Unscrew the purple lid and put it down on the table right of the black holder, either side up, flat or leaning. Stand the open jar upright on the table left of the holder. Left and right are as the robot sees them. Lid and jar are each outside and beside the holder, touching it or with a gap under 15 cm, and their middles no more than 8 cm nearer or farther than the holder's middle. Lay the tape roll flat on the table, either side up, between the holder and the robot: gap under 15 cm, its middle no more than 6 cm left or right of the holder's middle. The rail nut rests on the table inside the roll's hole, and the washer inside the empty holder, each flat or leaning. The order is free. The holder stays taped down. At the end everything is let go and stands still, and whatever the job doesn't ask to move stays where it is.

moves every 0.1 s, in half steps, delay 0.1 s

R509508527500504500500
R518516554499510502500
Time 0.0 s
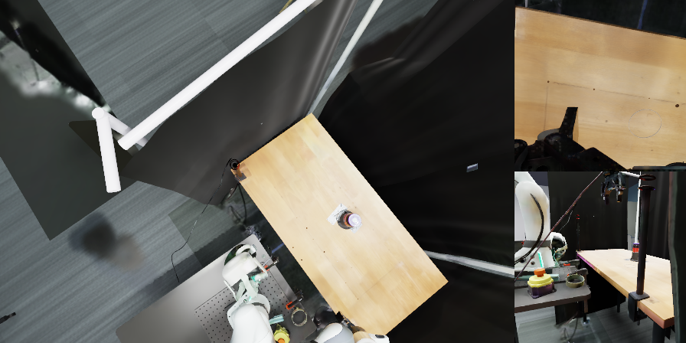C580 R589797142505600506429499570088e471711111

R526524581499514502500
R523522573499512502500
R528524577499514504500
R533524581499516504500
R538522590499518504500
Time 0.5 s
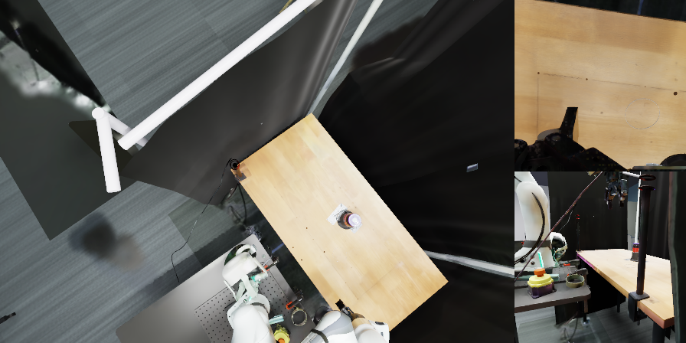C580 R591801153505600505433500574088e476709114

R534514573499514504500
R537516577499514504500
R539518582499516504500
R541520593499518504500
R533516575499514504500
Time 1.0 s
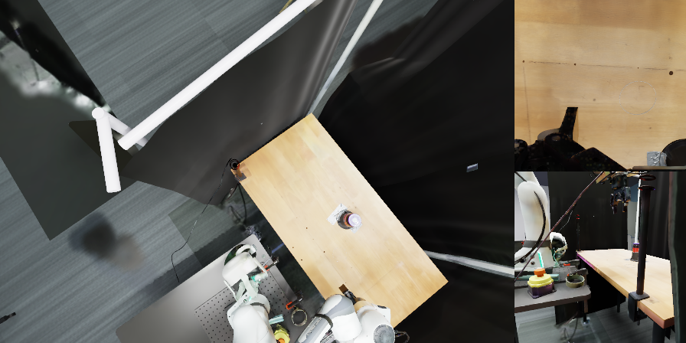C580 R596805167505600504440499580088e486706120

R533518580499514504500
R536520583499516502500
R541522593499518502500
R532518577499516502500
R535520580499516504500
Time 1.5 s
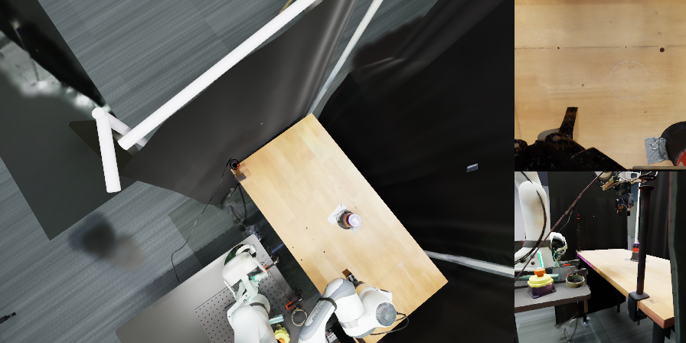C580 R600809180504600503445500584088e496705128

R536520585500516504500
R540522595500518504500
R533518580500514504500
R534522582499516504500
R537522587499518502500
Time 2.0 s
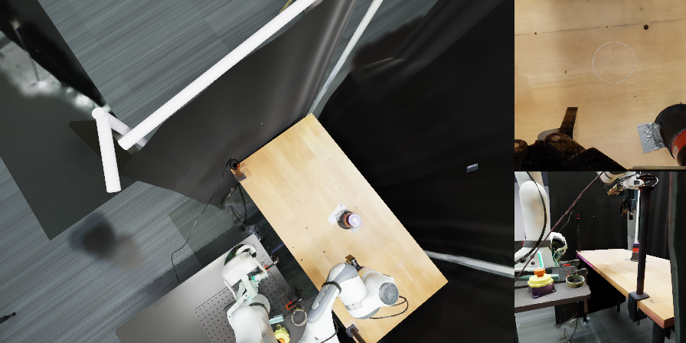C580 R604812193503600502452500588088e505705136

R539524597499518502500
R533520581501514503500
R534522584500516504500
R537522587500518504500
R539524597500518504500
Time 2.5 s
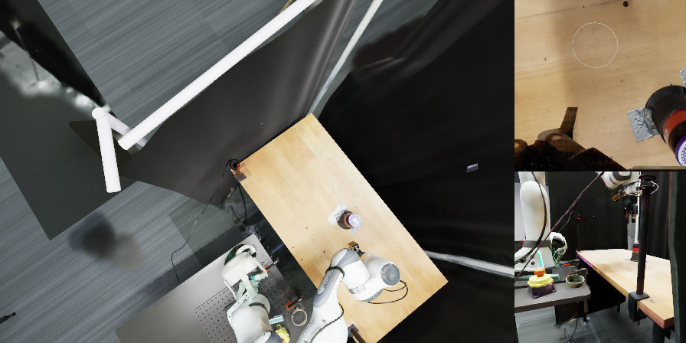C580 R608816205503600501458500591088e513707143

R531520581499514504500
R532522583499514504500
R533524586499516504500
R533522590499518504500
R528518577498516506500
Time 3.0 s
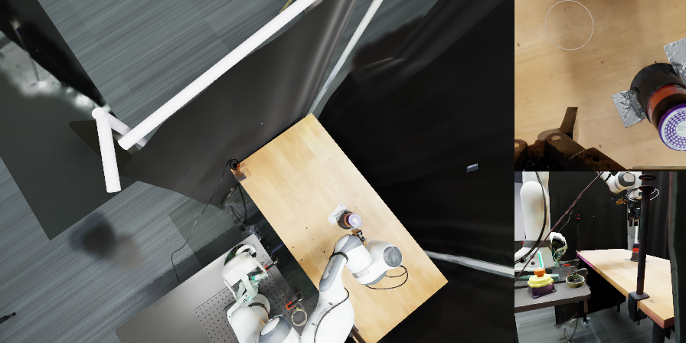C580 R613820218503600501465500594088e521711151

R524518571498514506500
R519514561497514507500
R517512556499512508500
R513508550499512508500
R511506543498510506500
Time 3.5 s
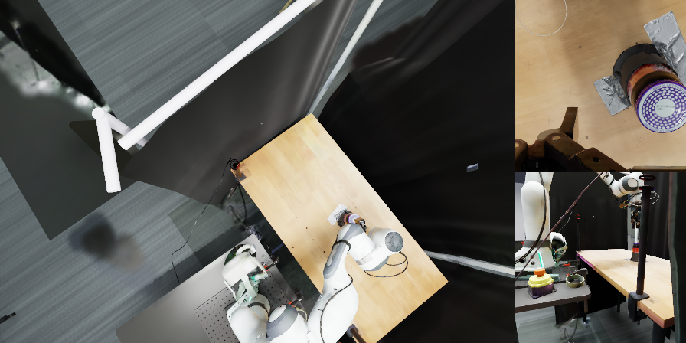C580 R617823229503600501471500596088e527716158

R508504535498508506500
R505504532498508506500
R504504529498508506500
R504502529498508506500
R502502529497508507500
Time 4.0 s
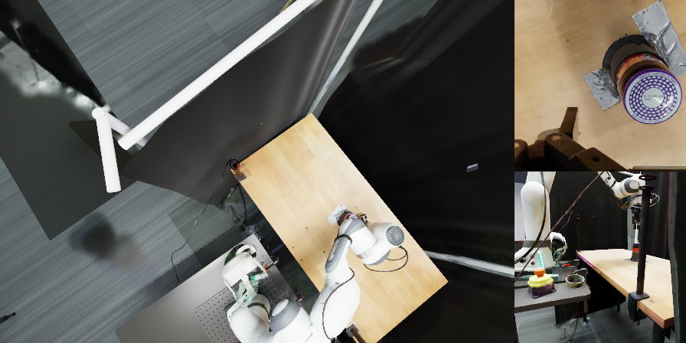C580 R619825234503600501474500597088e530718162

R501502524497506507500
R500500517498506506500
R499500513498504506500
R496498509498504506500
R496496509498504506500
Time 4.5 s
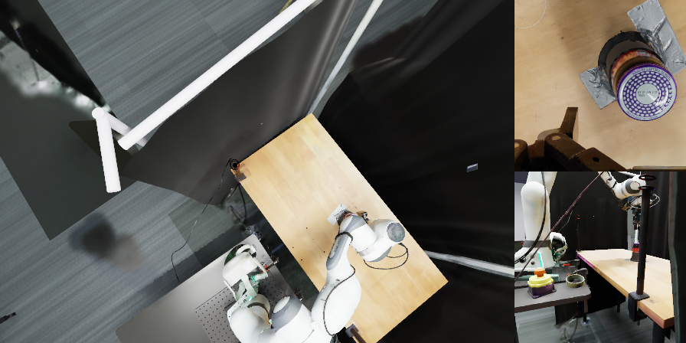C580 R620825236502600500475500597088e531720163

R494496509498504506500
R496498509
R497500507
R499502504
hold
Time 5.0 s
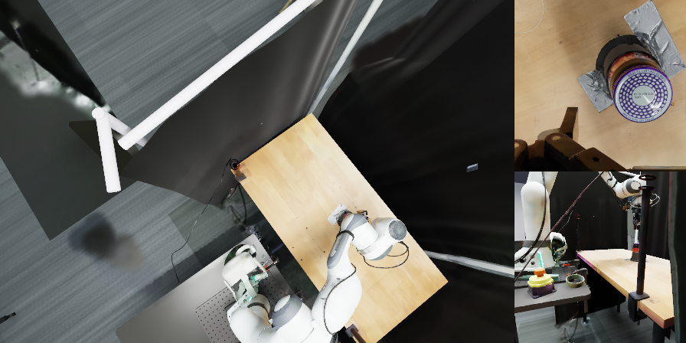C580 R619825237500600499477501597088e532721164

hold
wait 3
R507524509
R513552522
R516558526
R522574532
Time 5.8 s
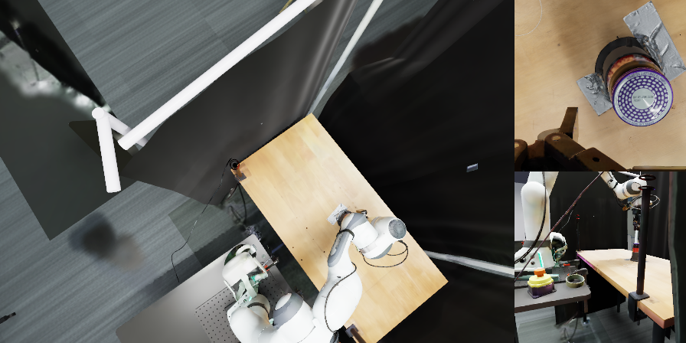C580 R619828237499600499477501597088e533722166

R527574536
R526566534504500495500
R523558528504500495500
R518550520504500495500
R516540515504500495500
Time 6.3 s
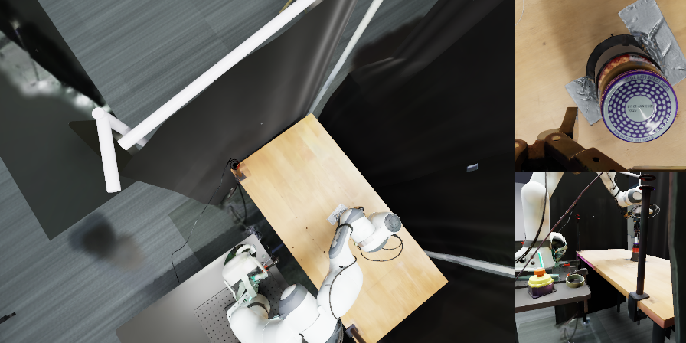C580 R621841241498600498477502597088e538728171

R513530511504500495500
R513524511504500495500
R511522511504500495500
R511522511504500495500
R509522510504500495500
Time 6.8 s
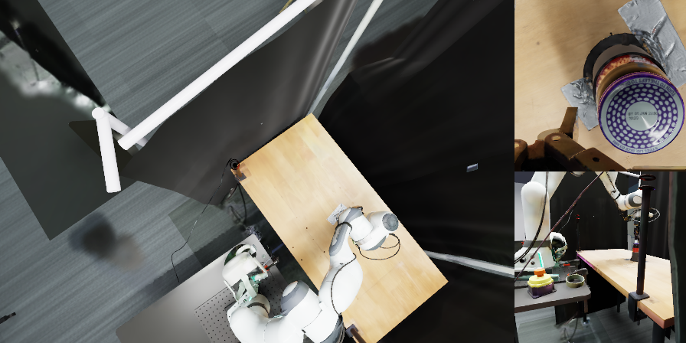C580 R622845242498600498477502597088e540730172

R509522510504500495500
R509520510504500495500
R510514508504500495500
R510510508504500495500
R508506507504500495500
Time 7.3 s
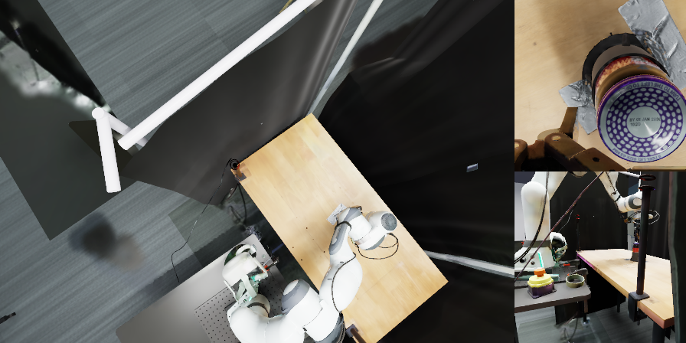C580 R622848242498600498477502597088e540732173

R508504507504500495500
R508504507504500495500
R508504507504500495500
R506504507
R501504503
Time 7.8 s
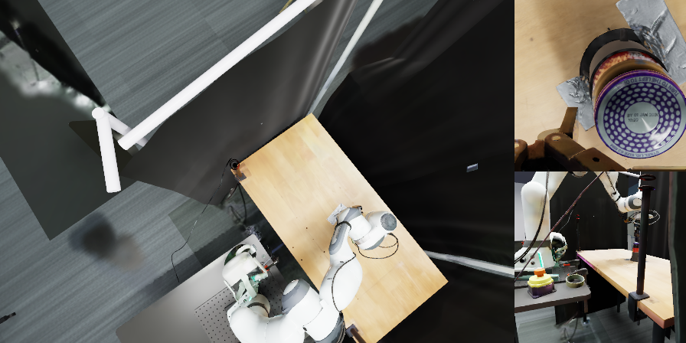C580 R623848243500600499477501597088e540732173

hold
hold
R496500499
R497498497
R497498497
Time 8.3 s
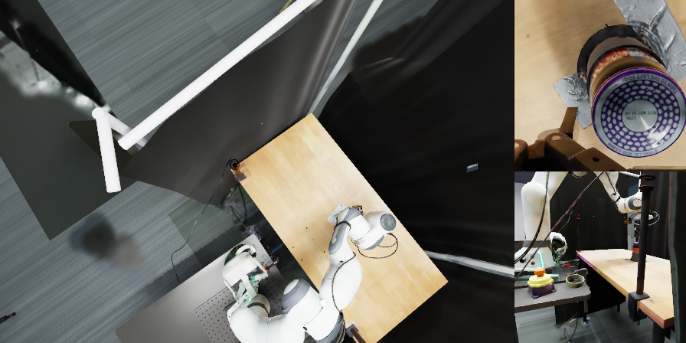C580 R623849243500600500477500597088e541732173

R497498497
R499496497
R499496497
R499496497
R499496497500500500460
R499496497500500500460
R499502497500494500460
R498508499500488500460
R498508499500448500460
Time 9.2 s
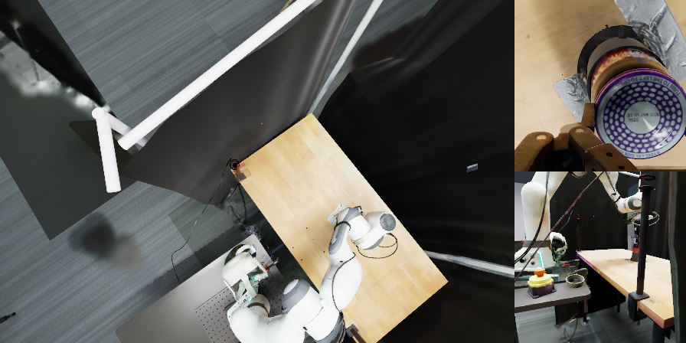C580 R623849243500600500477500597066e541732173

R498510499500410500460
R499510497500374500460
R499508497500352500490
R499508497500340500490
R501508498500334500490
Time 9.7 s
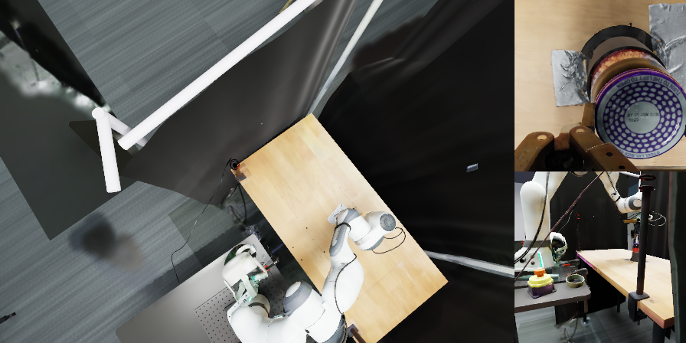C580 R623849243500600500426500567066e542732171

R501508498498332499490
R503510499498332499490
R503510497498332499490
R505510498500334500490
R505510498500380500490
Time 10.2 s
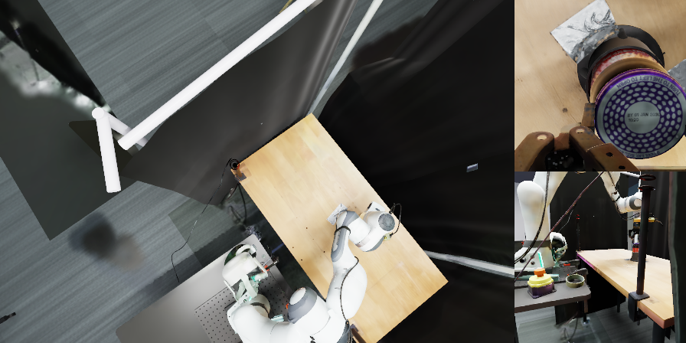C580 R622849243500600500404500471066e545732167

R505512498500428500490
R507504498498464499490
R507494498498480499490
R507482498498486499490
R505470498497488501490
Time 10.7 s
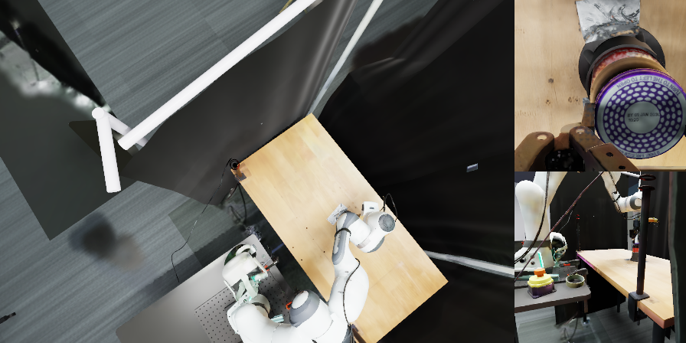C580 R622848243500600501422501438066e546731165

R505458498497490501490
R506448496497492501490
R506456496497492501490
R507470494497494501490
R506484491497494503490
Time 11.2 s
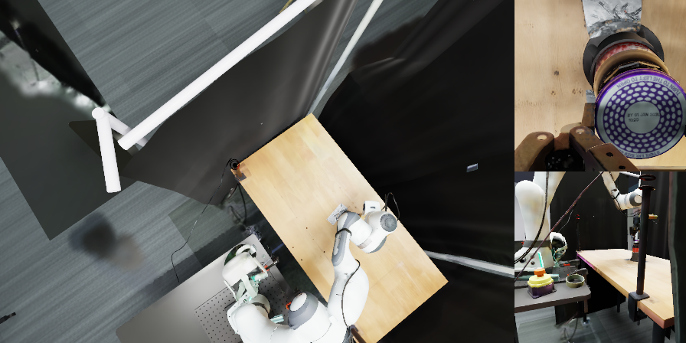C580 R622843244501600502423502436066e545730164

R506494491497494503490
R506496491497494503490
R506496491497494503490
R507496494497496503490
R507496498
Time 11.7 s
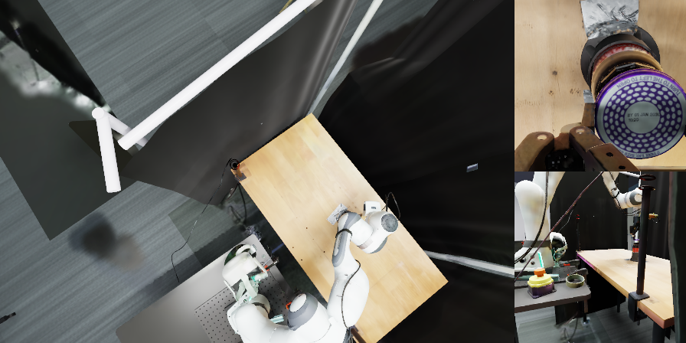C580 R622842243500600501424501435066e545729163

R506498502
R505502504
R503506503
R503508503
R503508503
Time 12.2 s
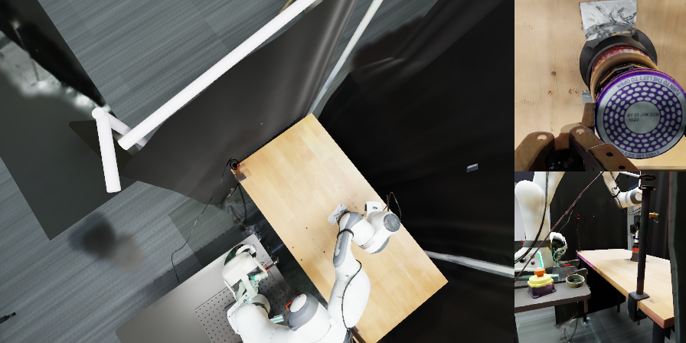C580 R623840243500600500424500435066e545729163

R504506501
R504502501
hold
hold
hold
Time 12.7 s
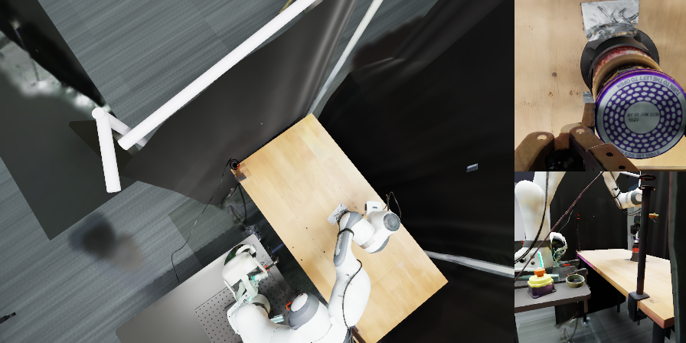C580 R623841243500600500424500435066e546730163

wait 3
R513500473
R529502447
R538502431
R545504417
R546506411
R536506418
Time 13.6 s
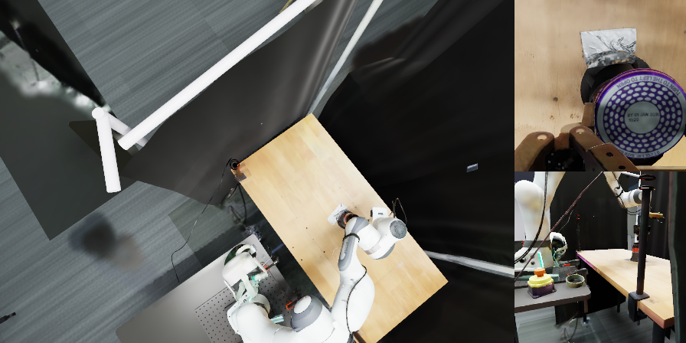C580 R630842235499600500424499435066e547730161

R533520421
R532532424
R527538436
R523560451
R518578464
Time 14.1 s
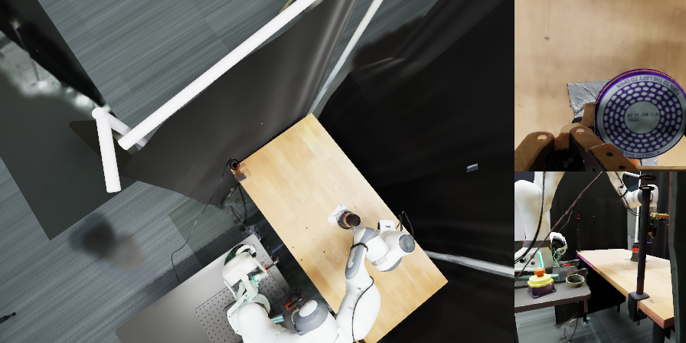C580 R637845220499600498424498435066e550731156

R513578477505498498490
R511588483
R510592485
R512580485
R512580485
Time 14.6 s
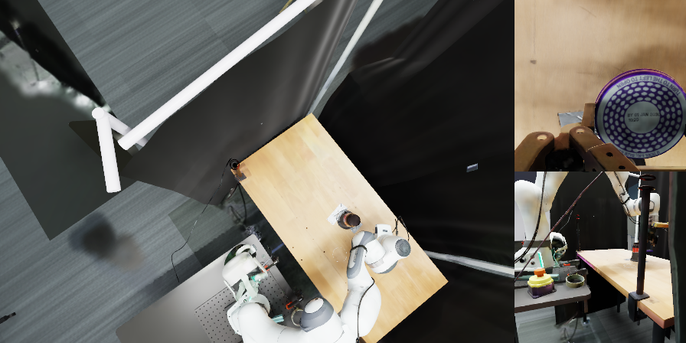C580 R639860216498600499424498435066e555736156

R512574485502498494490
R513566488502498494490
R513558490502498494490
R512548492
R512540496500498494490
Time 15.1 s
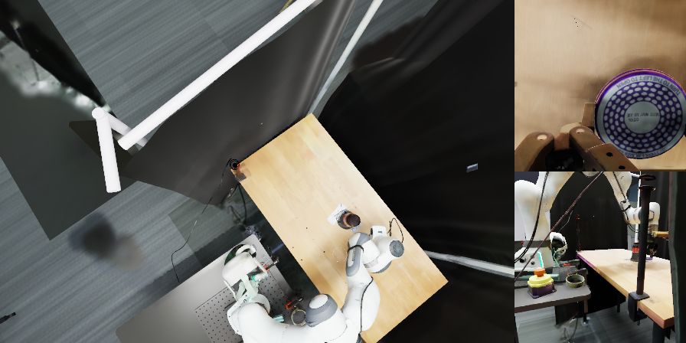C580 R639872215497600500424498435066e559742157

R514532497500498494490
R513524499500498494490
R515520500
R515520500
R514518501
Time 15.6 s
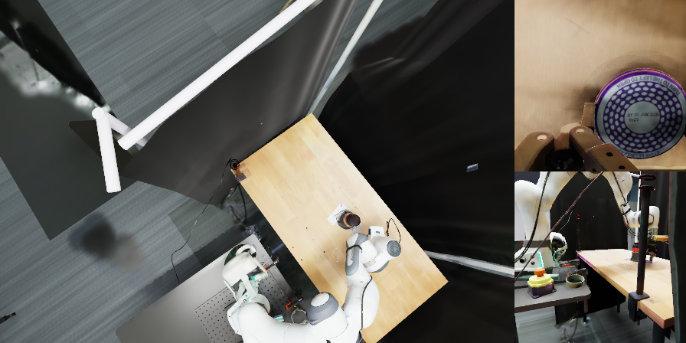C580 R639877214497600500424498435066e561744158

R513518501
R513518501
R513514499
R513512499
R513510499500500494522
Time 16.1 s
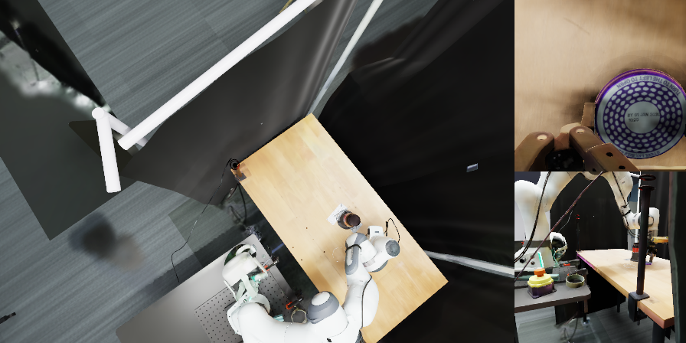C580 R639880214497600500424498435066e561746158

R513506499500500494522
R513506499500500494522
R513504499500500494515
R513504499500500494507
R509506499
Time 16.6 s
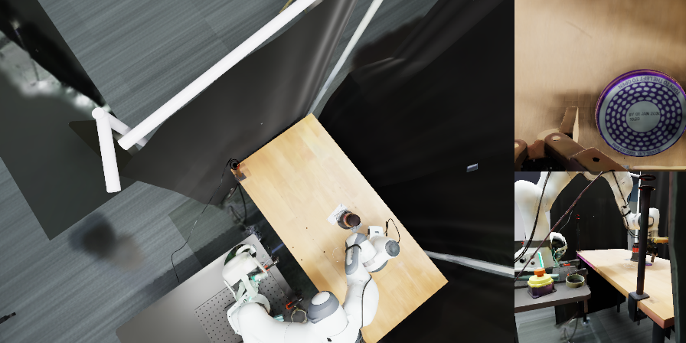C580 R640880214499600500424499435088e561746159

R504504501
hold
hold
hold
hold
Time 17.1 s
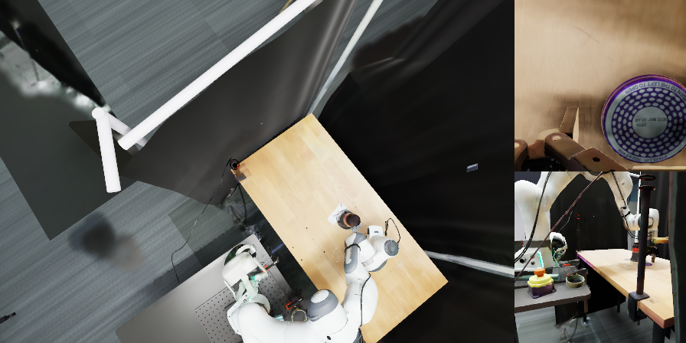C580 R641881214500600500424500434088e561745159

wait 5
R494454504
R492410510
R483370521
R469344529
R445348547498498506500
R428364562496498505500
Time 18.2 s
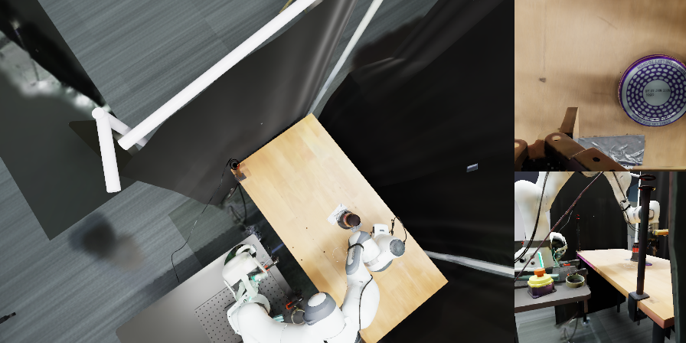C580 R642866219502600502424503435088e557740159

R419402569495500507500
R417432569495500507500
R423452564496502505500
R428474562496502505500
R431486561496502505500
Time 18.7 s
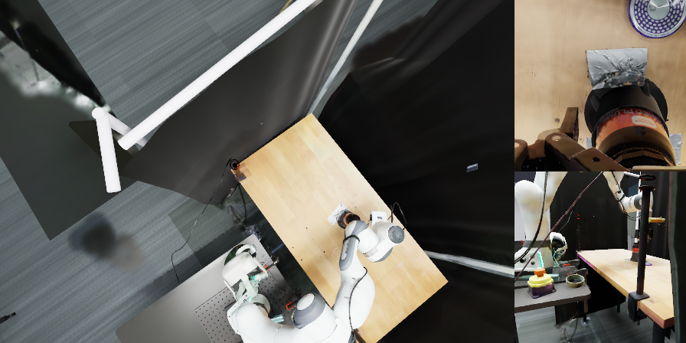C580 R632850234502600502425503434088e549733162

R442492550494502504500
R458516531494502504500
R473532513494504504500
R487546499494504504500
R496542494495502502500
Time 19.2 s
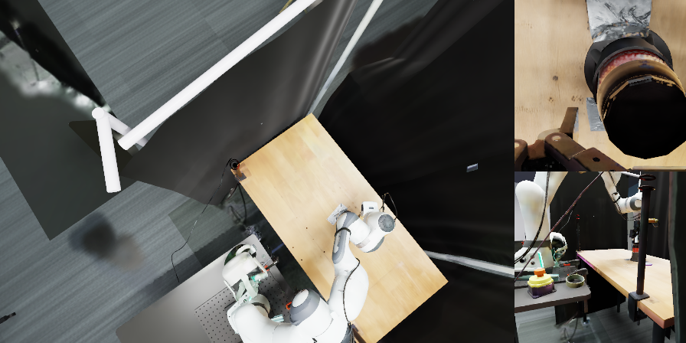C580 R623851244500600502425502434088e547733166

R500540494
R506534496
R508530497
R510526497
R510526497
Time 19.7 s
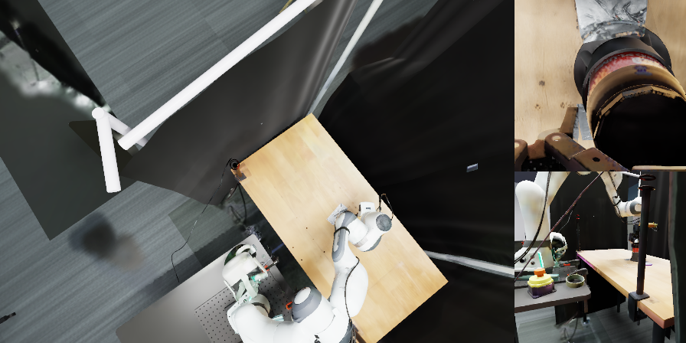C580 R622857243498600501425500434088e549735167

R509524499
R509524499
R509522499
R509516499
R509512499
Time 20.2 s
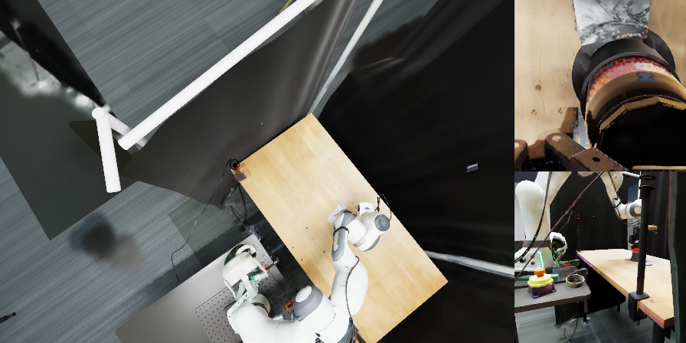C580 R622861243498600502425499434088e550737167

R509506499
R509504499
R509504499
R510504497
R509504499
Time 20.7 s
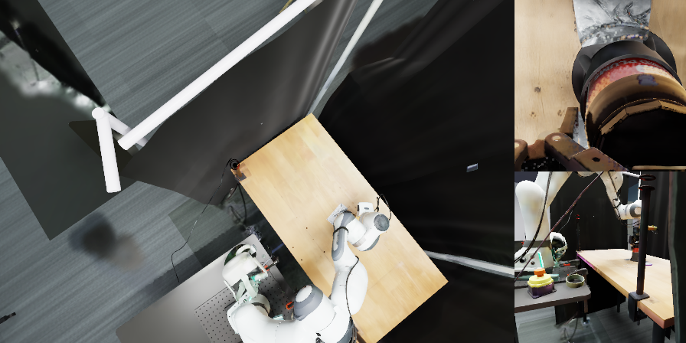C580 R622862243499600501425500434088e550737168

R506504500
R506502502
hold
hold
hold
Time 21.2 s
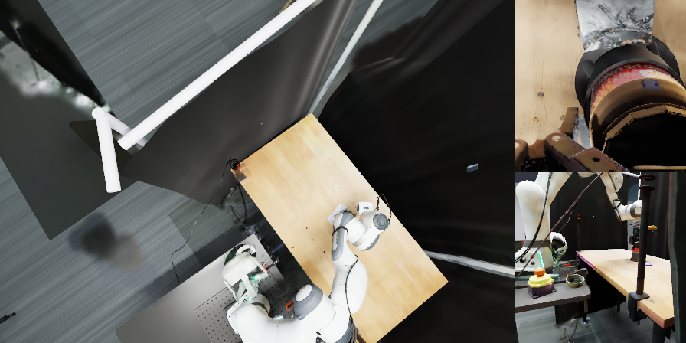C580 R623862243500600500425500434088e551738168

hold
hold
hold
R498500499500500500460
R498500499500500500460
R498500499500500500460
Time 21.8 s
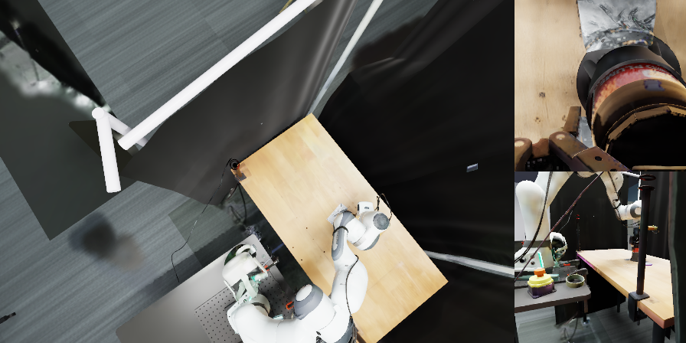C580 R623862243500600500425500434080e551738168

R498500499500500500460
R494504498499500502460
R494502498499500502460
R494502498499500502460
R494502498
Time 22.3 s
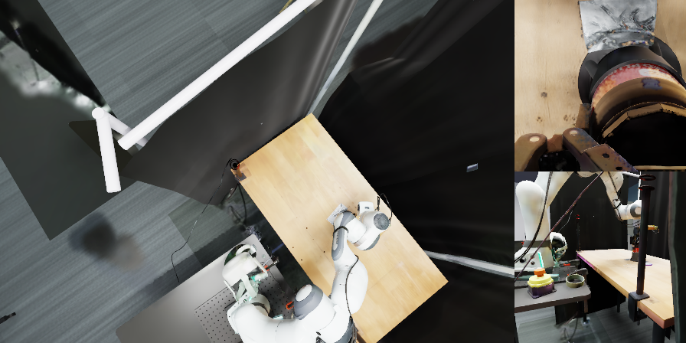C580 R623861243500600500425500434072e550738168

R494502498
R494502498
R494502498
R494492498
R494482498
R494462498
R494442498
R494422498
R496404499
R497388501
R497382501
R496386500
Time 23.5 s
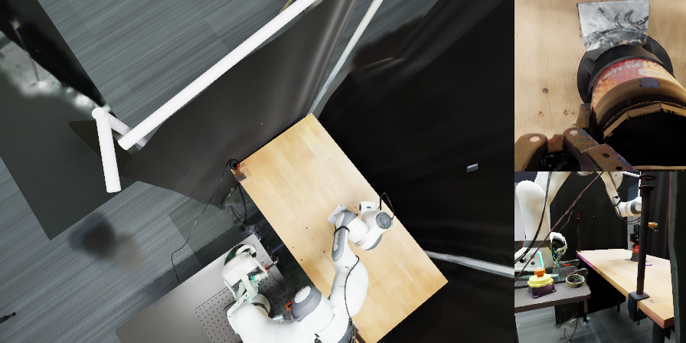C580 R623855243500600498425499434072e549736167

R496394500
R496416499
R496436499
R496452499
R496458499
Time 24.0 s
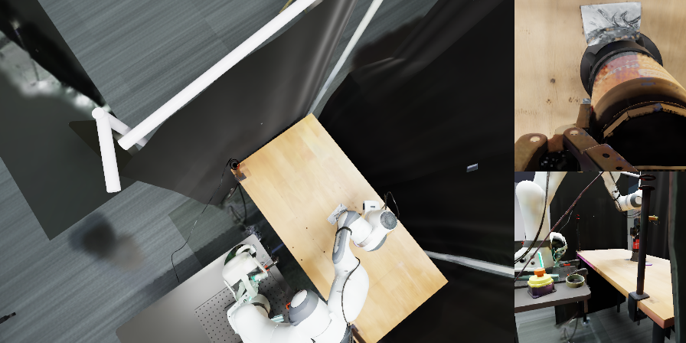C580 R623846243501600498424499435072e546731166

R496460500
R498462499
R498468499
R499480497
R498496499
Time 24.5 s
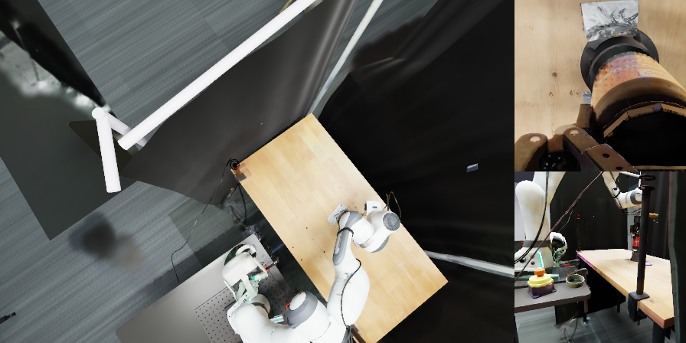C580 R623840243500600500424500435072e545730164

R498506499
R498512499
R498510499
R499508502
R503506503
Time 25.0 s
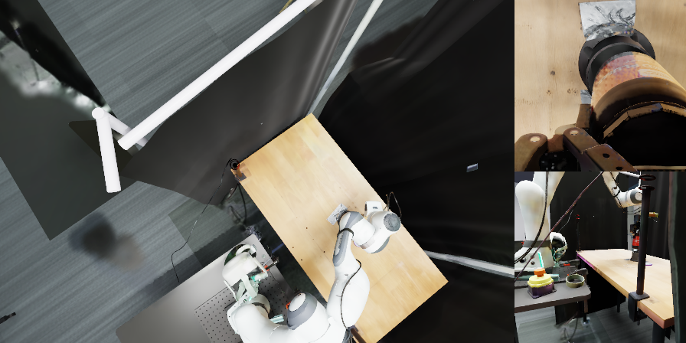C580 R622840242499600499425499434072e544729164

R505504504
R505504504
R505504504
R505504504
R490502531
R476502557
R462500582
R466500575
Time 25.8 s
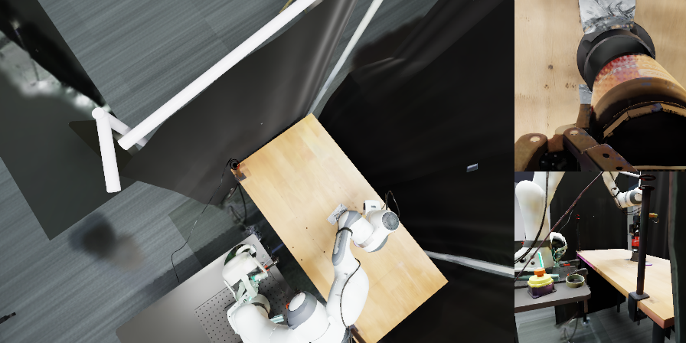C580 R620841245499600500426499433072e544729165

R467500579
R468502578499506497490
R467502584499506497490
R474502567497506497490
R475520563496506499490
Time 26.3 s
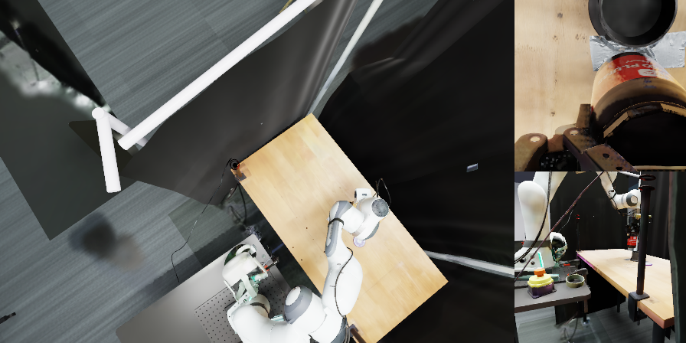C580 R612841259499600502426500433072e543732170

R477536560494506498490
R480546557494506498490
R488564547495504496490
R496570537495504496490
R506568528496504494490
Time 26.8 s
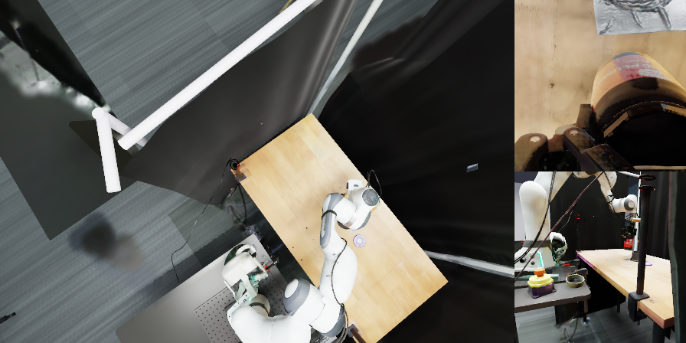C580 R605848269497600502426499433072e544737176

R511560521497504492490
R515540517497504492490
R516530513497504492490
R518524509497504492490
R518522509497504490490
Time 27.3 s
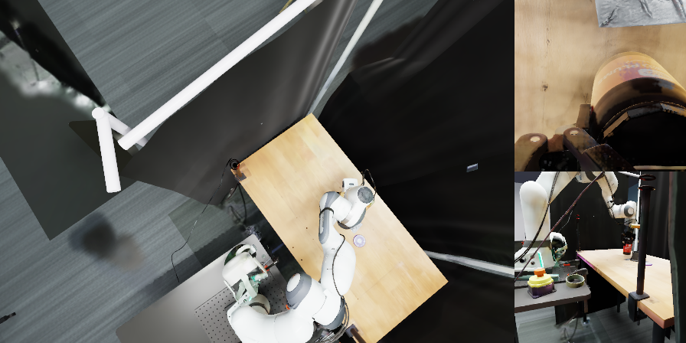C580 R604858271496600502426498433072e546742179

R517520507495504490490
R515520506495504490490
R515520506495504491490
R514518508497504492490
R514516508497504490490
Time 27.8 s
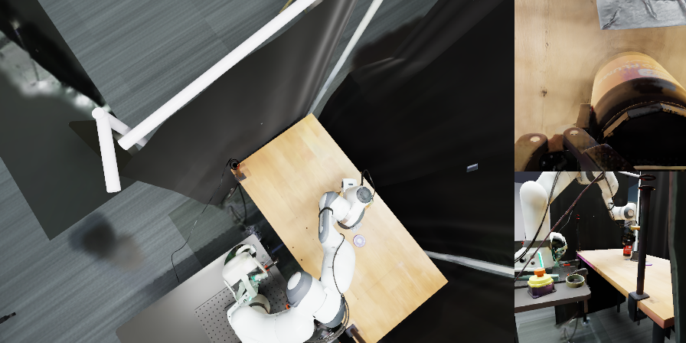C580 R604861271496600501425498433072e547744180

R515514506497502490490
R515512506495502490490
R513508505495502491490
R513508505495504491516
R514508503495504491516
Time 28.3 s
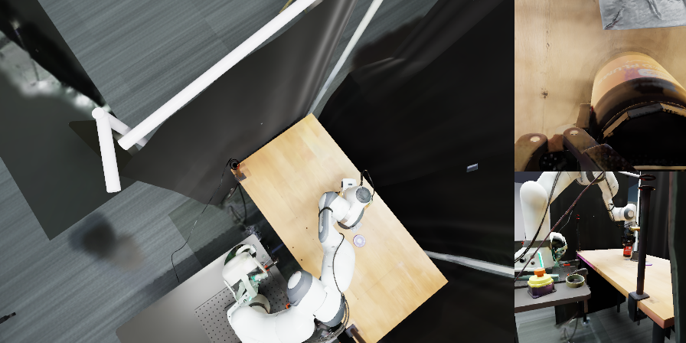C580 R604862272496600502425498433072e547745180

R514508503495504491516
R512510503495502491510
R509514499494502493500
R503516497496502494500
R503514499
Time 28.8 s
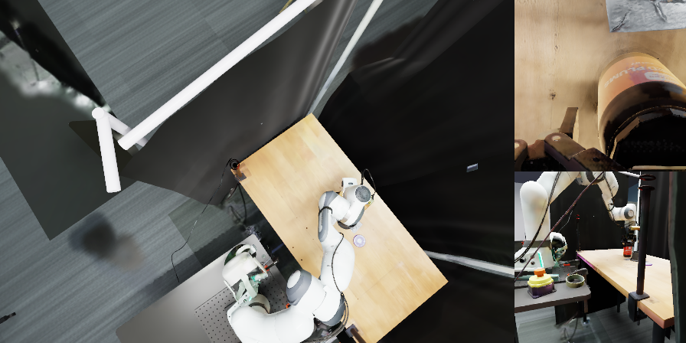C580 R605862272499600501425500434088e547745181

R503510499
R504506500
R504502501
hold
hold
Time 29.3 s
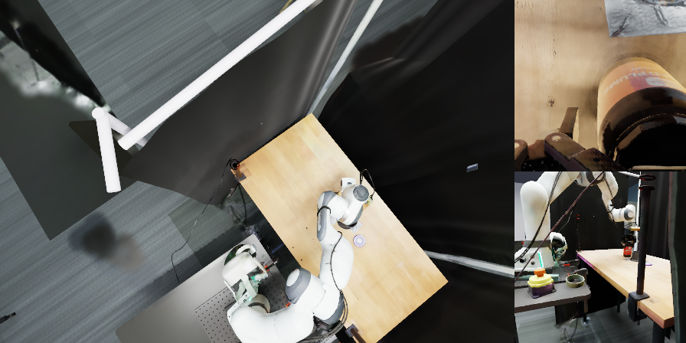C580 R606863272500600500424500434088e546746182

hold
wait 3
R498452499
R498406499
R491364490
R478334479
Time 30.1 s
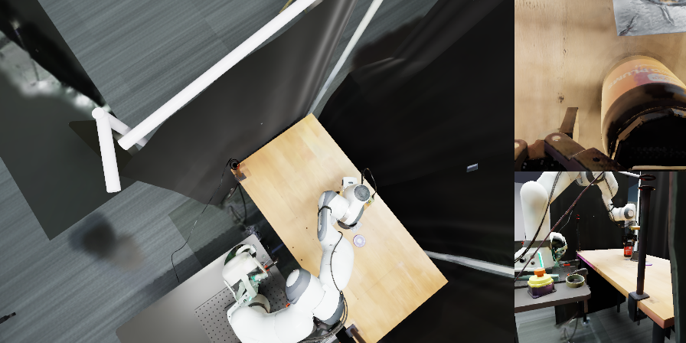C580 R608857274502600502424503435088e545743181

R457354457491514507500
R437390437486530509500
R418438419483540511500
R407472408480546512500
R418488419483536511500
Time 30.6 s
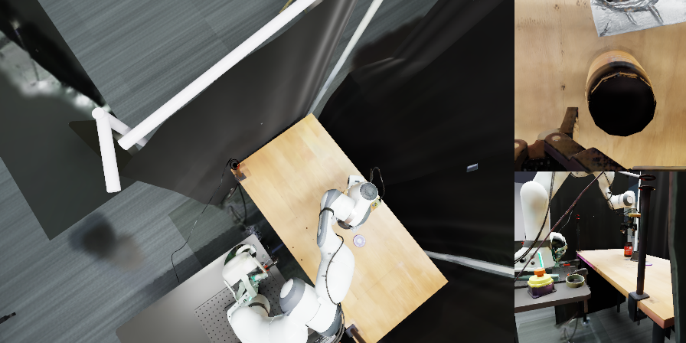C580 R602838268501600496415499447088e539733176

R419488415482536508500
R418484408482540508500
R429482418484534507500
R422478414484536507500
R418476408483540506500
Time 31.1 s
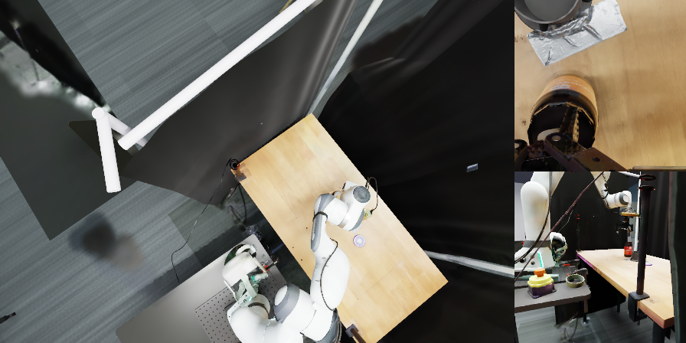C580 R594838259498599489407494465088e534727173

R427478418484534507500
R422478414484536507460
R417478410484540507460
R426480420484534507460
R422478414484536507460
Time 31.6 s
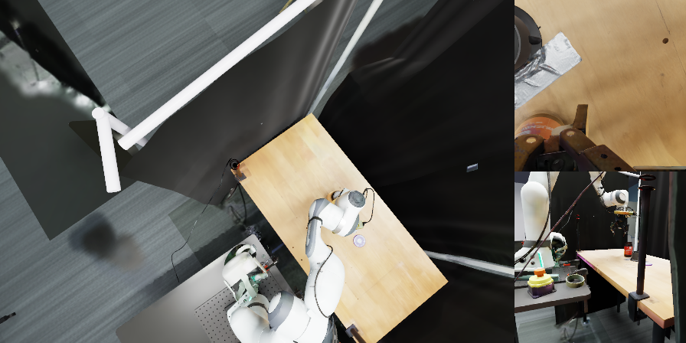C580 R583837248492598482401490489066e529721169

R417476410483540506468
R426478420486534508477
R421478416484536507486
R416478412484540507495
R425480421486534508500
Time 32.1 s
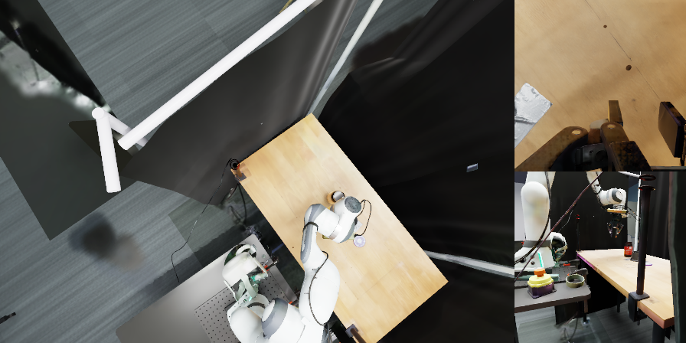C580 R574835237486596476401489511033e524717164

R421478417484536507500
R415478411484540507500
R425478423486534508500
R419478417484538507500
R414476413484542507500
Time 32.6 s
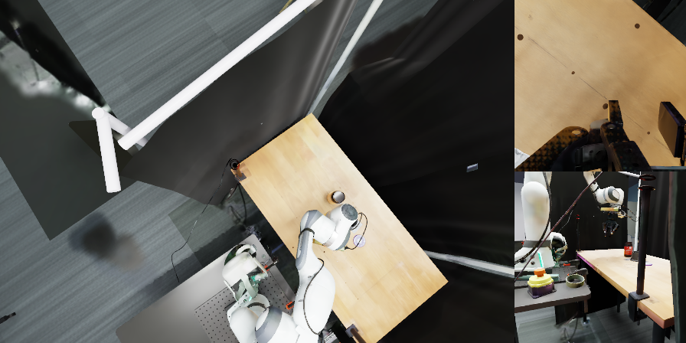C580 R565834227480594473406489532033e519713159

R425480423487534506500
R421478417484536507500
R414478413484540507500
R424480425486536508500
R419478421487538506500
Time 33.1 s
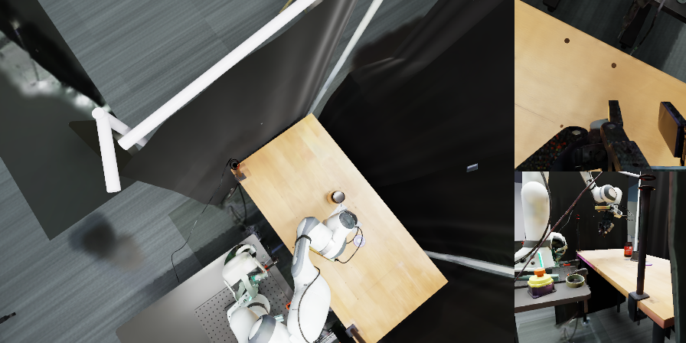C580 R556833217472591470416491553033e514710154

R415476415484542507500
R424478425487534506500
R423478423487536506500
R424480425489536506500
R423480427488536508500
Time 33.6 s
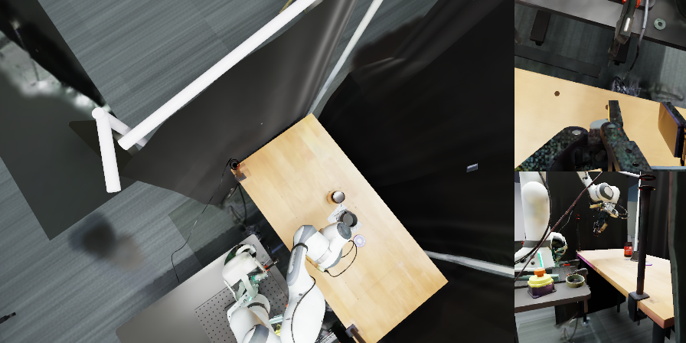C580 R548832208466589470427495568033e509707149

R438482439491526507500
R442482445493522506500
R446482451493522506500
R448484452493522506500
R451484455493520506500
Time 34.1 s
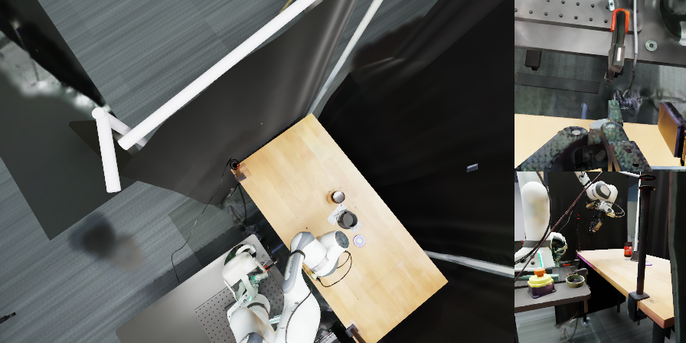C580 R541831202461587471437498578033e504706144

R454484458495518507500
R457484462495516507500
R457484462495516507500
R459486462495514507500
R460486465495514507500
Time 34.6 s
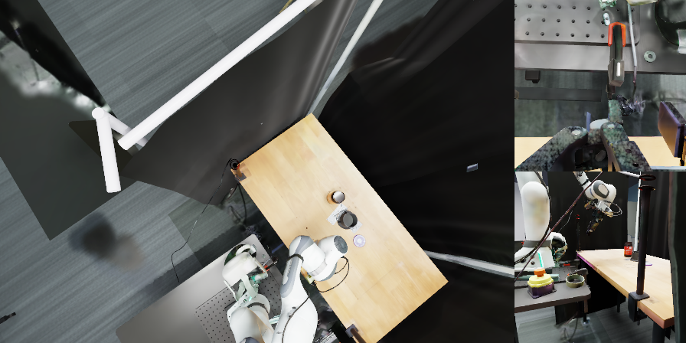C580 R538830198459587472443500582033e501705141

R465486469497510507500
R470486473497508507500
R471488476499508508500
R472488478500506506500
R472488478500506506500
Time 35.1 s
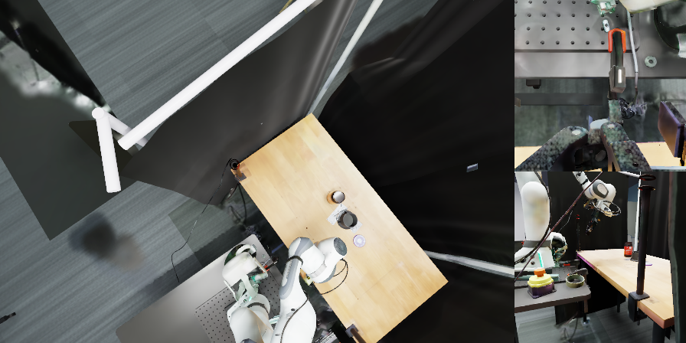C580 R537830197458586472446501584033e500705140

R474488479500506506500
R478488480500504506500
R485492488
R492496493
hold
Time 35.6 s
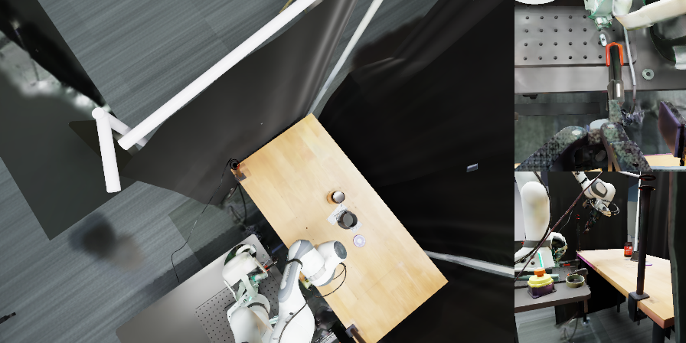C580 R534829194455585472448500585033e498705138

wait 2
R503502503
R503502503
R503502503
R503502503
R503502503
R503502503
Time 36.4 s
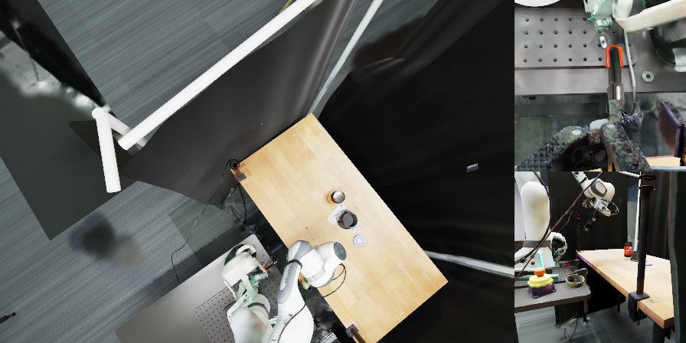C580 R533829193455585473448499585033e498705137

R503502503
R488528508498498499500
R473554513498496499500
R462574520498492499500
R453592522499490497500
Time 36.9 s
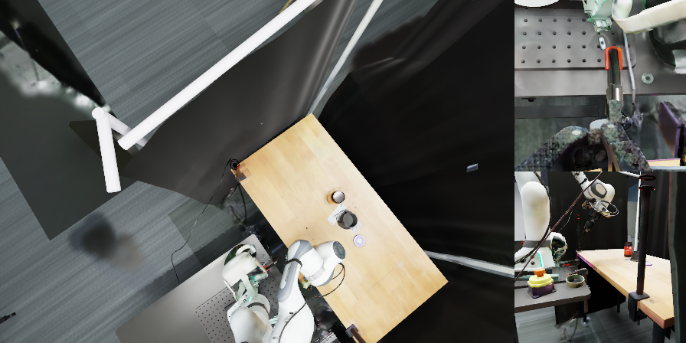C580 R532831194454584472447499585033e499705139

R448598523499490497500
R451596522501490498500
R451596520501492498500
R451594520501492498500
R453592520500492496500
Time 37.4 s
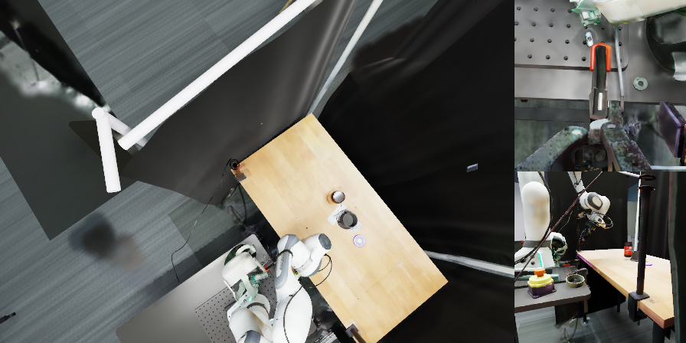C580 R523847197455583469442499581033e505707148

R452594518500490496500
R449596515500490496500
R453592512500492496500
R455586504
R460576497
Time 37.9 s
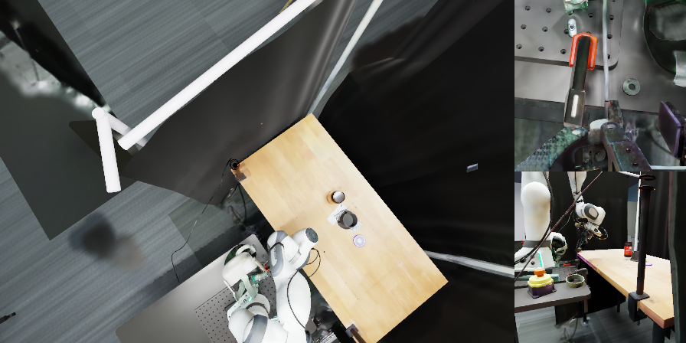C580 R515862199457583465436499577033e512711158

R466566493
R476546495
R481536495500502494500
R483530495500502494500
R483528493500502494500
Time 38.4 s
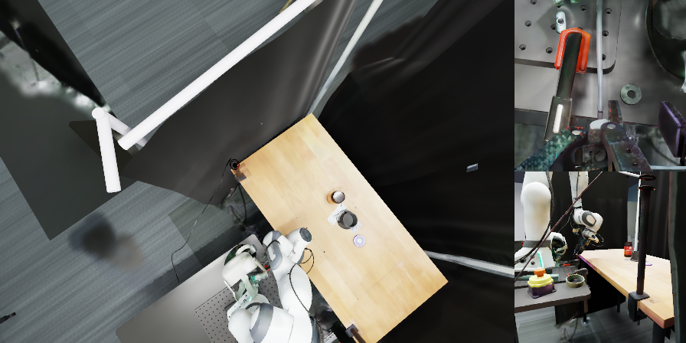C580 R511872198456582464435499576033e517715165

R481528493502502494500
R483526493502502494500
R483524493502502494500
R483522493502502494500
R485522494502500494500
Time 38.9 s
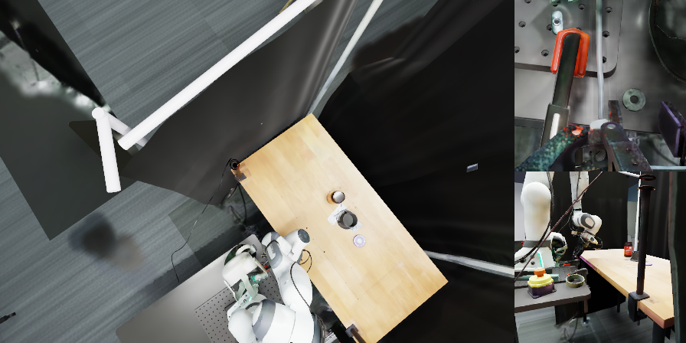C580 R509876196456582465436499577033e519716167

R487518495502500494500
R490512498502500494500
R491508501503500493500
R493506502503500493500
R493504502503500493500
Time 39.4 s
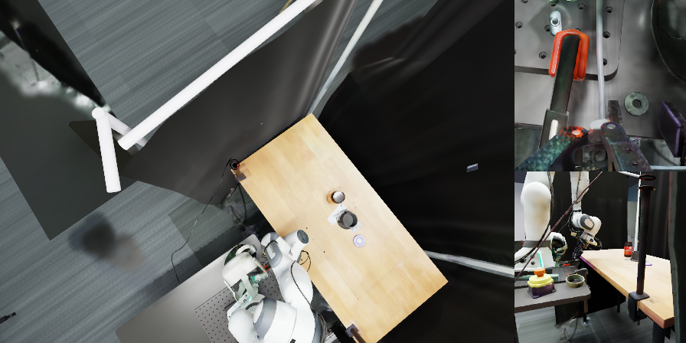C580 R509878196456582465436499577033e519717169

R492504499502500494500
R492502499
R494500498
hold
R502496501
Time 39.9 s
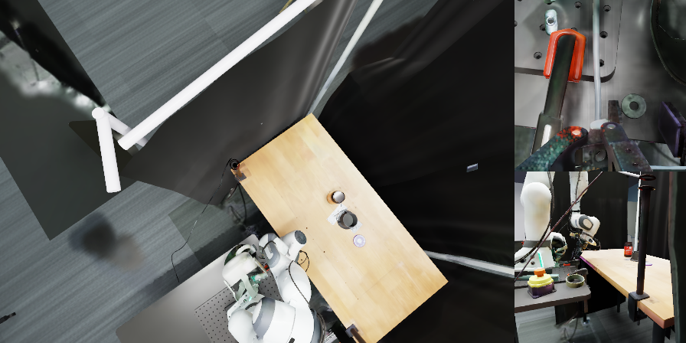C580 R507879195457584465436499577033e519717169

R504496501
R504494501
R502494501
R503496499
hold
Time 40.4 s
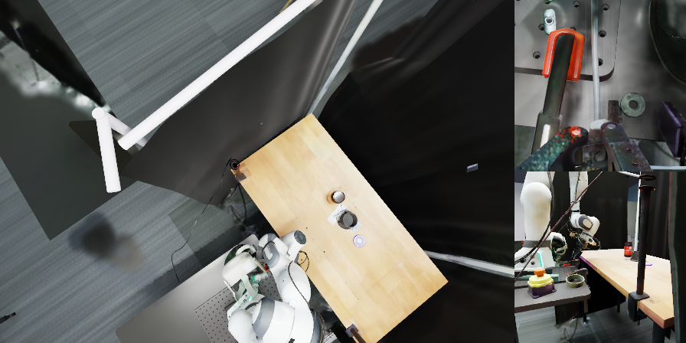C580 R508878196458584466437500577033e518717169

hold
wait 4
R494506498
R490512494
R486518492
R487520495
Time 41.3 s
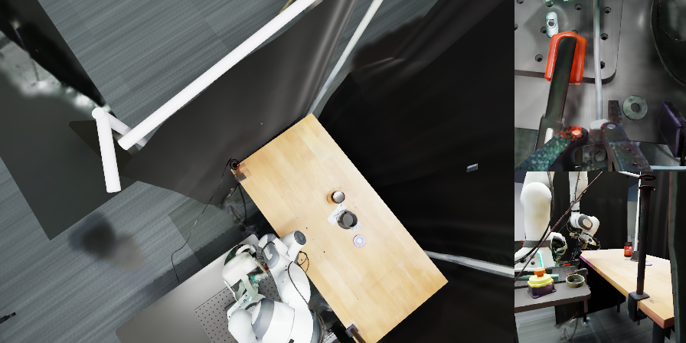C580 R507878195458584465436500577033e518717168

R486524499
R486526503
R486526503
R488528504
R490526505
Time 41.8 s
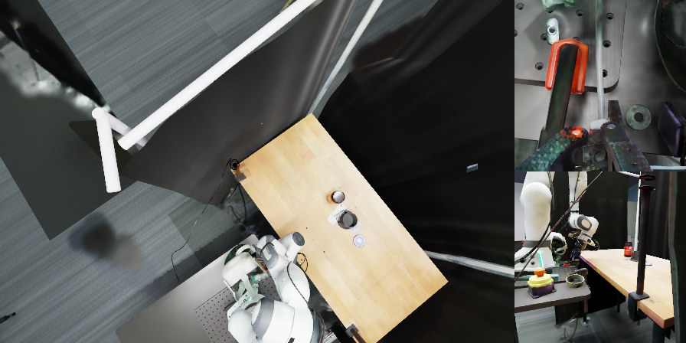C580 R506880193458584465436500577033e518717169

R491526505
R491524507
R491522507
R493520508
R493520508
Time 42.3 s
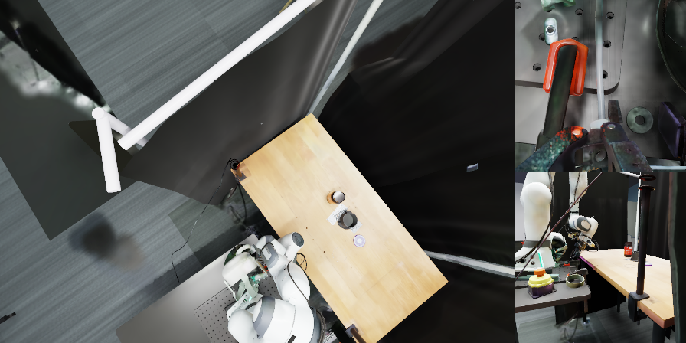C580 R505881193458584465436500577033e519718170

R493518508
R493518508
R493516508
R495512507
R500508506
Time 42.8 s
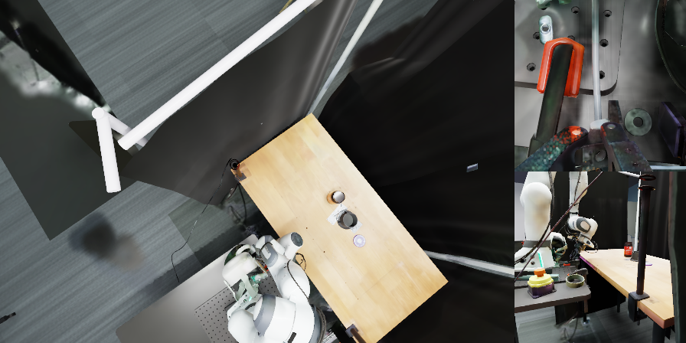C580 R504883193458584465436500577034e520719171

R502504507
R502504507
R502504507
R502504507
R502504507
R502504507
R502504507
R502504507
R502504507
R502502507
R502502507
R502502507500500500467
R502502507500500500467
R500502506500500500470
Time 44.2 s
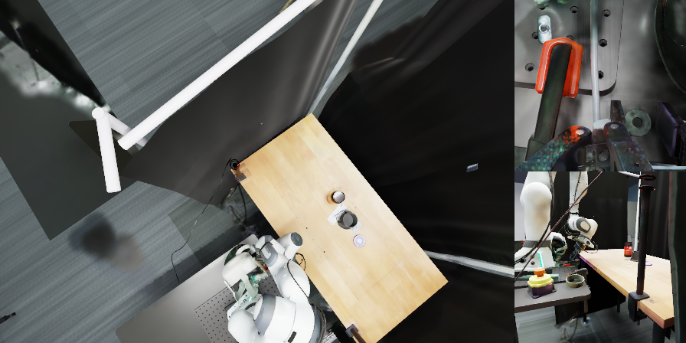C580 R504883193458584465436500577025e520719172

R502496505500500500480
R502496505500500500481
R502496505500500500481
R502496505500500500481
R502496505
R502496505
R502496505
R503496503
R502478501
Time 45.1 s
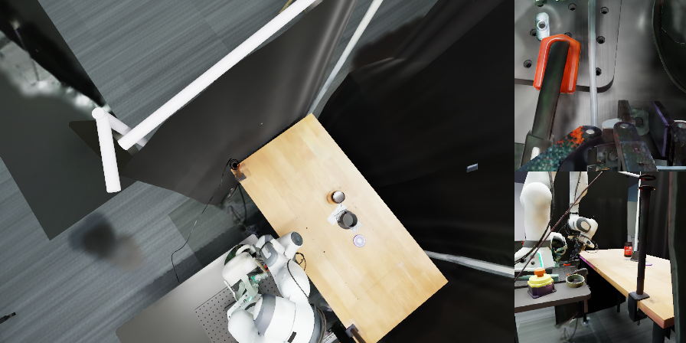C580 R505882194458584466436500577019e519719171

R501460496
R500414496
R498370493
R500382494
R504410489
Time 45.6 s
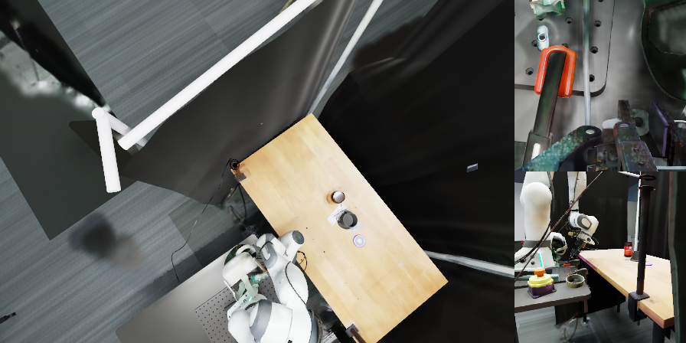C580 R504875196457583465436499577019e516715167

R502448479
R498476473
R498488473
R496492477
R500490483
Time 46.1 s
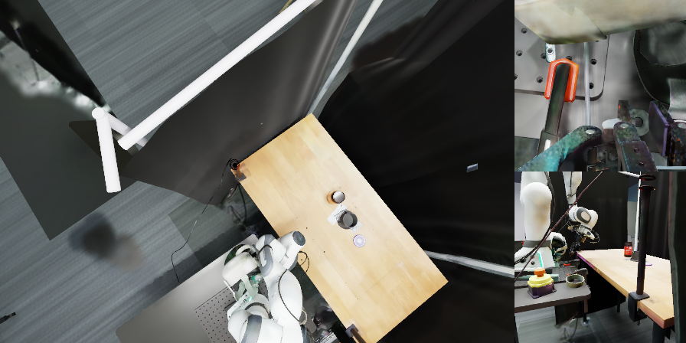C580 R504867195458584465436500577019e509710159

R502490490
R503492497
R503494499
hold
hold
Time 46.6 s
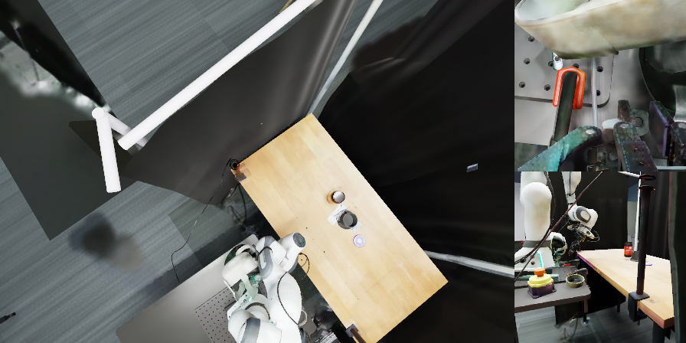C580 R505866194458584465437500577019e508710157

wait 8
R527500513503500499490
R554496526504502495490
R582492536506502491490
R602492542506500490490
R609492540507500488490
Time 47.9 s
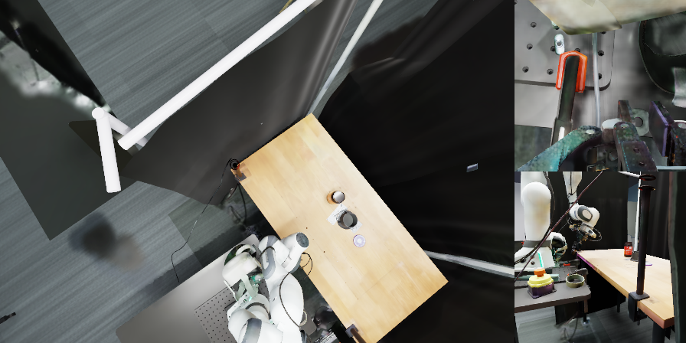C580 R510864197459586468438500578019e509709156

R607492540506500490490
R606494537504500489490
R605496539504498489490
R605496539504498491490
R578502526500498494490
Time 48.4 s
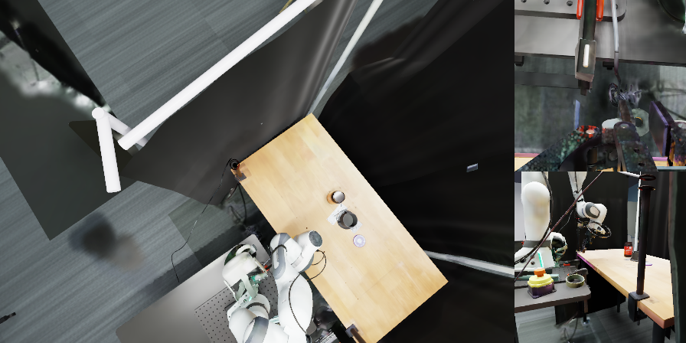C580 R528862204465590475440500580019e512710156

R578502526500498494490
R583502528501498492490
R596500533504498491490
R606498537504498489490
R611498539504498489490
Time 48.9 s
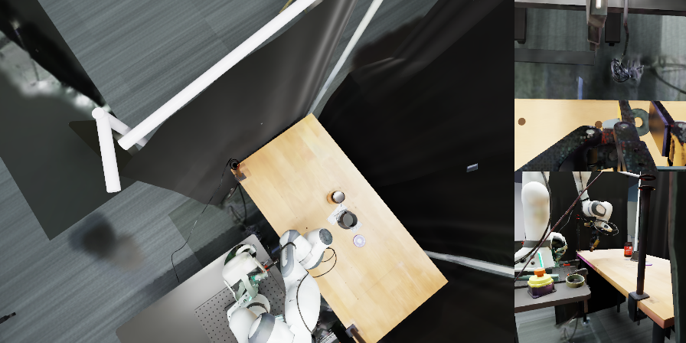C580 R541860210469593479442500581019e516711157

R611500539504498489490
R611502539504496489490
R611502539504496489490
R611502539504496489490
R613502540504496489490
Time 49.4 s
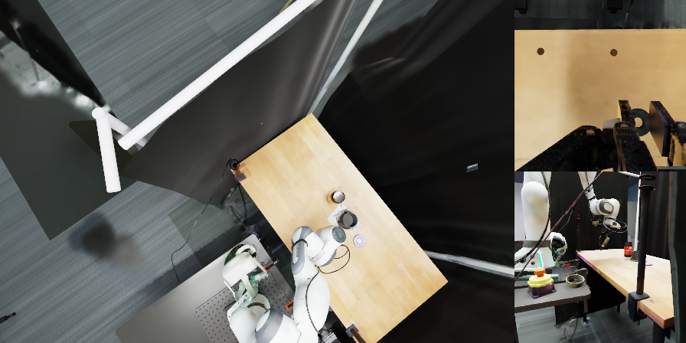C580 R558857217475596484444500583019e520713159

R613504540504496489490
R613504540504494489490
R613504540505494487490
R615504541505494487490
R615504541505494487490
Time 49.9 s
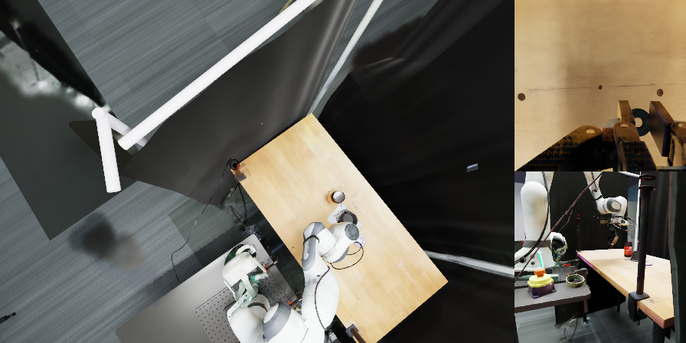C580 R575855224481598489446499584019e525716162

R617504541505494487490
R619506542505494487490
R619506542503494486490
R619506542504494484490
R619506542504494484490
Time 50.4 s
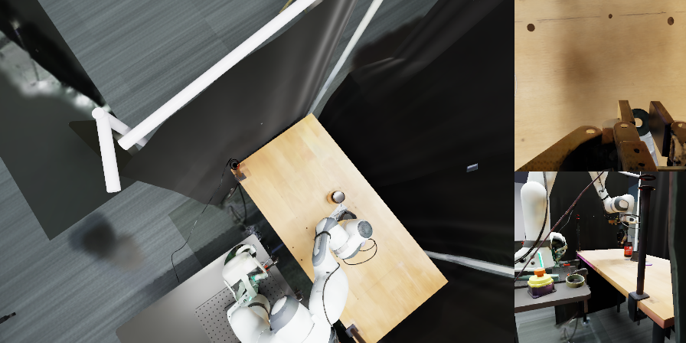C580 R594852232488599494448499586019e532721165

R619506542504494484490
R621508543506494485490
R623512544506494485490
R623514544504494484490
R611542541504494484490
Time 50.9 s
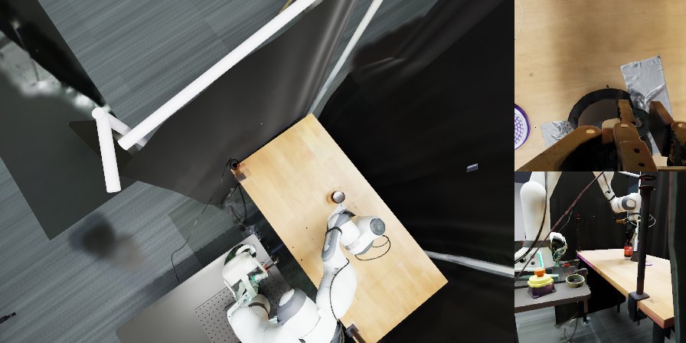C580 R609851238494600499450498587019e537726168

R598566536501494486490
R572566526500492489490
R553576519499492491490
R540572513499490491490
R535568509499490491490
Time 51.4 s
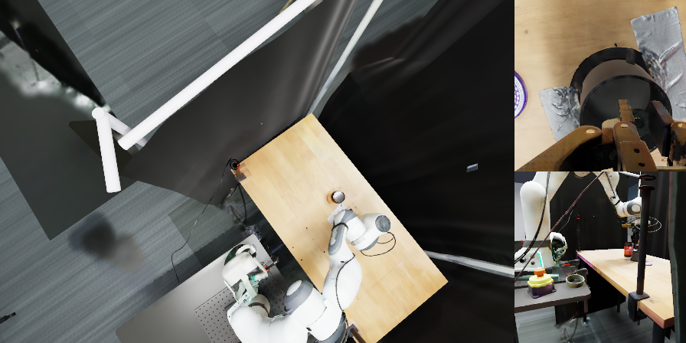C580 R619859242496600501451498587019e543734173

R531554508499490491490
R530548505498490493490
R530542505498490493490
R528538505499490491490
R528532505499492491490
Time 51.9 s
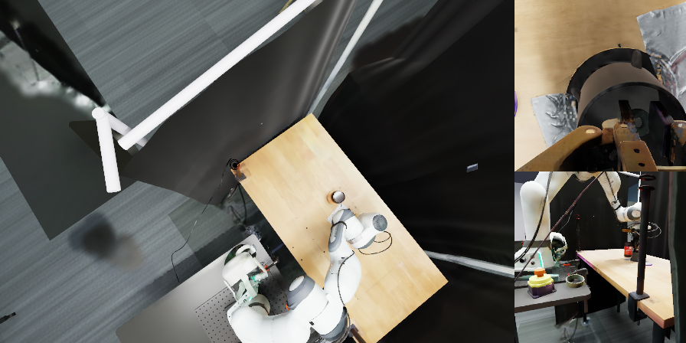C580 R620866242496600501451498587019e546738175

R528532505499492491490
R526530504499492491490
R526528504499492491490
R526528504497490492490
R526526504497490492490
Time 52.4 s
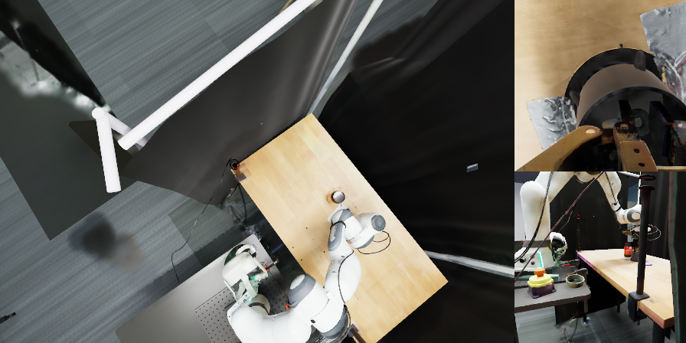C580 R620870242496600501451497587019e547740176

R526522504497490492490
R526520504499490491490
R525518503499490491514
R525516503499490491508
R525514503497490492508
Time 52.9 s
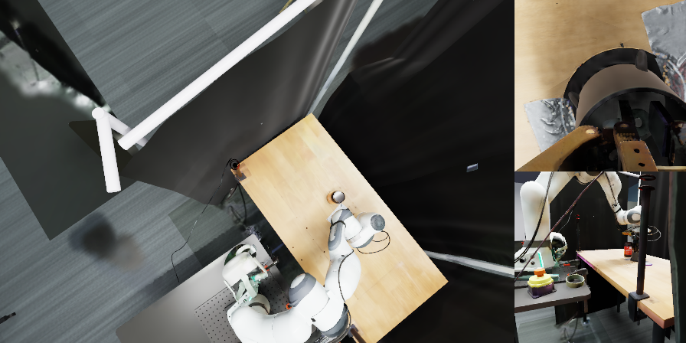C580 R620871243496600501451497587027e548742176

R525514503497492492500
R521514502498492493500
R516512502498494495500
R507506503
R503500503
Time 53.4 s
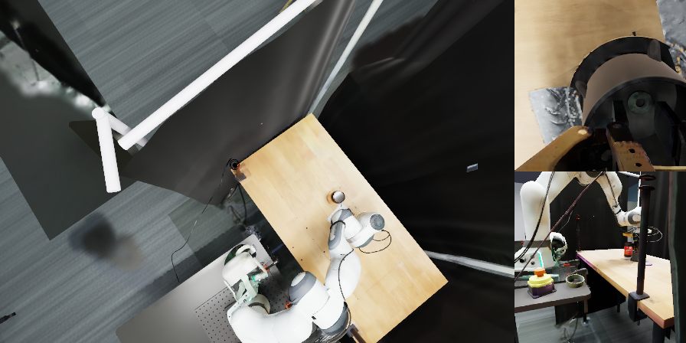C580 R623873243499600500448500585027e548743177

hold
hold
R498498495
R498498495
R497498497
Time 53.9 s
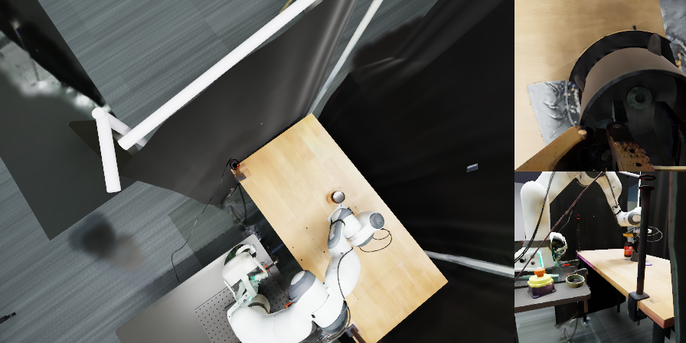C580 R624873243500600500447500585027e548744178

R495498496
R494498498
R494498498
R494498498
R494498498
R494498498
R494498498
R494498498
R496498499
R496498499
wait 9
R498454499
R498408499
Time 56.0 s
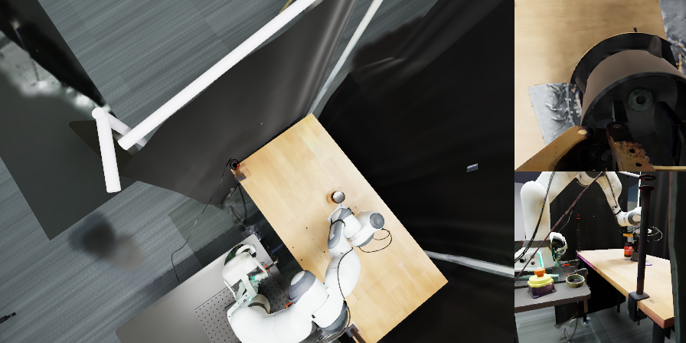C580 R623873243500600499447501585027e547741177

R493372484
R485354468
R469390441501498503500
R459436419500496504500
R451474406502492507500
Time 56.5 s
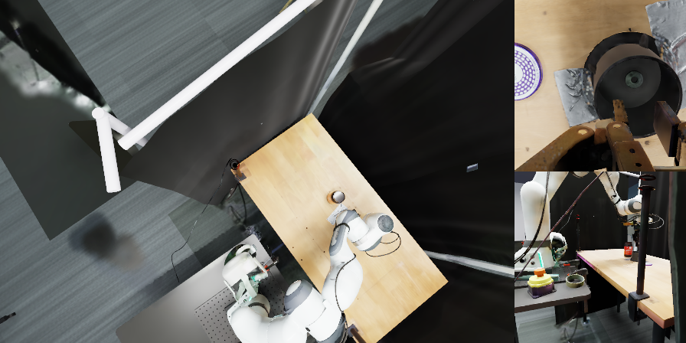C580 R622852239500600499448501585027e542732171

R449500400501490509500
R451508406503490508500
R455506412506490507500
R469502443507492503500
R471500443508492501500
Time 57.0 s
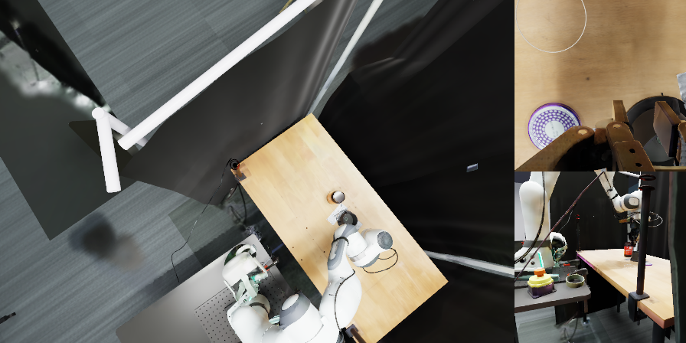C580 R614851221493600496446500584027e537723163

R469500441508490501500
R467502431508490501500
R477500448509492499500
R477498444509492499500
R476498439508492501500
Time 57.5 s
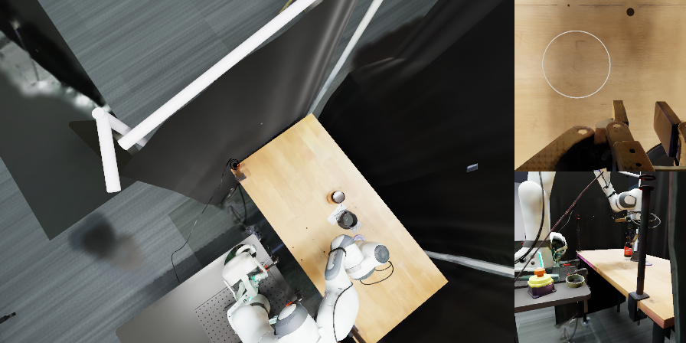C580 R607852208490599496443498582027e532718157

R472500429508492501500
R482500446507492498500
R482498441507492498500
R480498436507492498500
R475500426509492499500
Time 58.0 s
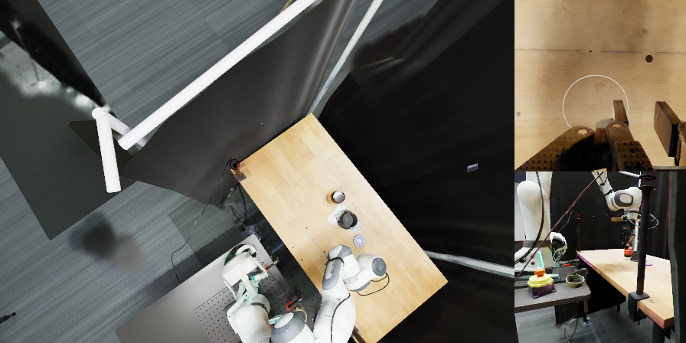C580 R600852195486599495440496580027e528714151

R486500443507494498500
R485498440507494498500
R484498438507492498500
R479498427509492499500
R488498444508494497500
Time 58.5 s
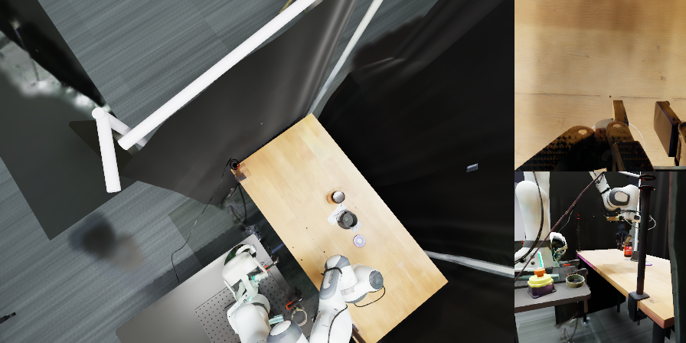C580 R594853181483598494438494578027e523711146

R487498439508494497500
R484498436508492497500
R480498426507492498500
R490498443508492497500
R490498438506492496500
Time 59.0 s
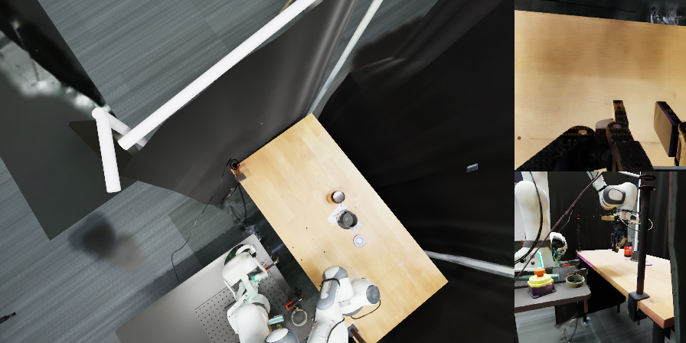C580 R588853170480598495437491577027e519709142

R488498433506492496500
R484498421505490498500
R492498437504492495500
R492496432504492495500
R489496429503490497500
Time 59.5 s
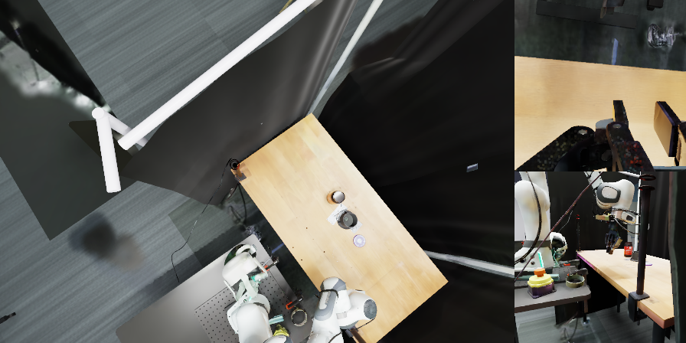C580 R582854157477597496436488576027e515707138

R485498417503488497500
R491498434503490497500
R490496432503492497500
R487496428503490497500
R483496416503490499500
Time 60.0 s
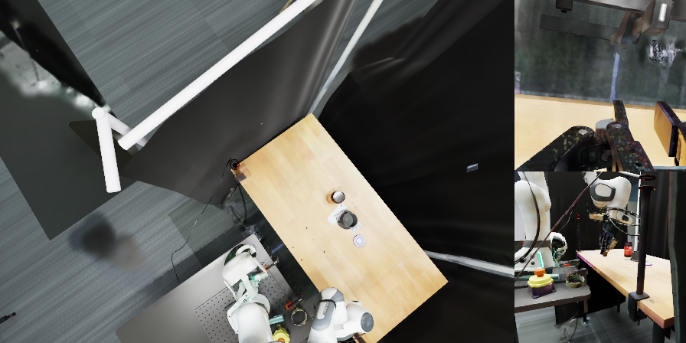C580 R576854144475597495434487574027e511706133

R489496434503490497500
R488494431503492499500
R485494428503490499500
R480494415502490501500
R488494433504492500500
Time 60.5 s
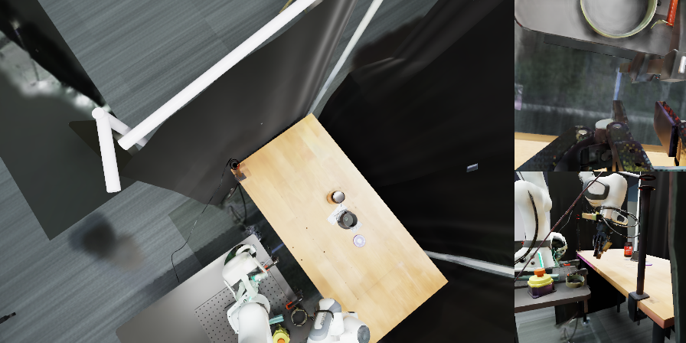C580 R571855132473596494432486572027e508705130

R485498430504492500500
R482502426504490501500
R475506415501488503500
R485504434502490501500
R485524445503492499500
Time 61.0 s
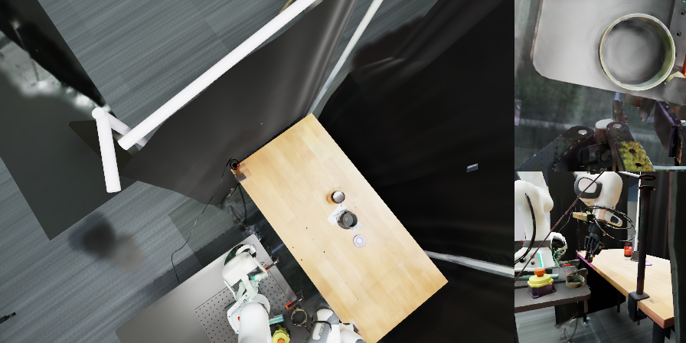C580 R565856119470595493431483570027e506705128

R487538456503492497500
R488552459502492494500
R499546465502494494500
R505548472500494496500
R511546477500494496500
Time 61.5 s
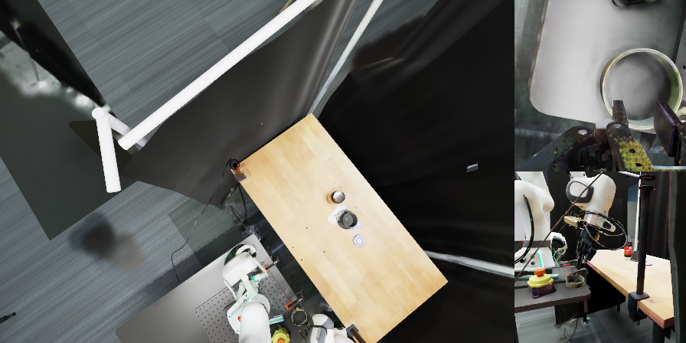C580 R559862113469595494430481569027e508706127

R514546480500494496500
R514544480500494496500
R516540481500496494500
R518536481500496494500
R518532481502496494500
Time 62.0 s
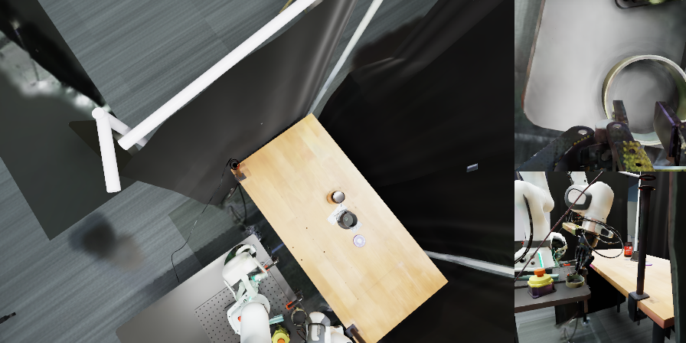C580 R557867112468595493430481569027e514707127

R517530483502496494500
R517530483502496494500
R518526486502498494500
R520520486502498494500
R522516487502498494500
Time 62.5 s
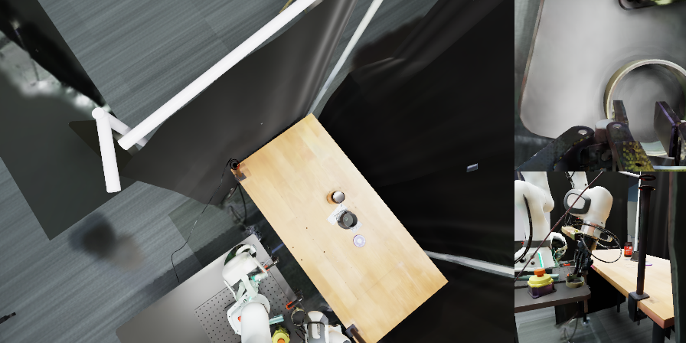C580 R556871112468594493429481568027e519708128

R525512486502498494500
R525510486503498493500
R525510486503498493500
R520508486
R515506489
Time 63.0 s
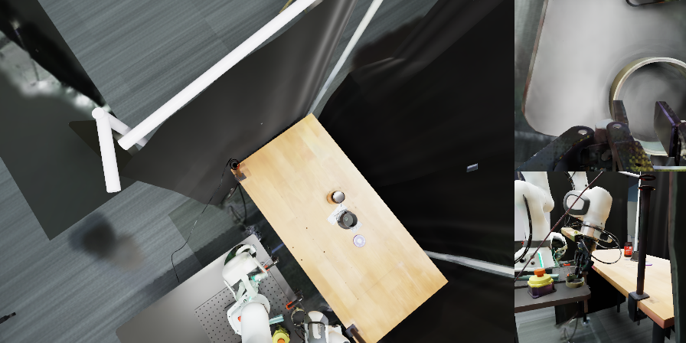C580 R557872111470595494429482568027e520708128

R511504494
R507502498
hold
hold
R499498504
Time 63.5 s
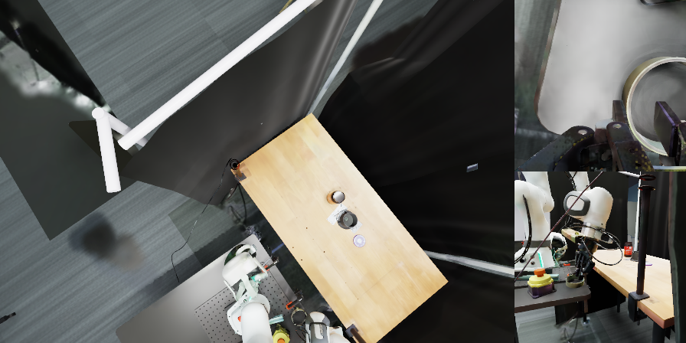C580 R559873110471595494428483567027e522709128

R499498504
R499498504
R499498504
R499498504
R499498504
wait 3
R498498506491502494500
R498500510484502487500
R497500514477502482500
R493500519474502479500
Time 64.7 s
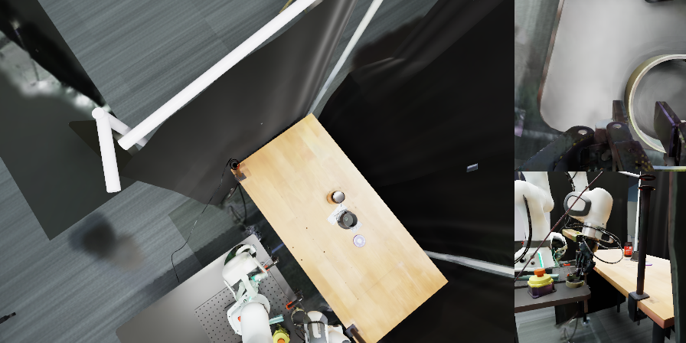C580 R559873110473596489427487568027e522709129

R493498517481502484500
R495494513490502487500
R496506505497502492500
R497520497498502495500
R492532493
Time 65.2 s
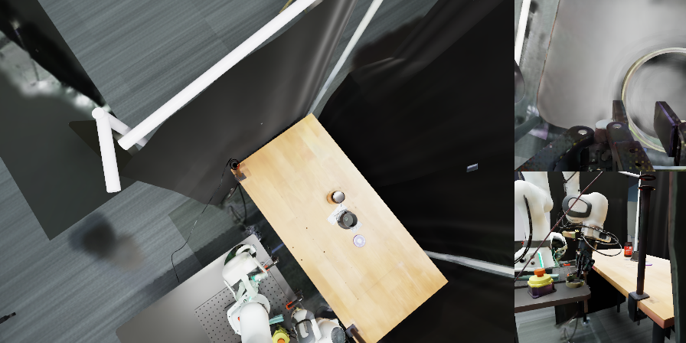C580 R559874112480596480427499568027e522709129

R491542490
R489542489
R491540490
R495530490
R502524490
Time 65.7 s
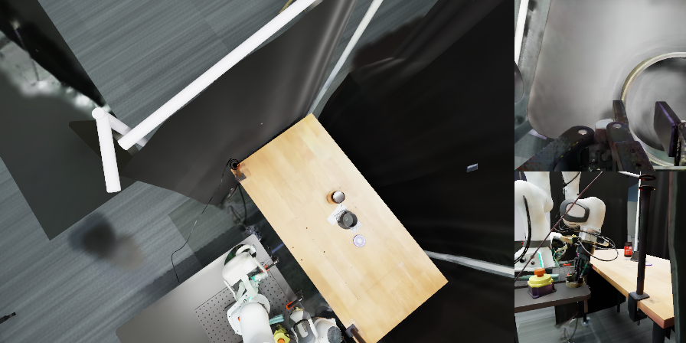C580 R557879112481596481427499569027e527711130

R504516491
R505512493
R504510495
R504508495
R504506495499500497473
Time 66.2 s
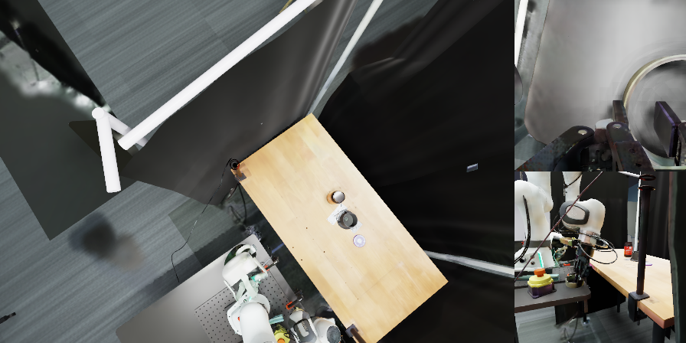C580 R556881111480596481427499569027e530712130

R504506495498500499473
R503504497498500499477
R497504503500500500486
R490504509502500501495
R490504509
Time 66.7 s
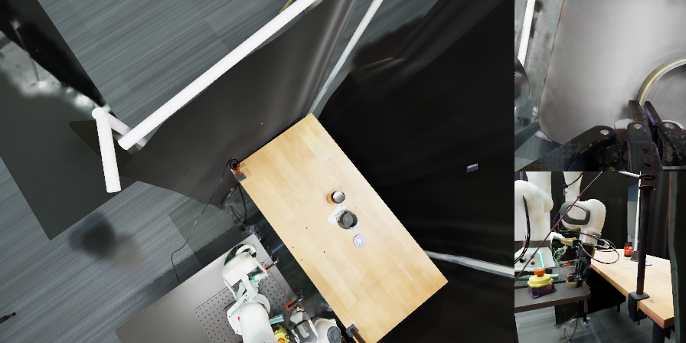C580 R558881110482596479427501569005e531713130

R490504509
R490504509
R490504509
R490504509
R490504509
R490504509
R490496509
R490486509
R493460512
R496434516
R502400518
R509370521
R507388520
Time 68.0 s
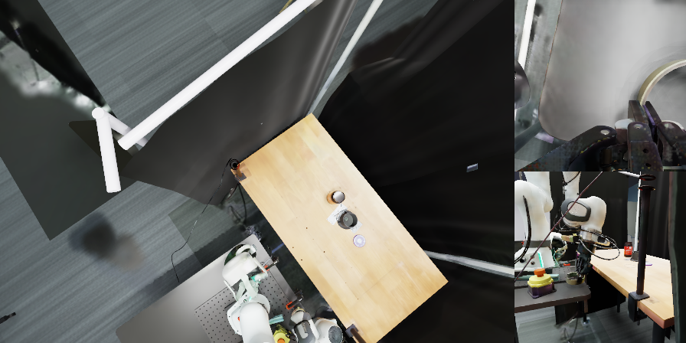C580 R559874110480596478428501570004e523710129

R500414517
R490446515506498500496
R486468509505498504496
R487478506505498504496
R490482503505496504496
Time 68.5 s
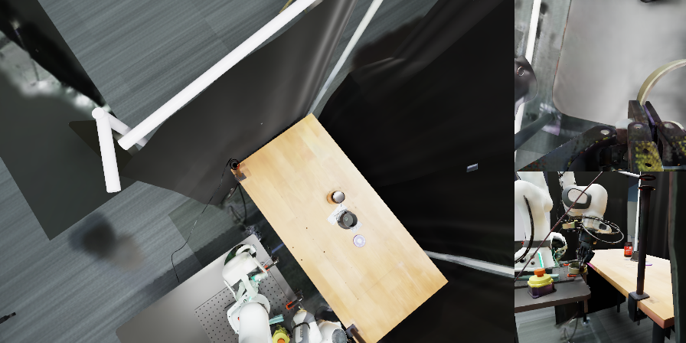C580 R560866112482596479429502570004e508706126

R495482502
R497486501
R497490501
R498496499
hold
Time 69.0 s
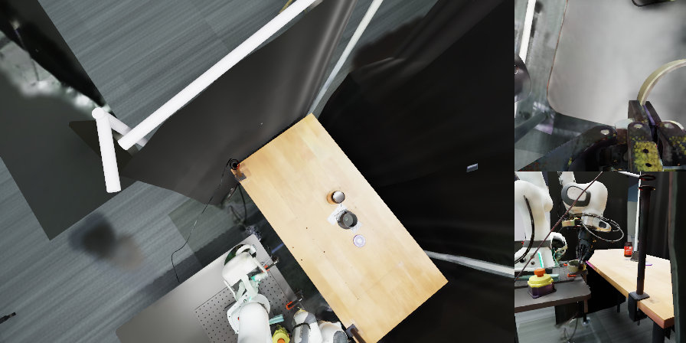C580 R559863113481596480427500568004e504705125

R500502496
R501504496
R501504496
R503504499
R503504499
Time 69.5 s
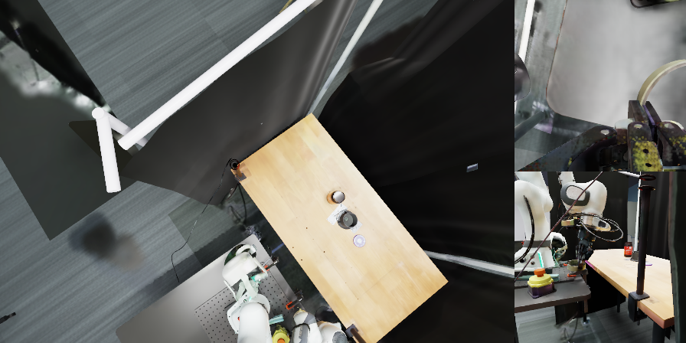C580 R559863113481596481427500569004e503705125

R503504499
R503504499
R503504499
R511502528497504501496
R521500556
R531498581497508501496
R527498568497506501496
R528498571496508500496
R527496573495510502496
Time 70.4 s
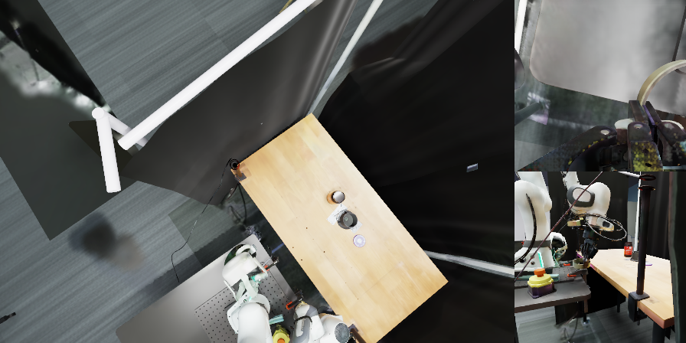C580 R562863123482597482428499569004e505705128

R529496584495512502496
R525496568495510502496
R526496570495510502496
R527498573495510502496
R532496583495512502496
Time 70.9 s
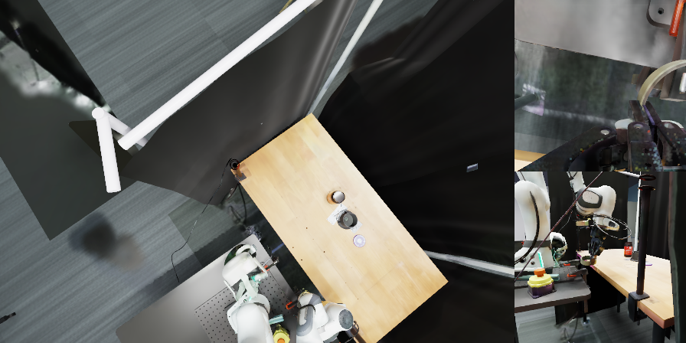C580 R566862136481597483431499572004e509706132

R527498568495510502496
R528498571495510502496
R528498576495510502496
R531496585495512502496
R525498568495510502496
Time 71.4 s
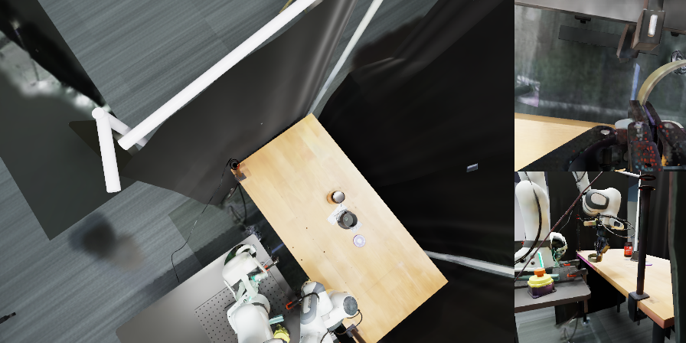C580 R571861152480597484433499575004e513707137

R525498572495510502496
R528498576495512502496
R532496588495512502496
R526498570495510502496
R527498573495510502496
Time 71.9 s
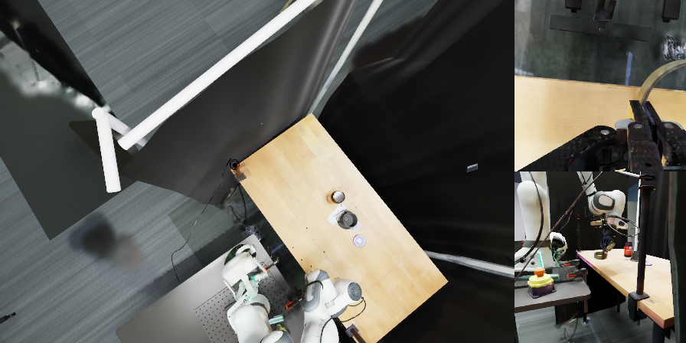C580 R574861164480597485436499577004e517708142

R528500576495512502496
R532498588495514502496
R526498570495512502496
R527498573495510502496
R530498576495512502496
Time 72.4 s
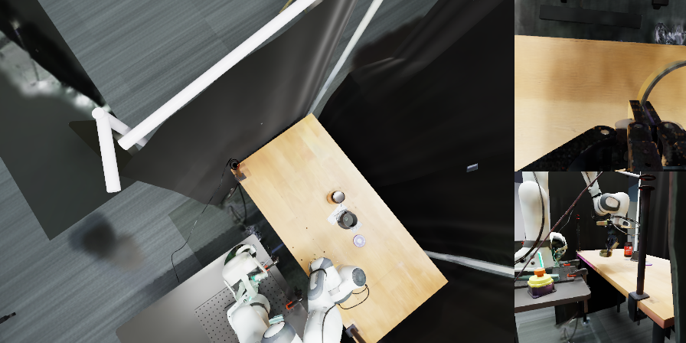C580 R579860178479597485438499579004e521710148

R532498588495512502496
R528498571495512502496
R529500574495512502496
R530500576493512502496
R535498587493512502496
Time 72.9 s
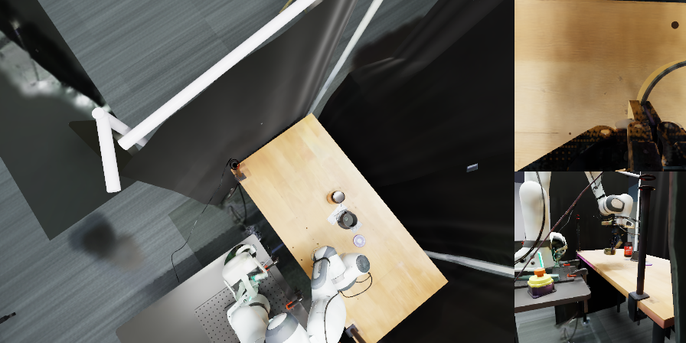C580 R583859193478597486442498581004e526714154

R528498571495512502496
R531510574495512502496
R535520574495512502496
R541526576493512502496
R541546565493510502496
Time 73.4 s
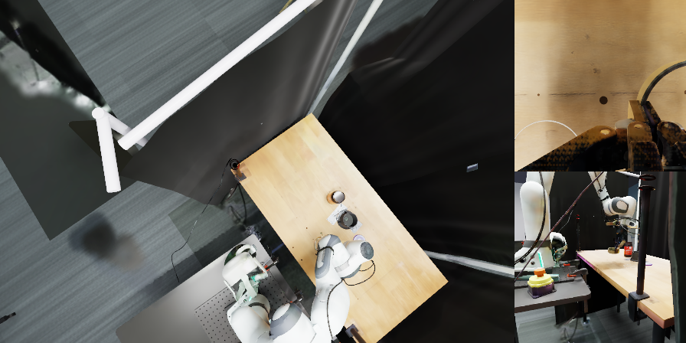C580 R588860206477597487445498583004e531718160

R539558549493508502496
R534564533493508502496
R532558521496508500496
R528540515496506499496
R525532512497506497496
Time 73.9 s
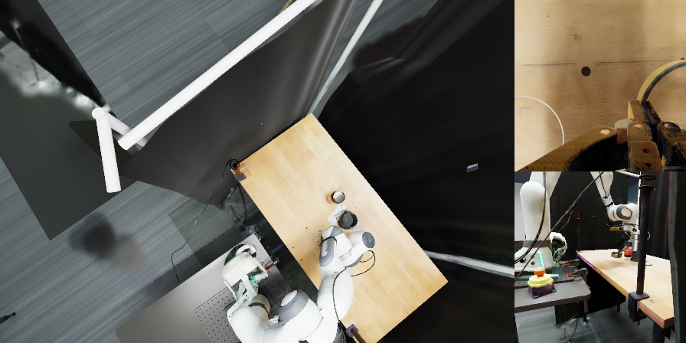C580 R591870212475596486446498584004e538725167

R522528509497506497496
R519526507498506495496
R517522507498506495496
R517522507498506495496
R517522507500506496496
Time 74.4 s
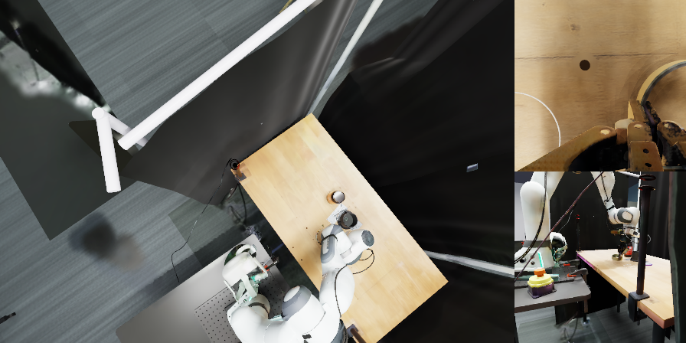C580 R592874213475596485446499584004e540729169

R517520507500506496496
R517518507500506496496
R517516505498504495496
R517514505498504495496
R517510505498504495496
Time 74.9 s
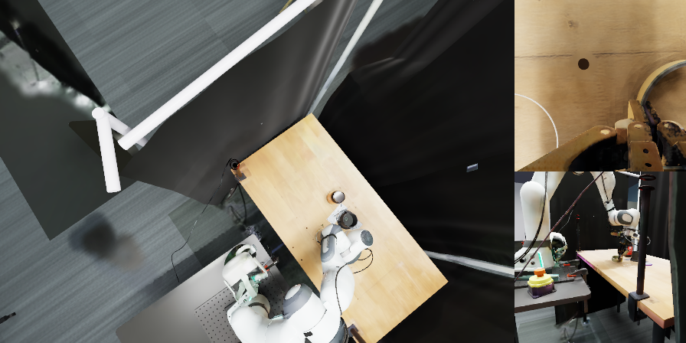C580 R592876213475596486446498584004e541730170

R517508505498504495523
R516506504498504495523
R516504504498504495520
R516504504498504495511
R514504503498504495500
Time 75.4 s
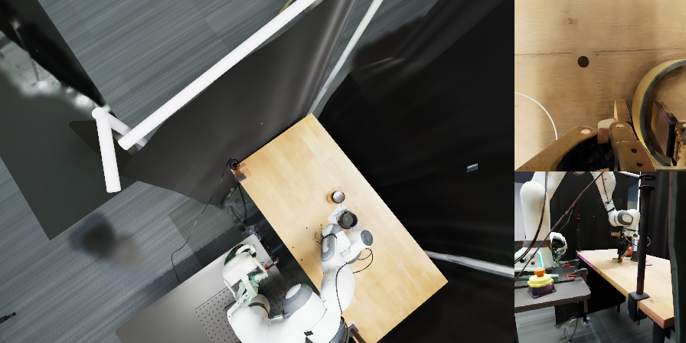C580 R592877213475596486446499584025e541730170

R511504500
R507504498
R506502496
R504500495
R501498496
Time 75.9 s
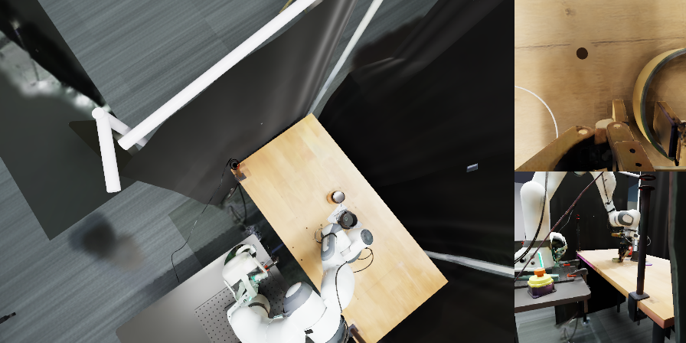C580 R593877214476596486448500585027e542731171

R501498496
hold
hold
hold
hold
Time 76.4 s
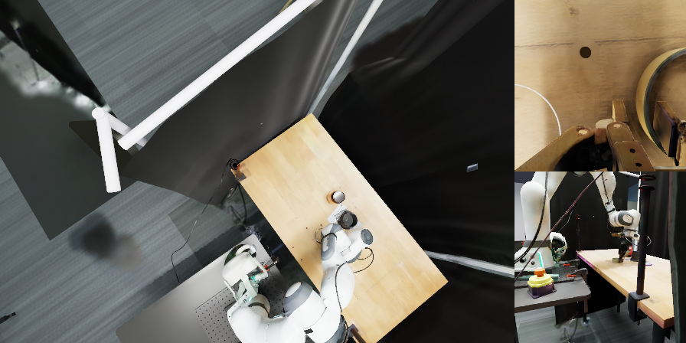C580 R594877213477596485448501585027e541731171

hold
R498472499
R496446500
R483406493
R467372485
R435384468496500509500
R409410452492500516500
R393442443488500521500
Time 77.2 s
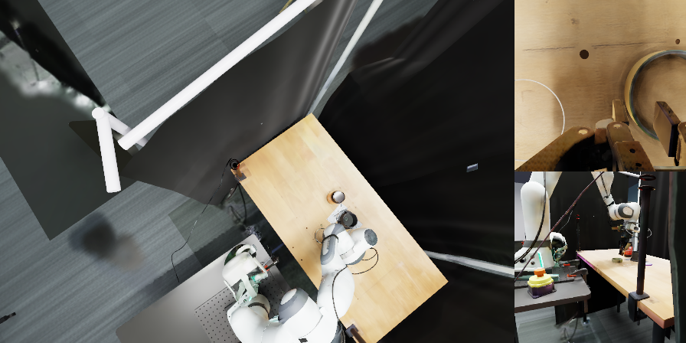C580 R593864214477596485448500585027e536725167

R388470441487500523500
R384484444487500523500
R386490447489502523500
R385488449489502522474
R383484452491502522474
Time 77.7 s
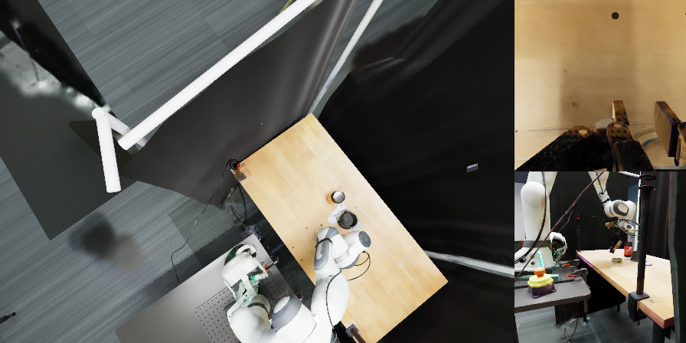C580 R577861205466591477447502585025e531720163

R384480457491504522477
R381480458493504523486
R379478457493504523500
R381480458493504523500
R381480458491504522500
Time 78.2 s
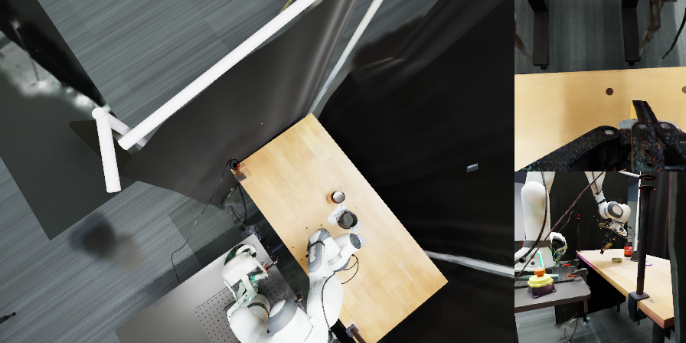C580 R560862196457585470447502584000e528717162

R381480458491504524500
R383480459491504522500
R383480459493504523500
R383478459493504523500
R385478459491504522500
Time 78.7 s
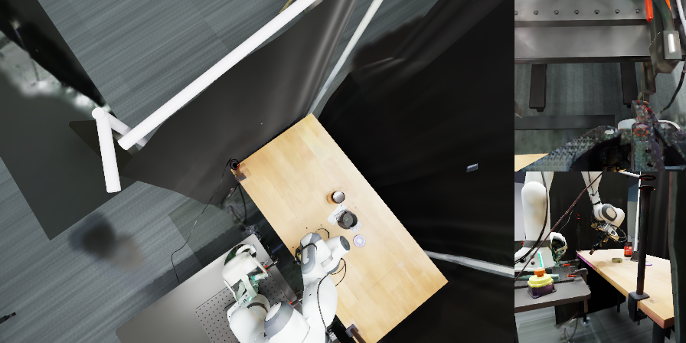C580 R541862187446576464447502584000e525716161

R385480459491504524500
R385484459491504524500
R386486462491504524500
R396498464495504519500
R409508469496504516500
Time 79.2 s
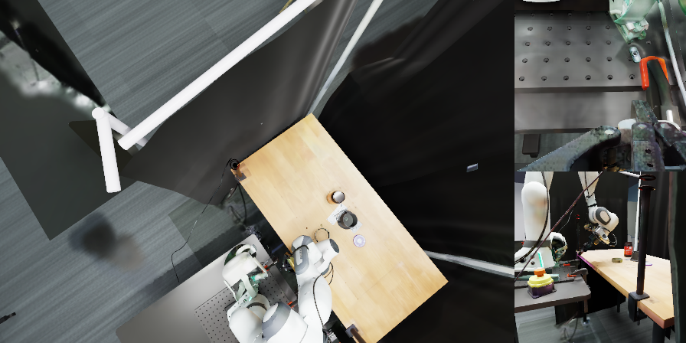C580 R526862180438567459447502584000e524716161

R424516475499504513500
R445514487501504509500
R458522492504504506500
R467524498505502504500
R468526498505502504500
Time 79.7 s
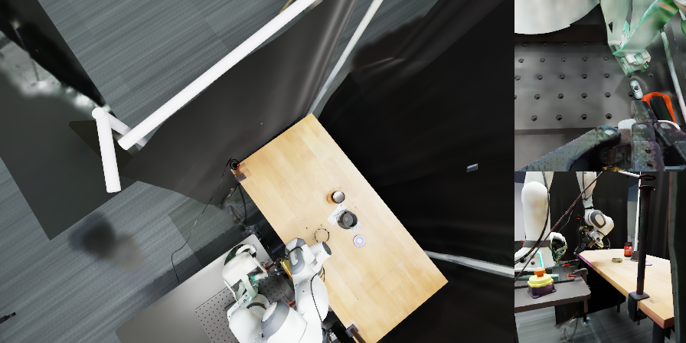C580 R518865175435563457447503585000e524716163

R470524499505502504500
R470524501504502506500
R471522502506502507500
R471520502506502507500
R473520502507502505500
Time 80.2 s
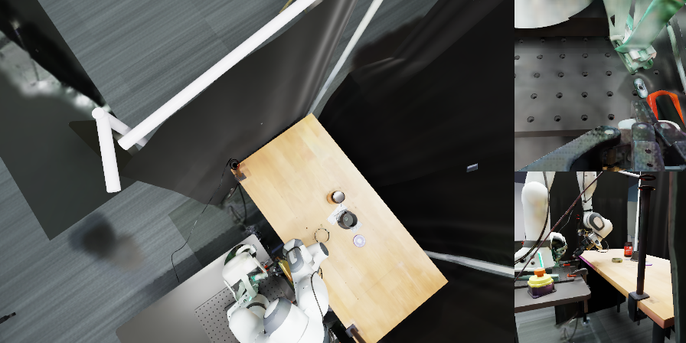C580 R516869174436563457447504585000e526718165

R475514503507502505500
R476508506507502505500
R478504506506502507500
R478502506506502507500
R478500506506502507500
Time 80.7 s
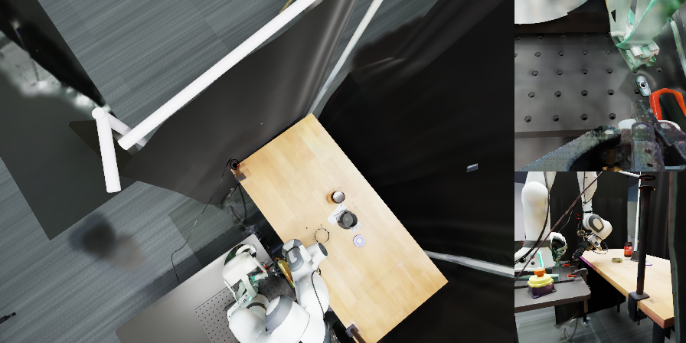C580 R515871173436563457447504585000e527719166

R480500507507502505500
R483500506507502505500
R489500502
R494500500
hold
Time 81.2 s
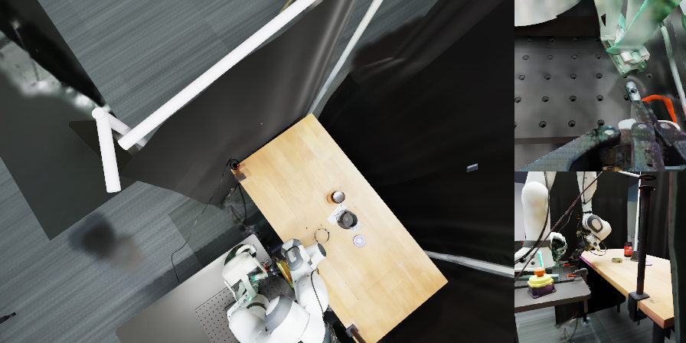C580 R512871174434563459448500585000e527719166

hold
hold
hold
hold
hold
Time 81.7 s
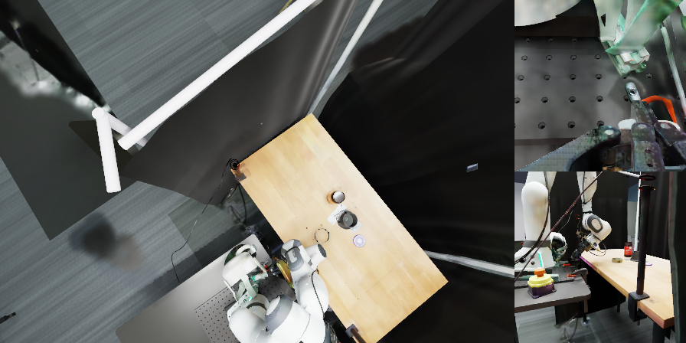C580 R512872174433563460448500585000e527719166

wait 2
R484508492
R472516485
R460520480
R461520478
R466520482
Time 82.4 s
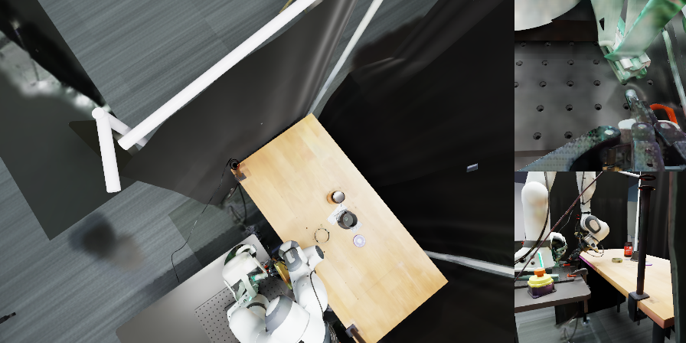C580 R508873172434563460448500586000e527719166

R474520485
R478520489
R480520490
R485518494
R485518494
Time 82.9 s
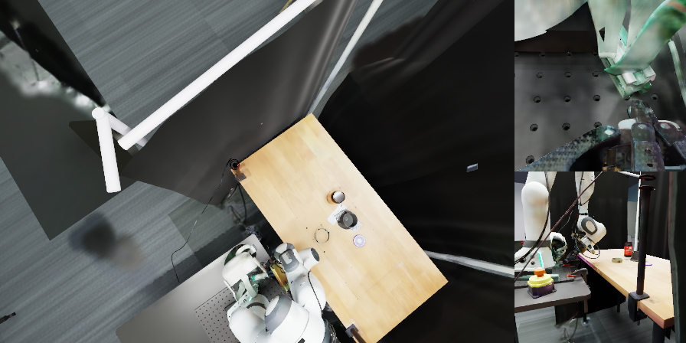C580 R505875170434564461448499586000e527719167

R486518497
R488516497
R488516497
R491514496
R493514497
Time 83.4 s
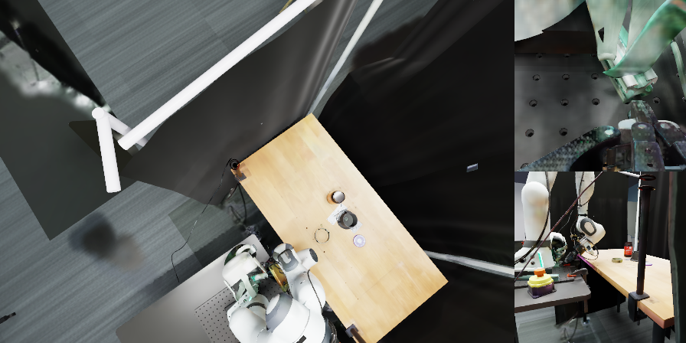C580 R503877169434564461449499586000e528720168

R494512498
R494510500
R494510500
R496508500
R496508500
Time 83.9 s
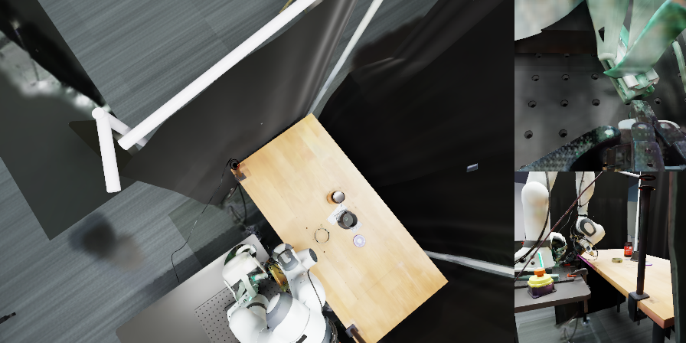C580 R503878169433563461449499586000e528721168

R497506501
R501504503
R504504501
R506504502
R506504502
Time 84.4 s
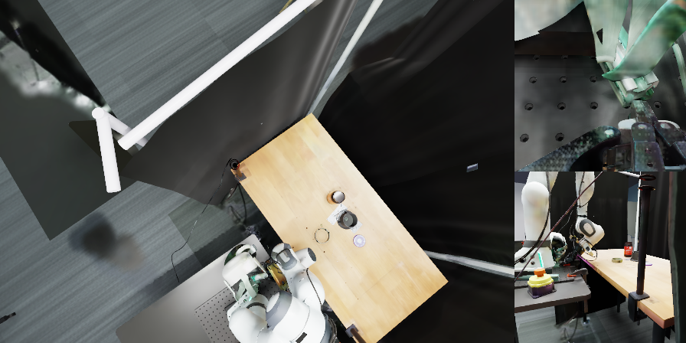C580 R502878169434563460448500585000e528721169

R506504502
R506502502
R506502502
R506502502
R506502502
R507502498
R510502497
R516502493
R520502486
R524502482
R528504479
R529504475
R530504473
R530504473
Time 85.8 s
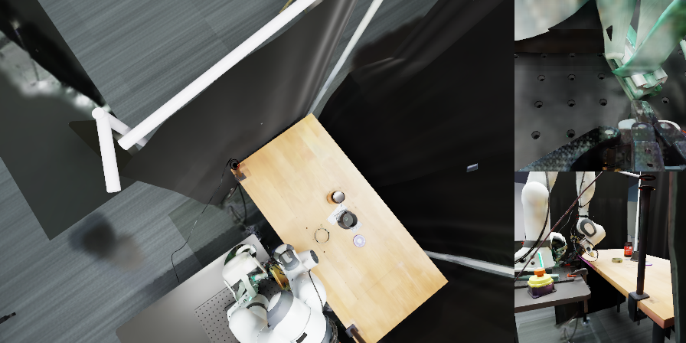C580 R504878168432563461449499586000e529721169

R530502473
R526504478
R523504481
R513490488
R508476497
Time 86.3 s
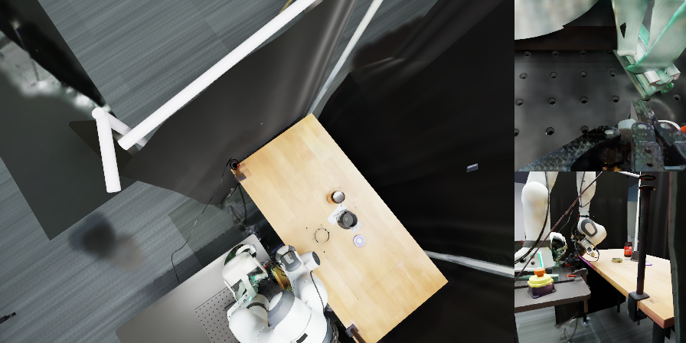C580 R506878166432563461449499586000e529721168

R511474498505492487523
R519474501514488475523
R517474500514488475519
R513472494516486470511
R511472494519486467500
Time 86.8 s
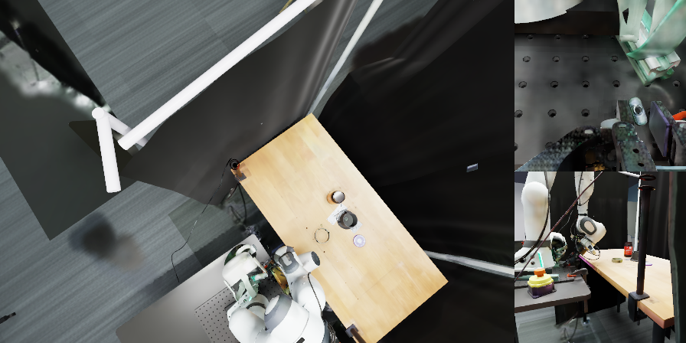C580 R509878168439570463447498584023e525718165

R509474493518488466500
R503472488512490475500
R500474485507494483500
R500476485502498490500
R499482487499498491500
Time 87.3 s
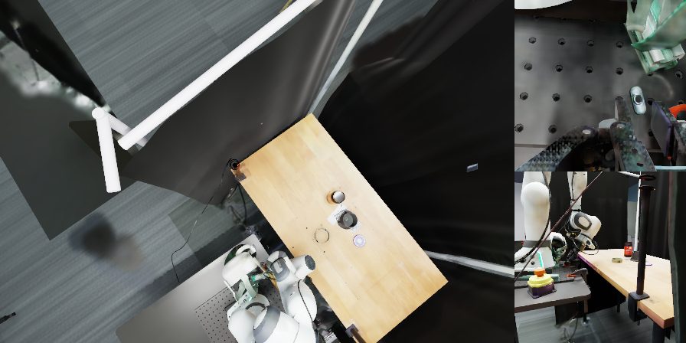C580 R510877168449579466442498582023e518713160

R499484487498498493500
R499486487498498493500
R498486489498500493500
R500488494
R501490496
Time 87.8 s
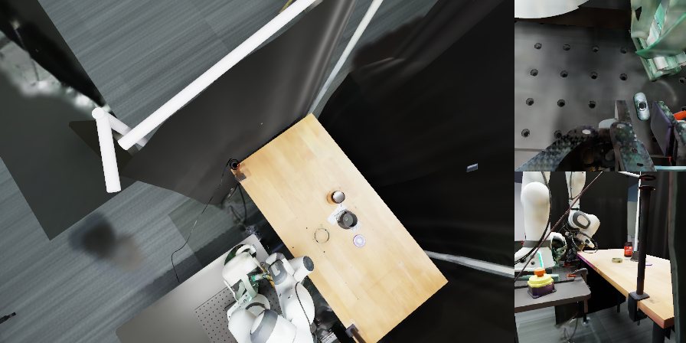C580 R510875167452581465442500581023e516711158

R503494499
hold
hold
hold
R500504500
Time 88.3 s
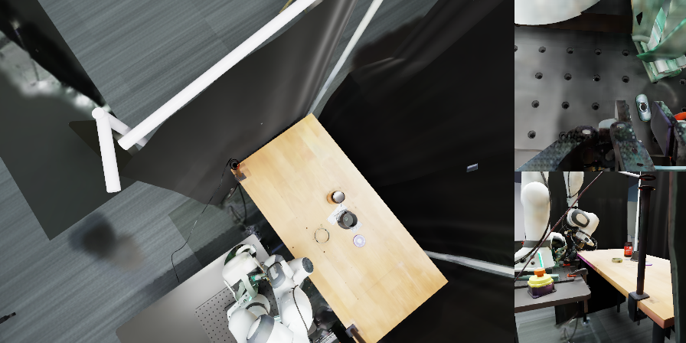C580 R510874167453582466442501582023e514710156

R500504500
R497504501
R497504501
R497504501
R499504502
hold
R501502503
R501502503
hold
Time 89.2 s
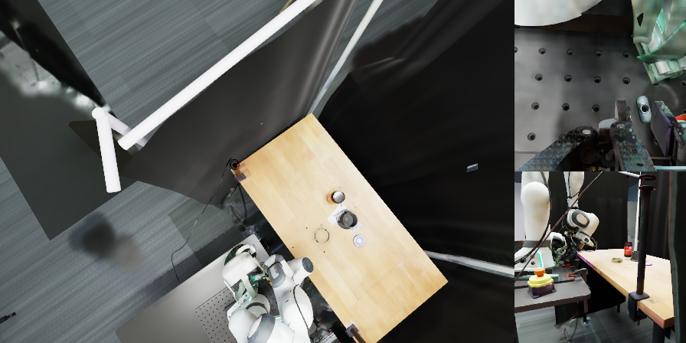C580 R510875166453581466442501582023e515711156

hold
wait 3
R494506500
R488514497
R484518498
R486518499
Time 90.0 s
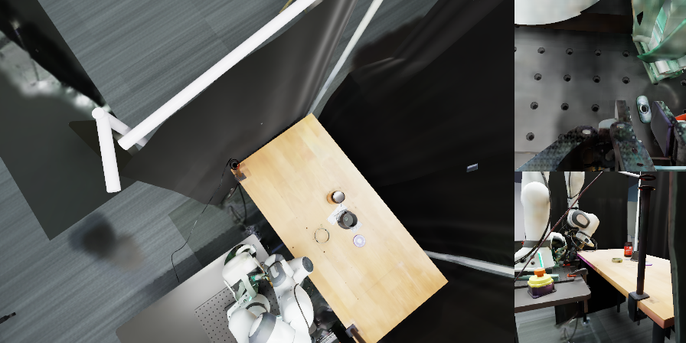C580 R509875166452581465442501581023e516711157

R485520500
R484520502
R486518503
R486516503
R488514504
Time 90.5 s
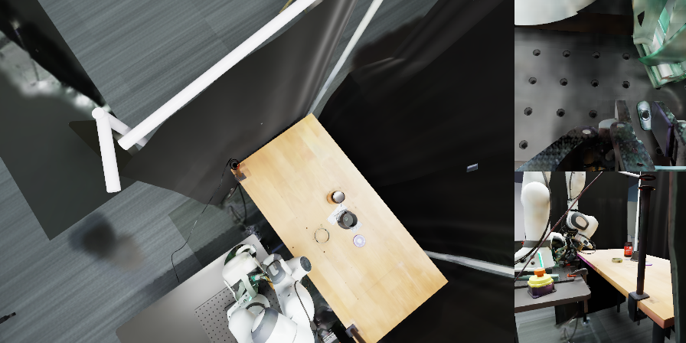C580 R508878166452580464442501581023e518713160

R490512505
R491510505
R494510504
R494508504
R494508504
R494508504
R494508504
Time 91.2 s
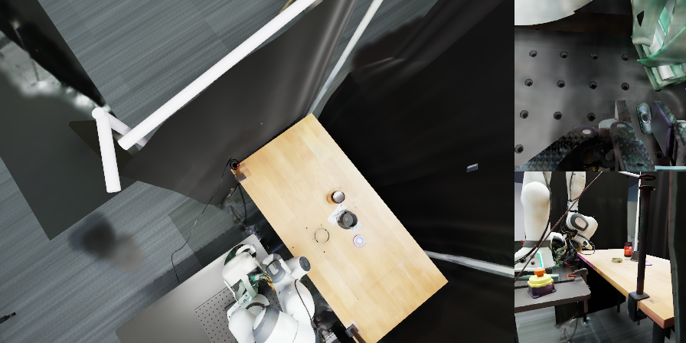C580 R507879166452580465442501581023e518713161

R494508504
R495508502
R497508501
R498508499
R498508499
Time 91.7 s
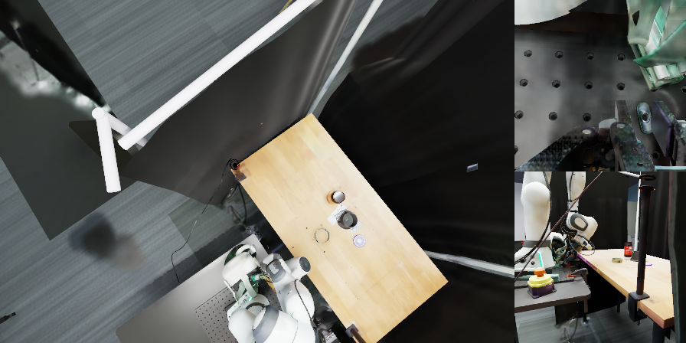C580 R507879166452580466442500582023e518713161

R498508499
R498508499
R498508499
R498508499
R498508499
R498508499
R498504499
R498502499
R498502499501500498477
R498502499501500498477
R498502499500498500481
R497496497500498500490
R497496497500498500491
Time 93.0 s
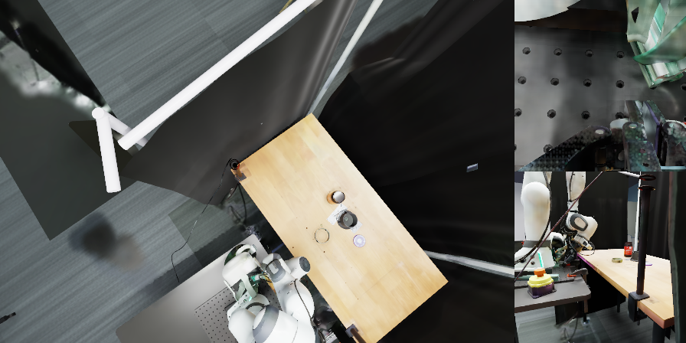C580 R507879166452581466442500582010e518713161

R497496497500498500491
R497496497
R497496497
R497496497
R497496497
R506480502
R512464507
R536428523
R558392538
R554398532
R544420515
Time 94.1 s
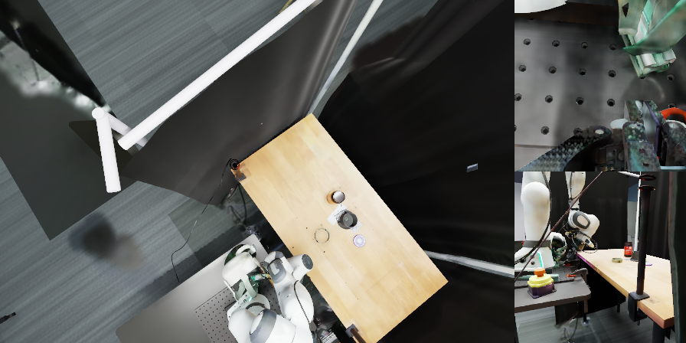C580 R511872172451581467441498581010e515711158

R524446494495504496491
R512466481493502497491
R507476477492502499491
R507478477492502499491
R507480481494502500491
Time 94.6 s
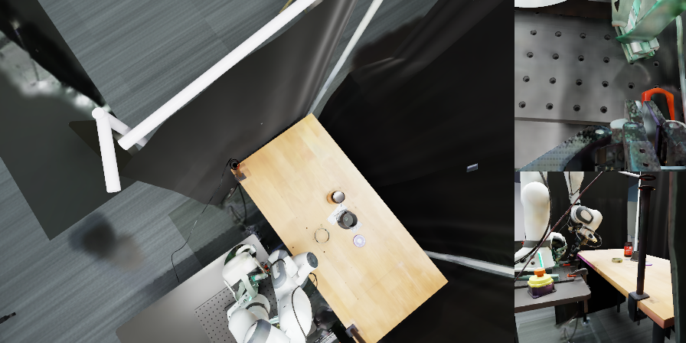C580 R514868173452581467441498581010e511709152

R506482490
R502488494
R501494498
hold
hold
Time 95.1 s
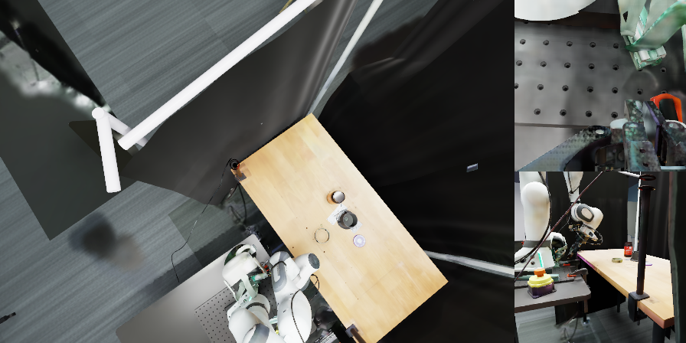C580 R515865171452581466442500581010e510708150

R497504501
R499504502
R499504502
R499504502
R499504502
R499504502
R499504502
R524502520503500499491
R548500536
R572498552
R564500544
R568500546500502500491
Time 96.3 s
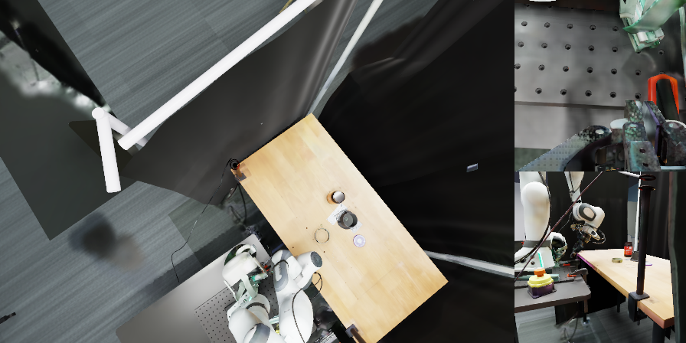C580 R520865176454582467441500581010e510708150

R572502547
R580500553
R565500543
R568500546497502501491
R572502547
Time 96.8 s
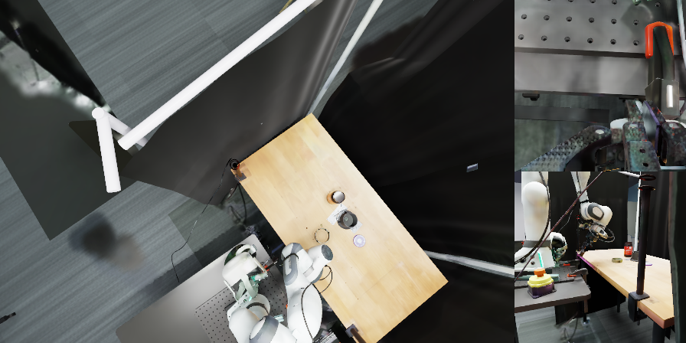C580 R533864184455584468442500581010e516710154

R580500555500500500491
R565500543
R568502546
R572502547497500501491
R581500555
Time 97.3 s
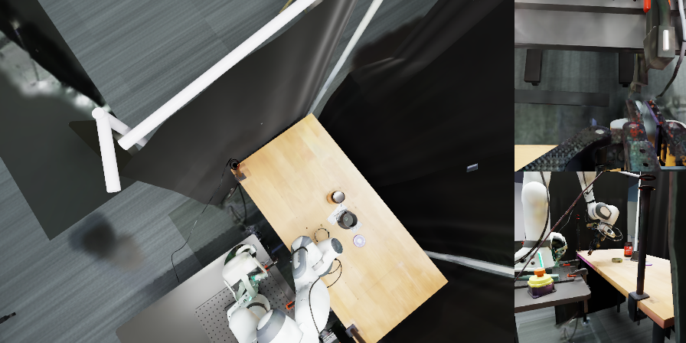C580 R543863192457585469442500581010e521713158

R566502545499500502491
R568502546
R572502547500500500491
R581500555
R566502545
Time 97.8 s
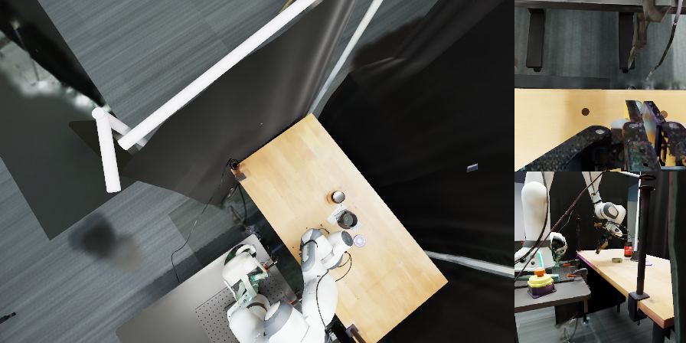C580 R555862200458585470442500582010e526717162

R569502548
R573504550499500502491
R583502558500498500491
R568504546
R569510548
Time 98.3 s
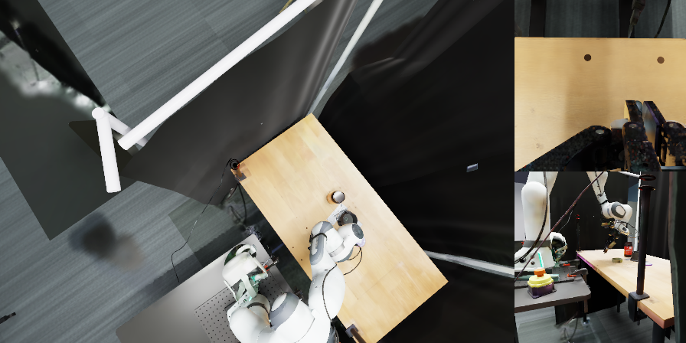C580 R567861208459586471442500582010e531722167

R567516548499498502491
R569520548
R561520541
R551526535
R541530527
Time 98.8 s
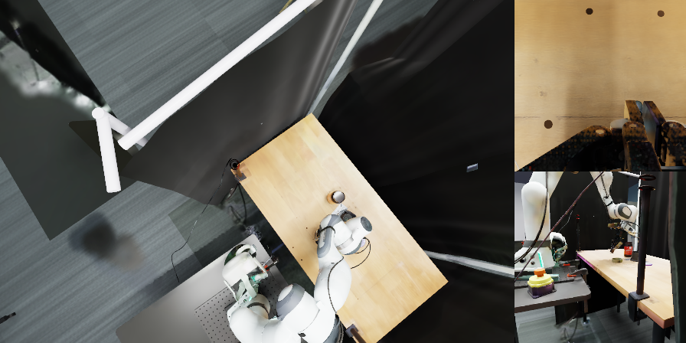C580 R578863216460587471443501582010e537728172

R534532524
R529528520
R526524517
R524520516
R522518515
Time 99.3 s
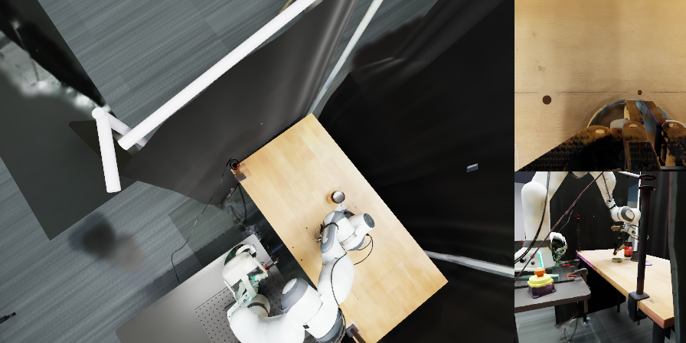C580 R582867218460587471443501582010e540733175

R522518515
R520516514
R517514511
R514510508
R510506506
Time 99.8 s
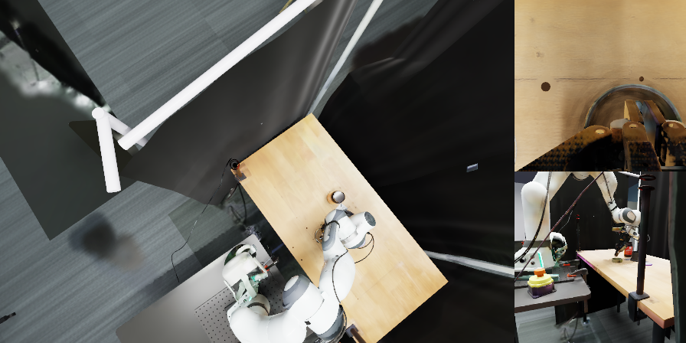C580 R584869219460587470443501582010e542736176

R509504506
R507502505
R507502505
R505504504
R504504501
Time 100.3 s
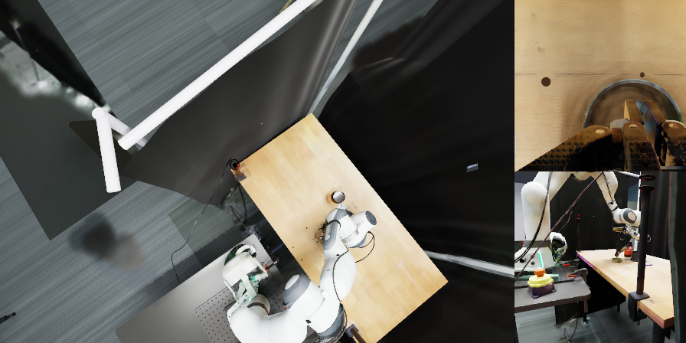C580 R585869220459586470442501581009e543737177

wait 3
R497496501
R497496501
R497496501
R497498501
R497498501
R497498501
R496512500
R496528500503502499491
R496538500
R496548500
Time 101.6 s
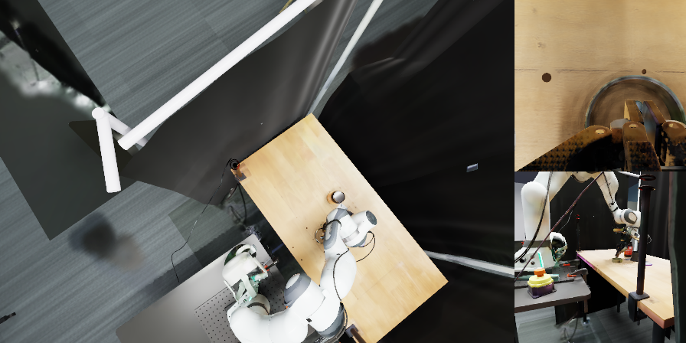C580 R585871220459586470441500581009e544738177

R499548504
R500544506
R502536507
R503530510
R503522510
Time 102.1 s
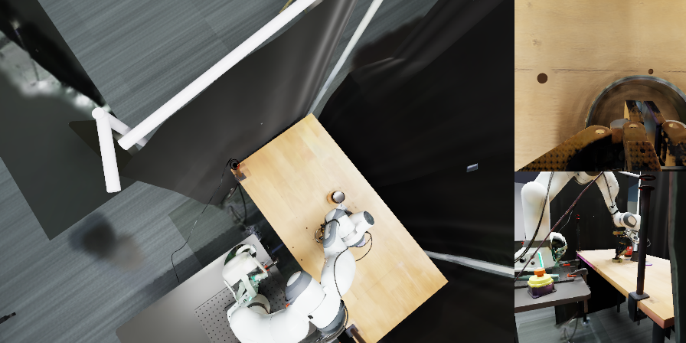C580 R584876219458585469441501581009e545741178

R505518510
R505516510
R505514510
R505514510503502497514
R505514510503502497507
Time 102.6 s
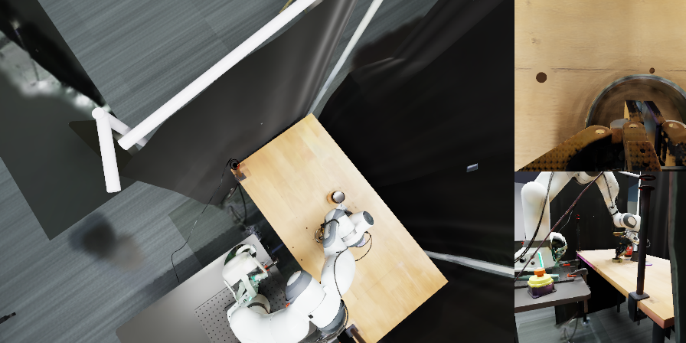C580 R585877219458586469441501581010e545741179

R503514510503502497507
R500510506
R498506506
R497502503
hold
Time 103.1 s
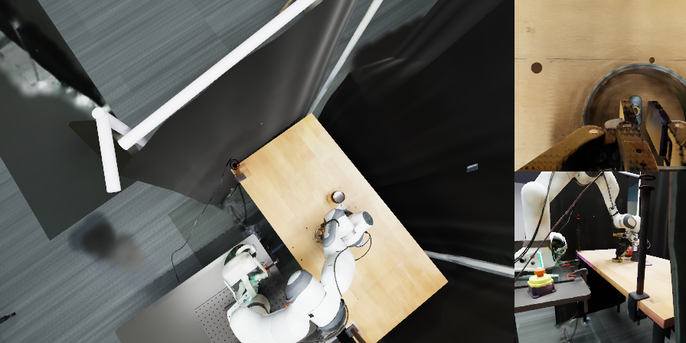C580 R585879220459587471442500581016e545742179

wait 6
R499454497
R501410498
R504368501500500500540
R504338500499500502540
R509326499497500501540
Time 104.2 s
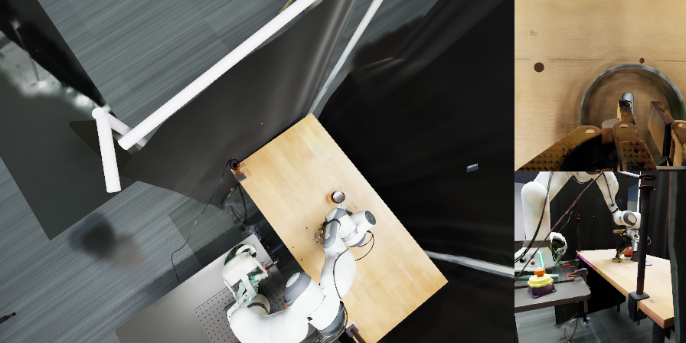C580 R587868222460587472442499581028e543737177

R513328499497500503540
R510378495495500502540
R506428490495502502540
R501472486495502502534
R500494483492502503525
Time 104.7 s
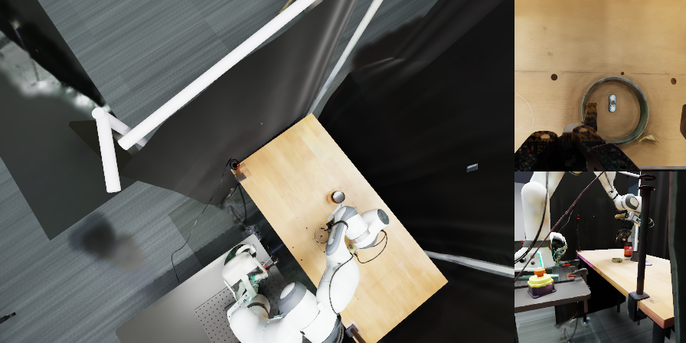C580 R588847224461588473441498581067e538729172

R498498482492502503516
R500498485492502503508
R503498488
R505498493
R505498498
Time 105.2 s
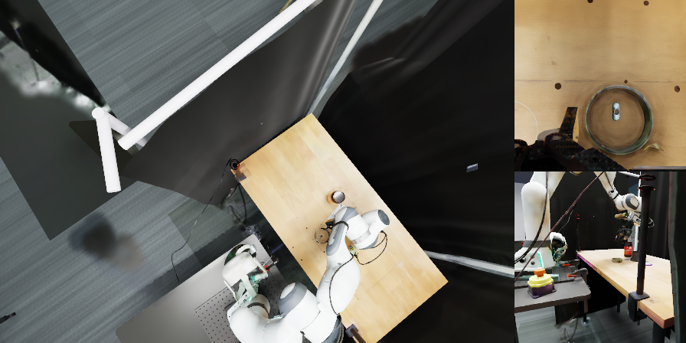C580 R587846222459587472442499582088e538729172

R506498500
R506498502
R504500500
hold
hold
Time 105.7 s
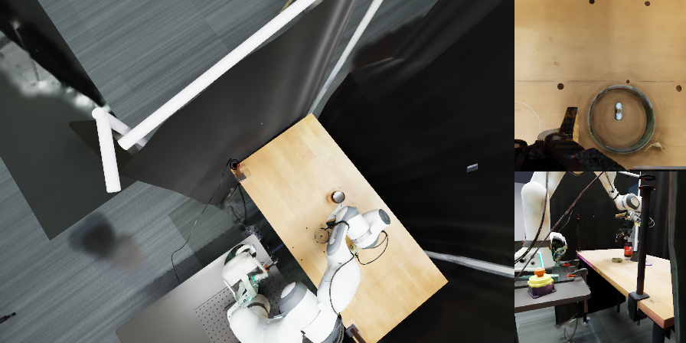C580 R588846222459586471442500582088e538729172

hold
hold
hold
hold
hold
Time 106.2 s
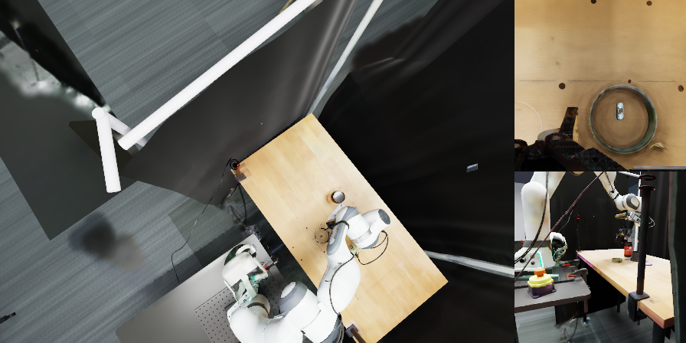C580 R588846222459586470442500582088e538729172

hold
hold
hold
hold
hold
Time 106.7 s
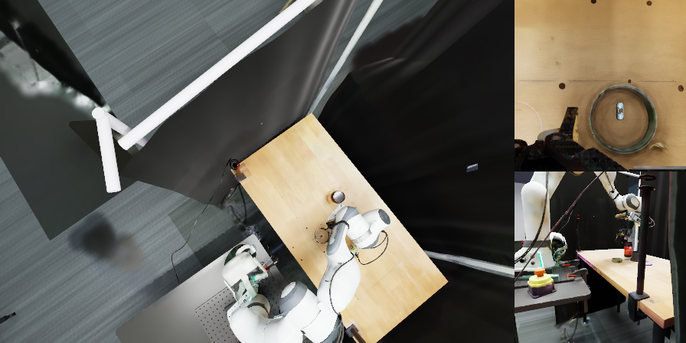C580 R588846222459586470442500582088e538729172

hold
hold
hold
hold
hold
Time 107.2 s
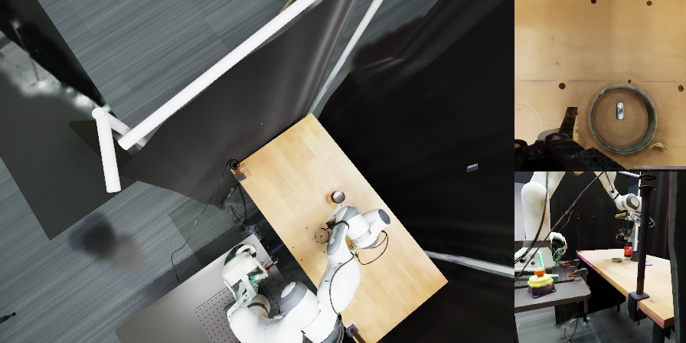C580 R588846222459586470442500582088e538729172

done
